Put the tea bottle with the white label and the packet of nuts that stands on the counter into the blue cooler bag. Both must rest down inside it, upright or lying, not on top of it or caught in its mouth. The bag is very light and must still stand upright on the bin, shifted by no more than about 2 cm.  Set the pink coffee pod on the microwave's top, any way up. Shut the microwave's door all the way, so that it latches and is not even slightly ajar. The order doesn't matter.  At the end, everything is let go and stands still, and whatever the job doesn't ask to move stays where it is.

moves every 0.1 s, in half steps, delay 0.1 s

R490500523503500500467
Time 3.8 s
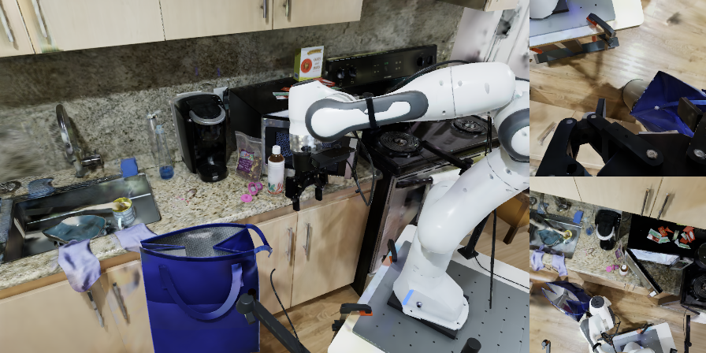C535 R529676452508596475423490437088e633589425

R480498545506500499467
R468498571511500499469
R458494594514500498479
R452494605514498498489
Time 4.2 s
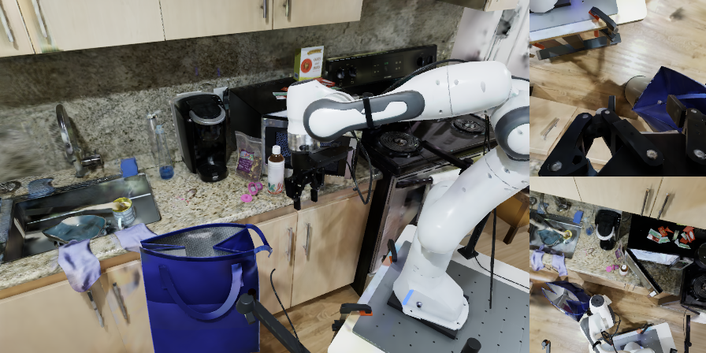C535 R527676457508597478423492437060e631588426

R461494581510498497500
R459494582510498497500
R456492587511498499500
R453490597513496500500
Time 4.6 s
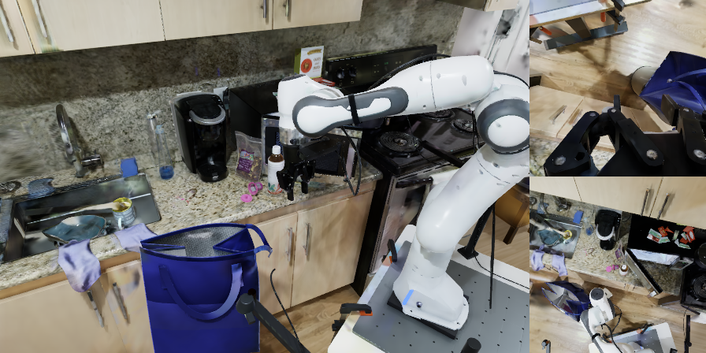C535 R522676468509598483423496437054e624587430

R459490582510496500500
R457492585511496499500
R452492589511496499500
R447490598514498498500
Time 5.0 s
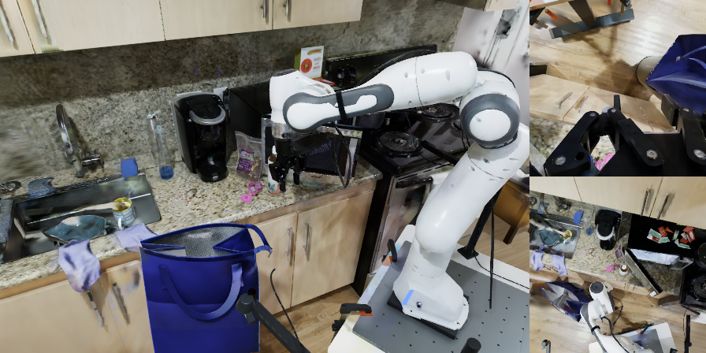C535 R517676479509599489423500436054e617587435

R454492583511498499500
R451492583510498497500
R447492588511498499500
R441490596514498498500
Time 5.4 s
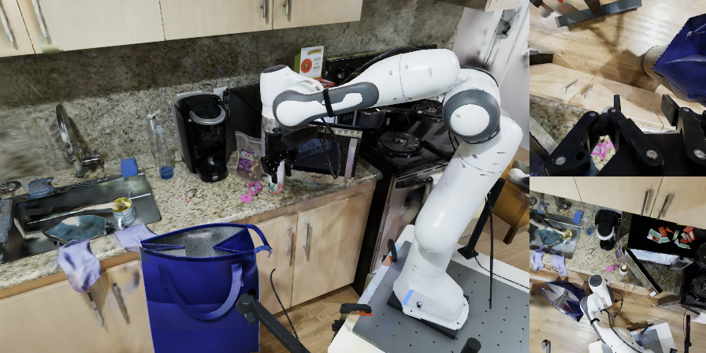C535 R511675489510599494423504436054e610587440

R451492583511498499500
R448492584511498499500
R444492586511500499500
R440490595513500500500
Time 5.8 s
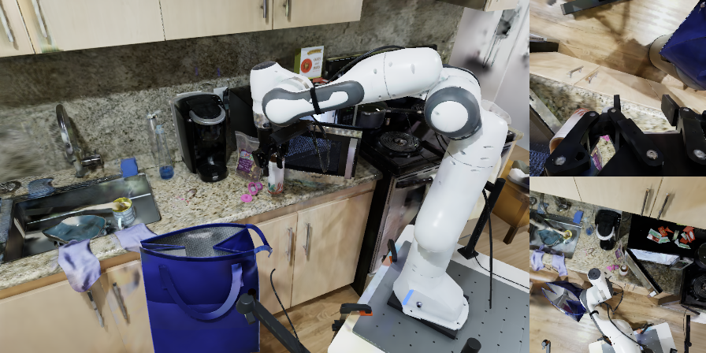C535 R505675500510599500424508435054e603589445

R449492579511500499500
R447492583511500499500
R444492586511500499500
R438490594514502498500
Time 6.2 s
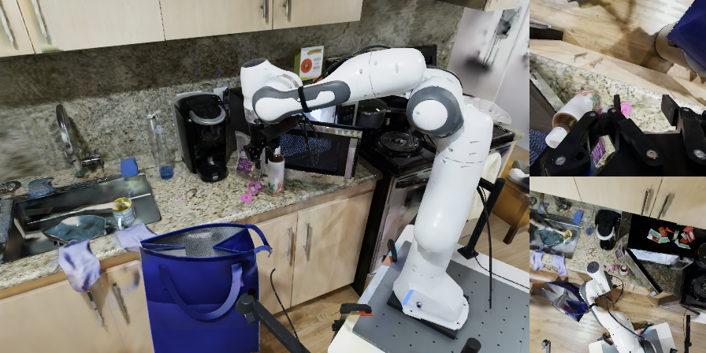C535 R498675510510599505425511435054e596591451

R449490579511502499500
R451492583511502499500
R453490587512502497500
R451488596515502497500
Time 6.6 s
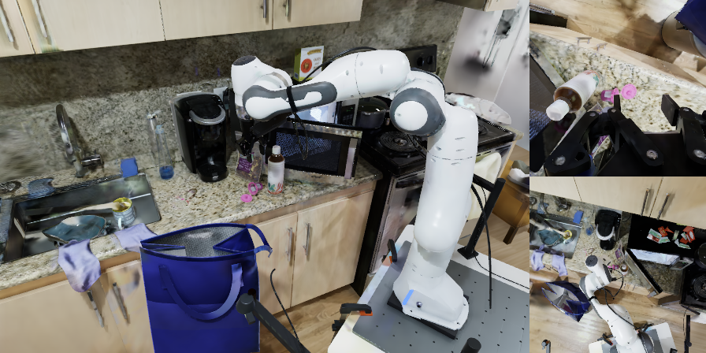C535 R491675521510599511425515435054e589595456

R459488582512504497500
R461490584511504496500
R465490589512504497500
R463488598514502495500
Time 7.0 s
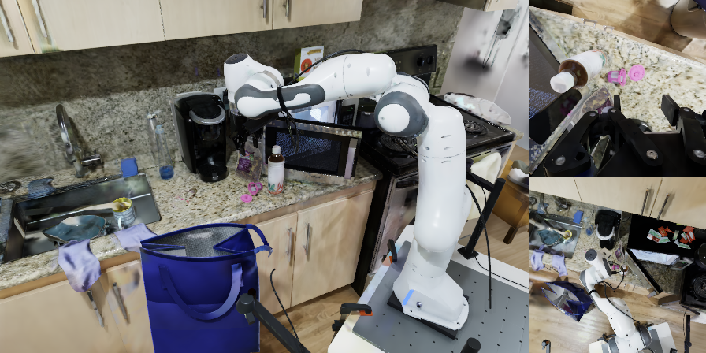C535 R485675532510598517425519436054e582599462

R469488582511502496500
R474488586512500497500
R479488593514500495500
R484486603516498495500
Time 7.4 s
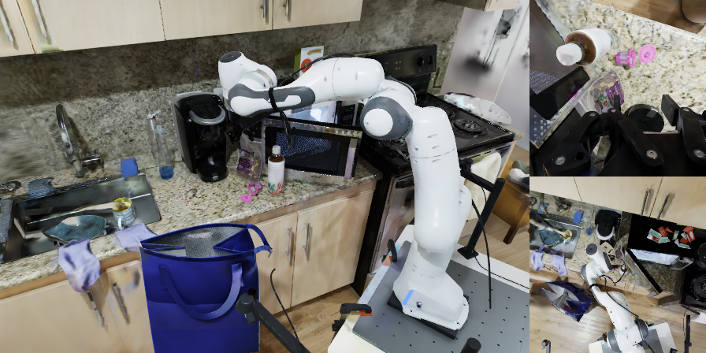C535 R481674544511597523424523439054e577605467

R486488587512498494500
R488488584511498496500
R492488580511498496500
R494486576511498496500
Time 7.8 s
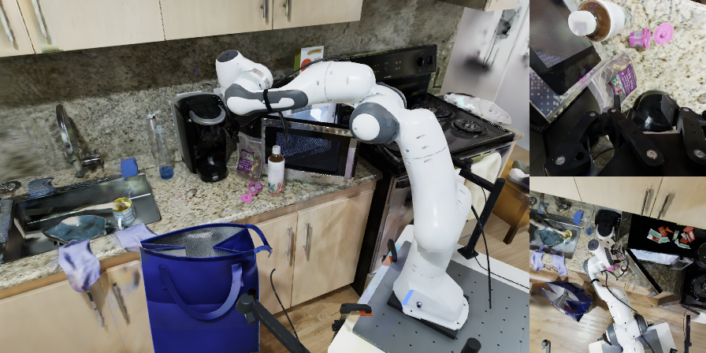C535 R479674555512595529424527440054e572610471

R498488569511498496500
R498488559508498496500
R499488544505498496500
R501488538505498496500
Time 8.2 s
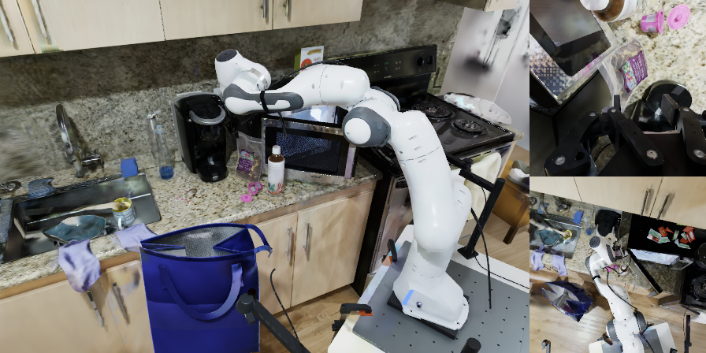C535 R478674564512594533425530442054e570614474

R503488535505498496500
R504488534505498496500
R504488534505498496500
R503488535505498496500
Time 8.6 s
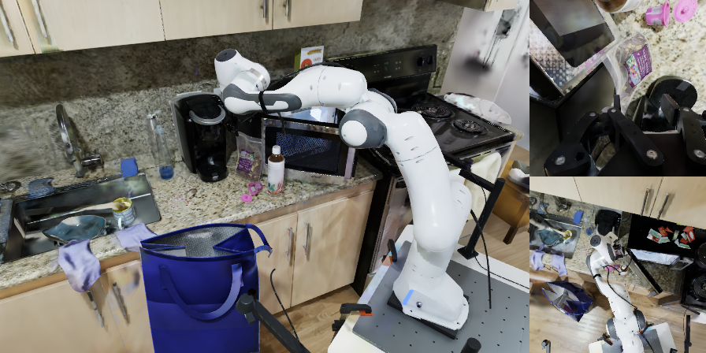C535 R478674567512593534425531442054e568616475

R502488534505498496500
R504490528504498495500
R504490521
R505490516
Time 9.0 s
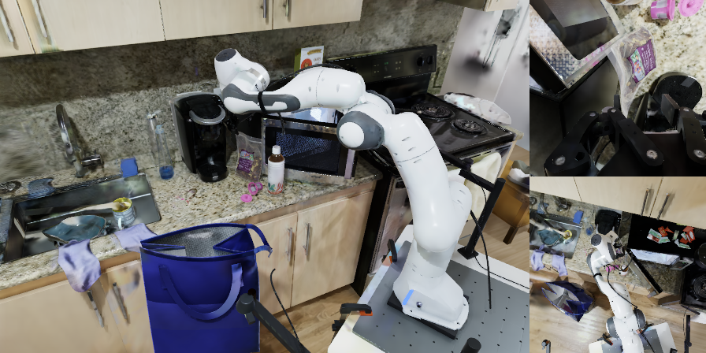C535 R478674570512593536425532442054e567618476

R505488514
R506488512
R506488512
R504492511
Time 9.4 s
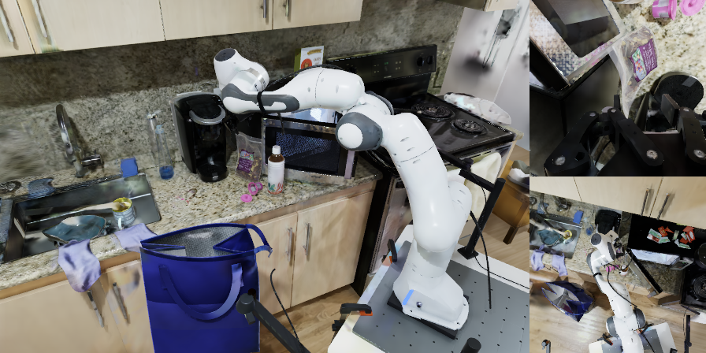C535 R478673570513592536425533442054e567619477

R502496507
R502498504
hold
hold
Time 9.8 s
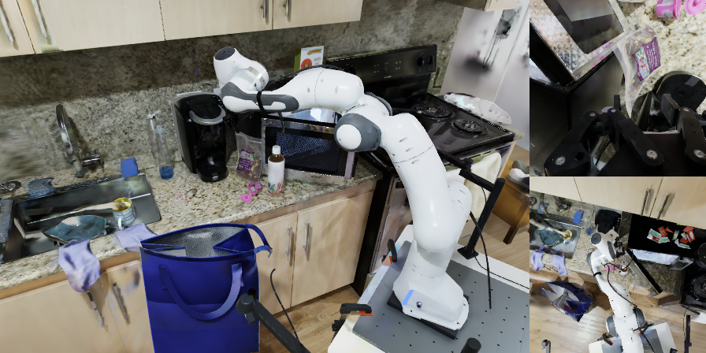C535 R478672571514592537426534442054e566620477

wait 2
R506512512
R510524526503500500500
R513538535
R511548541
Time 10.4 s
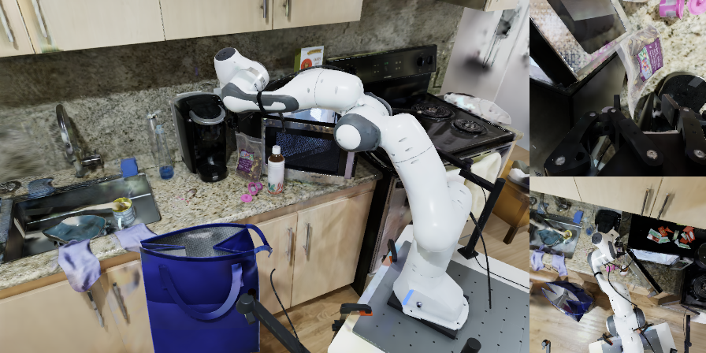C535 R479674573515592537426535443054e566621478

R503556532
R499556522
R495542509
R495536504502498501500
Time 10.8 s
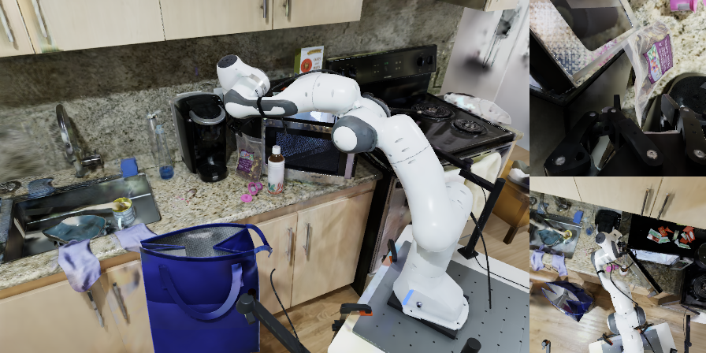C535 R481681578515592537426535443054e566623480

R494530501
R494528501500500500500
R496526502
R496524502
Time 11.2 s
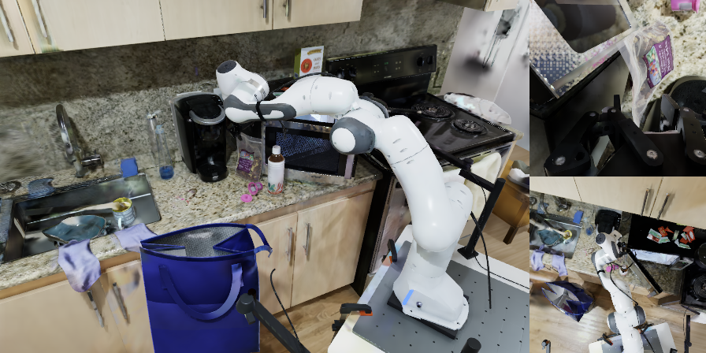C535 R480685579516592536427536442054e565625481

R493522502
R492520504
R492520504
R492518504
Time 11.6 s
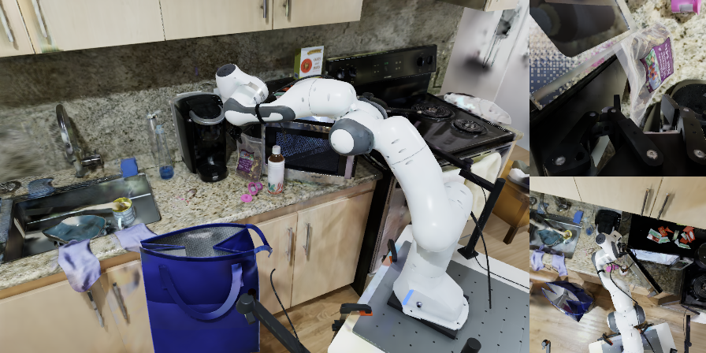C535 R480689579517592536427536442054e565626481

R493512502502500501460
R494508501502500501460
R494504501503500502460
R494500501503500502460
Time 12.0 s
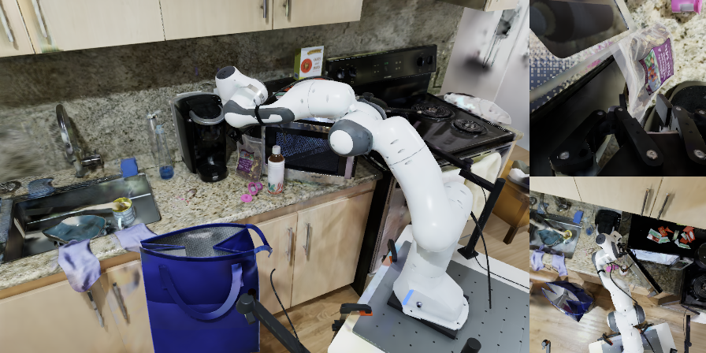C535 R480690579517592535427536442036e564626482

R494500501502500504469
R492502497500500503478
R494504495500500503487
R494504495500502503488
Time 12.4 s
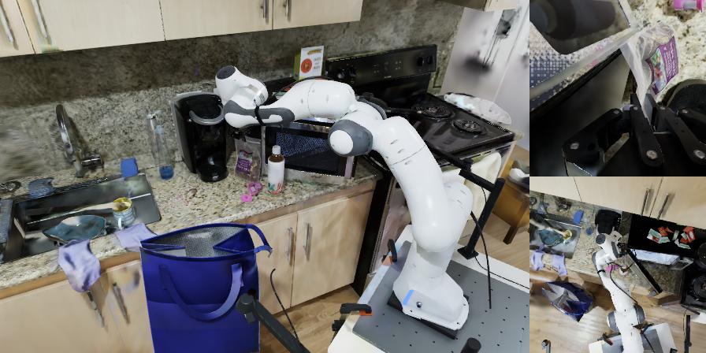C535 R480690580517592537427536442012e564627482

R496504495500502503488
R498504496
R501504496
R501504496
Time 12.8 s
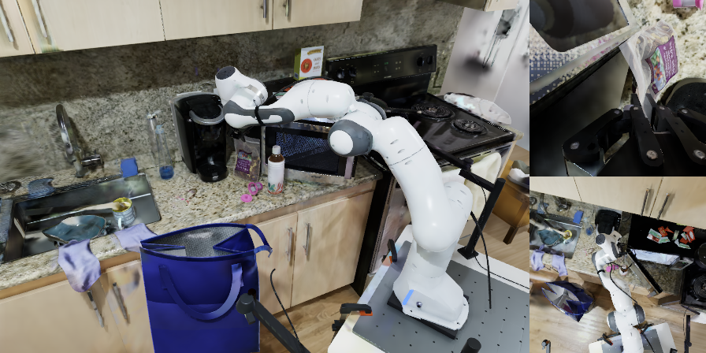C535 R479690580516592537427536442012e564626481

R502504497
R504504495
R502504497
R502504497
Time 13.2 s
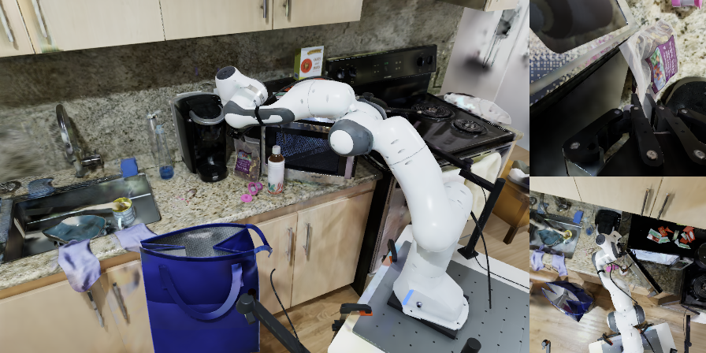C535 R479690579516592537427536442011e564626481

R502504497
R502504497
R502504497
R502504497
R502504497
R502504497
R502504497
R502504497
R501504496
R501504496
R501486488493498502490
R501466483490496507490
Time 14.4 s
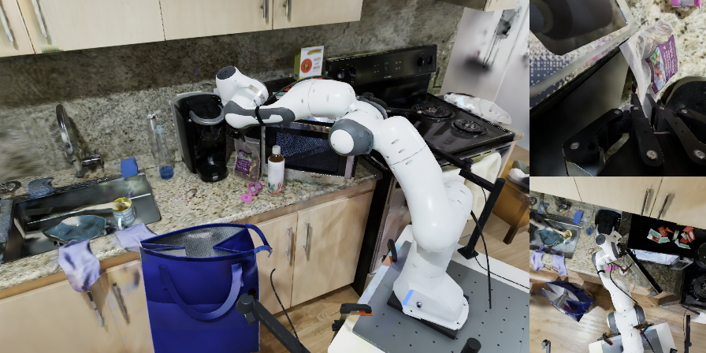C535 R479690579515592537426536443011e565625481

R502432468483494515490
R503398460477492520490
R503372437481484521490
R505358418486480522490
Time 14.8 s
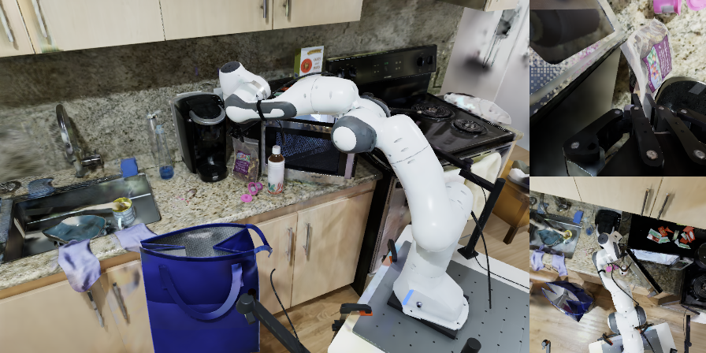C535 R478687575508595529424525441010e567622480

R506374401492476517490
R503398394499474512491
R502420396503474510492
R506440424505478506492
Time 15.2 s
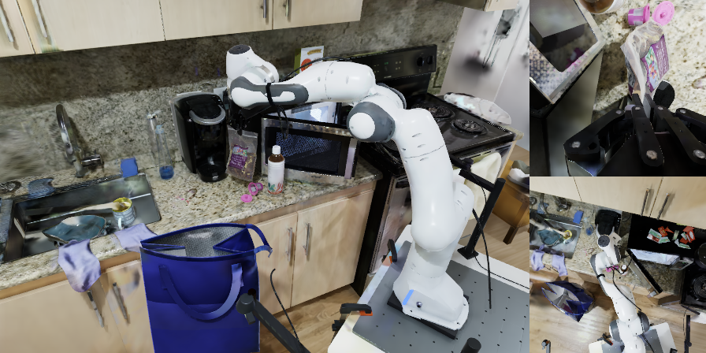C535 R476674562498597524426515434008e574611475

R505442428505480506492
R502436428505478506492
R495428421507476508492
R496430436507480508492
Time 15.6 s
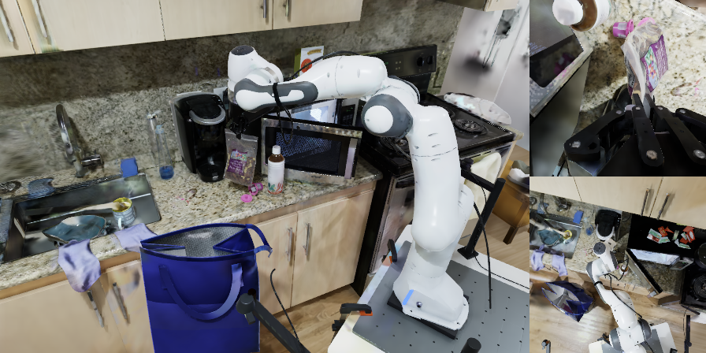C535 R475671549494597523431513429008e580603468

R493426434507480508492
R490424431505478506492
R486420423505476506492
R486426439505480506492
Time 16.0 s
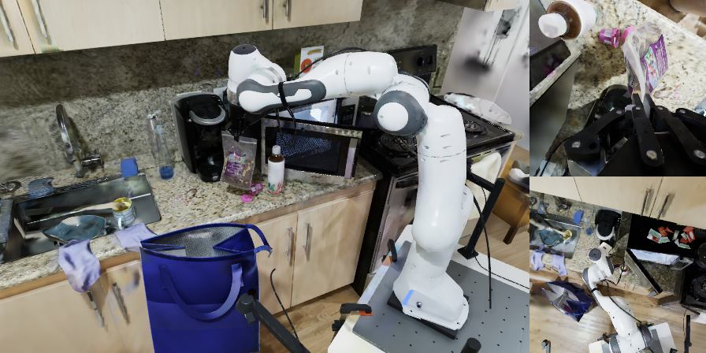C535 R474667538491597523435512425008e584599462

R484424439506480505492
R480422437506478505492
R476418429505476506492
R481424443505480506493
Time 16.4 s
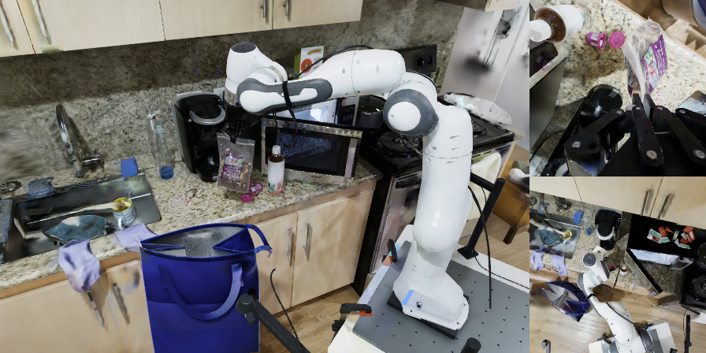C535 R472663527488597522440511421008e587596458

R482420441505480504493
R482418438505478504493
R479414429503478502493
R482420441503480502493
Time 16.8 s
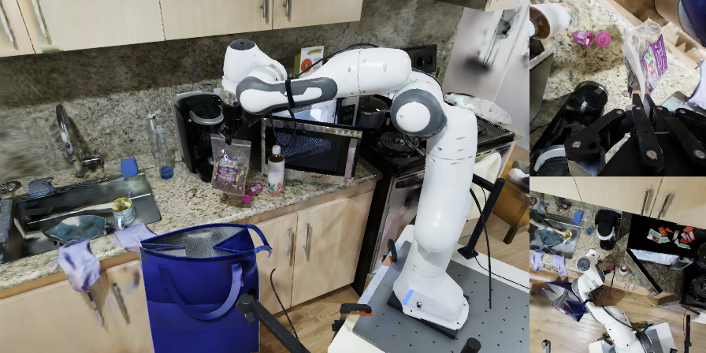C535 R468658517485597521445509417007e589594454

R481418440503480500493
R479414439503480500493
R472410431502478501493
R474414445502480501493
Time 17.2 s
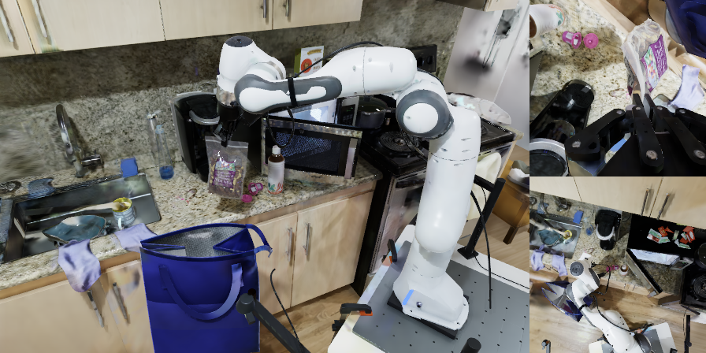C535 R466654506484597520450509414007e590593451

R473414444502480501493
R472414441502478501493
R467414432500478503493
R471420445502480504493
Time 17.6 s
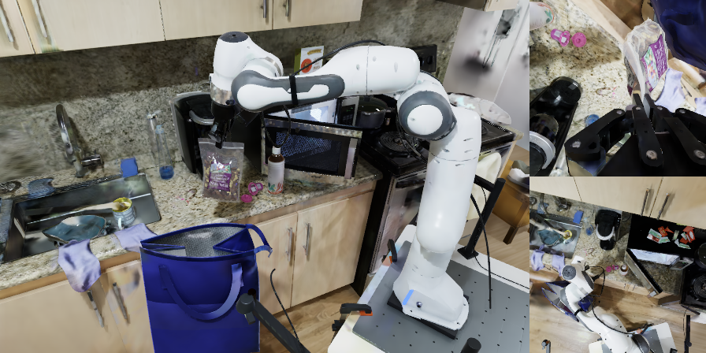C535 R463649495483597518456508411007e589593450

R470422441502480504493
R470424437500480503493
R468424427500478503493
R471428442500480503493
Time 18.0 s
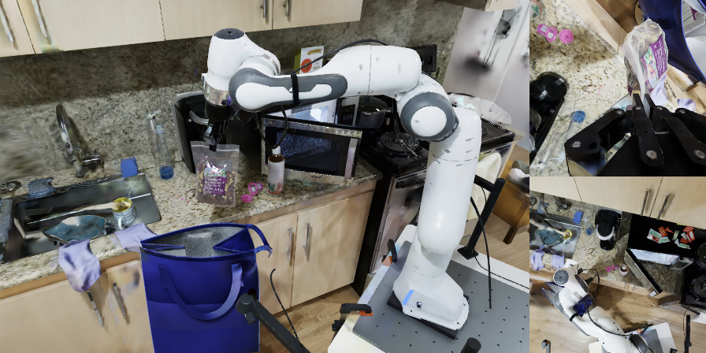C535 R460645484482597516462508408007e589593448

R468434440502480504493
R465438438502480504493
R462440428499478504493
R465444443499480504493
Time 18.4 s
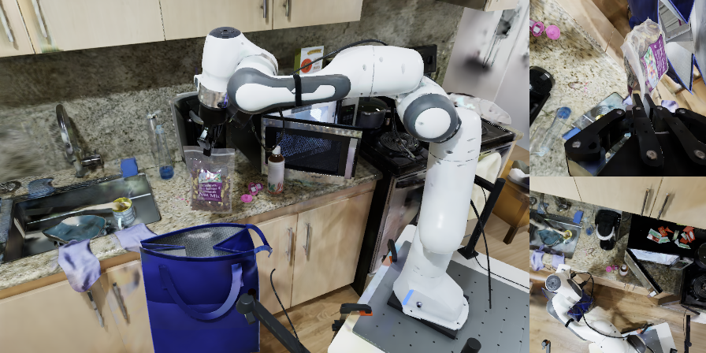C535 R457642472480597514468507405007e588593446

R465448440501480506493
R465452438501480506493
R460456427501478506493
R464454442501482506493
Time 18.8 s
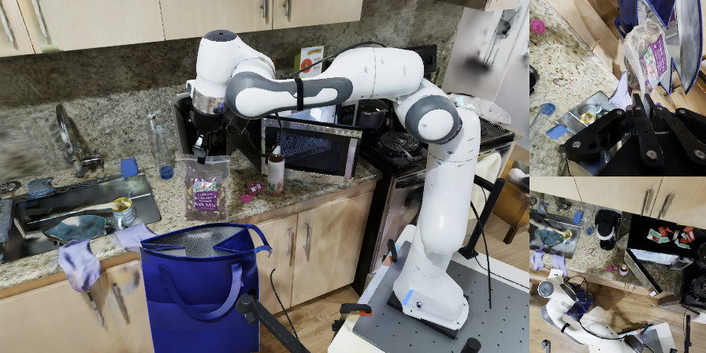C535 R454642460479597511475506403007e587593444

R463454446501482508493
R461454455501484508493
R460454460501486508493
R460454464501486508493
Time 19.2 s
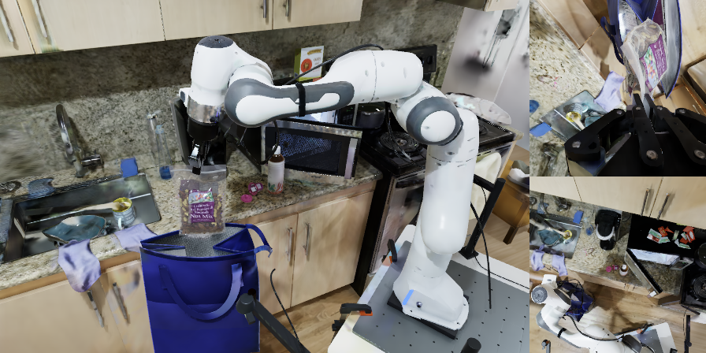C535 R452643450479597509481505402007e586594443

R462454471503488510493
R464452485503490510493
R466450492503492510493
R466450494503492510493
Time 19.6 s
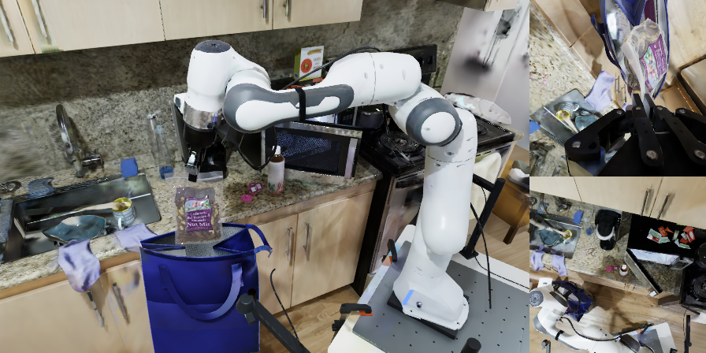C535 R451644444478597507485504401007e585594442

R466450494503492510493
R468450493503492510493
R466450492503492510493
R468450493503492510493
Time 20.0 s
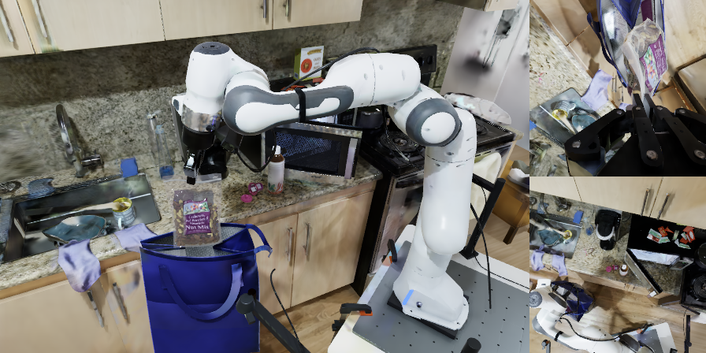C535 R450644441478597507487504401007e584594442

R468448498503494510493
R471448505504494508493
R471448508504496508493
R471448511504496508493
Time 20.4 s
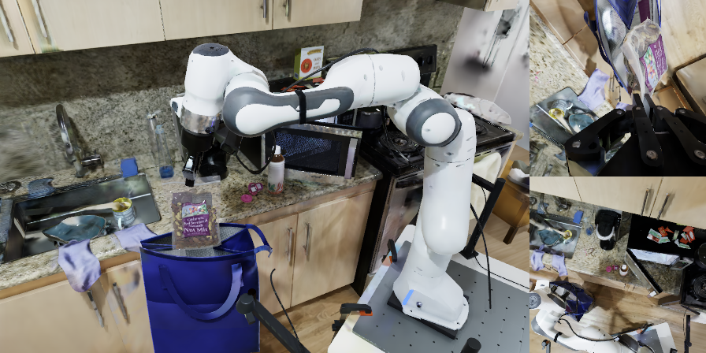C535 R450644439477597506488503401007e584595442

R473448512504496508493
R473448512504496508493
R476450512504496508493
R481452511504496508493
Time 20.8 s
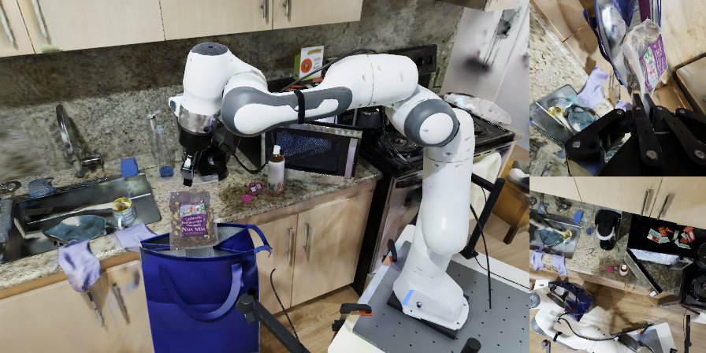C535 R448643439476597506489504401007e583595442

R487456510502498507493
R493464510
R498476506
R499488502
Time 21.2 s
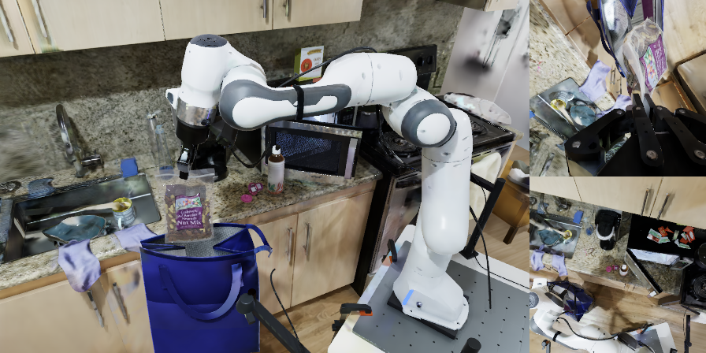C535 R446638440474596507489505401007e582596442

hold
R501504498
R501504498
R502504501
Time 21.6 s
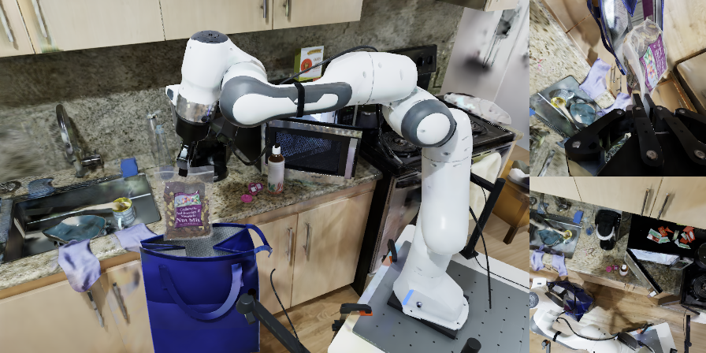C535 R446637441473596507490505401007e582596442

hold
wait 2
R503520500
R506538499504500501493
R506554499
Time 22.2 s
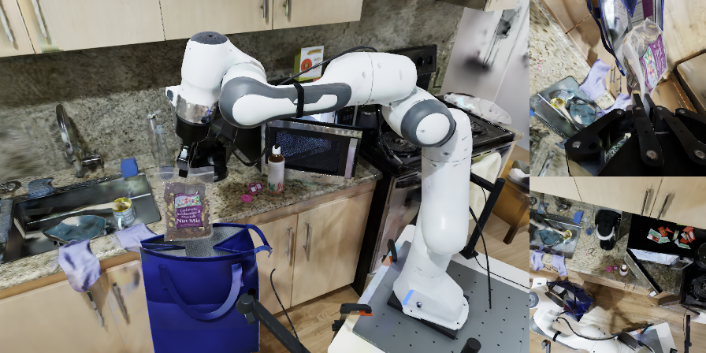C535 R446638441474596507490505401007e582596442

R506564499508500503493
R509558492508500503493
R515550484508502503493
R517532468505504504493
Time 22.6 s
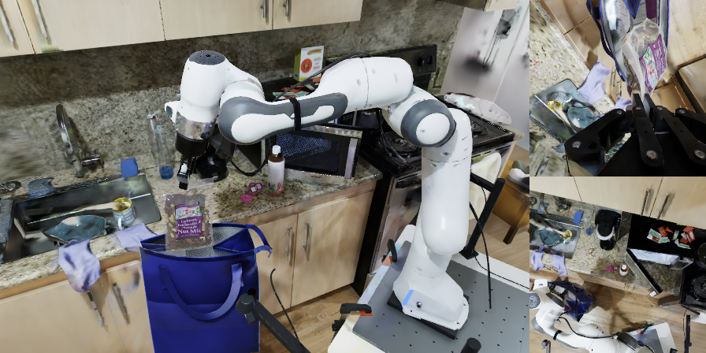C535 R445648440474596509492507401007e582596442

R520518455504506505493
R520510447502506504493
R521508443501506506493
R517518458499506504493
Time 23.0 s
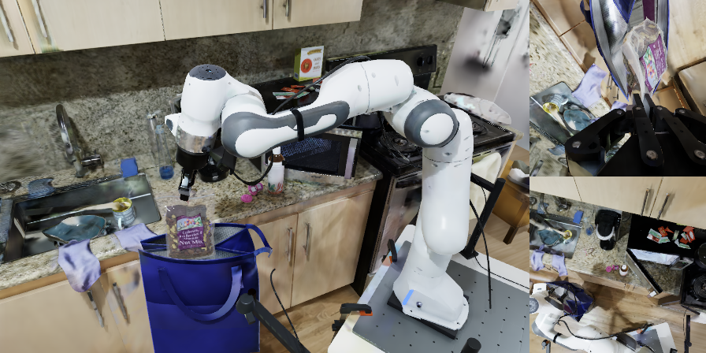C535 R446652434475596510493508401007e583595441

R514528473499506504493
R511540489498506503493
R511548496497506500493
R510566503494506495493
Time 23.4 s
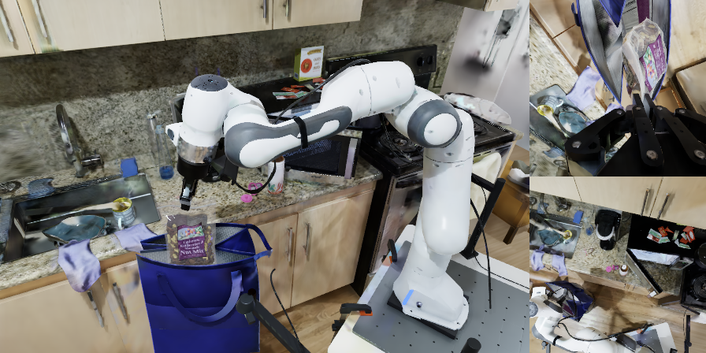C535 R447657430475596509493508401007e583595441

R508580509489506491493
R504564505489506494493
R500572503488506493493
R501578498486504492493
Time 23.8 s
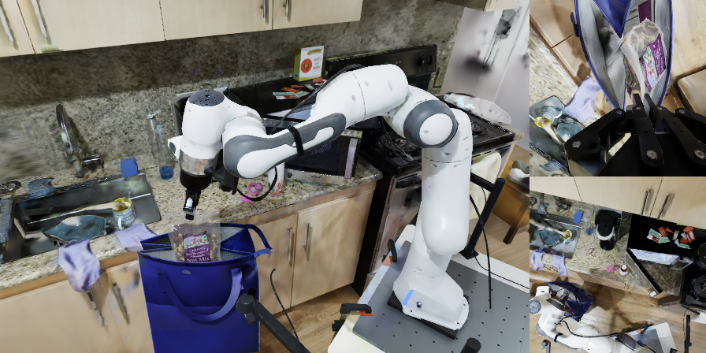C535 R448667432479597508492507401007e581596442

R502562494488504493493
R502570494488502493493
R504578495485502493493
R505570494486502495493
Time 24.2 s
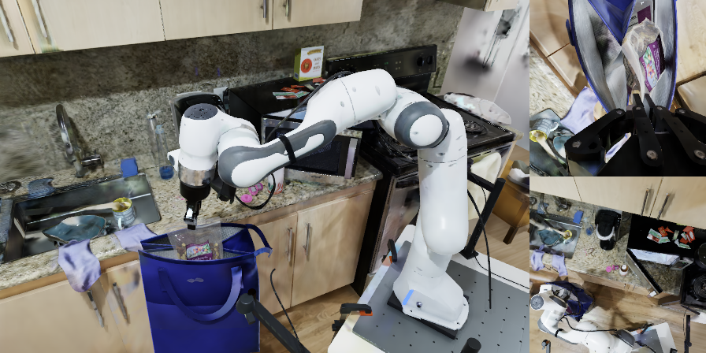C535 R449677433484599506492505400007e578598443

R505578494486502495493
R505584496488500493493
R507574498489500494493
R508580499488502496493
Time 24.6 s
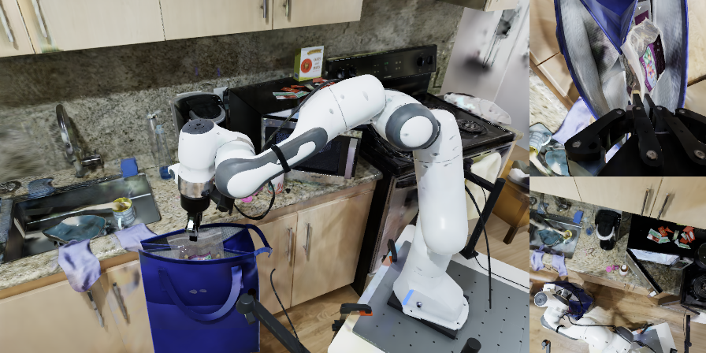C535 R449688434488599502492501400007e574600445

R508586499488502496493
R508568499490502497493
R510576500491502498493
R512588501491502498493
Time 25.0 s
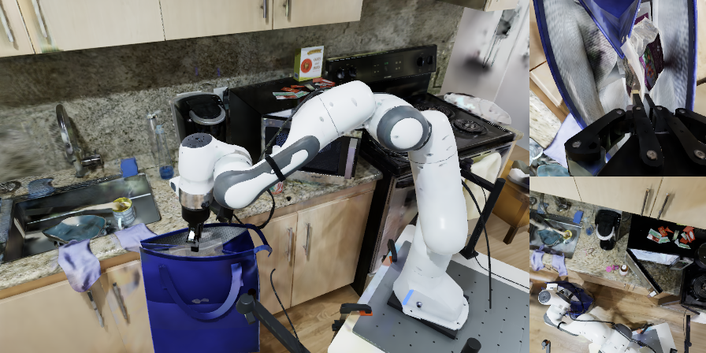C535 R449698434490599499492498400007e571603447

R513578503493502500493
R513586503493502500493
R510590503
R510596500497500500493
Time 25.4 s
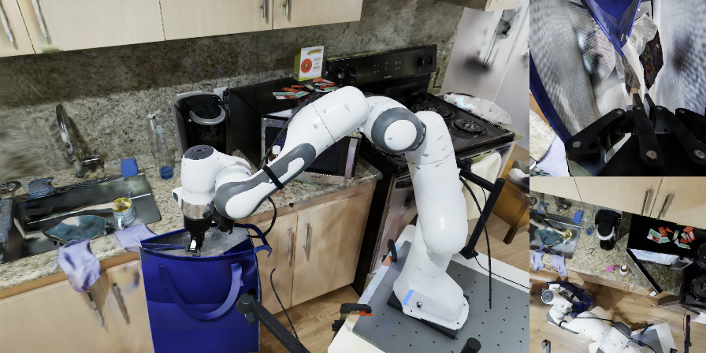C535 R449708434490599497492496400007e569605448

R510596500500500500493
R510580500
R507566500507502498494
R503548500508502499494
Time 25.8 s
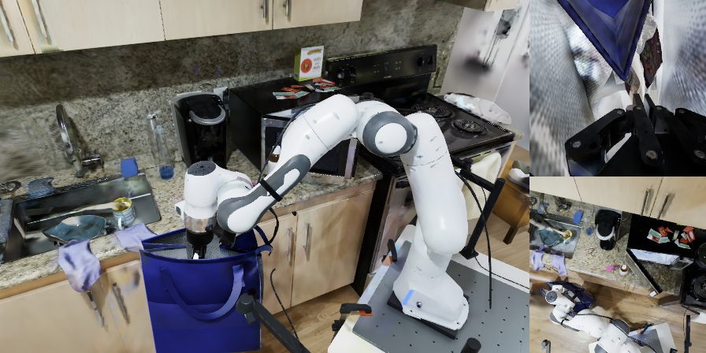C535 R449720433490599496492495400006e565608449

R501532498508504499494
R495526496508506499494
R491524495510506497494
R489522494510506497494
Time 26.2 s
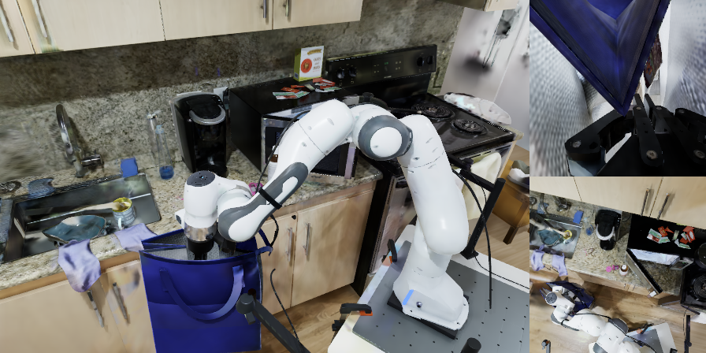C535 R450725433491600498494498400006e563610449

R491518495507506498494
R491518495506508495494
R491516495508508493494
R489516494509508495494
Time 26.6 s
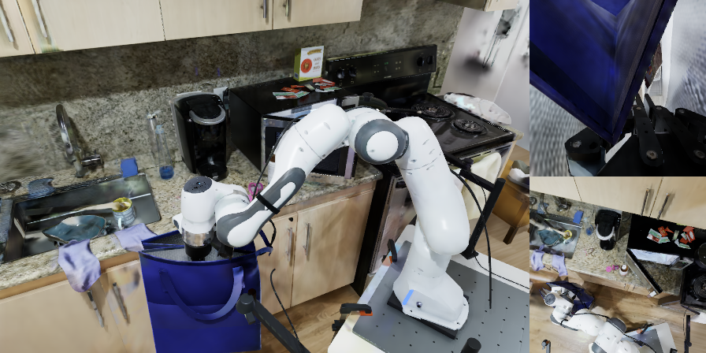C535 R448727432492600501494500400006e561612448

R490512490508508496494
R492510491505506496520
R496506495505508496520
R500508497505508496519
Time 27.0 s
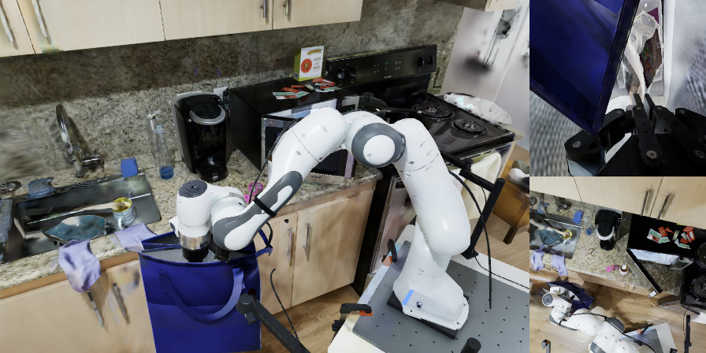C535 R447728431493600503494502400012e559614447

R501510498505508496510
R505514496504506498500
R504514495502504497500
R504512498
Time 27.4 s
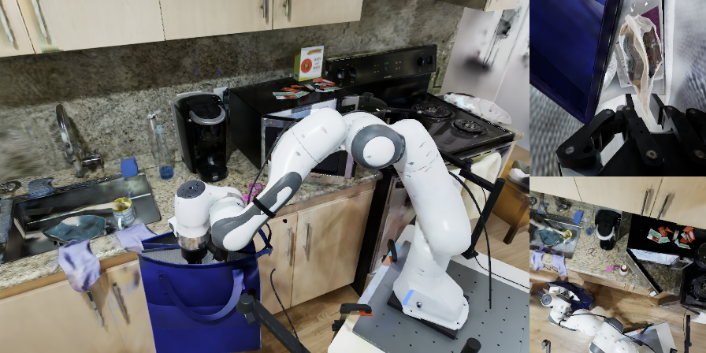C535 R446728431493600504492504400026e559614446

R503508500
R502506501
R500506500
R500506500
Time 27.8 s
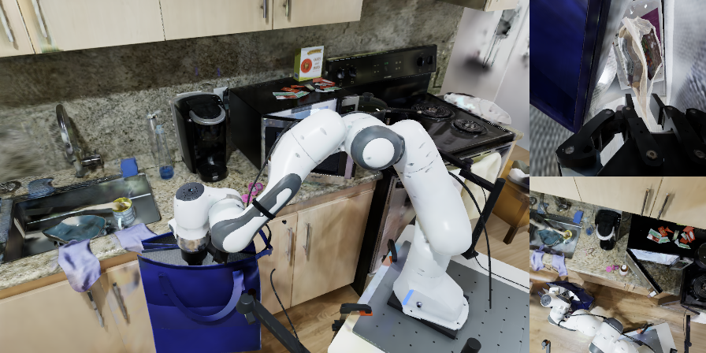C535 R447729431494600505491504400027e558614445

hold
hold
hold
hold
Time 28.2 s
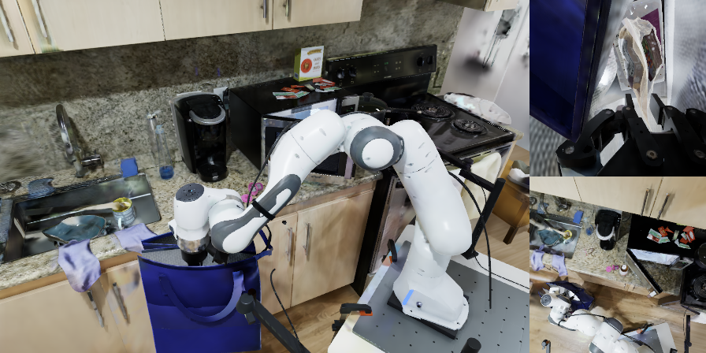C535 R447729431495600505491504400027e558615446

hold
R504476505
R509452512497500498500
R519418522494500495500
R530386530492500491500
R535360530490498490500
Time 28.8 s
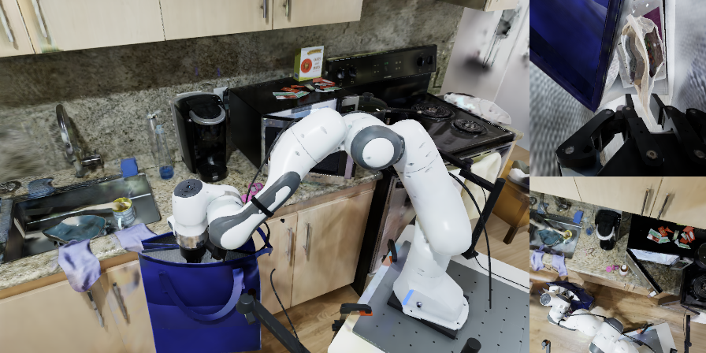C535 R446725433495600505490505401027e559614446

R539344525489496491500
R537332514490494493500
R535328507491492495500
R540336520492498497500
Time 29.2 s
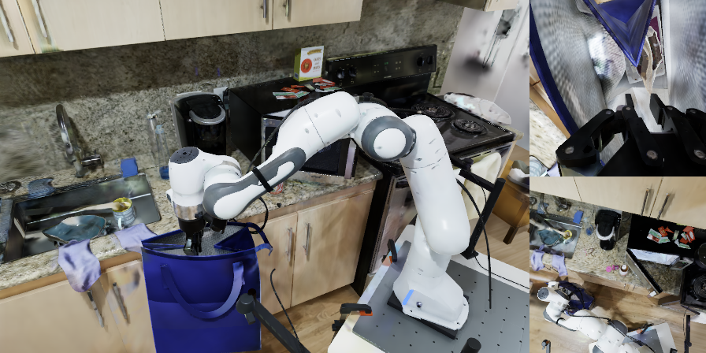C535 R448705438498600503488503401027e565608447

R548344537494504498500
R558388559494510498531
R564430572494516501531
R569462578494518501529
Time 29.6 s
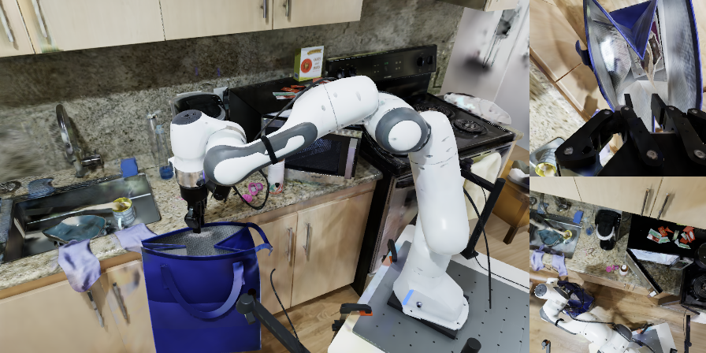C535 R451685445498600504482503402034e572602446

R565484557496514499519
R566488556497516500510
R567486557498520503500
R571484565496524505500
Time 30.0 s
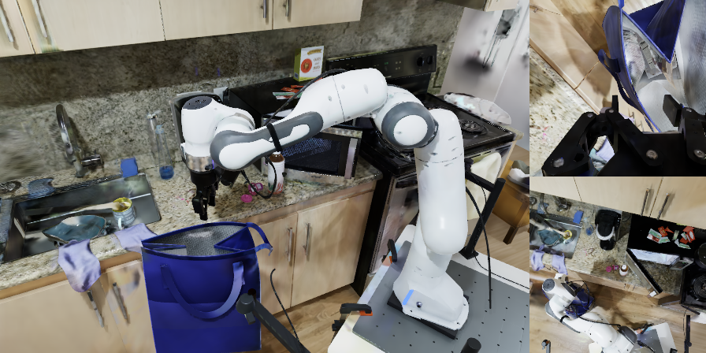C535 R457683457499600504473504404058e577599448

R564482552496520505500
R564482554496522505500
R566482556498524506500
R568484565498526506500
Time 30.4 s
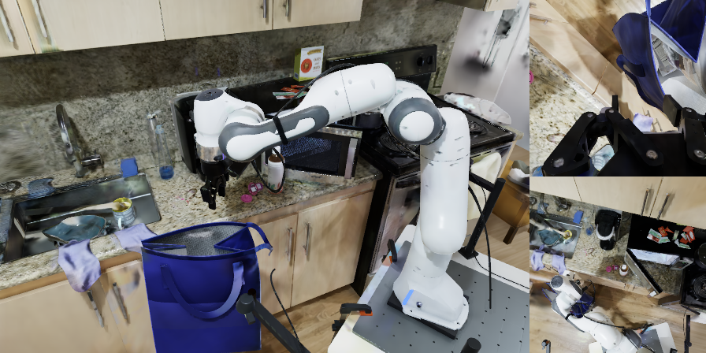C535 R463681468499600505462504408058e582597448

R561486549498522506500
R561484552498522506500
R563484553497524508500
R567484564497526508500
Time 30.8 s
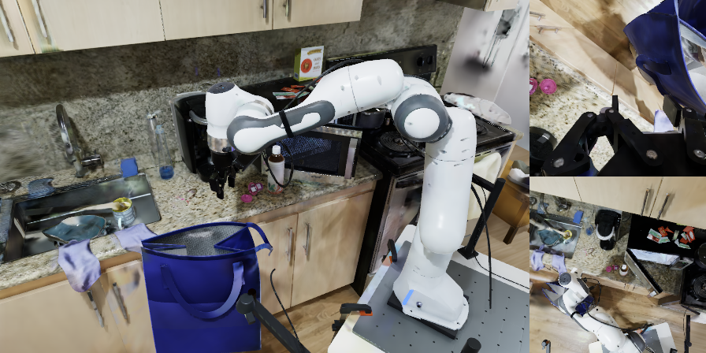C535 R469680478499600507451505413058e586594449

R558486549497522508500
R559484551498522506500
R561484552498524506500
R565484560500528507500
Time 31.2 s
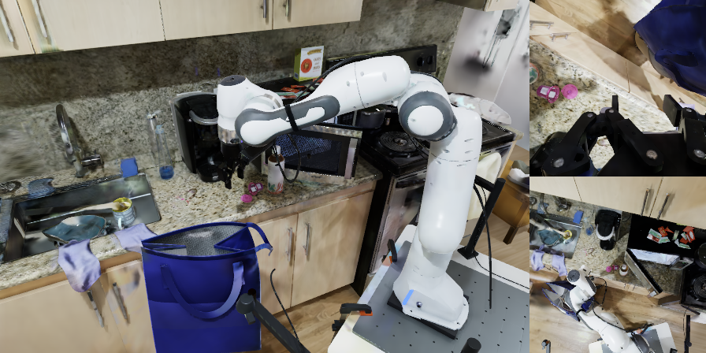C535 R475679489498600508440505420058e590593449

R556486548498522509500
R557486551498522509500
R558486552497524508500
R562486560498526506500
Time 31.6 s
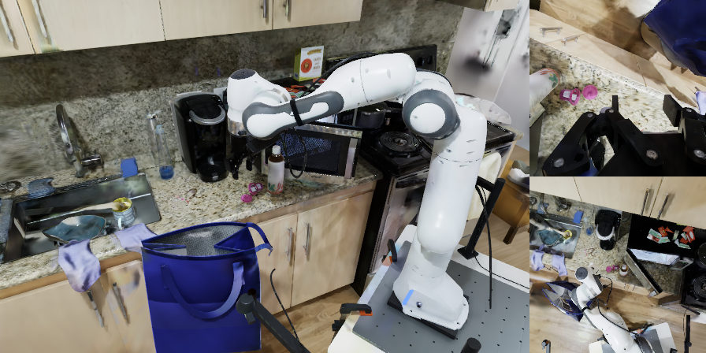C535 R481678500498599510431505428058e593592450

R553486546498522506500
R553486549498522506500
R555486550498522509500
R559486561498526509500
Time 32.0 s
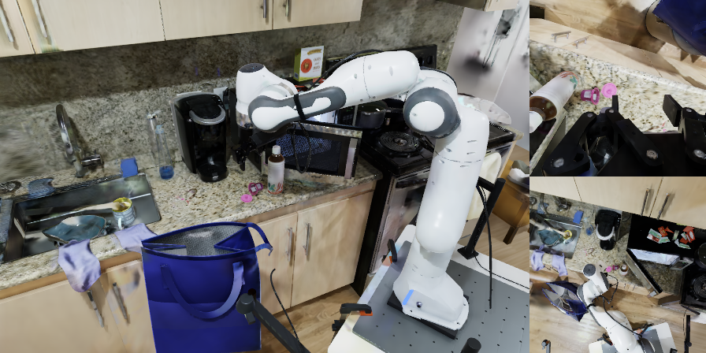C535 R487677510498599511422505437058e595591451

R553488546500520507500
R553488549500520507500
R552486550500522507500
R558486559500524507500
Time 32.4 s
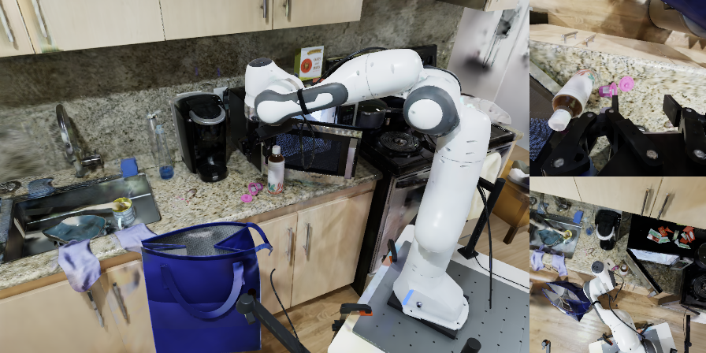C535 R492676521498599512415505447058e596591452

R549486548500518507500
R549486551500520507500
R550484553500520507500
R552482563500522507500
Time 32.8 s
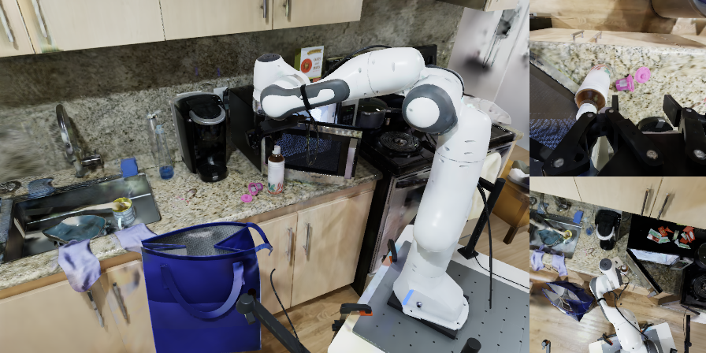C535 R499675531498599513410504457058e597591453

R544482551501518506500
R539482548501518506500
R531484542501516506500
R528486539501514506500
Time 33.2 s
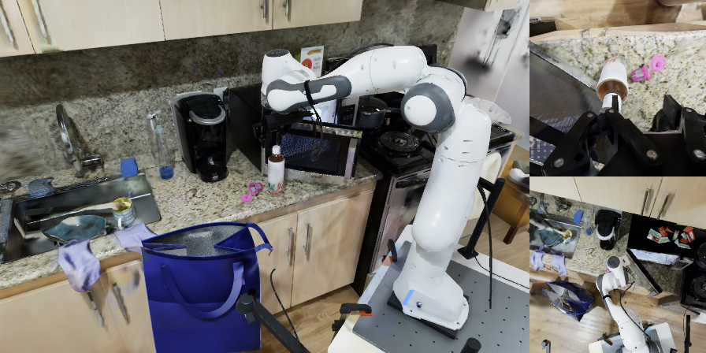C535 R505674540498599515406503467058e598591454

R525488537499512504500
R521490531499510504500
R515492524499506504500
R511494519499504504500
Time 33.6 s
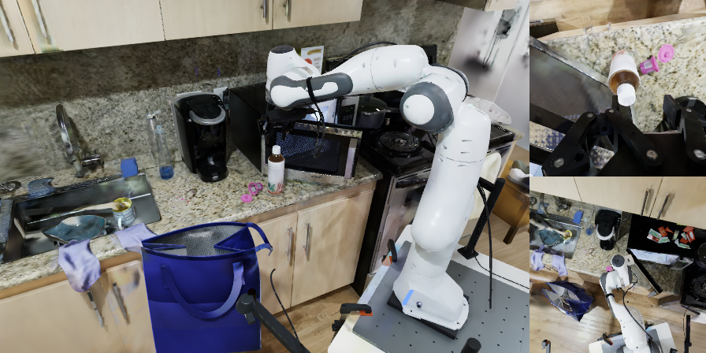C535 R509673546498599516404502473058e599591455

R509496517499504504500
R509494517
R510494520499504504500
R510494520499504504500
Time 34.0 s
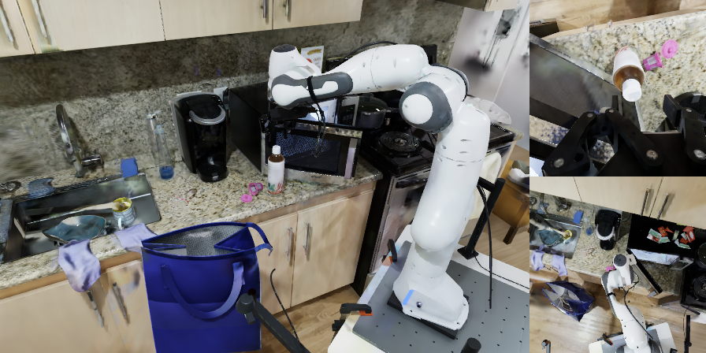C535 R510672548498599516403502476058e599591456

R508494516
R505496509
R502496504
R500496503
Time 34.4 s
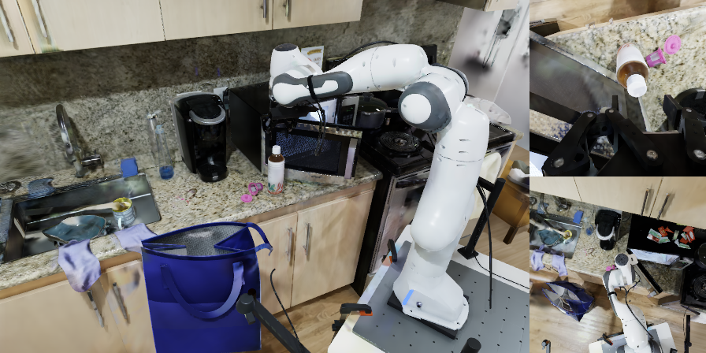C535 R511672550498599516403502477058e599591456

R499496502
R499496502
hold
hold
R498498496
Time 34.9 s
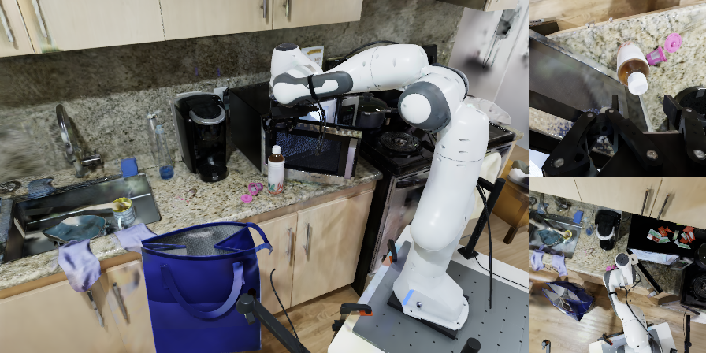C535 R512672551498599517402501478058e599591457

R499498494
R499498494
R501498496
hold
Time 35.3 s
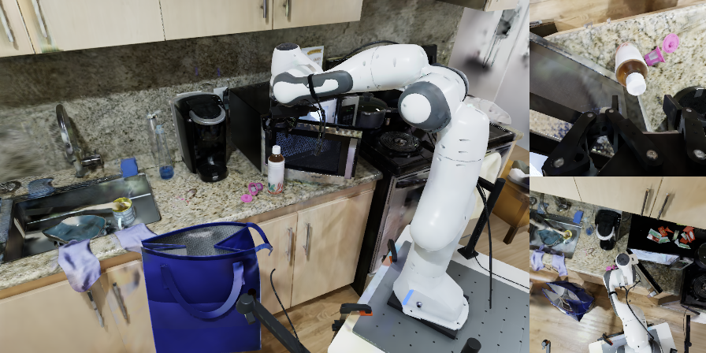C535 R511672551497599516402500478058e599591457

hold
hold
hold
hold
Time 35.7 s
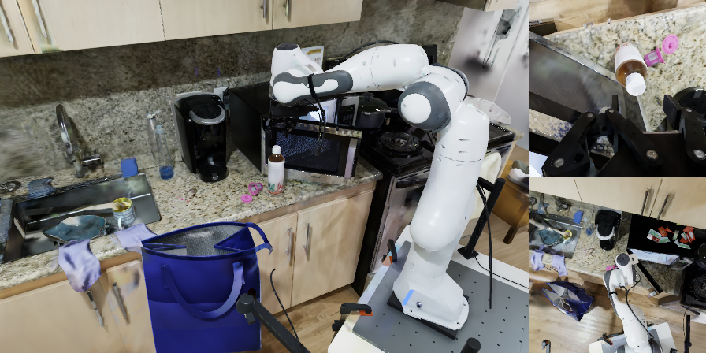C535 R511672551496599516403500477058e599591457

hold
R501516498
R500536500498502499500
R499556502
R496568505
R495560506
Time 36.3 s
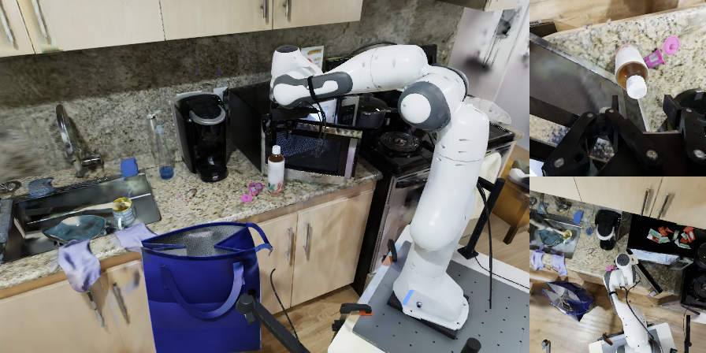C535 R511675550497599515403500477058e599592457

R495554506
R497548508
R497542508
R498540506
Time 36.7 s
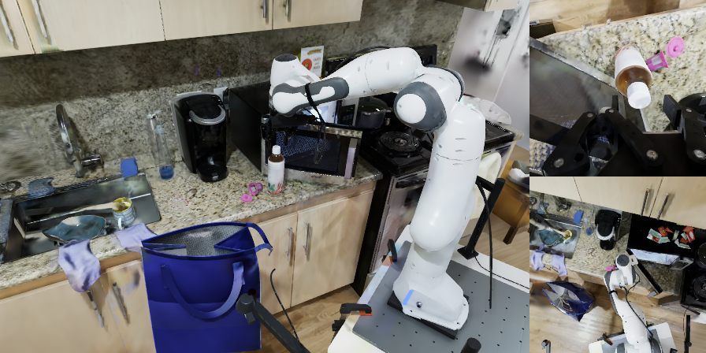C535 R511681551497599515403500477058e597592459

R498536506
R498534506
R498534506
R498534506
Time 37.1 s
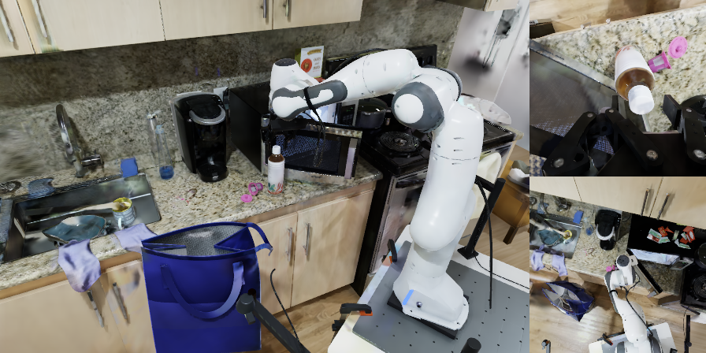C535 R511685552497599515403500477058e596593459

R499530504
R498524503501502498460
R499518502501502498460
R499514502501502498460
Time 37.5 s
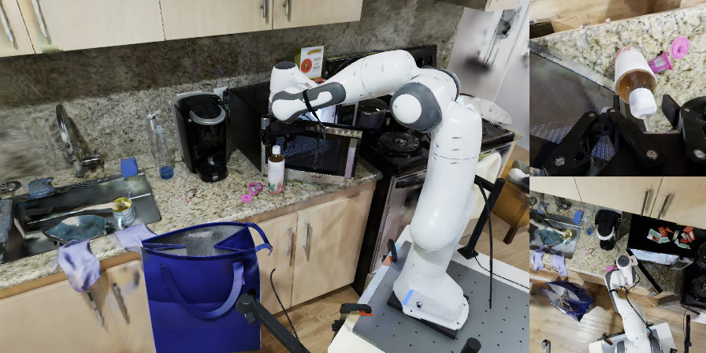C535 R511687552497599515403500477050e596593460

R499514502501502498460
R499514502501502498464
R499514502501502498469
R499514502501502498469
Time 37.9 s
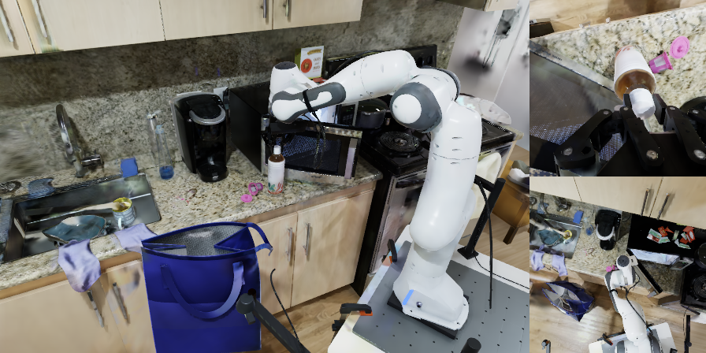C535 R510687552496599515403500477031e596593460

R502514501501502498469
R502514501
R502514501
R502514501
R502514501
R502514501
R502514501
R502514501
R502514501
R502514501
R502514501
R502514501
R502514501
R502514501
R503514500
R503514500
R503514500
R503514500
R504492498
R505470496
R506444466500492497490
R506418436498482496490
R507408409496472495490
R509400396498464496490
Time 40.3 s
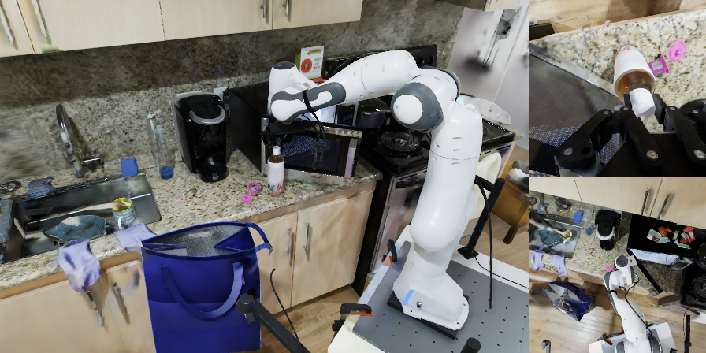C535 R509686549497599514403501474031e596593459

R516400391498462499490
R520416415498470499490
R518418418498470499490
R512420416497468500490
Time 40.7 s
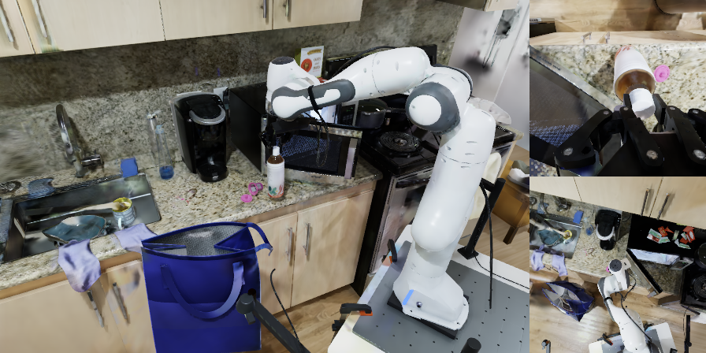C535 R509679536498599512408503460031e601590452

R502416408497464500490
R501424423498470503490
R494420422498470503490
R488416420498468503490
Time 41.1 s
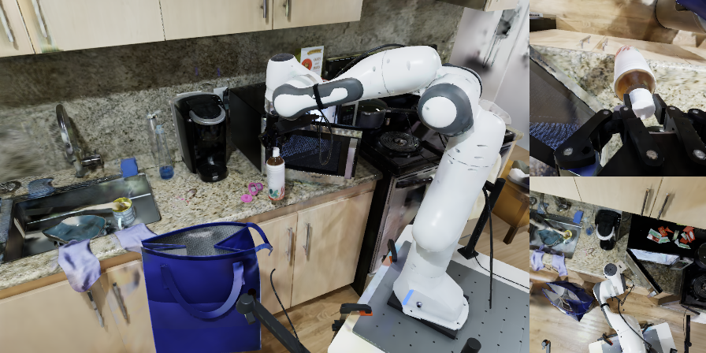C535 R507674526498599512415504448031e605589448

R482410415498466503490
R485418431496472505490
R468404420496468505490
R453390411496460505490
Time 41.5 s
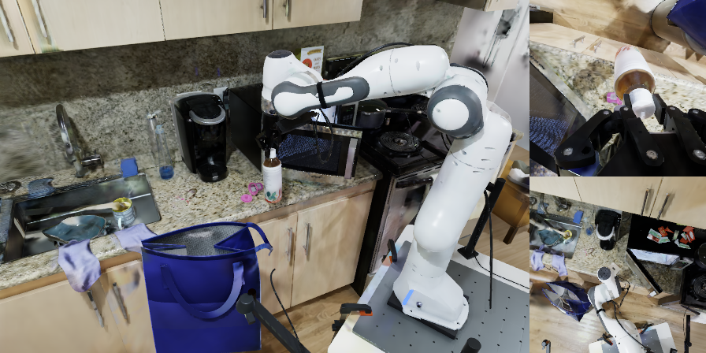C535 R504669515496599511422504437031e607588444

R431376399498454506490
R446392423498464506490
R440390424498464506490
R443398436498466506490
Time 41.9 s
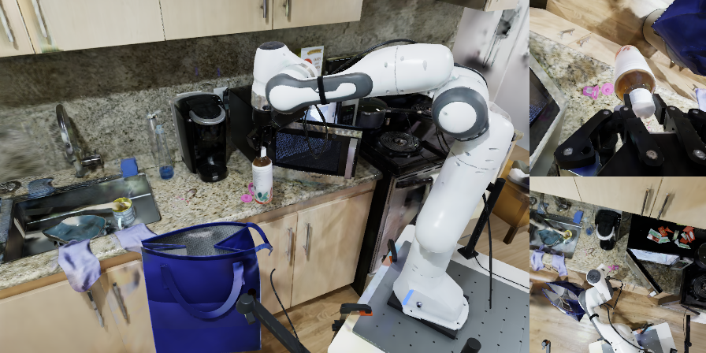C535 R495660503493599510434503425031e607588442

R439400438498466506490
R434402439496466505490
R448418453498474503490
R447422451498472503490
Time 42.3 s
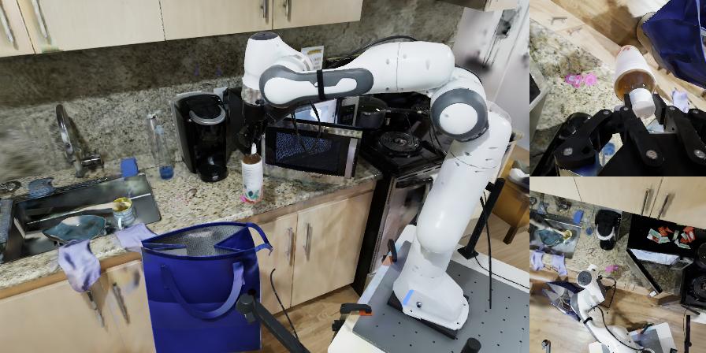C535 R486651494490599509445502416031e605588442

R445422447498470503490
R441418439498468503490
R452424451498474503490
R450426447498472503490
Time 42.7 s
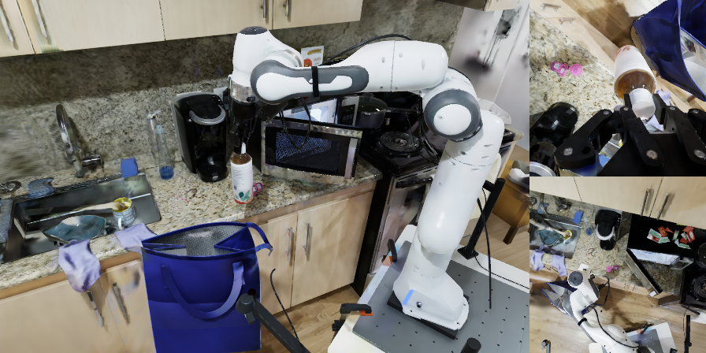C535 R479647486488599508455502411031e600589443

R448428443498470503490
R443426433498466503490
R454432445498472503490
R455436440498470503490
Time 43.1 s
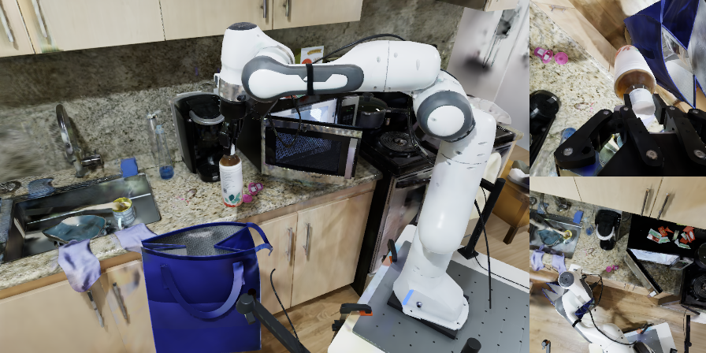C535 R471643477487599506466501406031e596590444

R456440436499468502490
R452442428499464502490
R462444441500472503490
R464450439500470503490
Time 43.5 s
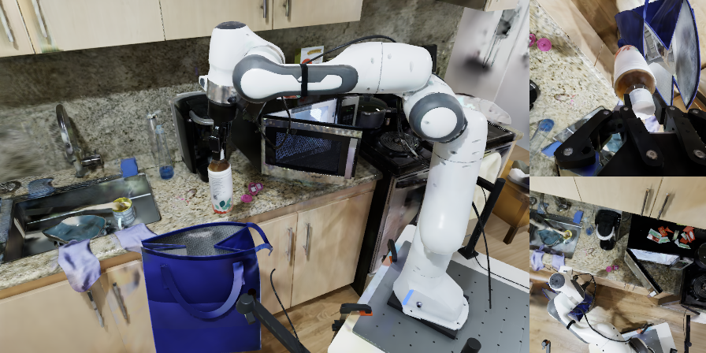C535 R464641467486599503479500402031e591592445

R465456438502468501490
R464458432502466501490
R470458444503472502490
R472458451503474502490
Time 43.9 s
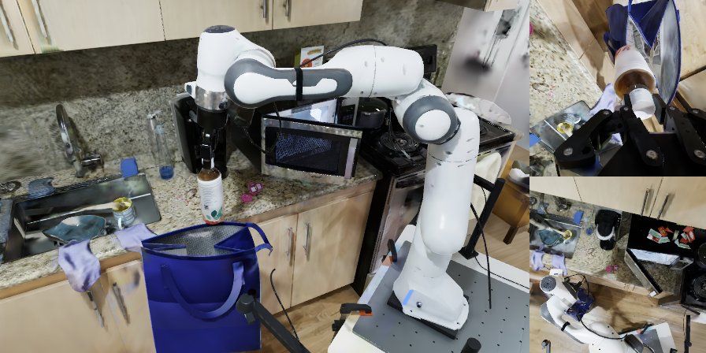C535 R458642456486599500491499400031e586594445

R476456459503476502490
R480454464503478502490
R483454469503480502490
R487454475503482502490
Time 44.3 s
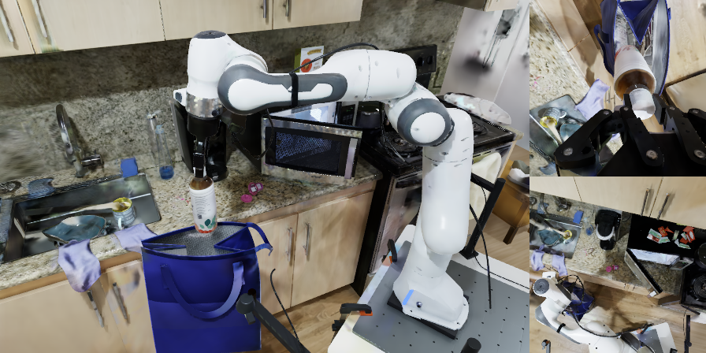C535 R454643449486599499500499400031e582596445

R491454483503484502490
R494452488503486502490
R496452489503488502490
R496452489503488502490
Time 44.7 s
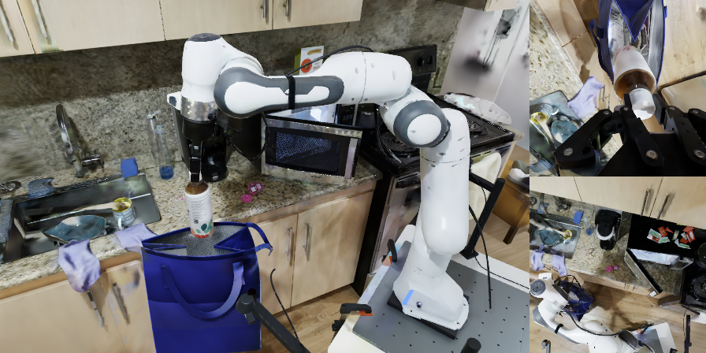C535 R452643445486599498505498400031e580597444

R495452486503486502490
R495452486503486502490
R499452492503488502490
R500452497503492502490
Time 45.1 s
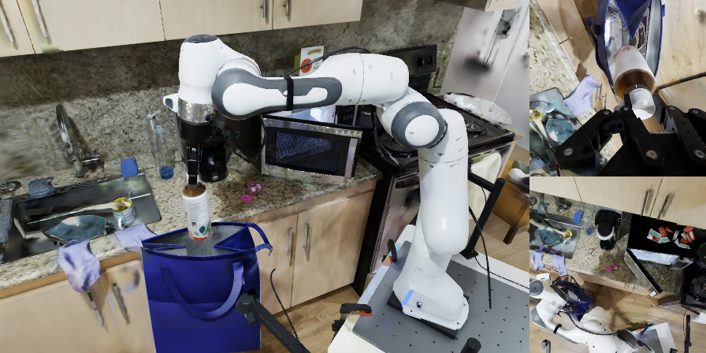C535 R451644443486599497508498400031e579598444

R503452502503492502490
R505452504503494502490
R505450504503494502490
R505450504503494502490
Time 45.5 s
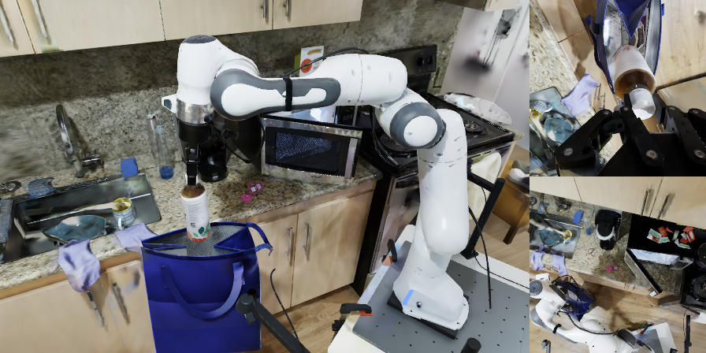C535 R451644442486599497509498400031e578598444

R503454502502494504490
R502466501
R502482501
R502496501
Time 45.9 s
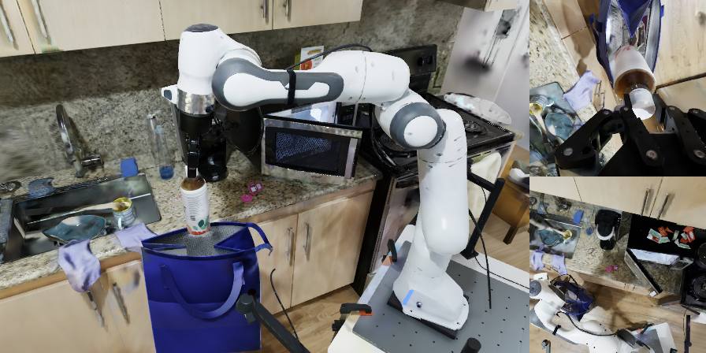C535 R451638443485599498512499401031e578598444

hold
R503504500
R503504500
R503504500
R503504500
R503504500
R500504500
hold
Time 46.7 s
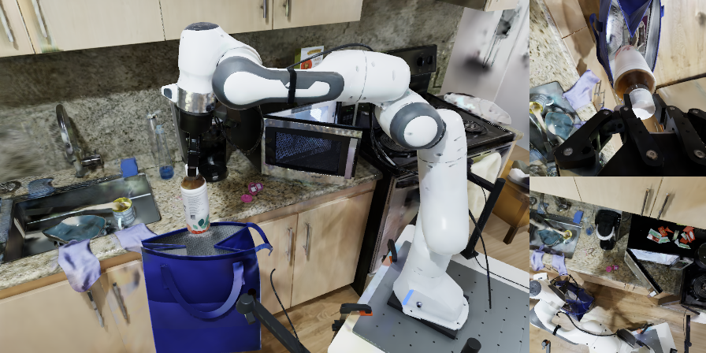C535 R451637443485599498512500401031e578598444

hold
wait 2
R497518500
R496536499502502501490
R496562502
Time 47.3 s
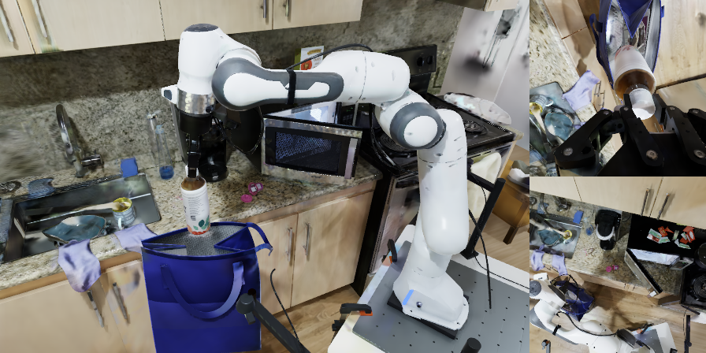C535 R451639443485599498512500401031e578598444

R499578504
R504588508
R509588512
R514588511
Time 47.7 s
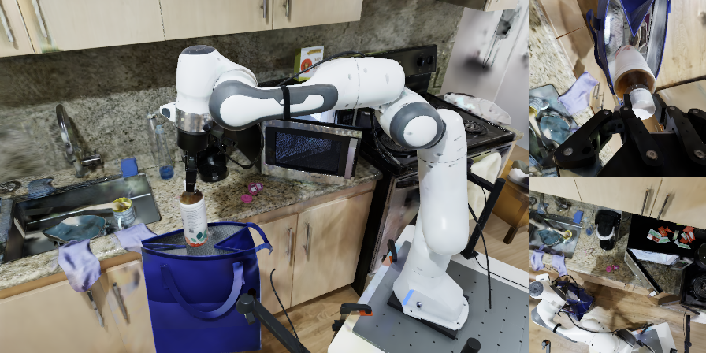C535 R449651442485599498512500401031e578598444

R517588511503504500490
R518564506
R519564505504502498490
R518566503506504499490
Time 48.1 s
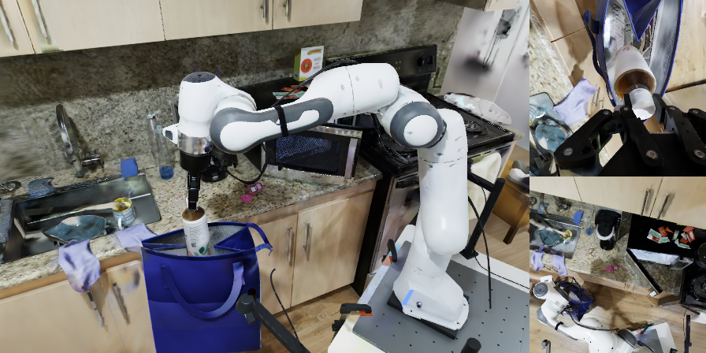C535 R449665442486599498512500401031e578598445

R516566502507504498490
R514576501507504498490
R512582497506506495490
R506578495505506496490
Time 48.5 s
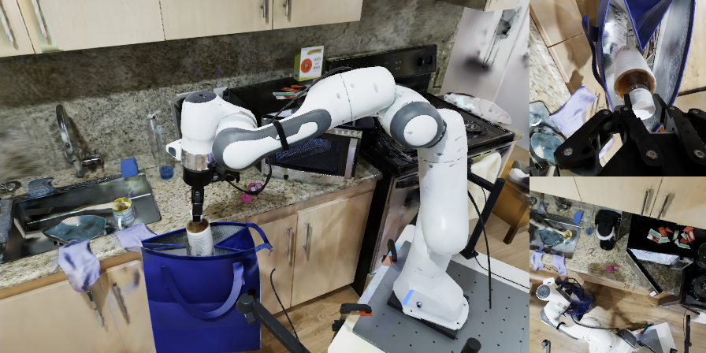C535 R451676442488599500514502401031e578598445

R502584494504506495490
R499588494504506495490
R497576498504506495490
R495578496503506492490
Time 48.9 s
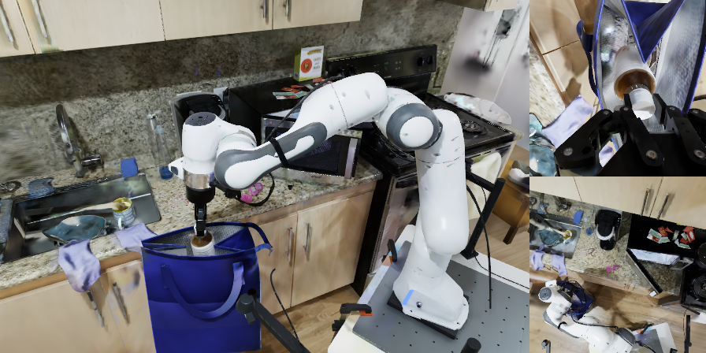C535 R452688441491600501514503401031e576599445

R495582496503506492490
R494572495502506494490
R494578495502506494490
R496584495503508492490
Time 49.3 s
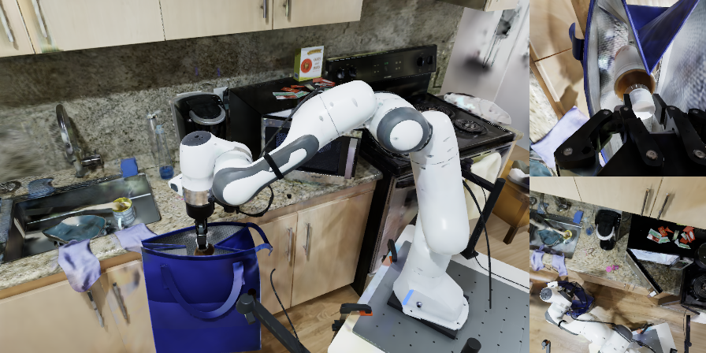C535 R453700440495600502514503401031e571603446

R497564498504508495490
R498564496502506494490
R498564496502506494490
R502568494499506494490
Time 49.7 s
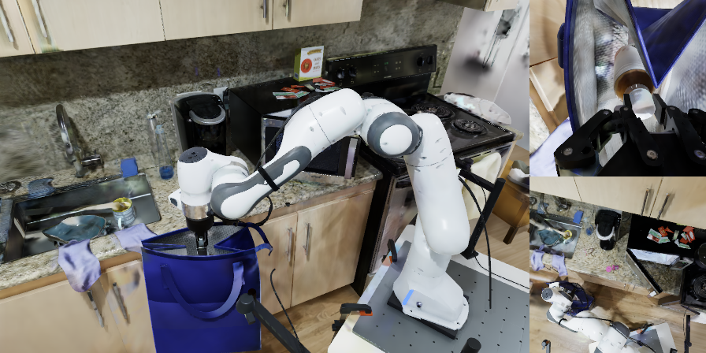C535 R453711440499600502514503401031e567606447

R503570492499506494490
R503554492501506496490
R505544494500506497490
R506538495500506497490
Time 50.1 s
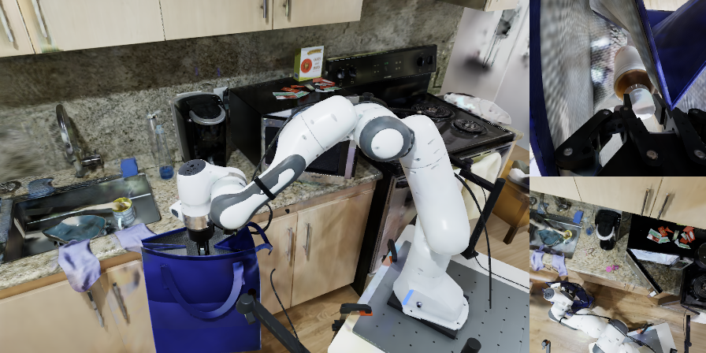C535 R454720439501600501514501401031e564609448

R505524496501506498490
R508524496498506499490
R510524497498506499490
R511524496498506499490
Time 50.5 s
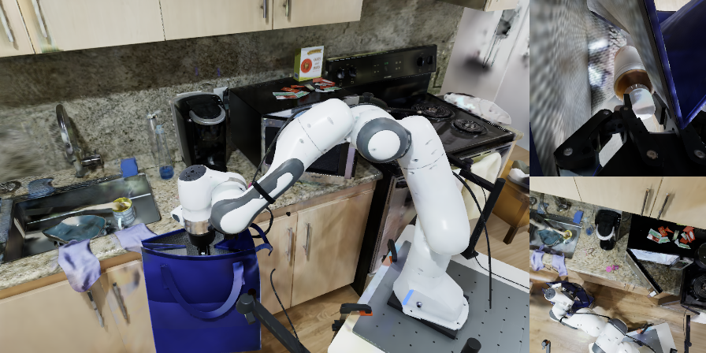C535 R454724439502600501514500401031e563610448

R511520496498506499490
R509520495498506499490
R509520495498506499490
R511520496497506498490
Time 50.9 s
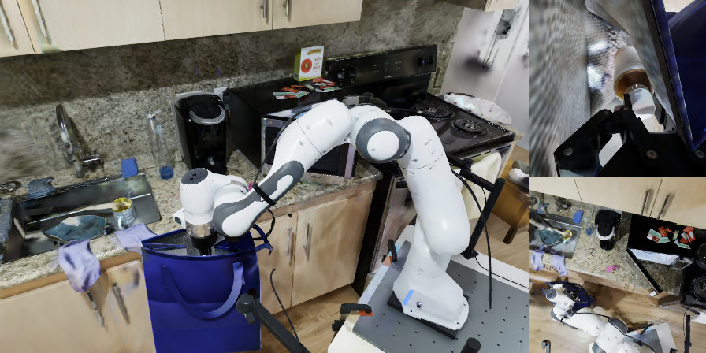C535 R455726439502600500514500401031e562611448

R511520496497506498490
R508516496496506499517
R506512495497506500517
R506510495497506500517
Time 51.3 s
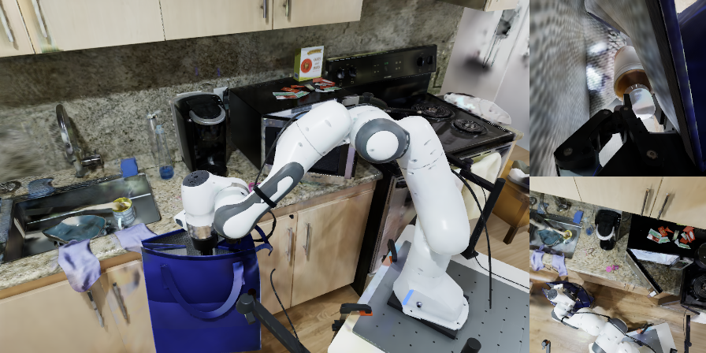C535 R456728439502600500514500401034e562611448

R509510495497506498510
R512510494498506496500
R514510495498506496500
R514510495498506496500
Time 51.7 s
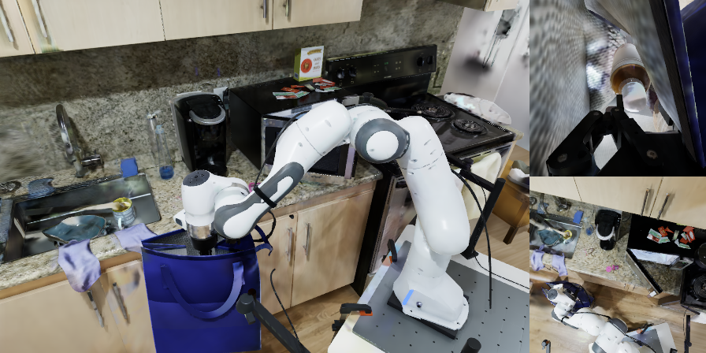C535 R455728439501600500514500401048e562611448

R511510496498506496500
R510508497
R506504499
hold
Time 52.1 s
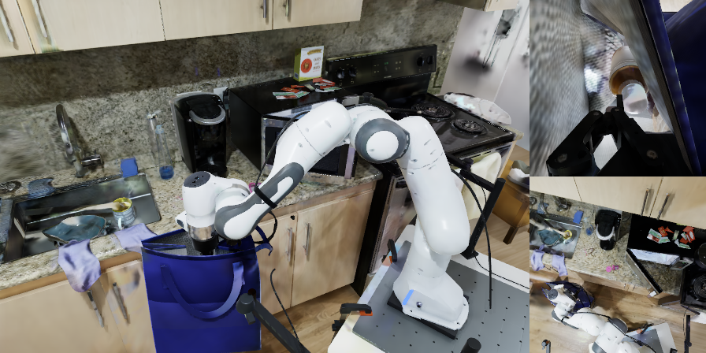C535 R456729439502600499511499401048e562611448

hold
hold
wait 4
R491474498
R484450498500498503500
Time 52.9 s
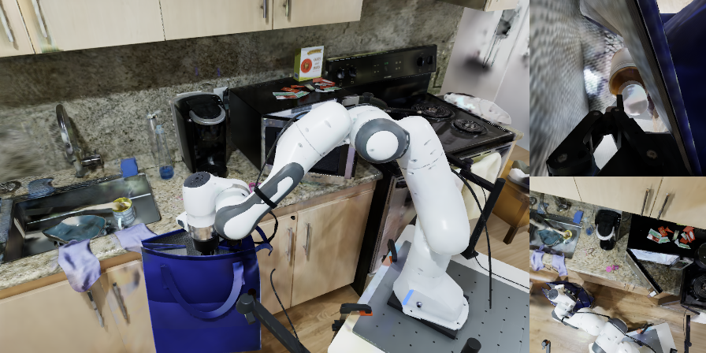C535 R457729439503600499511499401048e562611448

R472412496
R466384494501498506500
R469362494502498504500
R474354498502496504500
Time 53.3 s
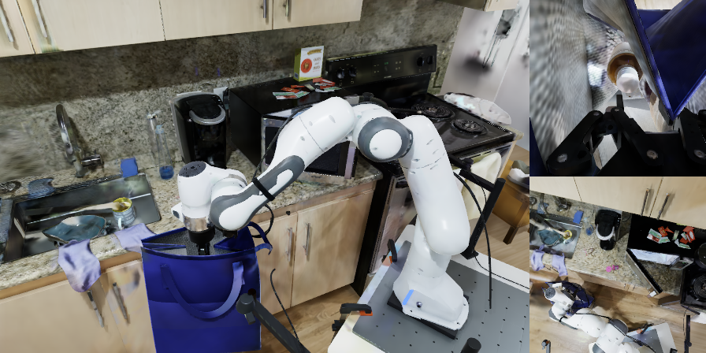C535 R453719439502600499510499400048e564609448

R483346502
R491344505
R502356527499506504518
R509372547501518506518
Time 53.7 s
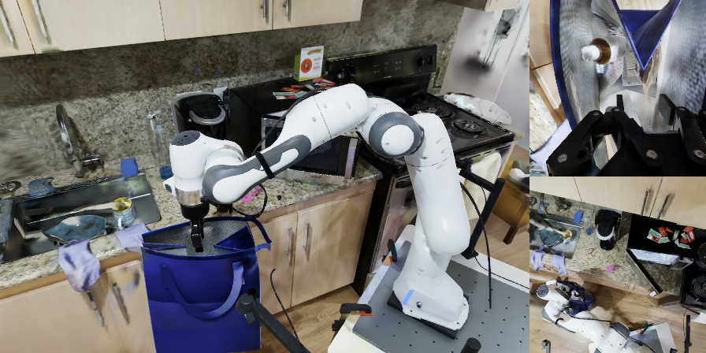C535 R451696440500600501508501400049e569605446

R516416571501532508516
R523452588503544510506
R526480594501550511500
R532494593501552511500
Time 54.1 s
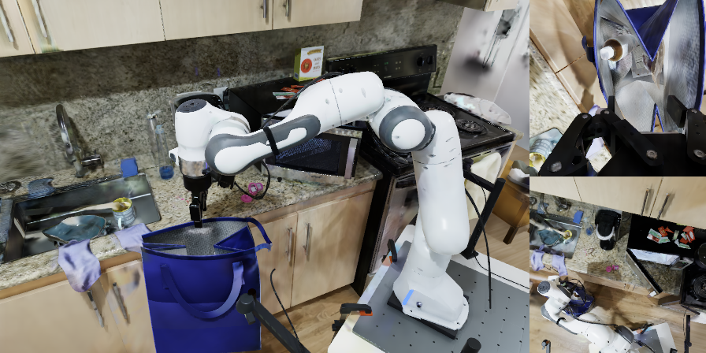C535 R453682450497600502492501400066e574601446

R532498590503554512500
R535498590503554515500
R537502586503556515500
R540506586503556515500
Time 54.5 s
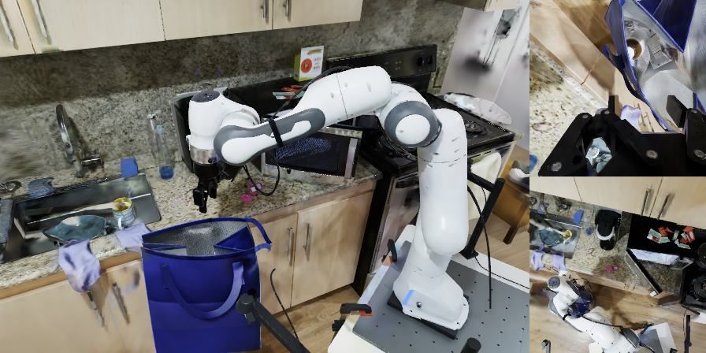C535 R456681464493600504465502406066e579598448

R541510584503554515500
R542516583503554515500
R543520581505554516500
R543524581506554515500
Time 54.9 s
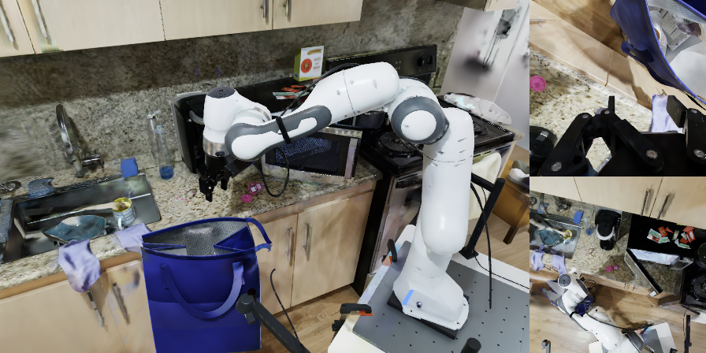C535 R461683478489599508440500420066e584595448

R545528580506554515500
R546530581507554513500
R547534584507554513500
R547536584510552513500
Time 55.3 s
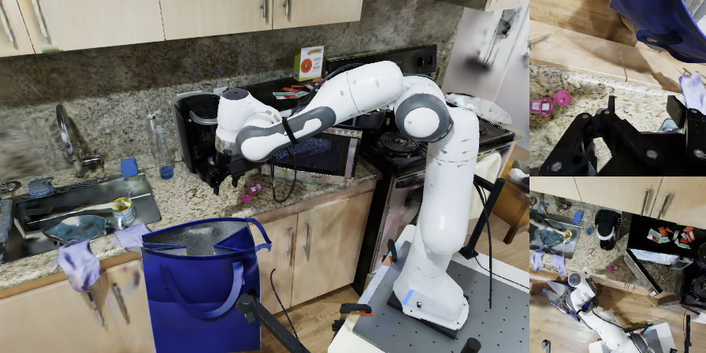C535 R467687489487598512419496441066e588594449

R546536581510552513500
R546538581510552513500
R546536578510552513500
R545536580510552513500
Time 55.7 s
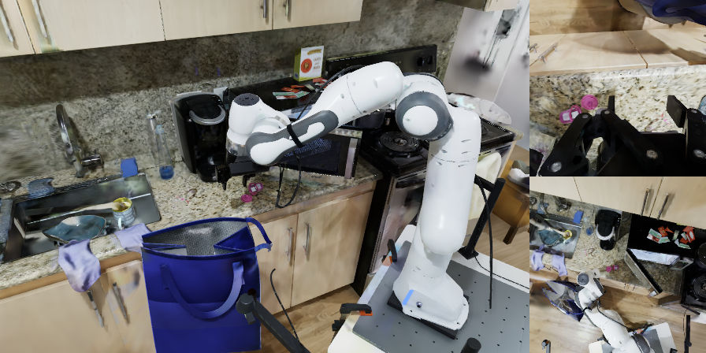C535 R473693502486597518406493466066e589593450

R543534579510552513500
R543532579510550513500
R540532579507550513500
R537534579507550513500
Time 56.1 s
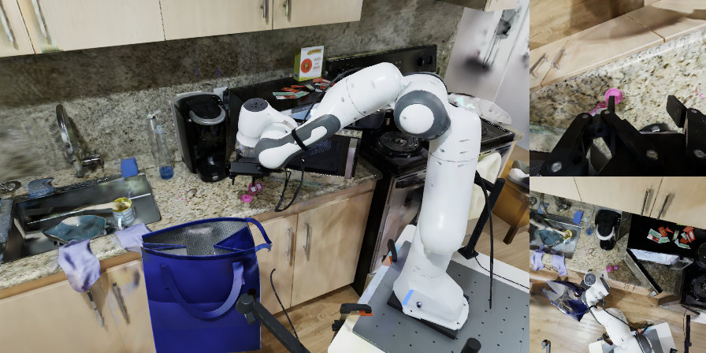C535 R480698514487596524401488494066e590593452

R533536578507550513500
R530538579509550512500
R526538578509550512500
R523538578509550512500
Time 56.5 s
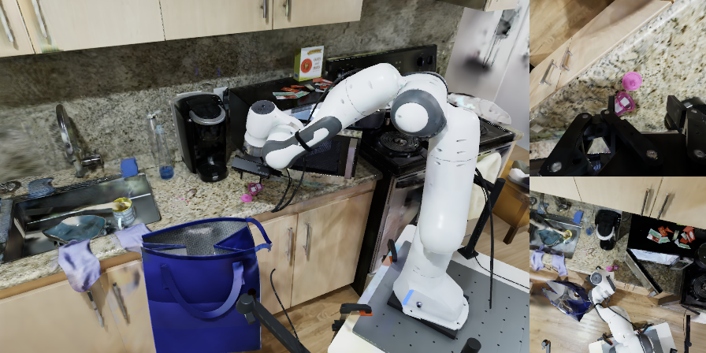C535 R487702525489595529404483522066e590594454

R521534577509550512500
R518532572509544512500
R508524559508534509500
R503520552507528508500
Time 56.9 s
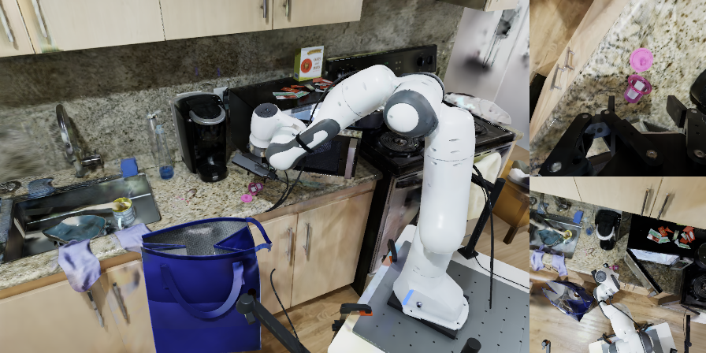C535 R493707535493594533414478546066e588595456

R497516546507522508500
R494514544508520506500
R492514540506516505500
R490514535508512503500
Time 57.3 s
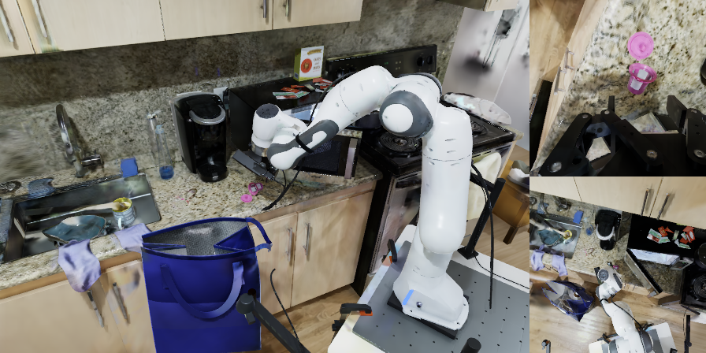C535 R495709540495594534422475558066e587596458

R488512529506506502500
R489510527506506502500
R491510528506506502500
R491510531506508502500
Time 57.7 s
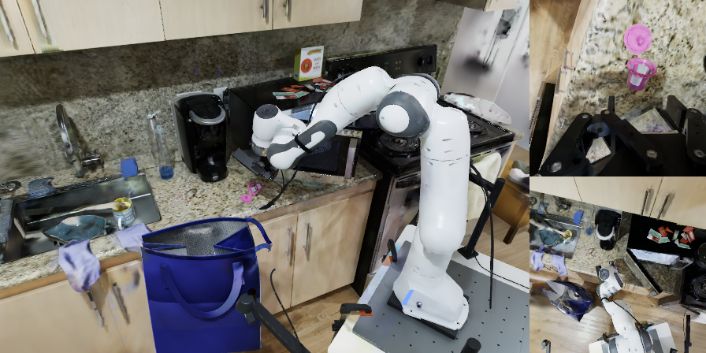C535 R496710543496594535427474563066e585597459

R491510528506506502500
R489508524507502500500
R487508517507498500500
R486506515507498500500
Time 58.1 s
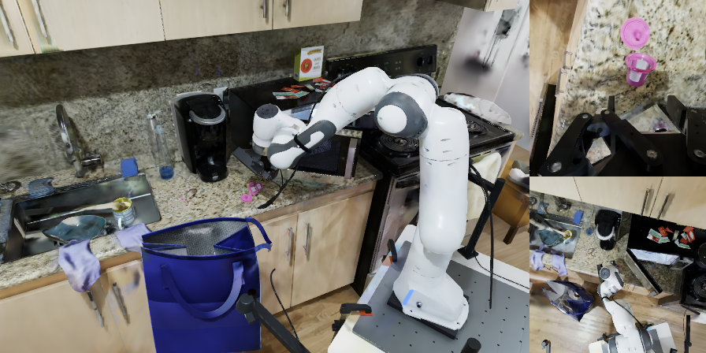C535 R497710545497594535430473566066e585597459

R485506513506496499500
R485506513506496499500
R486506512
R488506509
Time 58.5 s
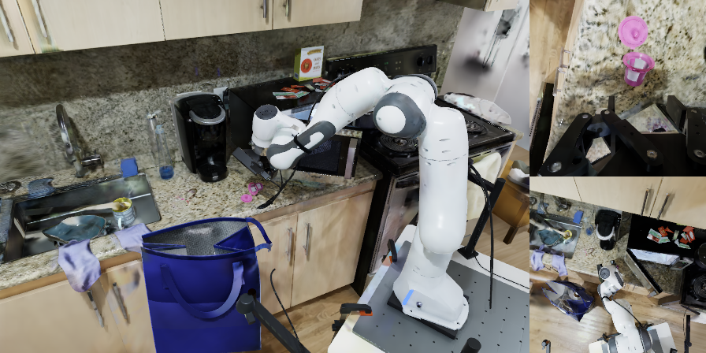C535 R496710546497593537429472565066e584598460

R494504505
hold
hold
R501496498
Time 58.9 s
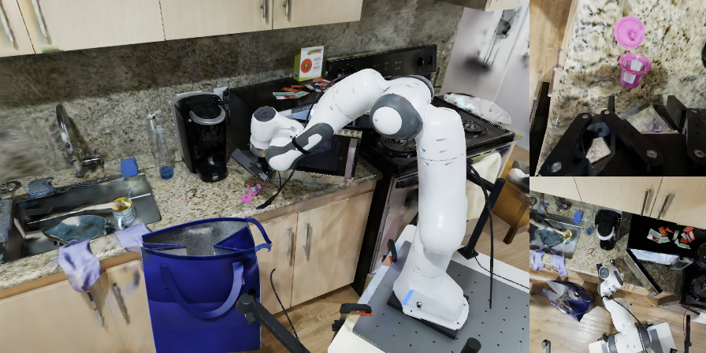C535 R495711547497593538429472564066e583599461

R502496497
R502498497
R502498497
R502498497
R502498497
R504498498
R504498498
R505518504
R504538511
R504562518
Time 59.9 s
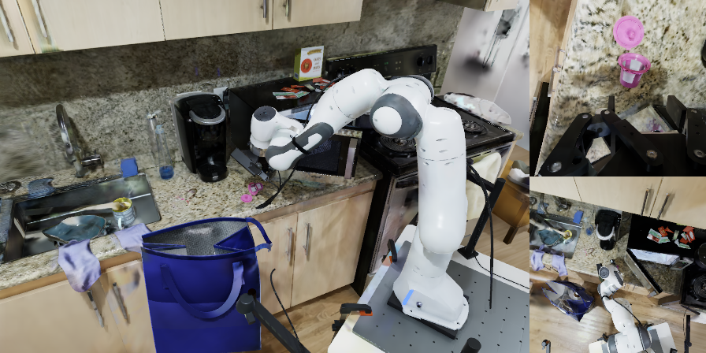C535 R495712547497593538429472564066e582599461

R500576523
R497568520
R494562518
R489550517
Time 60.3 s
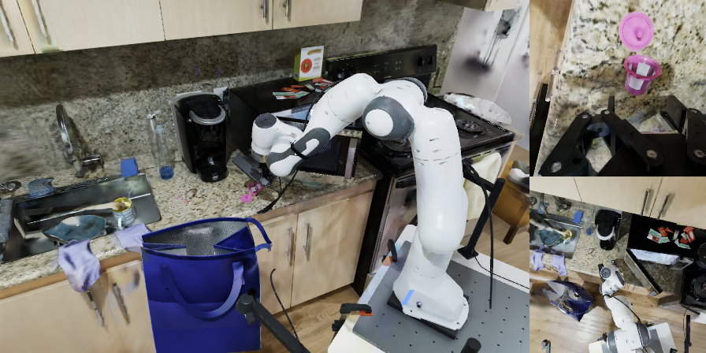C535 R496720549497593537429472564066e579602464

R487540517
R487534520
R487530520
R490528520
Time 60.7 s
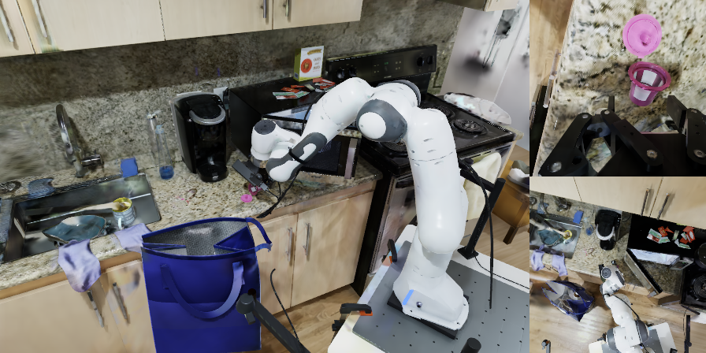C535 R495726549497593536429472565066e577604465

R490526520
R491526518
R491526518
R492522517
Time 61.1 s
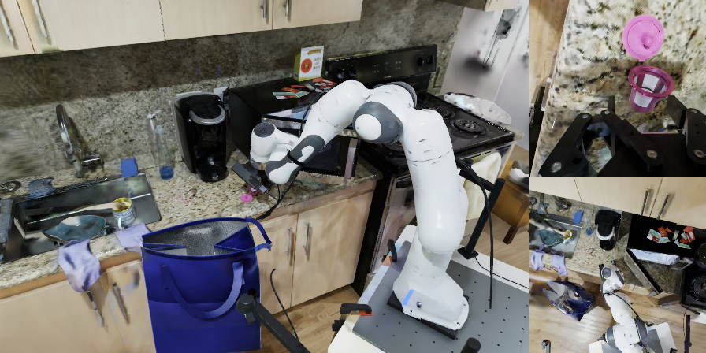C535 R494729550497593536429472565066e575606467

R492516517502500501460
R493510515503500502460
R495506514503500500460
R494506511503500500460
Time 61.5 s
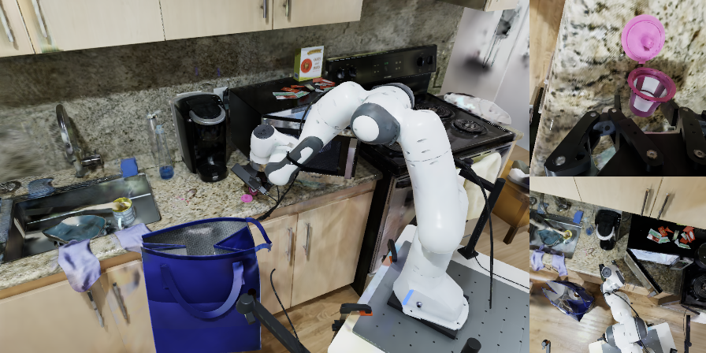C535 R494730551496593536429472565048e574607467

R495506509503500500460
R495506509503500500460
R498506506503500500460
R498506503501500498460
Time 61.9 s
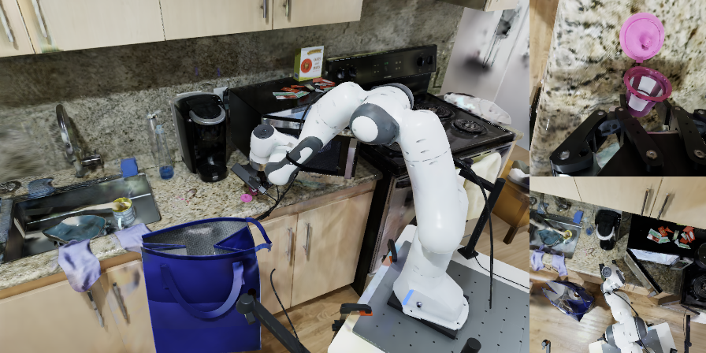C535 R494730552496593537429471564040e574607467

R498506499
R500506497
R502506497
R502506497
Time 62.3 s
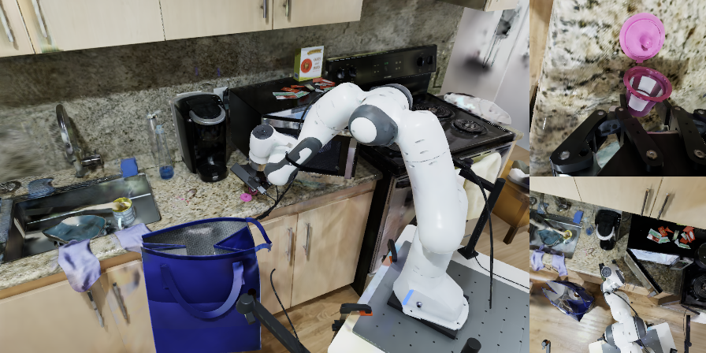C535 R493730553496592538429471564040e573607467

R502506497
R502506497
R502506497
R502506497
R502506497
R502506497
R502506497
R502506497
R502506497
R502506497
R502506497
R502506497
R502506497
R510484490
R518462483
R524418478
R532376472
R533334470
R532356472
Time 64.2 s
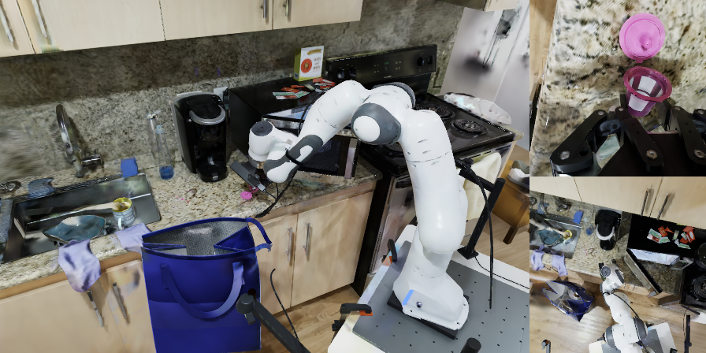C535 R494724552498592538429472565040e575605466

R534350468
R537350465496498502490
R535338464495498504490
R534326468495498504490
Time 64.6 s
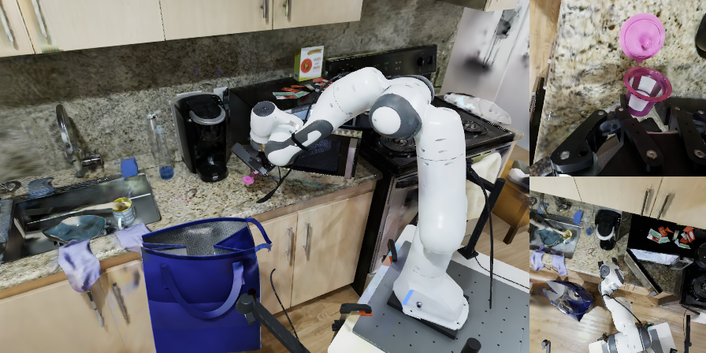C535 R496705551499592540430471566040e584598460

R528364471495496504490
R525362477495496504490
R527360488493496502490
R528344499493496502490
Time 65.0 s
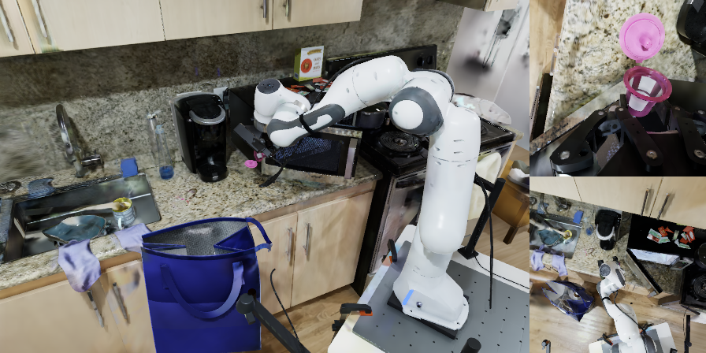C535 R500686550499592540432470566040e593593456

R531332516493496502490
R534328531495496504490
R540340553495496504490
R539352570495496504490
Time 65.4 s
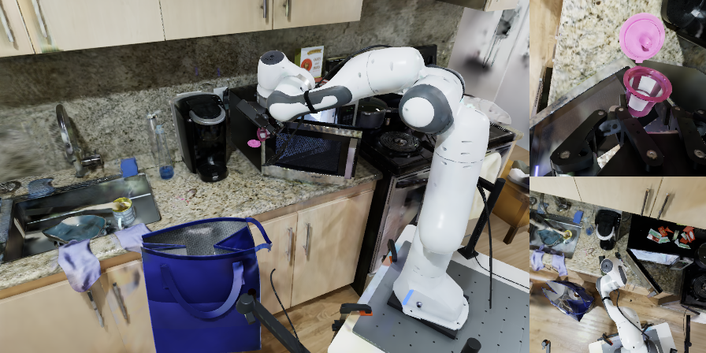C535 R503665554500592540432471567040e597591454

R535384580495496504490
R527410584496496502490
R517434586496496502490
R505456562494494501490
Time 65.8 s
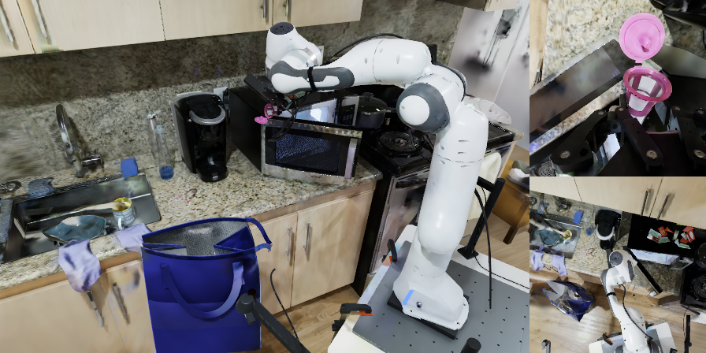C535 R509650566500592540433470568040e597592456

R503468565494494501490
R502474572496494502490
R507474586495494504490
R508474569495494504490
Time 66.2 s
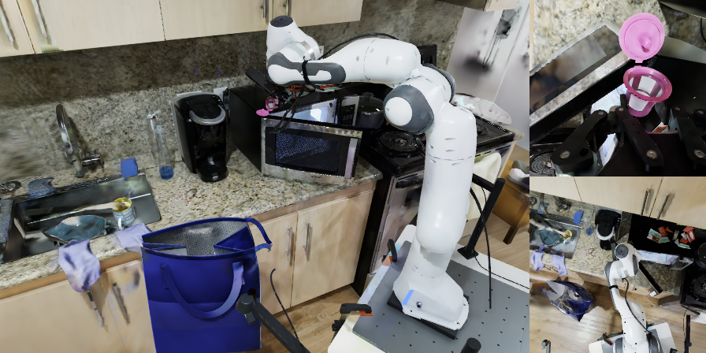C535 R511648576501592539434471569040e592595462

R507478573495494504490
R504482576496494505490
R504486586496494505490
R503484568498494503490
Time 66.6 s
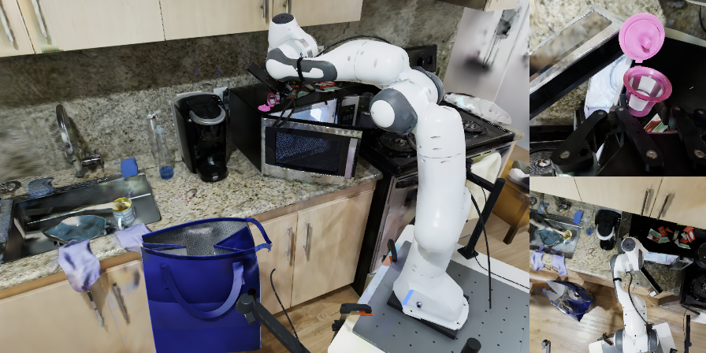C535 R512649587501592539434472570040e587600468

R504486571498494503490
R502486567498494503490
R500482558496494505490
R499488550498494506490
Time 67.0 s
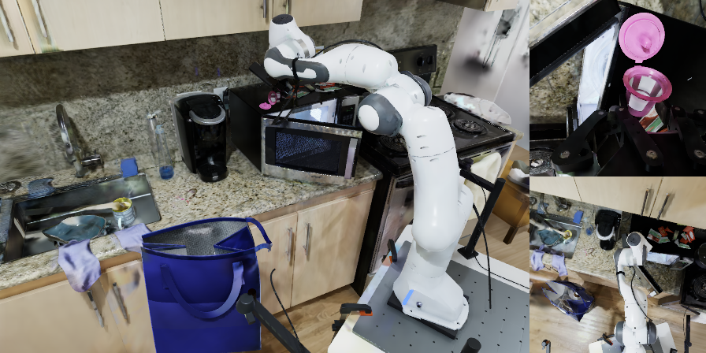C535 R513652598502592538434472570040e583605475

R498492542498494506490
R498486526499492504490
R495488519499492504490
R496486512498492506490
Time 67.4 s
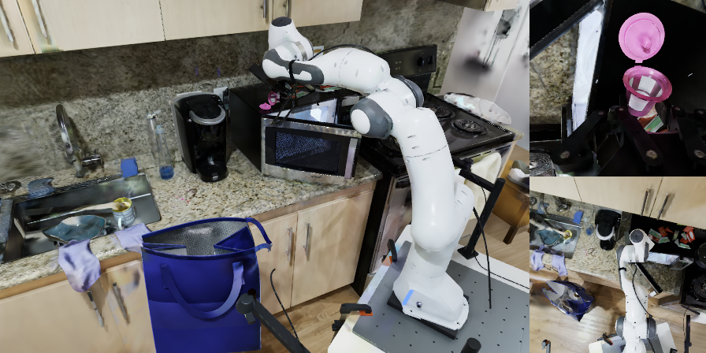C535 R513655603502592538435472571040e581610480

R495488509498492506490
R498484509498492506490
R498482509500492507490
R498488509500492507490
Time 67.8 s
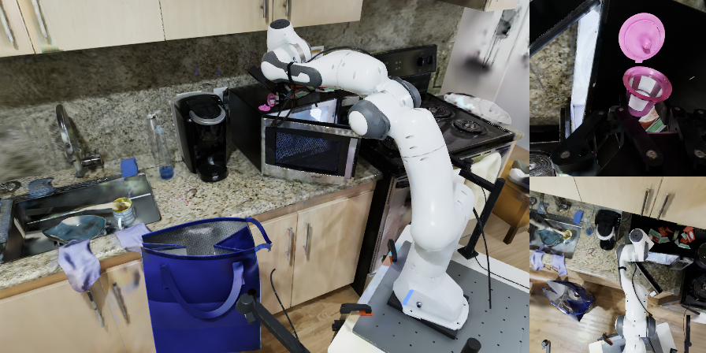C535 R513657604503592538434473571040e580611481

R497494510500492507490
R497500510498492506490
R498500509498492506490
R500500507498494506525
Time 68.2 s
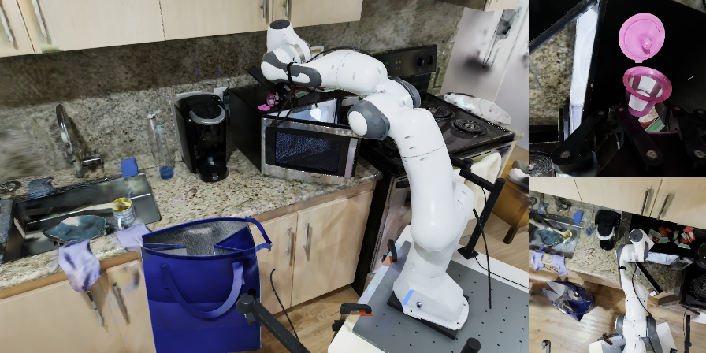C535 R512657605502592539434472570040e579612481

R500500507498494506525
R500500507498494506525
R500496507498494506518
R501482506498494509509
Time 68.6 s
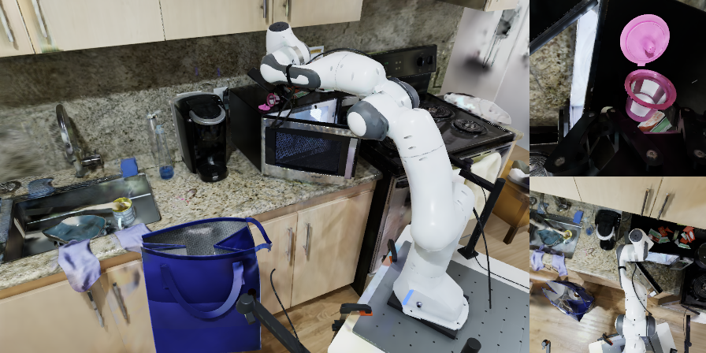C535 R512659605503592538434473570060e579612482

R504482501498494506500
R503482500499494504500
R501484496
R498486493
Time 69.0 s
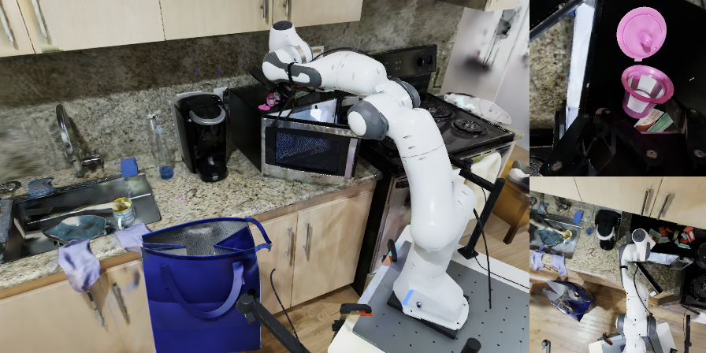C535 R512659607500593538433472569064e580612482

R499490492
R499494492
R499500494
R499504494
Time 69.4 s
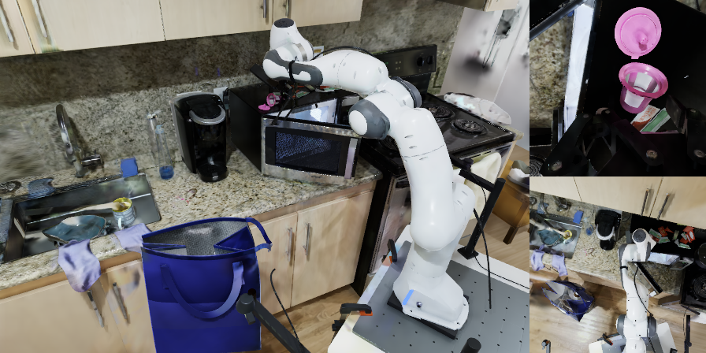C535 R512657606498592538433471568064e580612482

R501506496
R504506495
R505504496
R504504498
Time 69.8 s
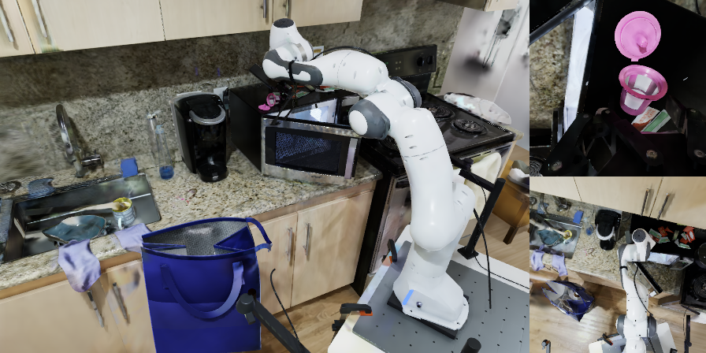C535 R512657606498592538433471568064e580611482

R504500498
hold
hold
hold
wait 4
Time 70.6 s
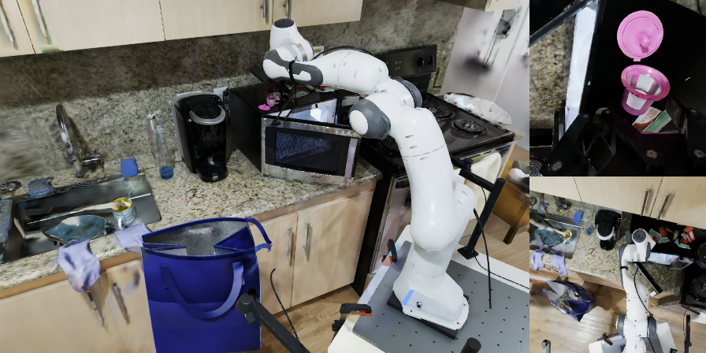C535 R512657606498593537433471568064e581611481

hold
R504478495
R509454489
R517440465498494496500
R523436444496486492500
R519450449496486492500
R522484436494478488460
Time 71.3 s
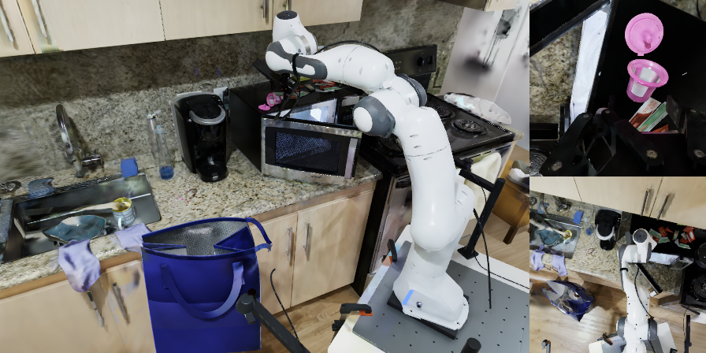C535 R514650601498593536431473567064e583608479

R523514427492472484460
R524532425492470481460
R526532414492470481460
R528526408491468483460
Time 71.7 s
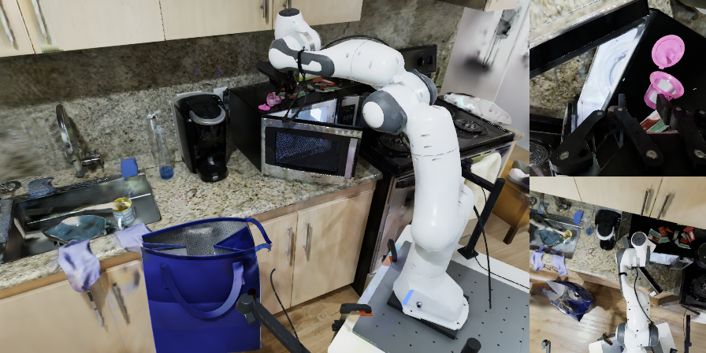C535 R517650591500595531422481559037e587602473

R530520405492468484468
R532514403492468484478
R533510402492468484488
R532508399492468484500
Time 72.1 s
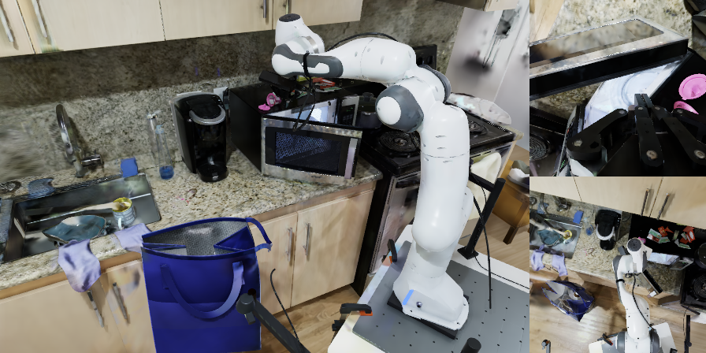C535 R519653577503597526412490547002e592597466

R526504427495476486500
R526508430495474486500
R529514429494472485500
R527518432494470485500
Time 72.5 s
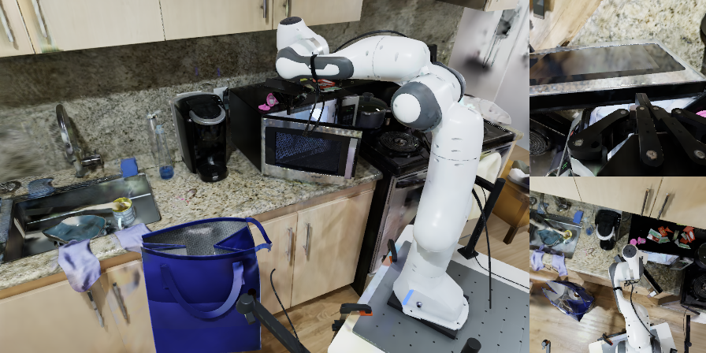C535 R522654564506598521406498535000e598592459

R530528438491466483500
R530534448492466481500
R528534464492470484500
R523536483495474486500
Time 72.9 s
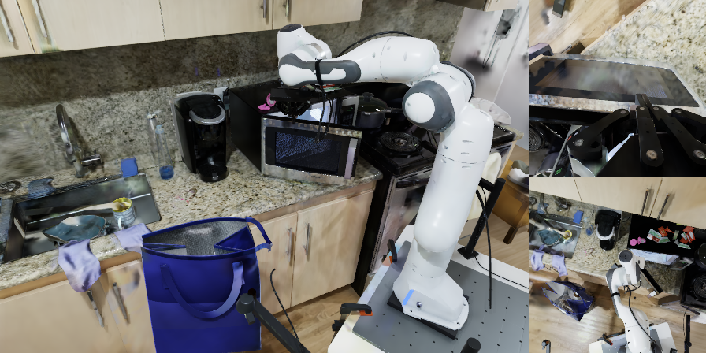C535 R526659553511598516402508519000e601590455

R519534495497476488500
R516530505497480490500
R511524509499482492500
R507518513500484493500
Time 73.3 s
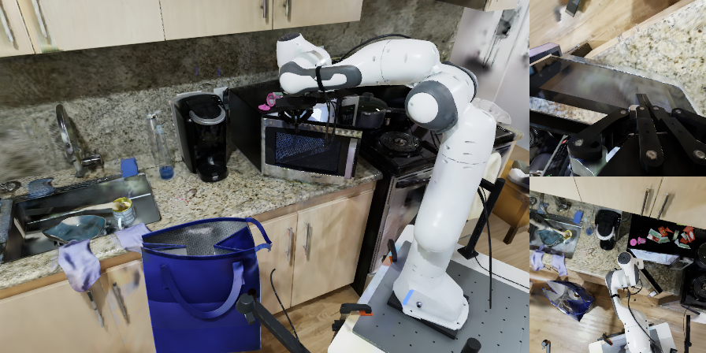C535 R529665549515598513401514507000e602590454

R503512515502488494500
R502512517502490497500
R501512518502490497500
R500514520501490496500
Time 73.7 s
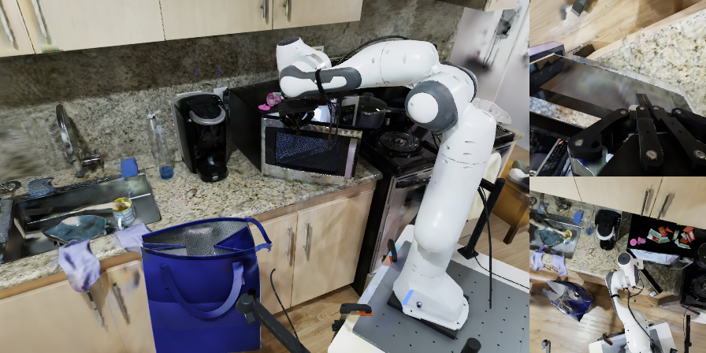C535 R530668548517598512401517501000e602590454

R499514522502490497500
R497510523504492498500
R496506525504496498500
R495502526506498499500
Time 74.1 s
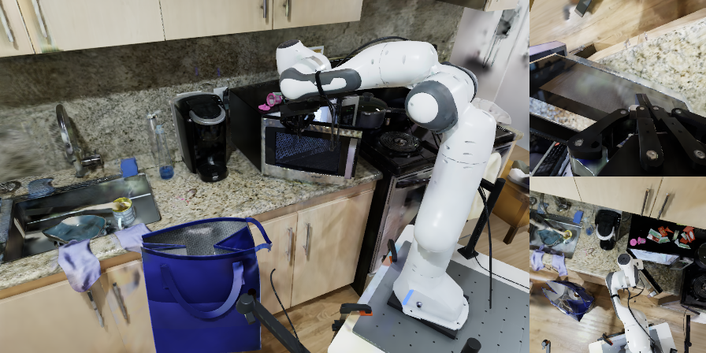C535 R531670547518598511402519498000e602590454

R494500528506498499500
R494500528506498499500
R494500528506498499500
R492500527
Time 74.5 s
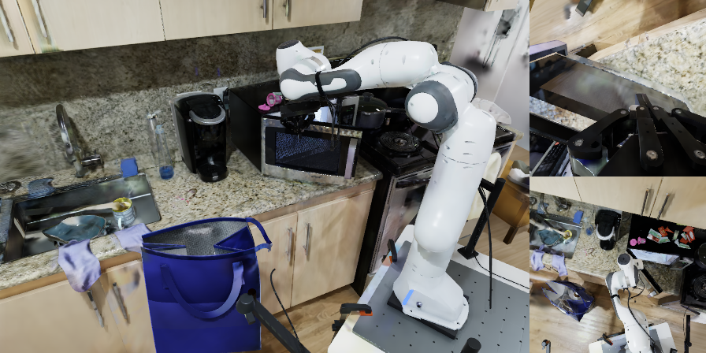C535 R531670548519598511402519497000e602590454

R493500522
R494500518
R494498511
R495496506
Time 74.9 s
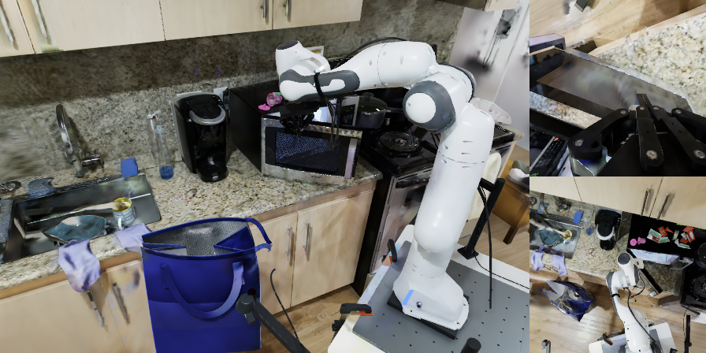C535 R531670550519597513402519497000e601590455

R497496500
hold
R501498496
R504500495
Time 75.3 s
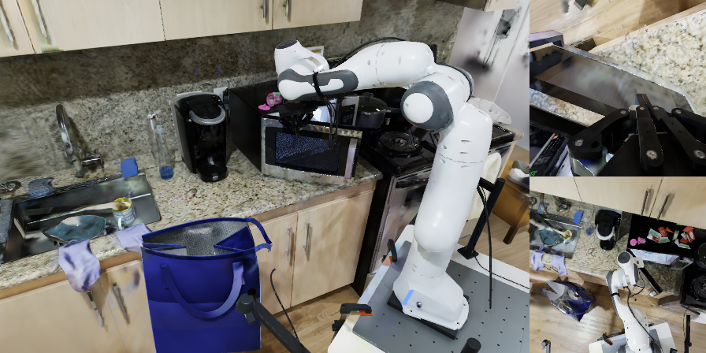C535 R530670551518597514402519497000e601591455

R504500495
R504500495
R504500495
R504500495
R504500495
R501500496
R512502517
R522506537502498501500
R539508558503494502500
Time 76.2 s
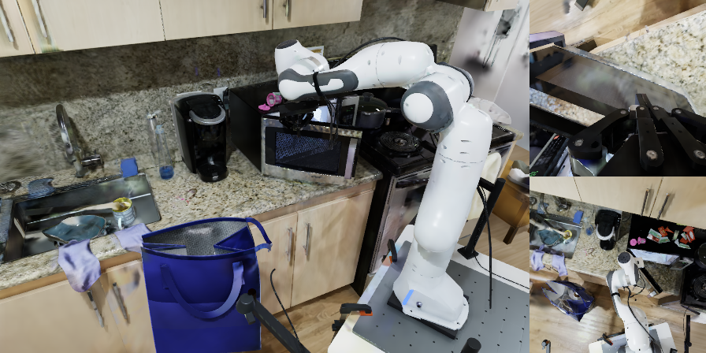C535 R531670552519597513402519497000e601591456

R550510573505488506500
R538510562505490506500
R545510560507486508500
R551510562508482509500
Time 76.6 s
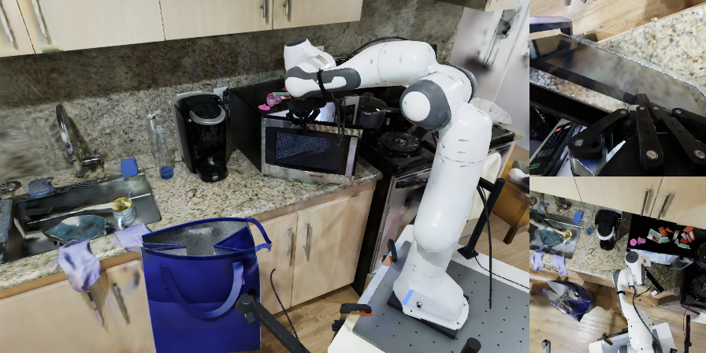C535 R538670560517597515402518493000e602591457

R543508549508484509500
R555506550507484510500
R559502551507482513500
R546500535506486512500
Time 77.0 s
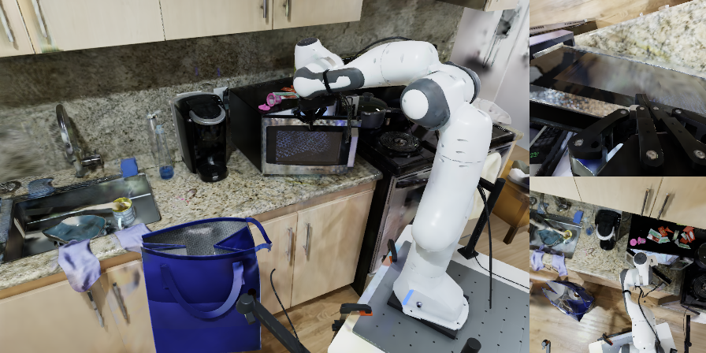C535 R545671569514597519403517485000e603591458

R549500538505486514500
R548500542503484515500
R536502532502488514500
R541502542502488514500
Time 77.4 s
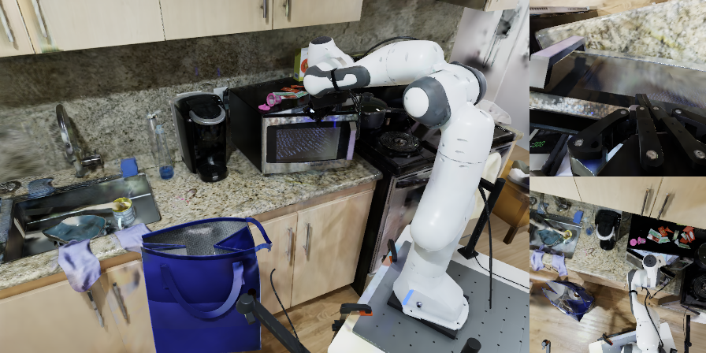C535 R554671576510597521404515478000e606590458

R542502550501486516500
R528502542502490514500
R533504556502490514500
R534506567503488512500
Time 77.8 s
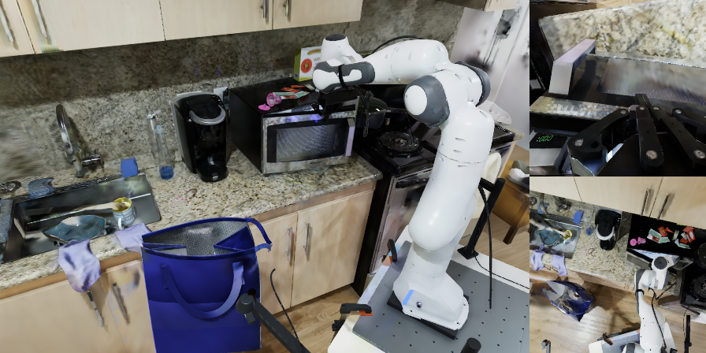C535 R561670582505598521405511472000e607590459

R525506560501492511500
R530504573503492510500
R532502580503490512500
R520502569503492510500
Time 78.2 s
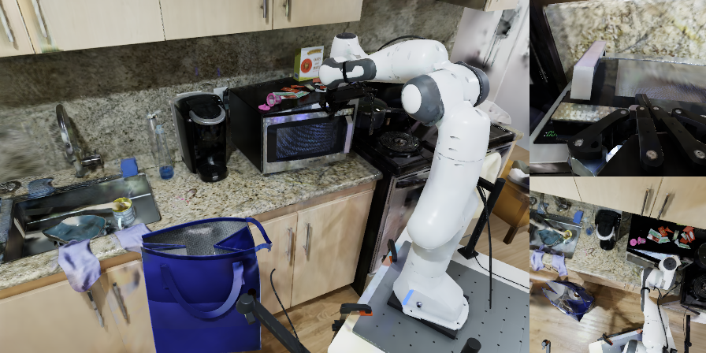C535 R567671589500598521406507467000e607591462

R511502571503492510500
R498502572503494510500
R487502576503492510500
R482502579501492508500
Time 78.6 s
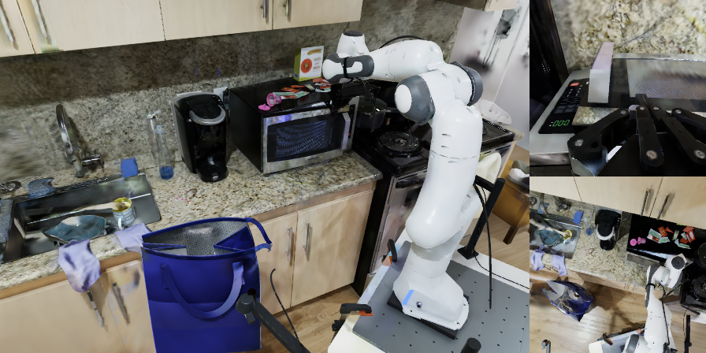C535 R570671596496598521407505462000e605593467

R481502577500494507500
R480502573500494507500
R482502559500496507500
R481500554502500507500
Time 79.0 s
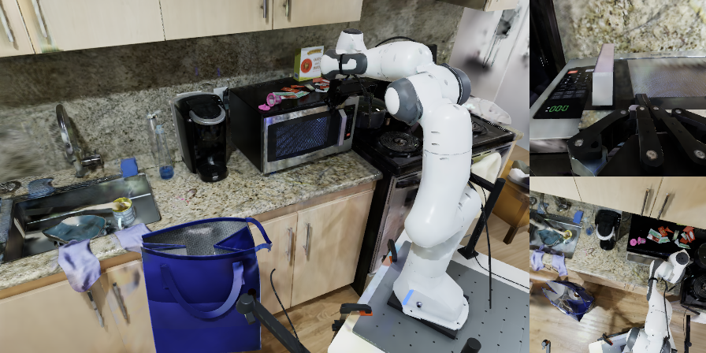C535 R569671603494598520409503459000e602597474

R481500551505502506500
R482500549505502506500
R484500543505502506500
R487500533504502505500
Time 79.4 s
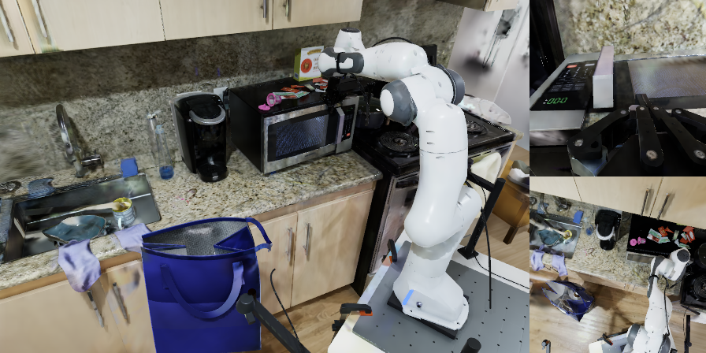C535 R568671606494598519409503458000e600599477

R487500530504502508500
R486498532504502508500
R486498532504502508500
R484498533505502506500
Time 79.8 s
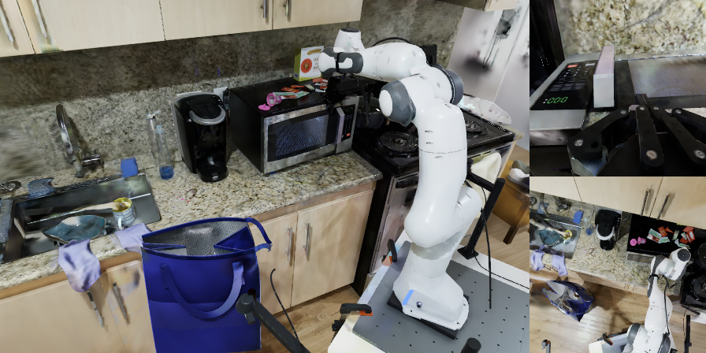C535 R568671607494598519409502458000e600599477

R484498533505502506500
R484498533505502506500
R493496515505502506500
R504494498505502506500
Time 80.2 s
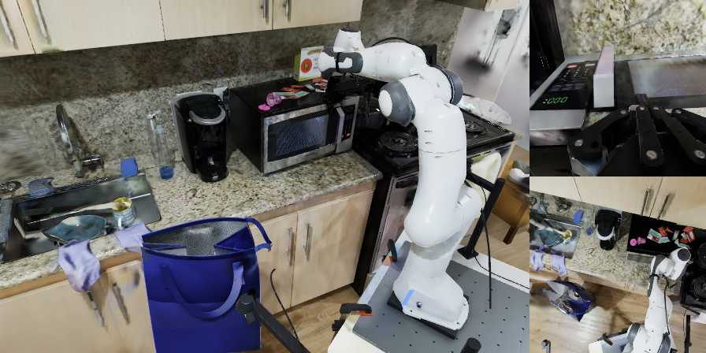C535 R568671607494598518409502458000e600599477

R515478477507502508500
R528464454507502508500
R532458442505502506500
R533434434502500504540
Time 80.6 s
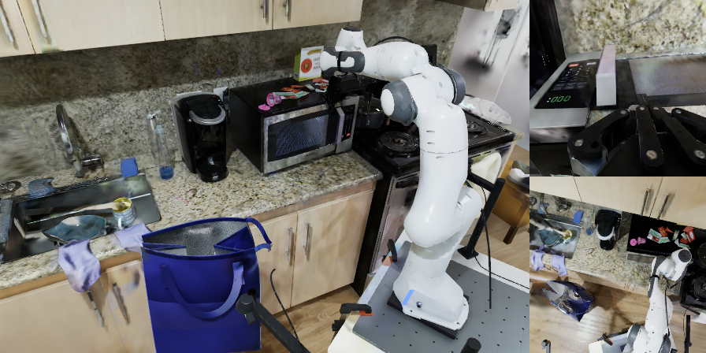C535 R570669606493598520409502458000e601598476

R530414438500500503540
R524420443500500500540
R521432450500500500540
R515460464498502499540
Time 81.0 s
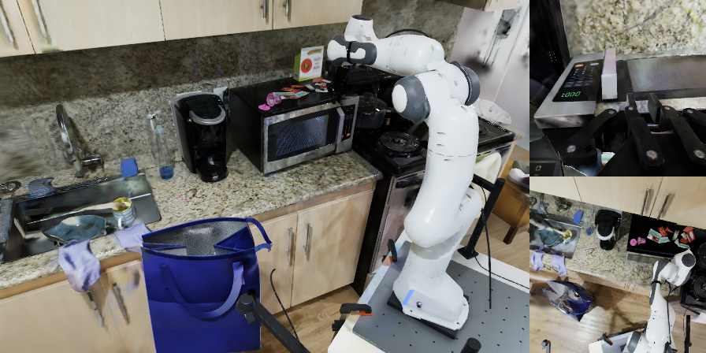C535 R573657601490597522409501458026e606594469

R511484473498502499540
R509498479497502498540
R506504482497502498539
R506504482497502498529
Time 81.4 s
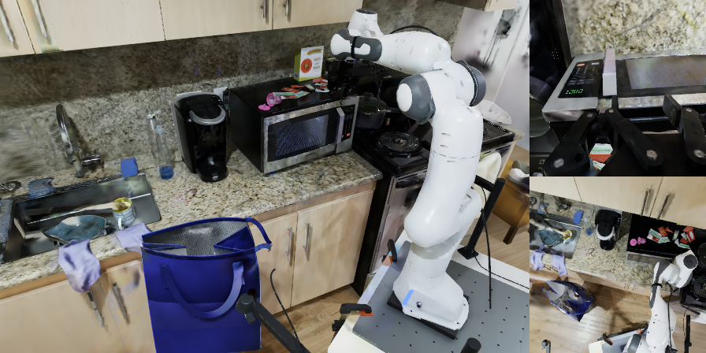C535 R573653599490597522409500458063e607593467

R505504484497502498520
R505502484498502499511
R503502487
R501500488
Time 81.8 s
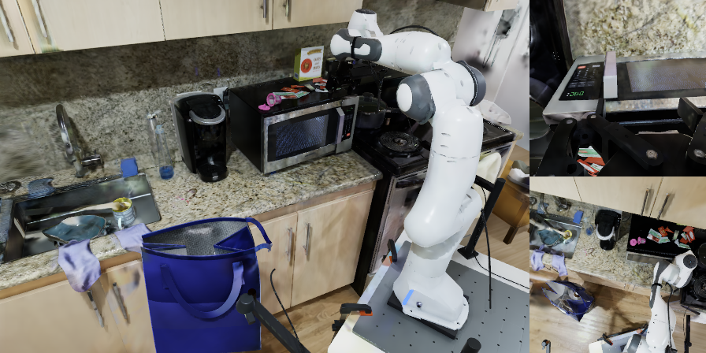C535 R574653598491597521410501457088e607593467

R502500491
R500498493
R500500497
hold
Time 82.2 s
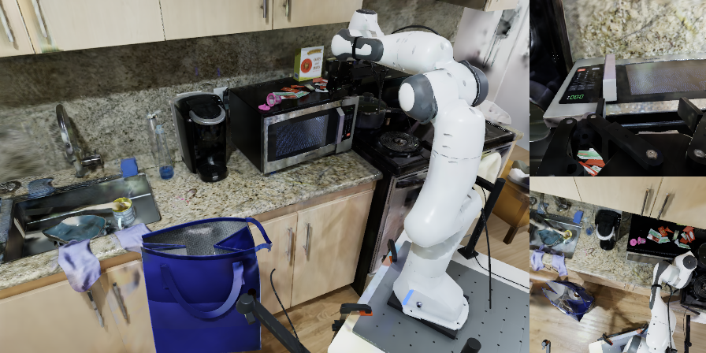C535 R574653596491597521409500458088e608592466

hold
R499502504
R500500507
R500500507
R500500507
R501500506
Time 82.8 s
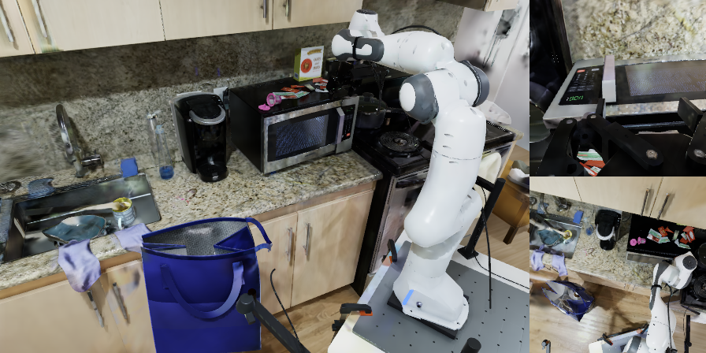C535 R574653596491597521409500458088e608592465

R499500504
hold
hold
hold
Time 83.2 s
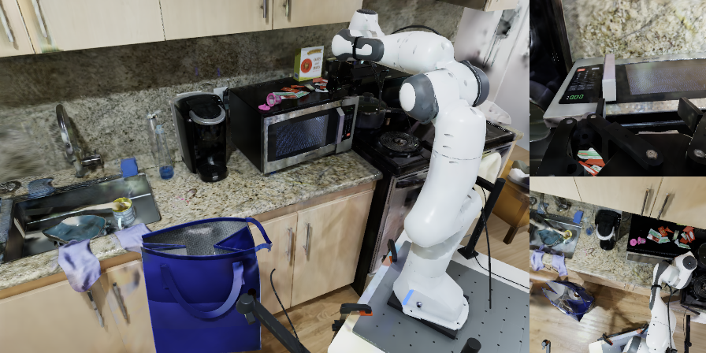C535 R574653596491597521409500458088e608592465

hold
hold
hold
hold
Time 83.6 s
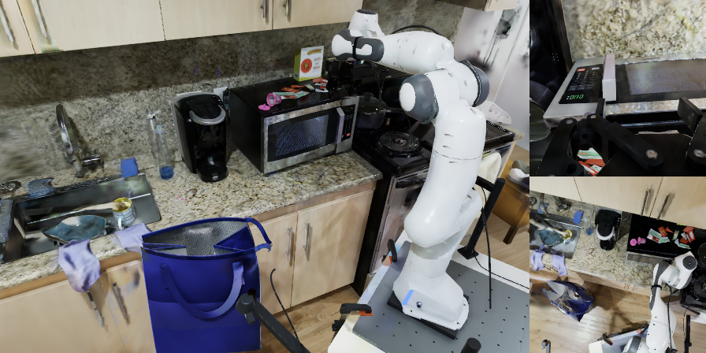C535 R574653596491597521409500458088e608592465

hold
hold
hold
hold
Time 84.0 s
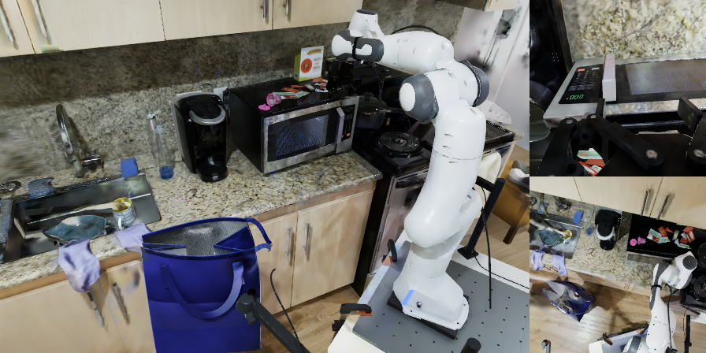C535 R574653596491597521409500458088e608592465

hold
hold
hold
hold
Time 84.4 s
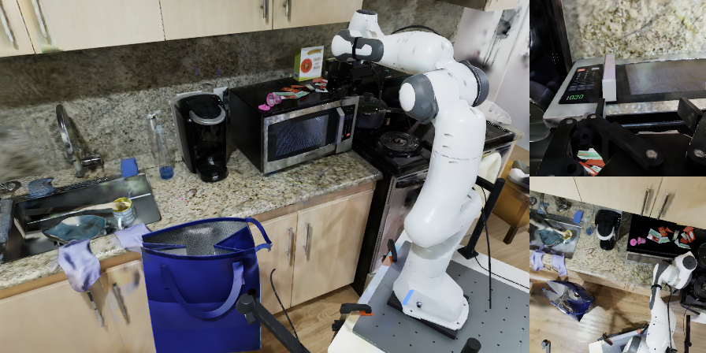C535 R574653596491597521409500458088e608592465

done
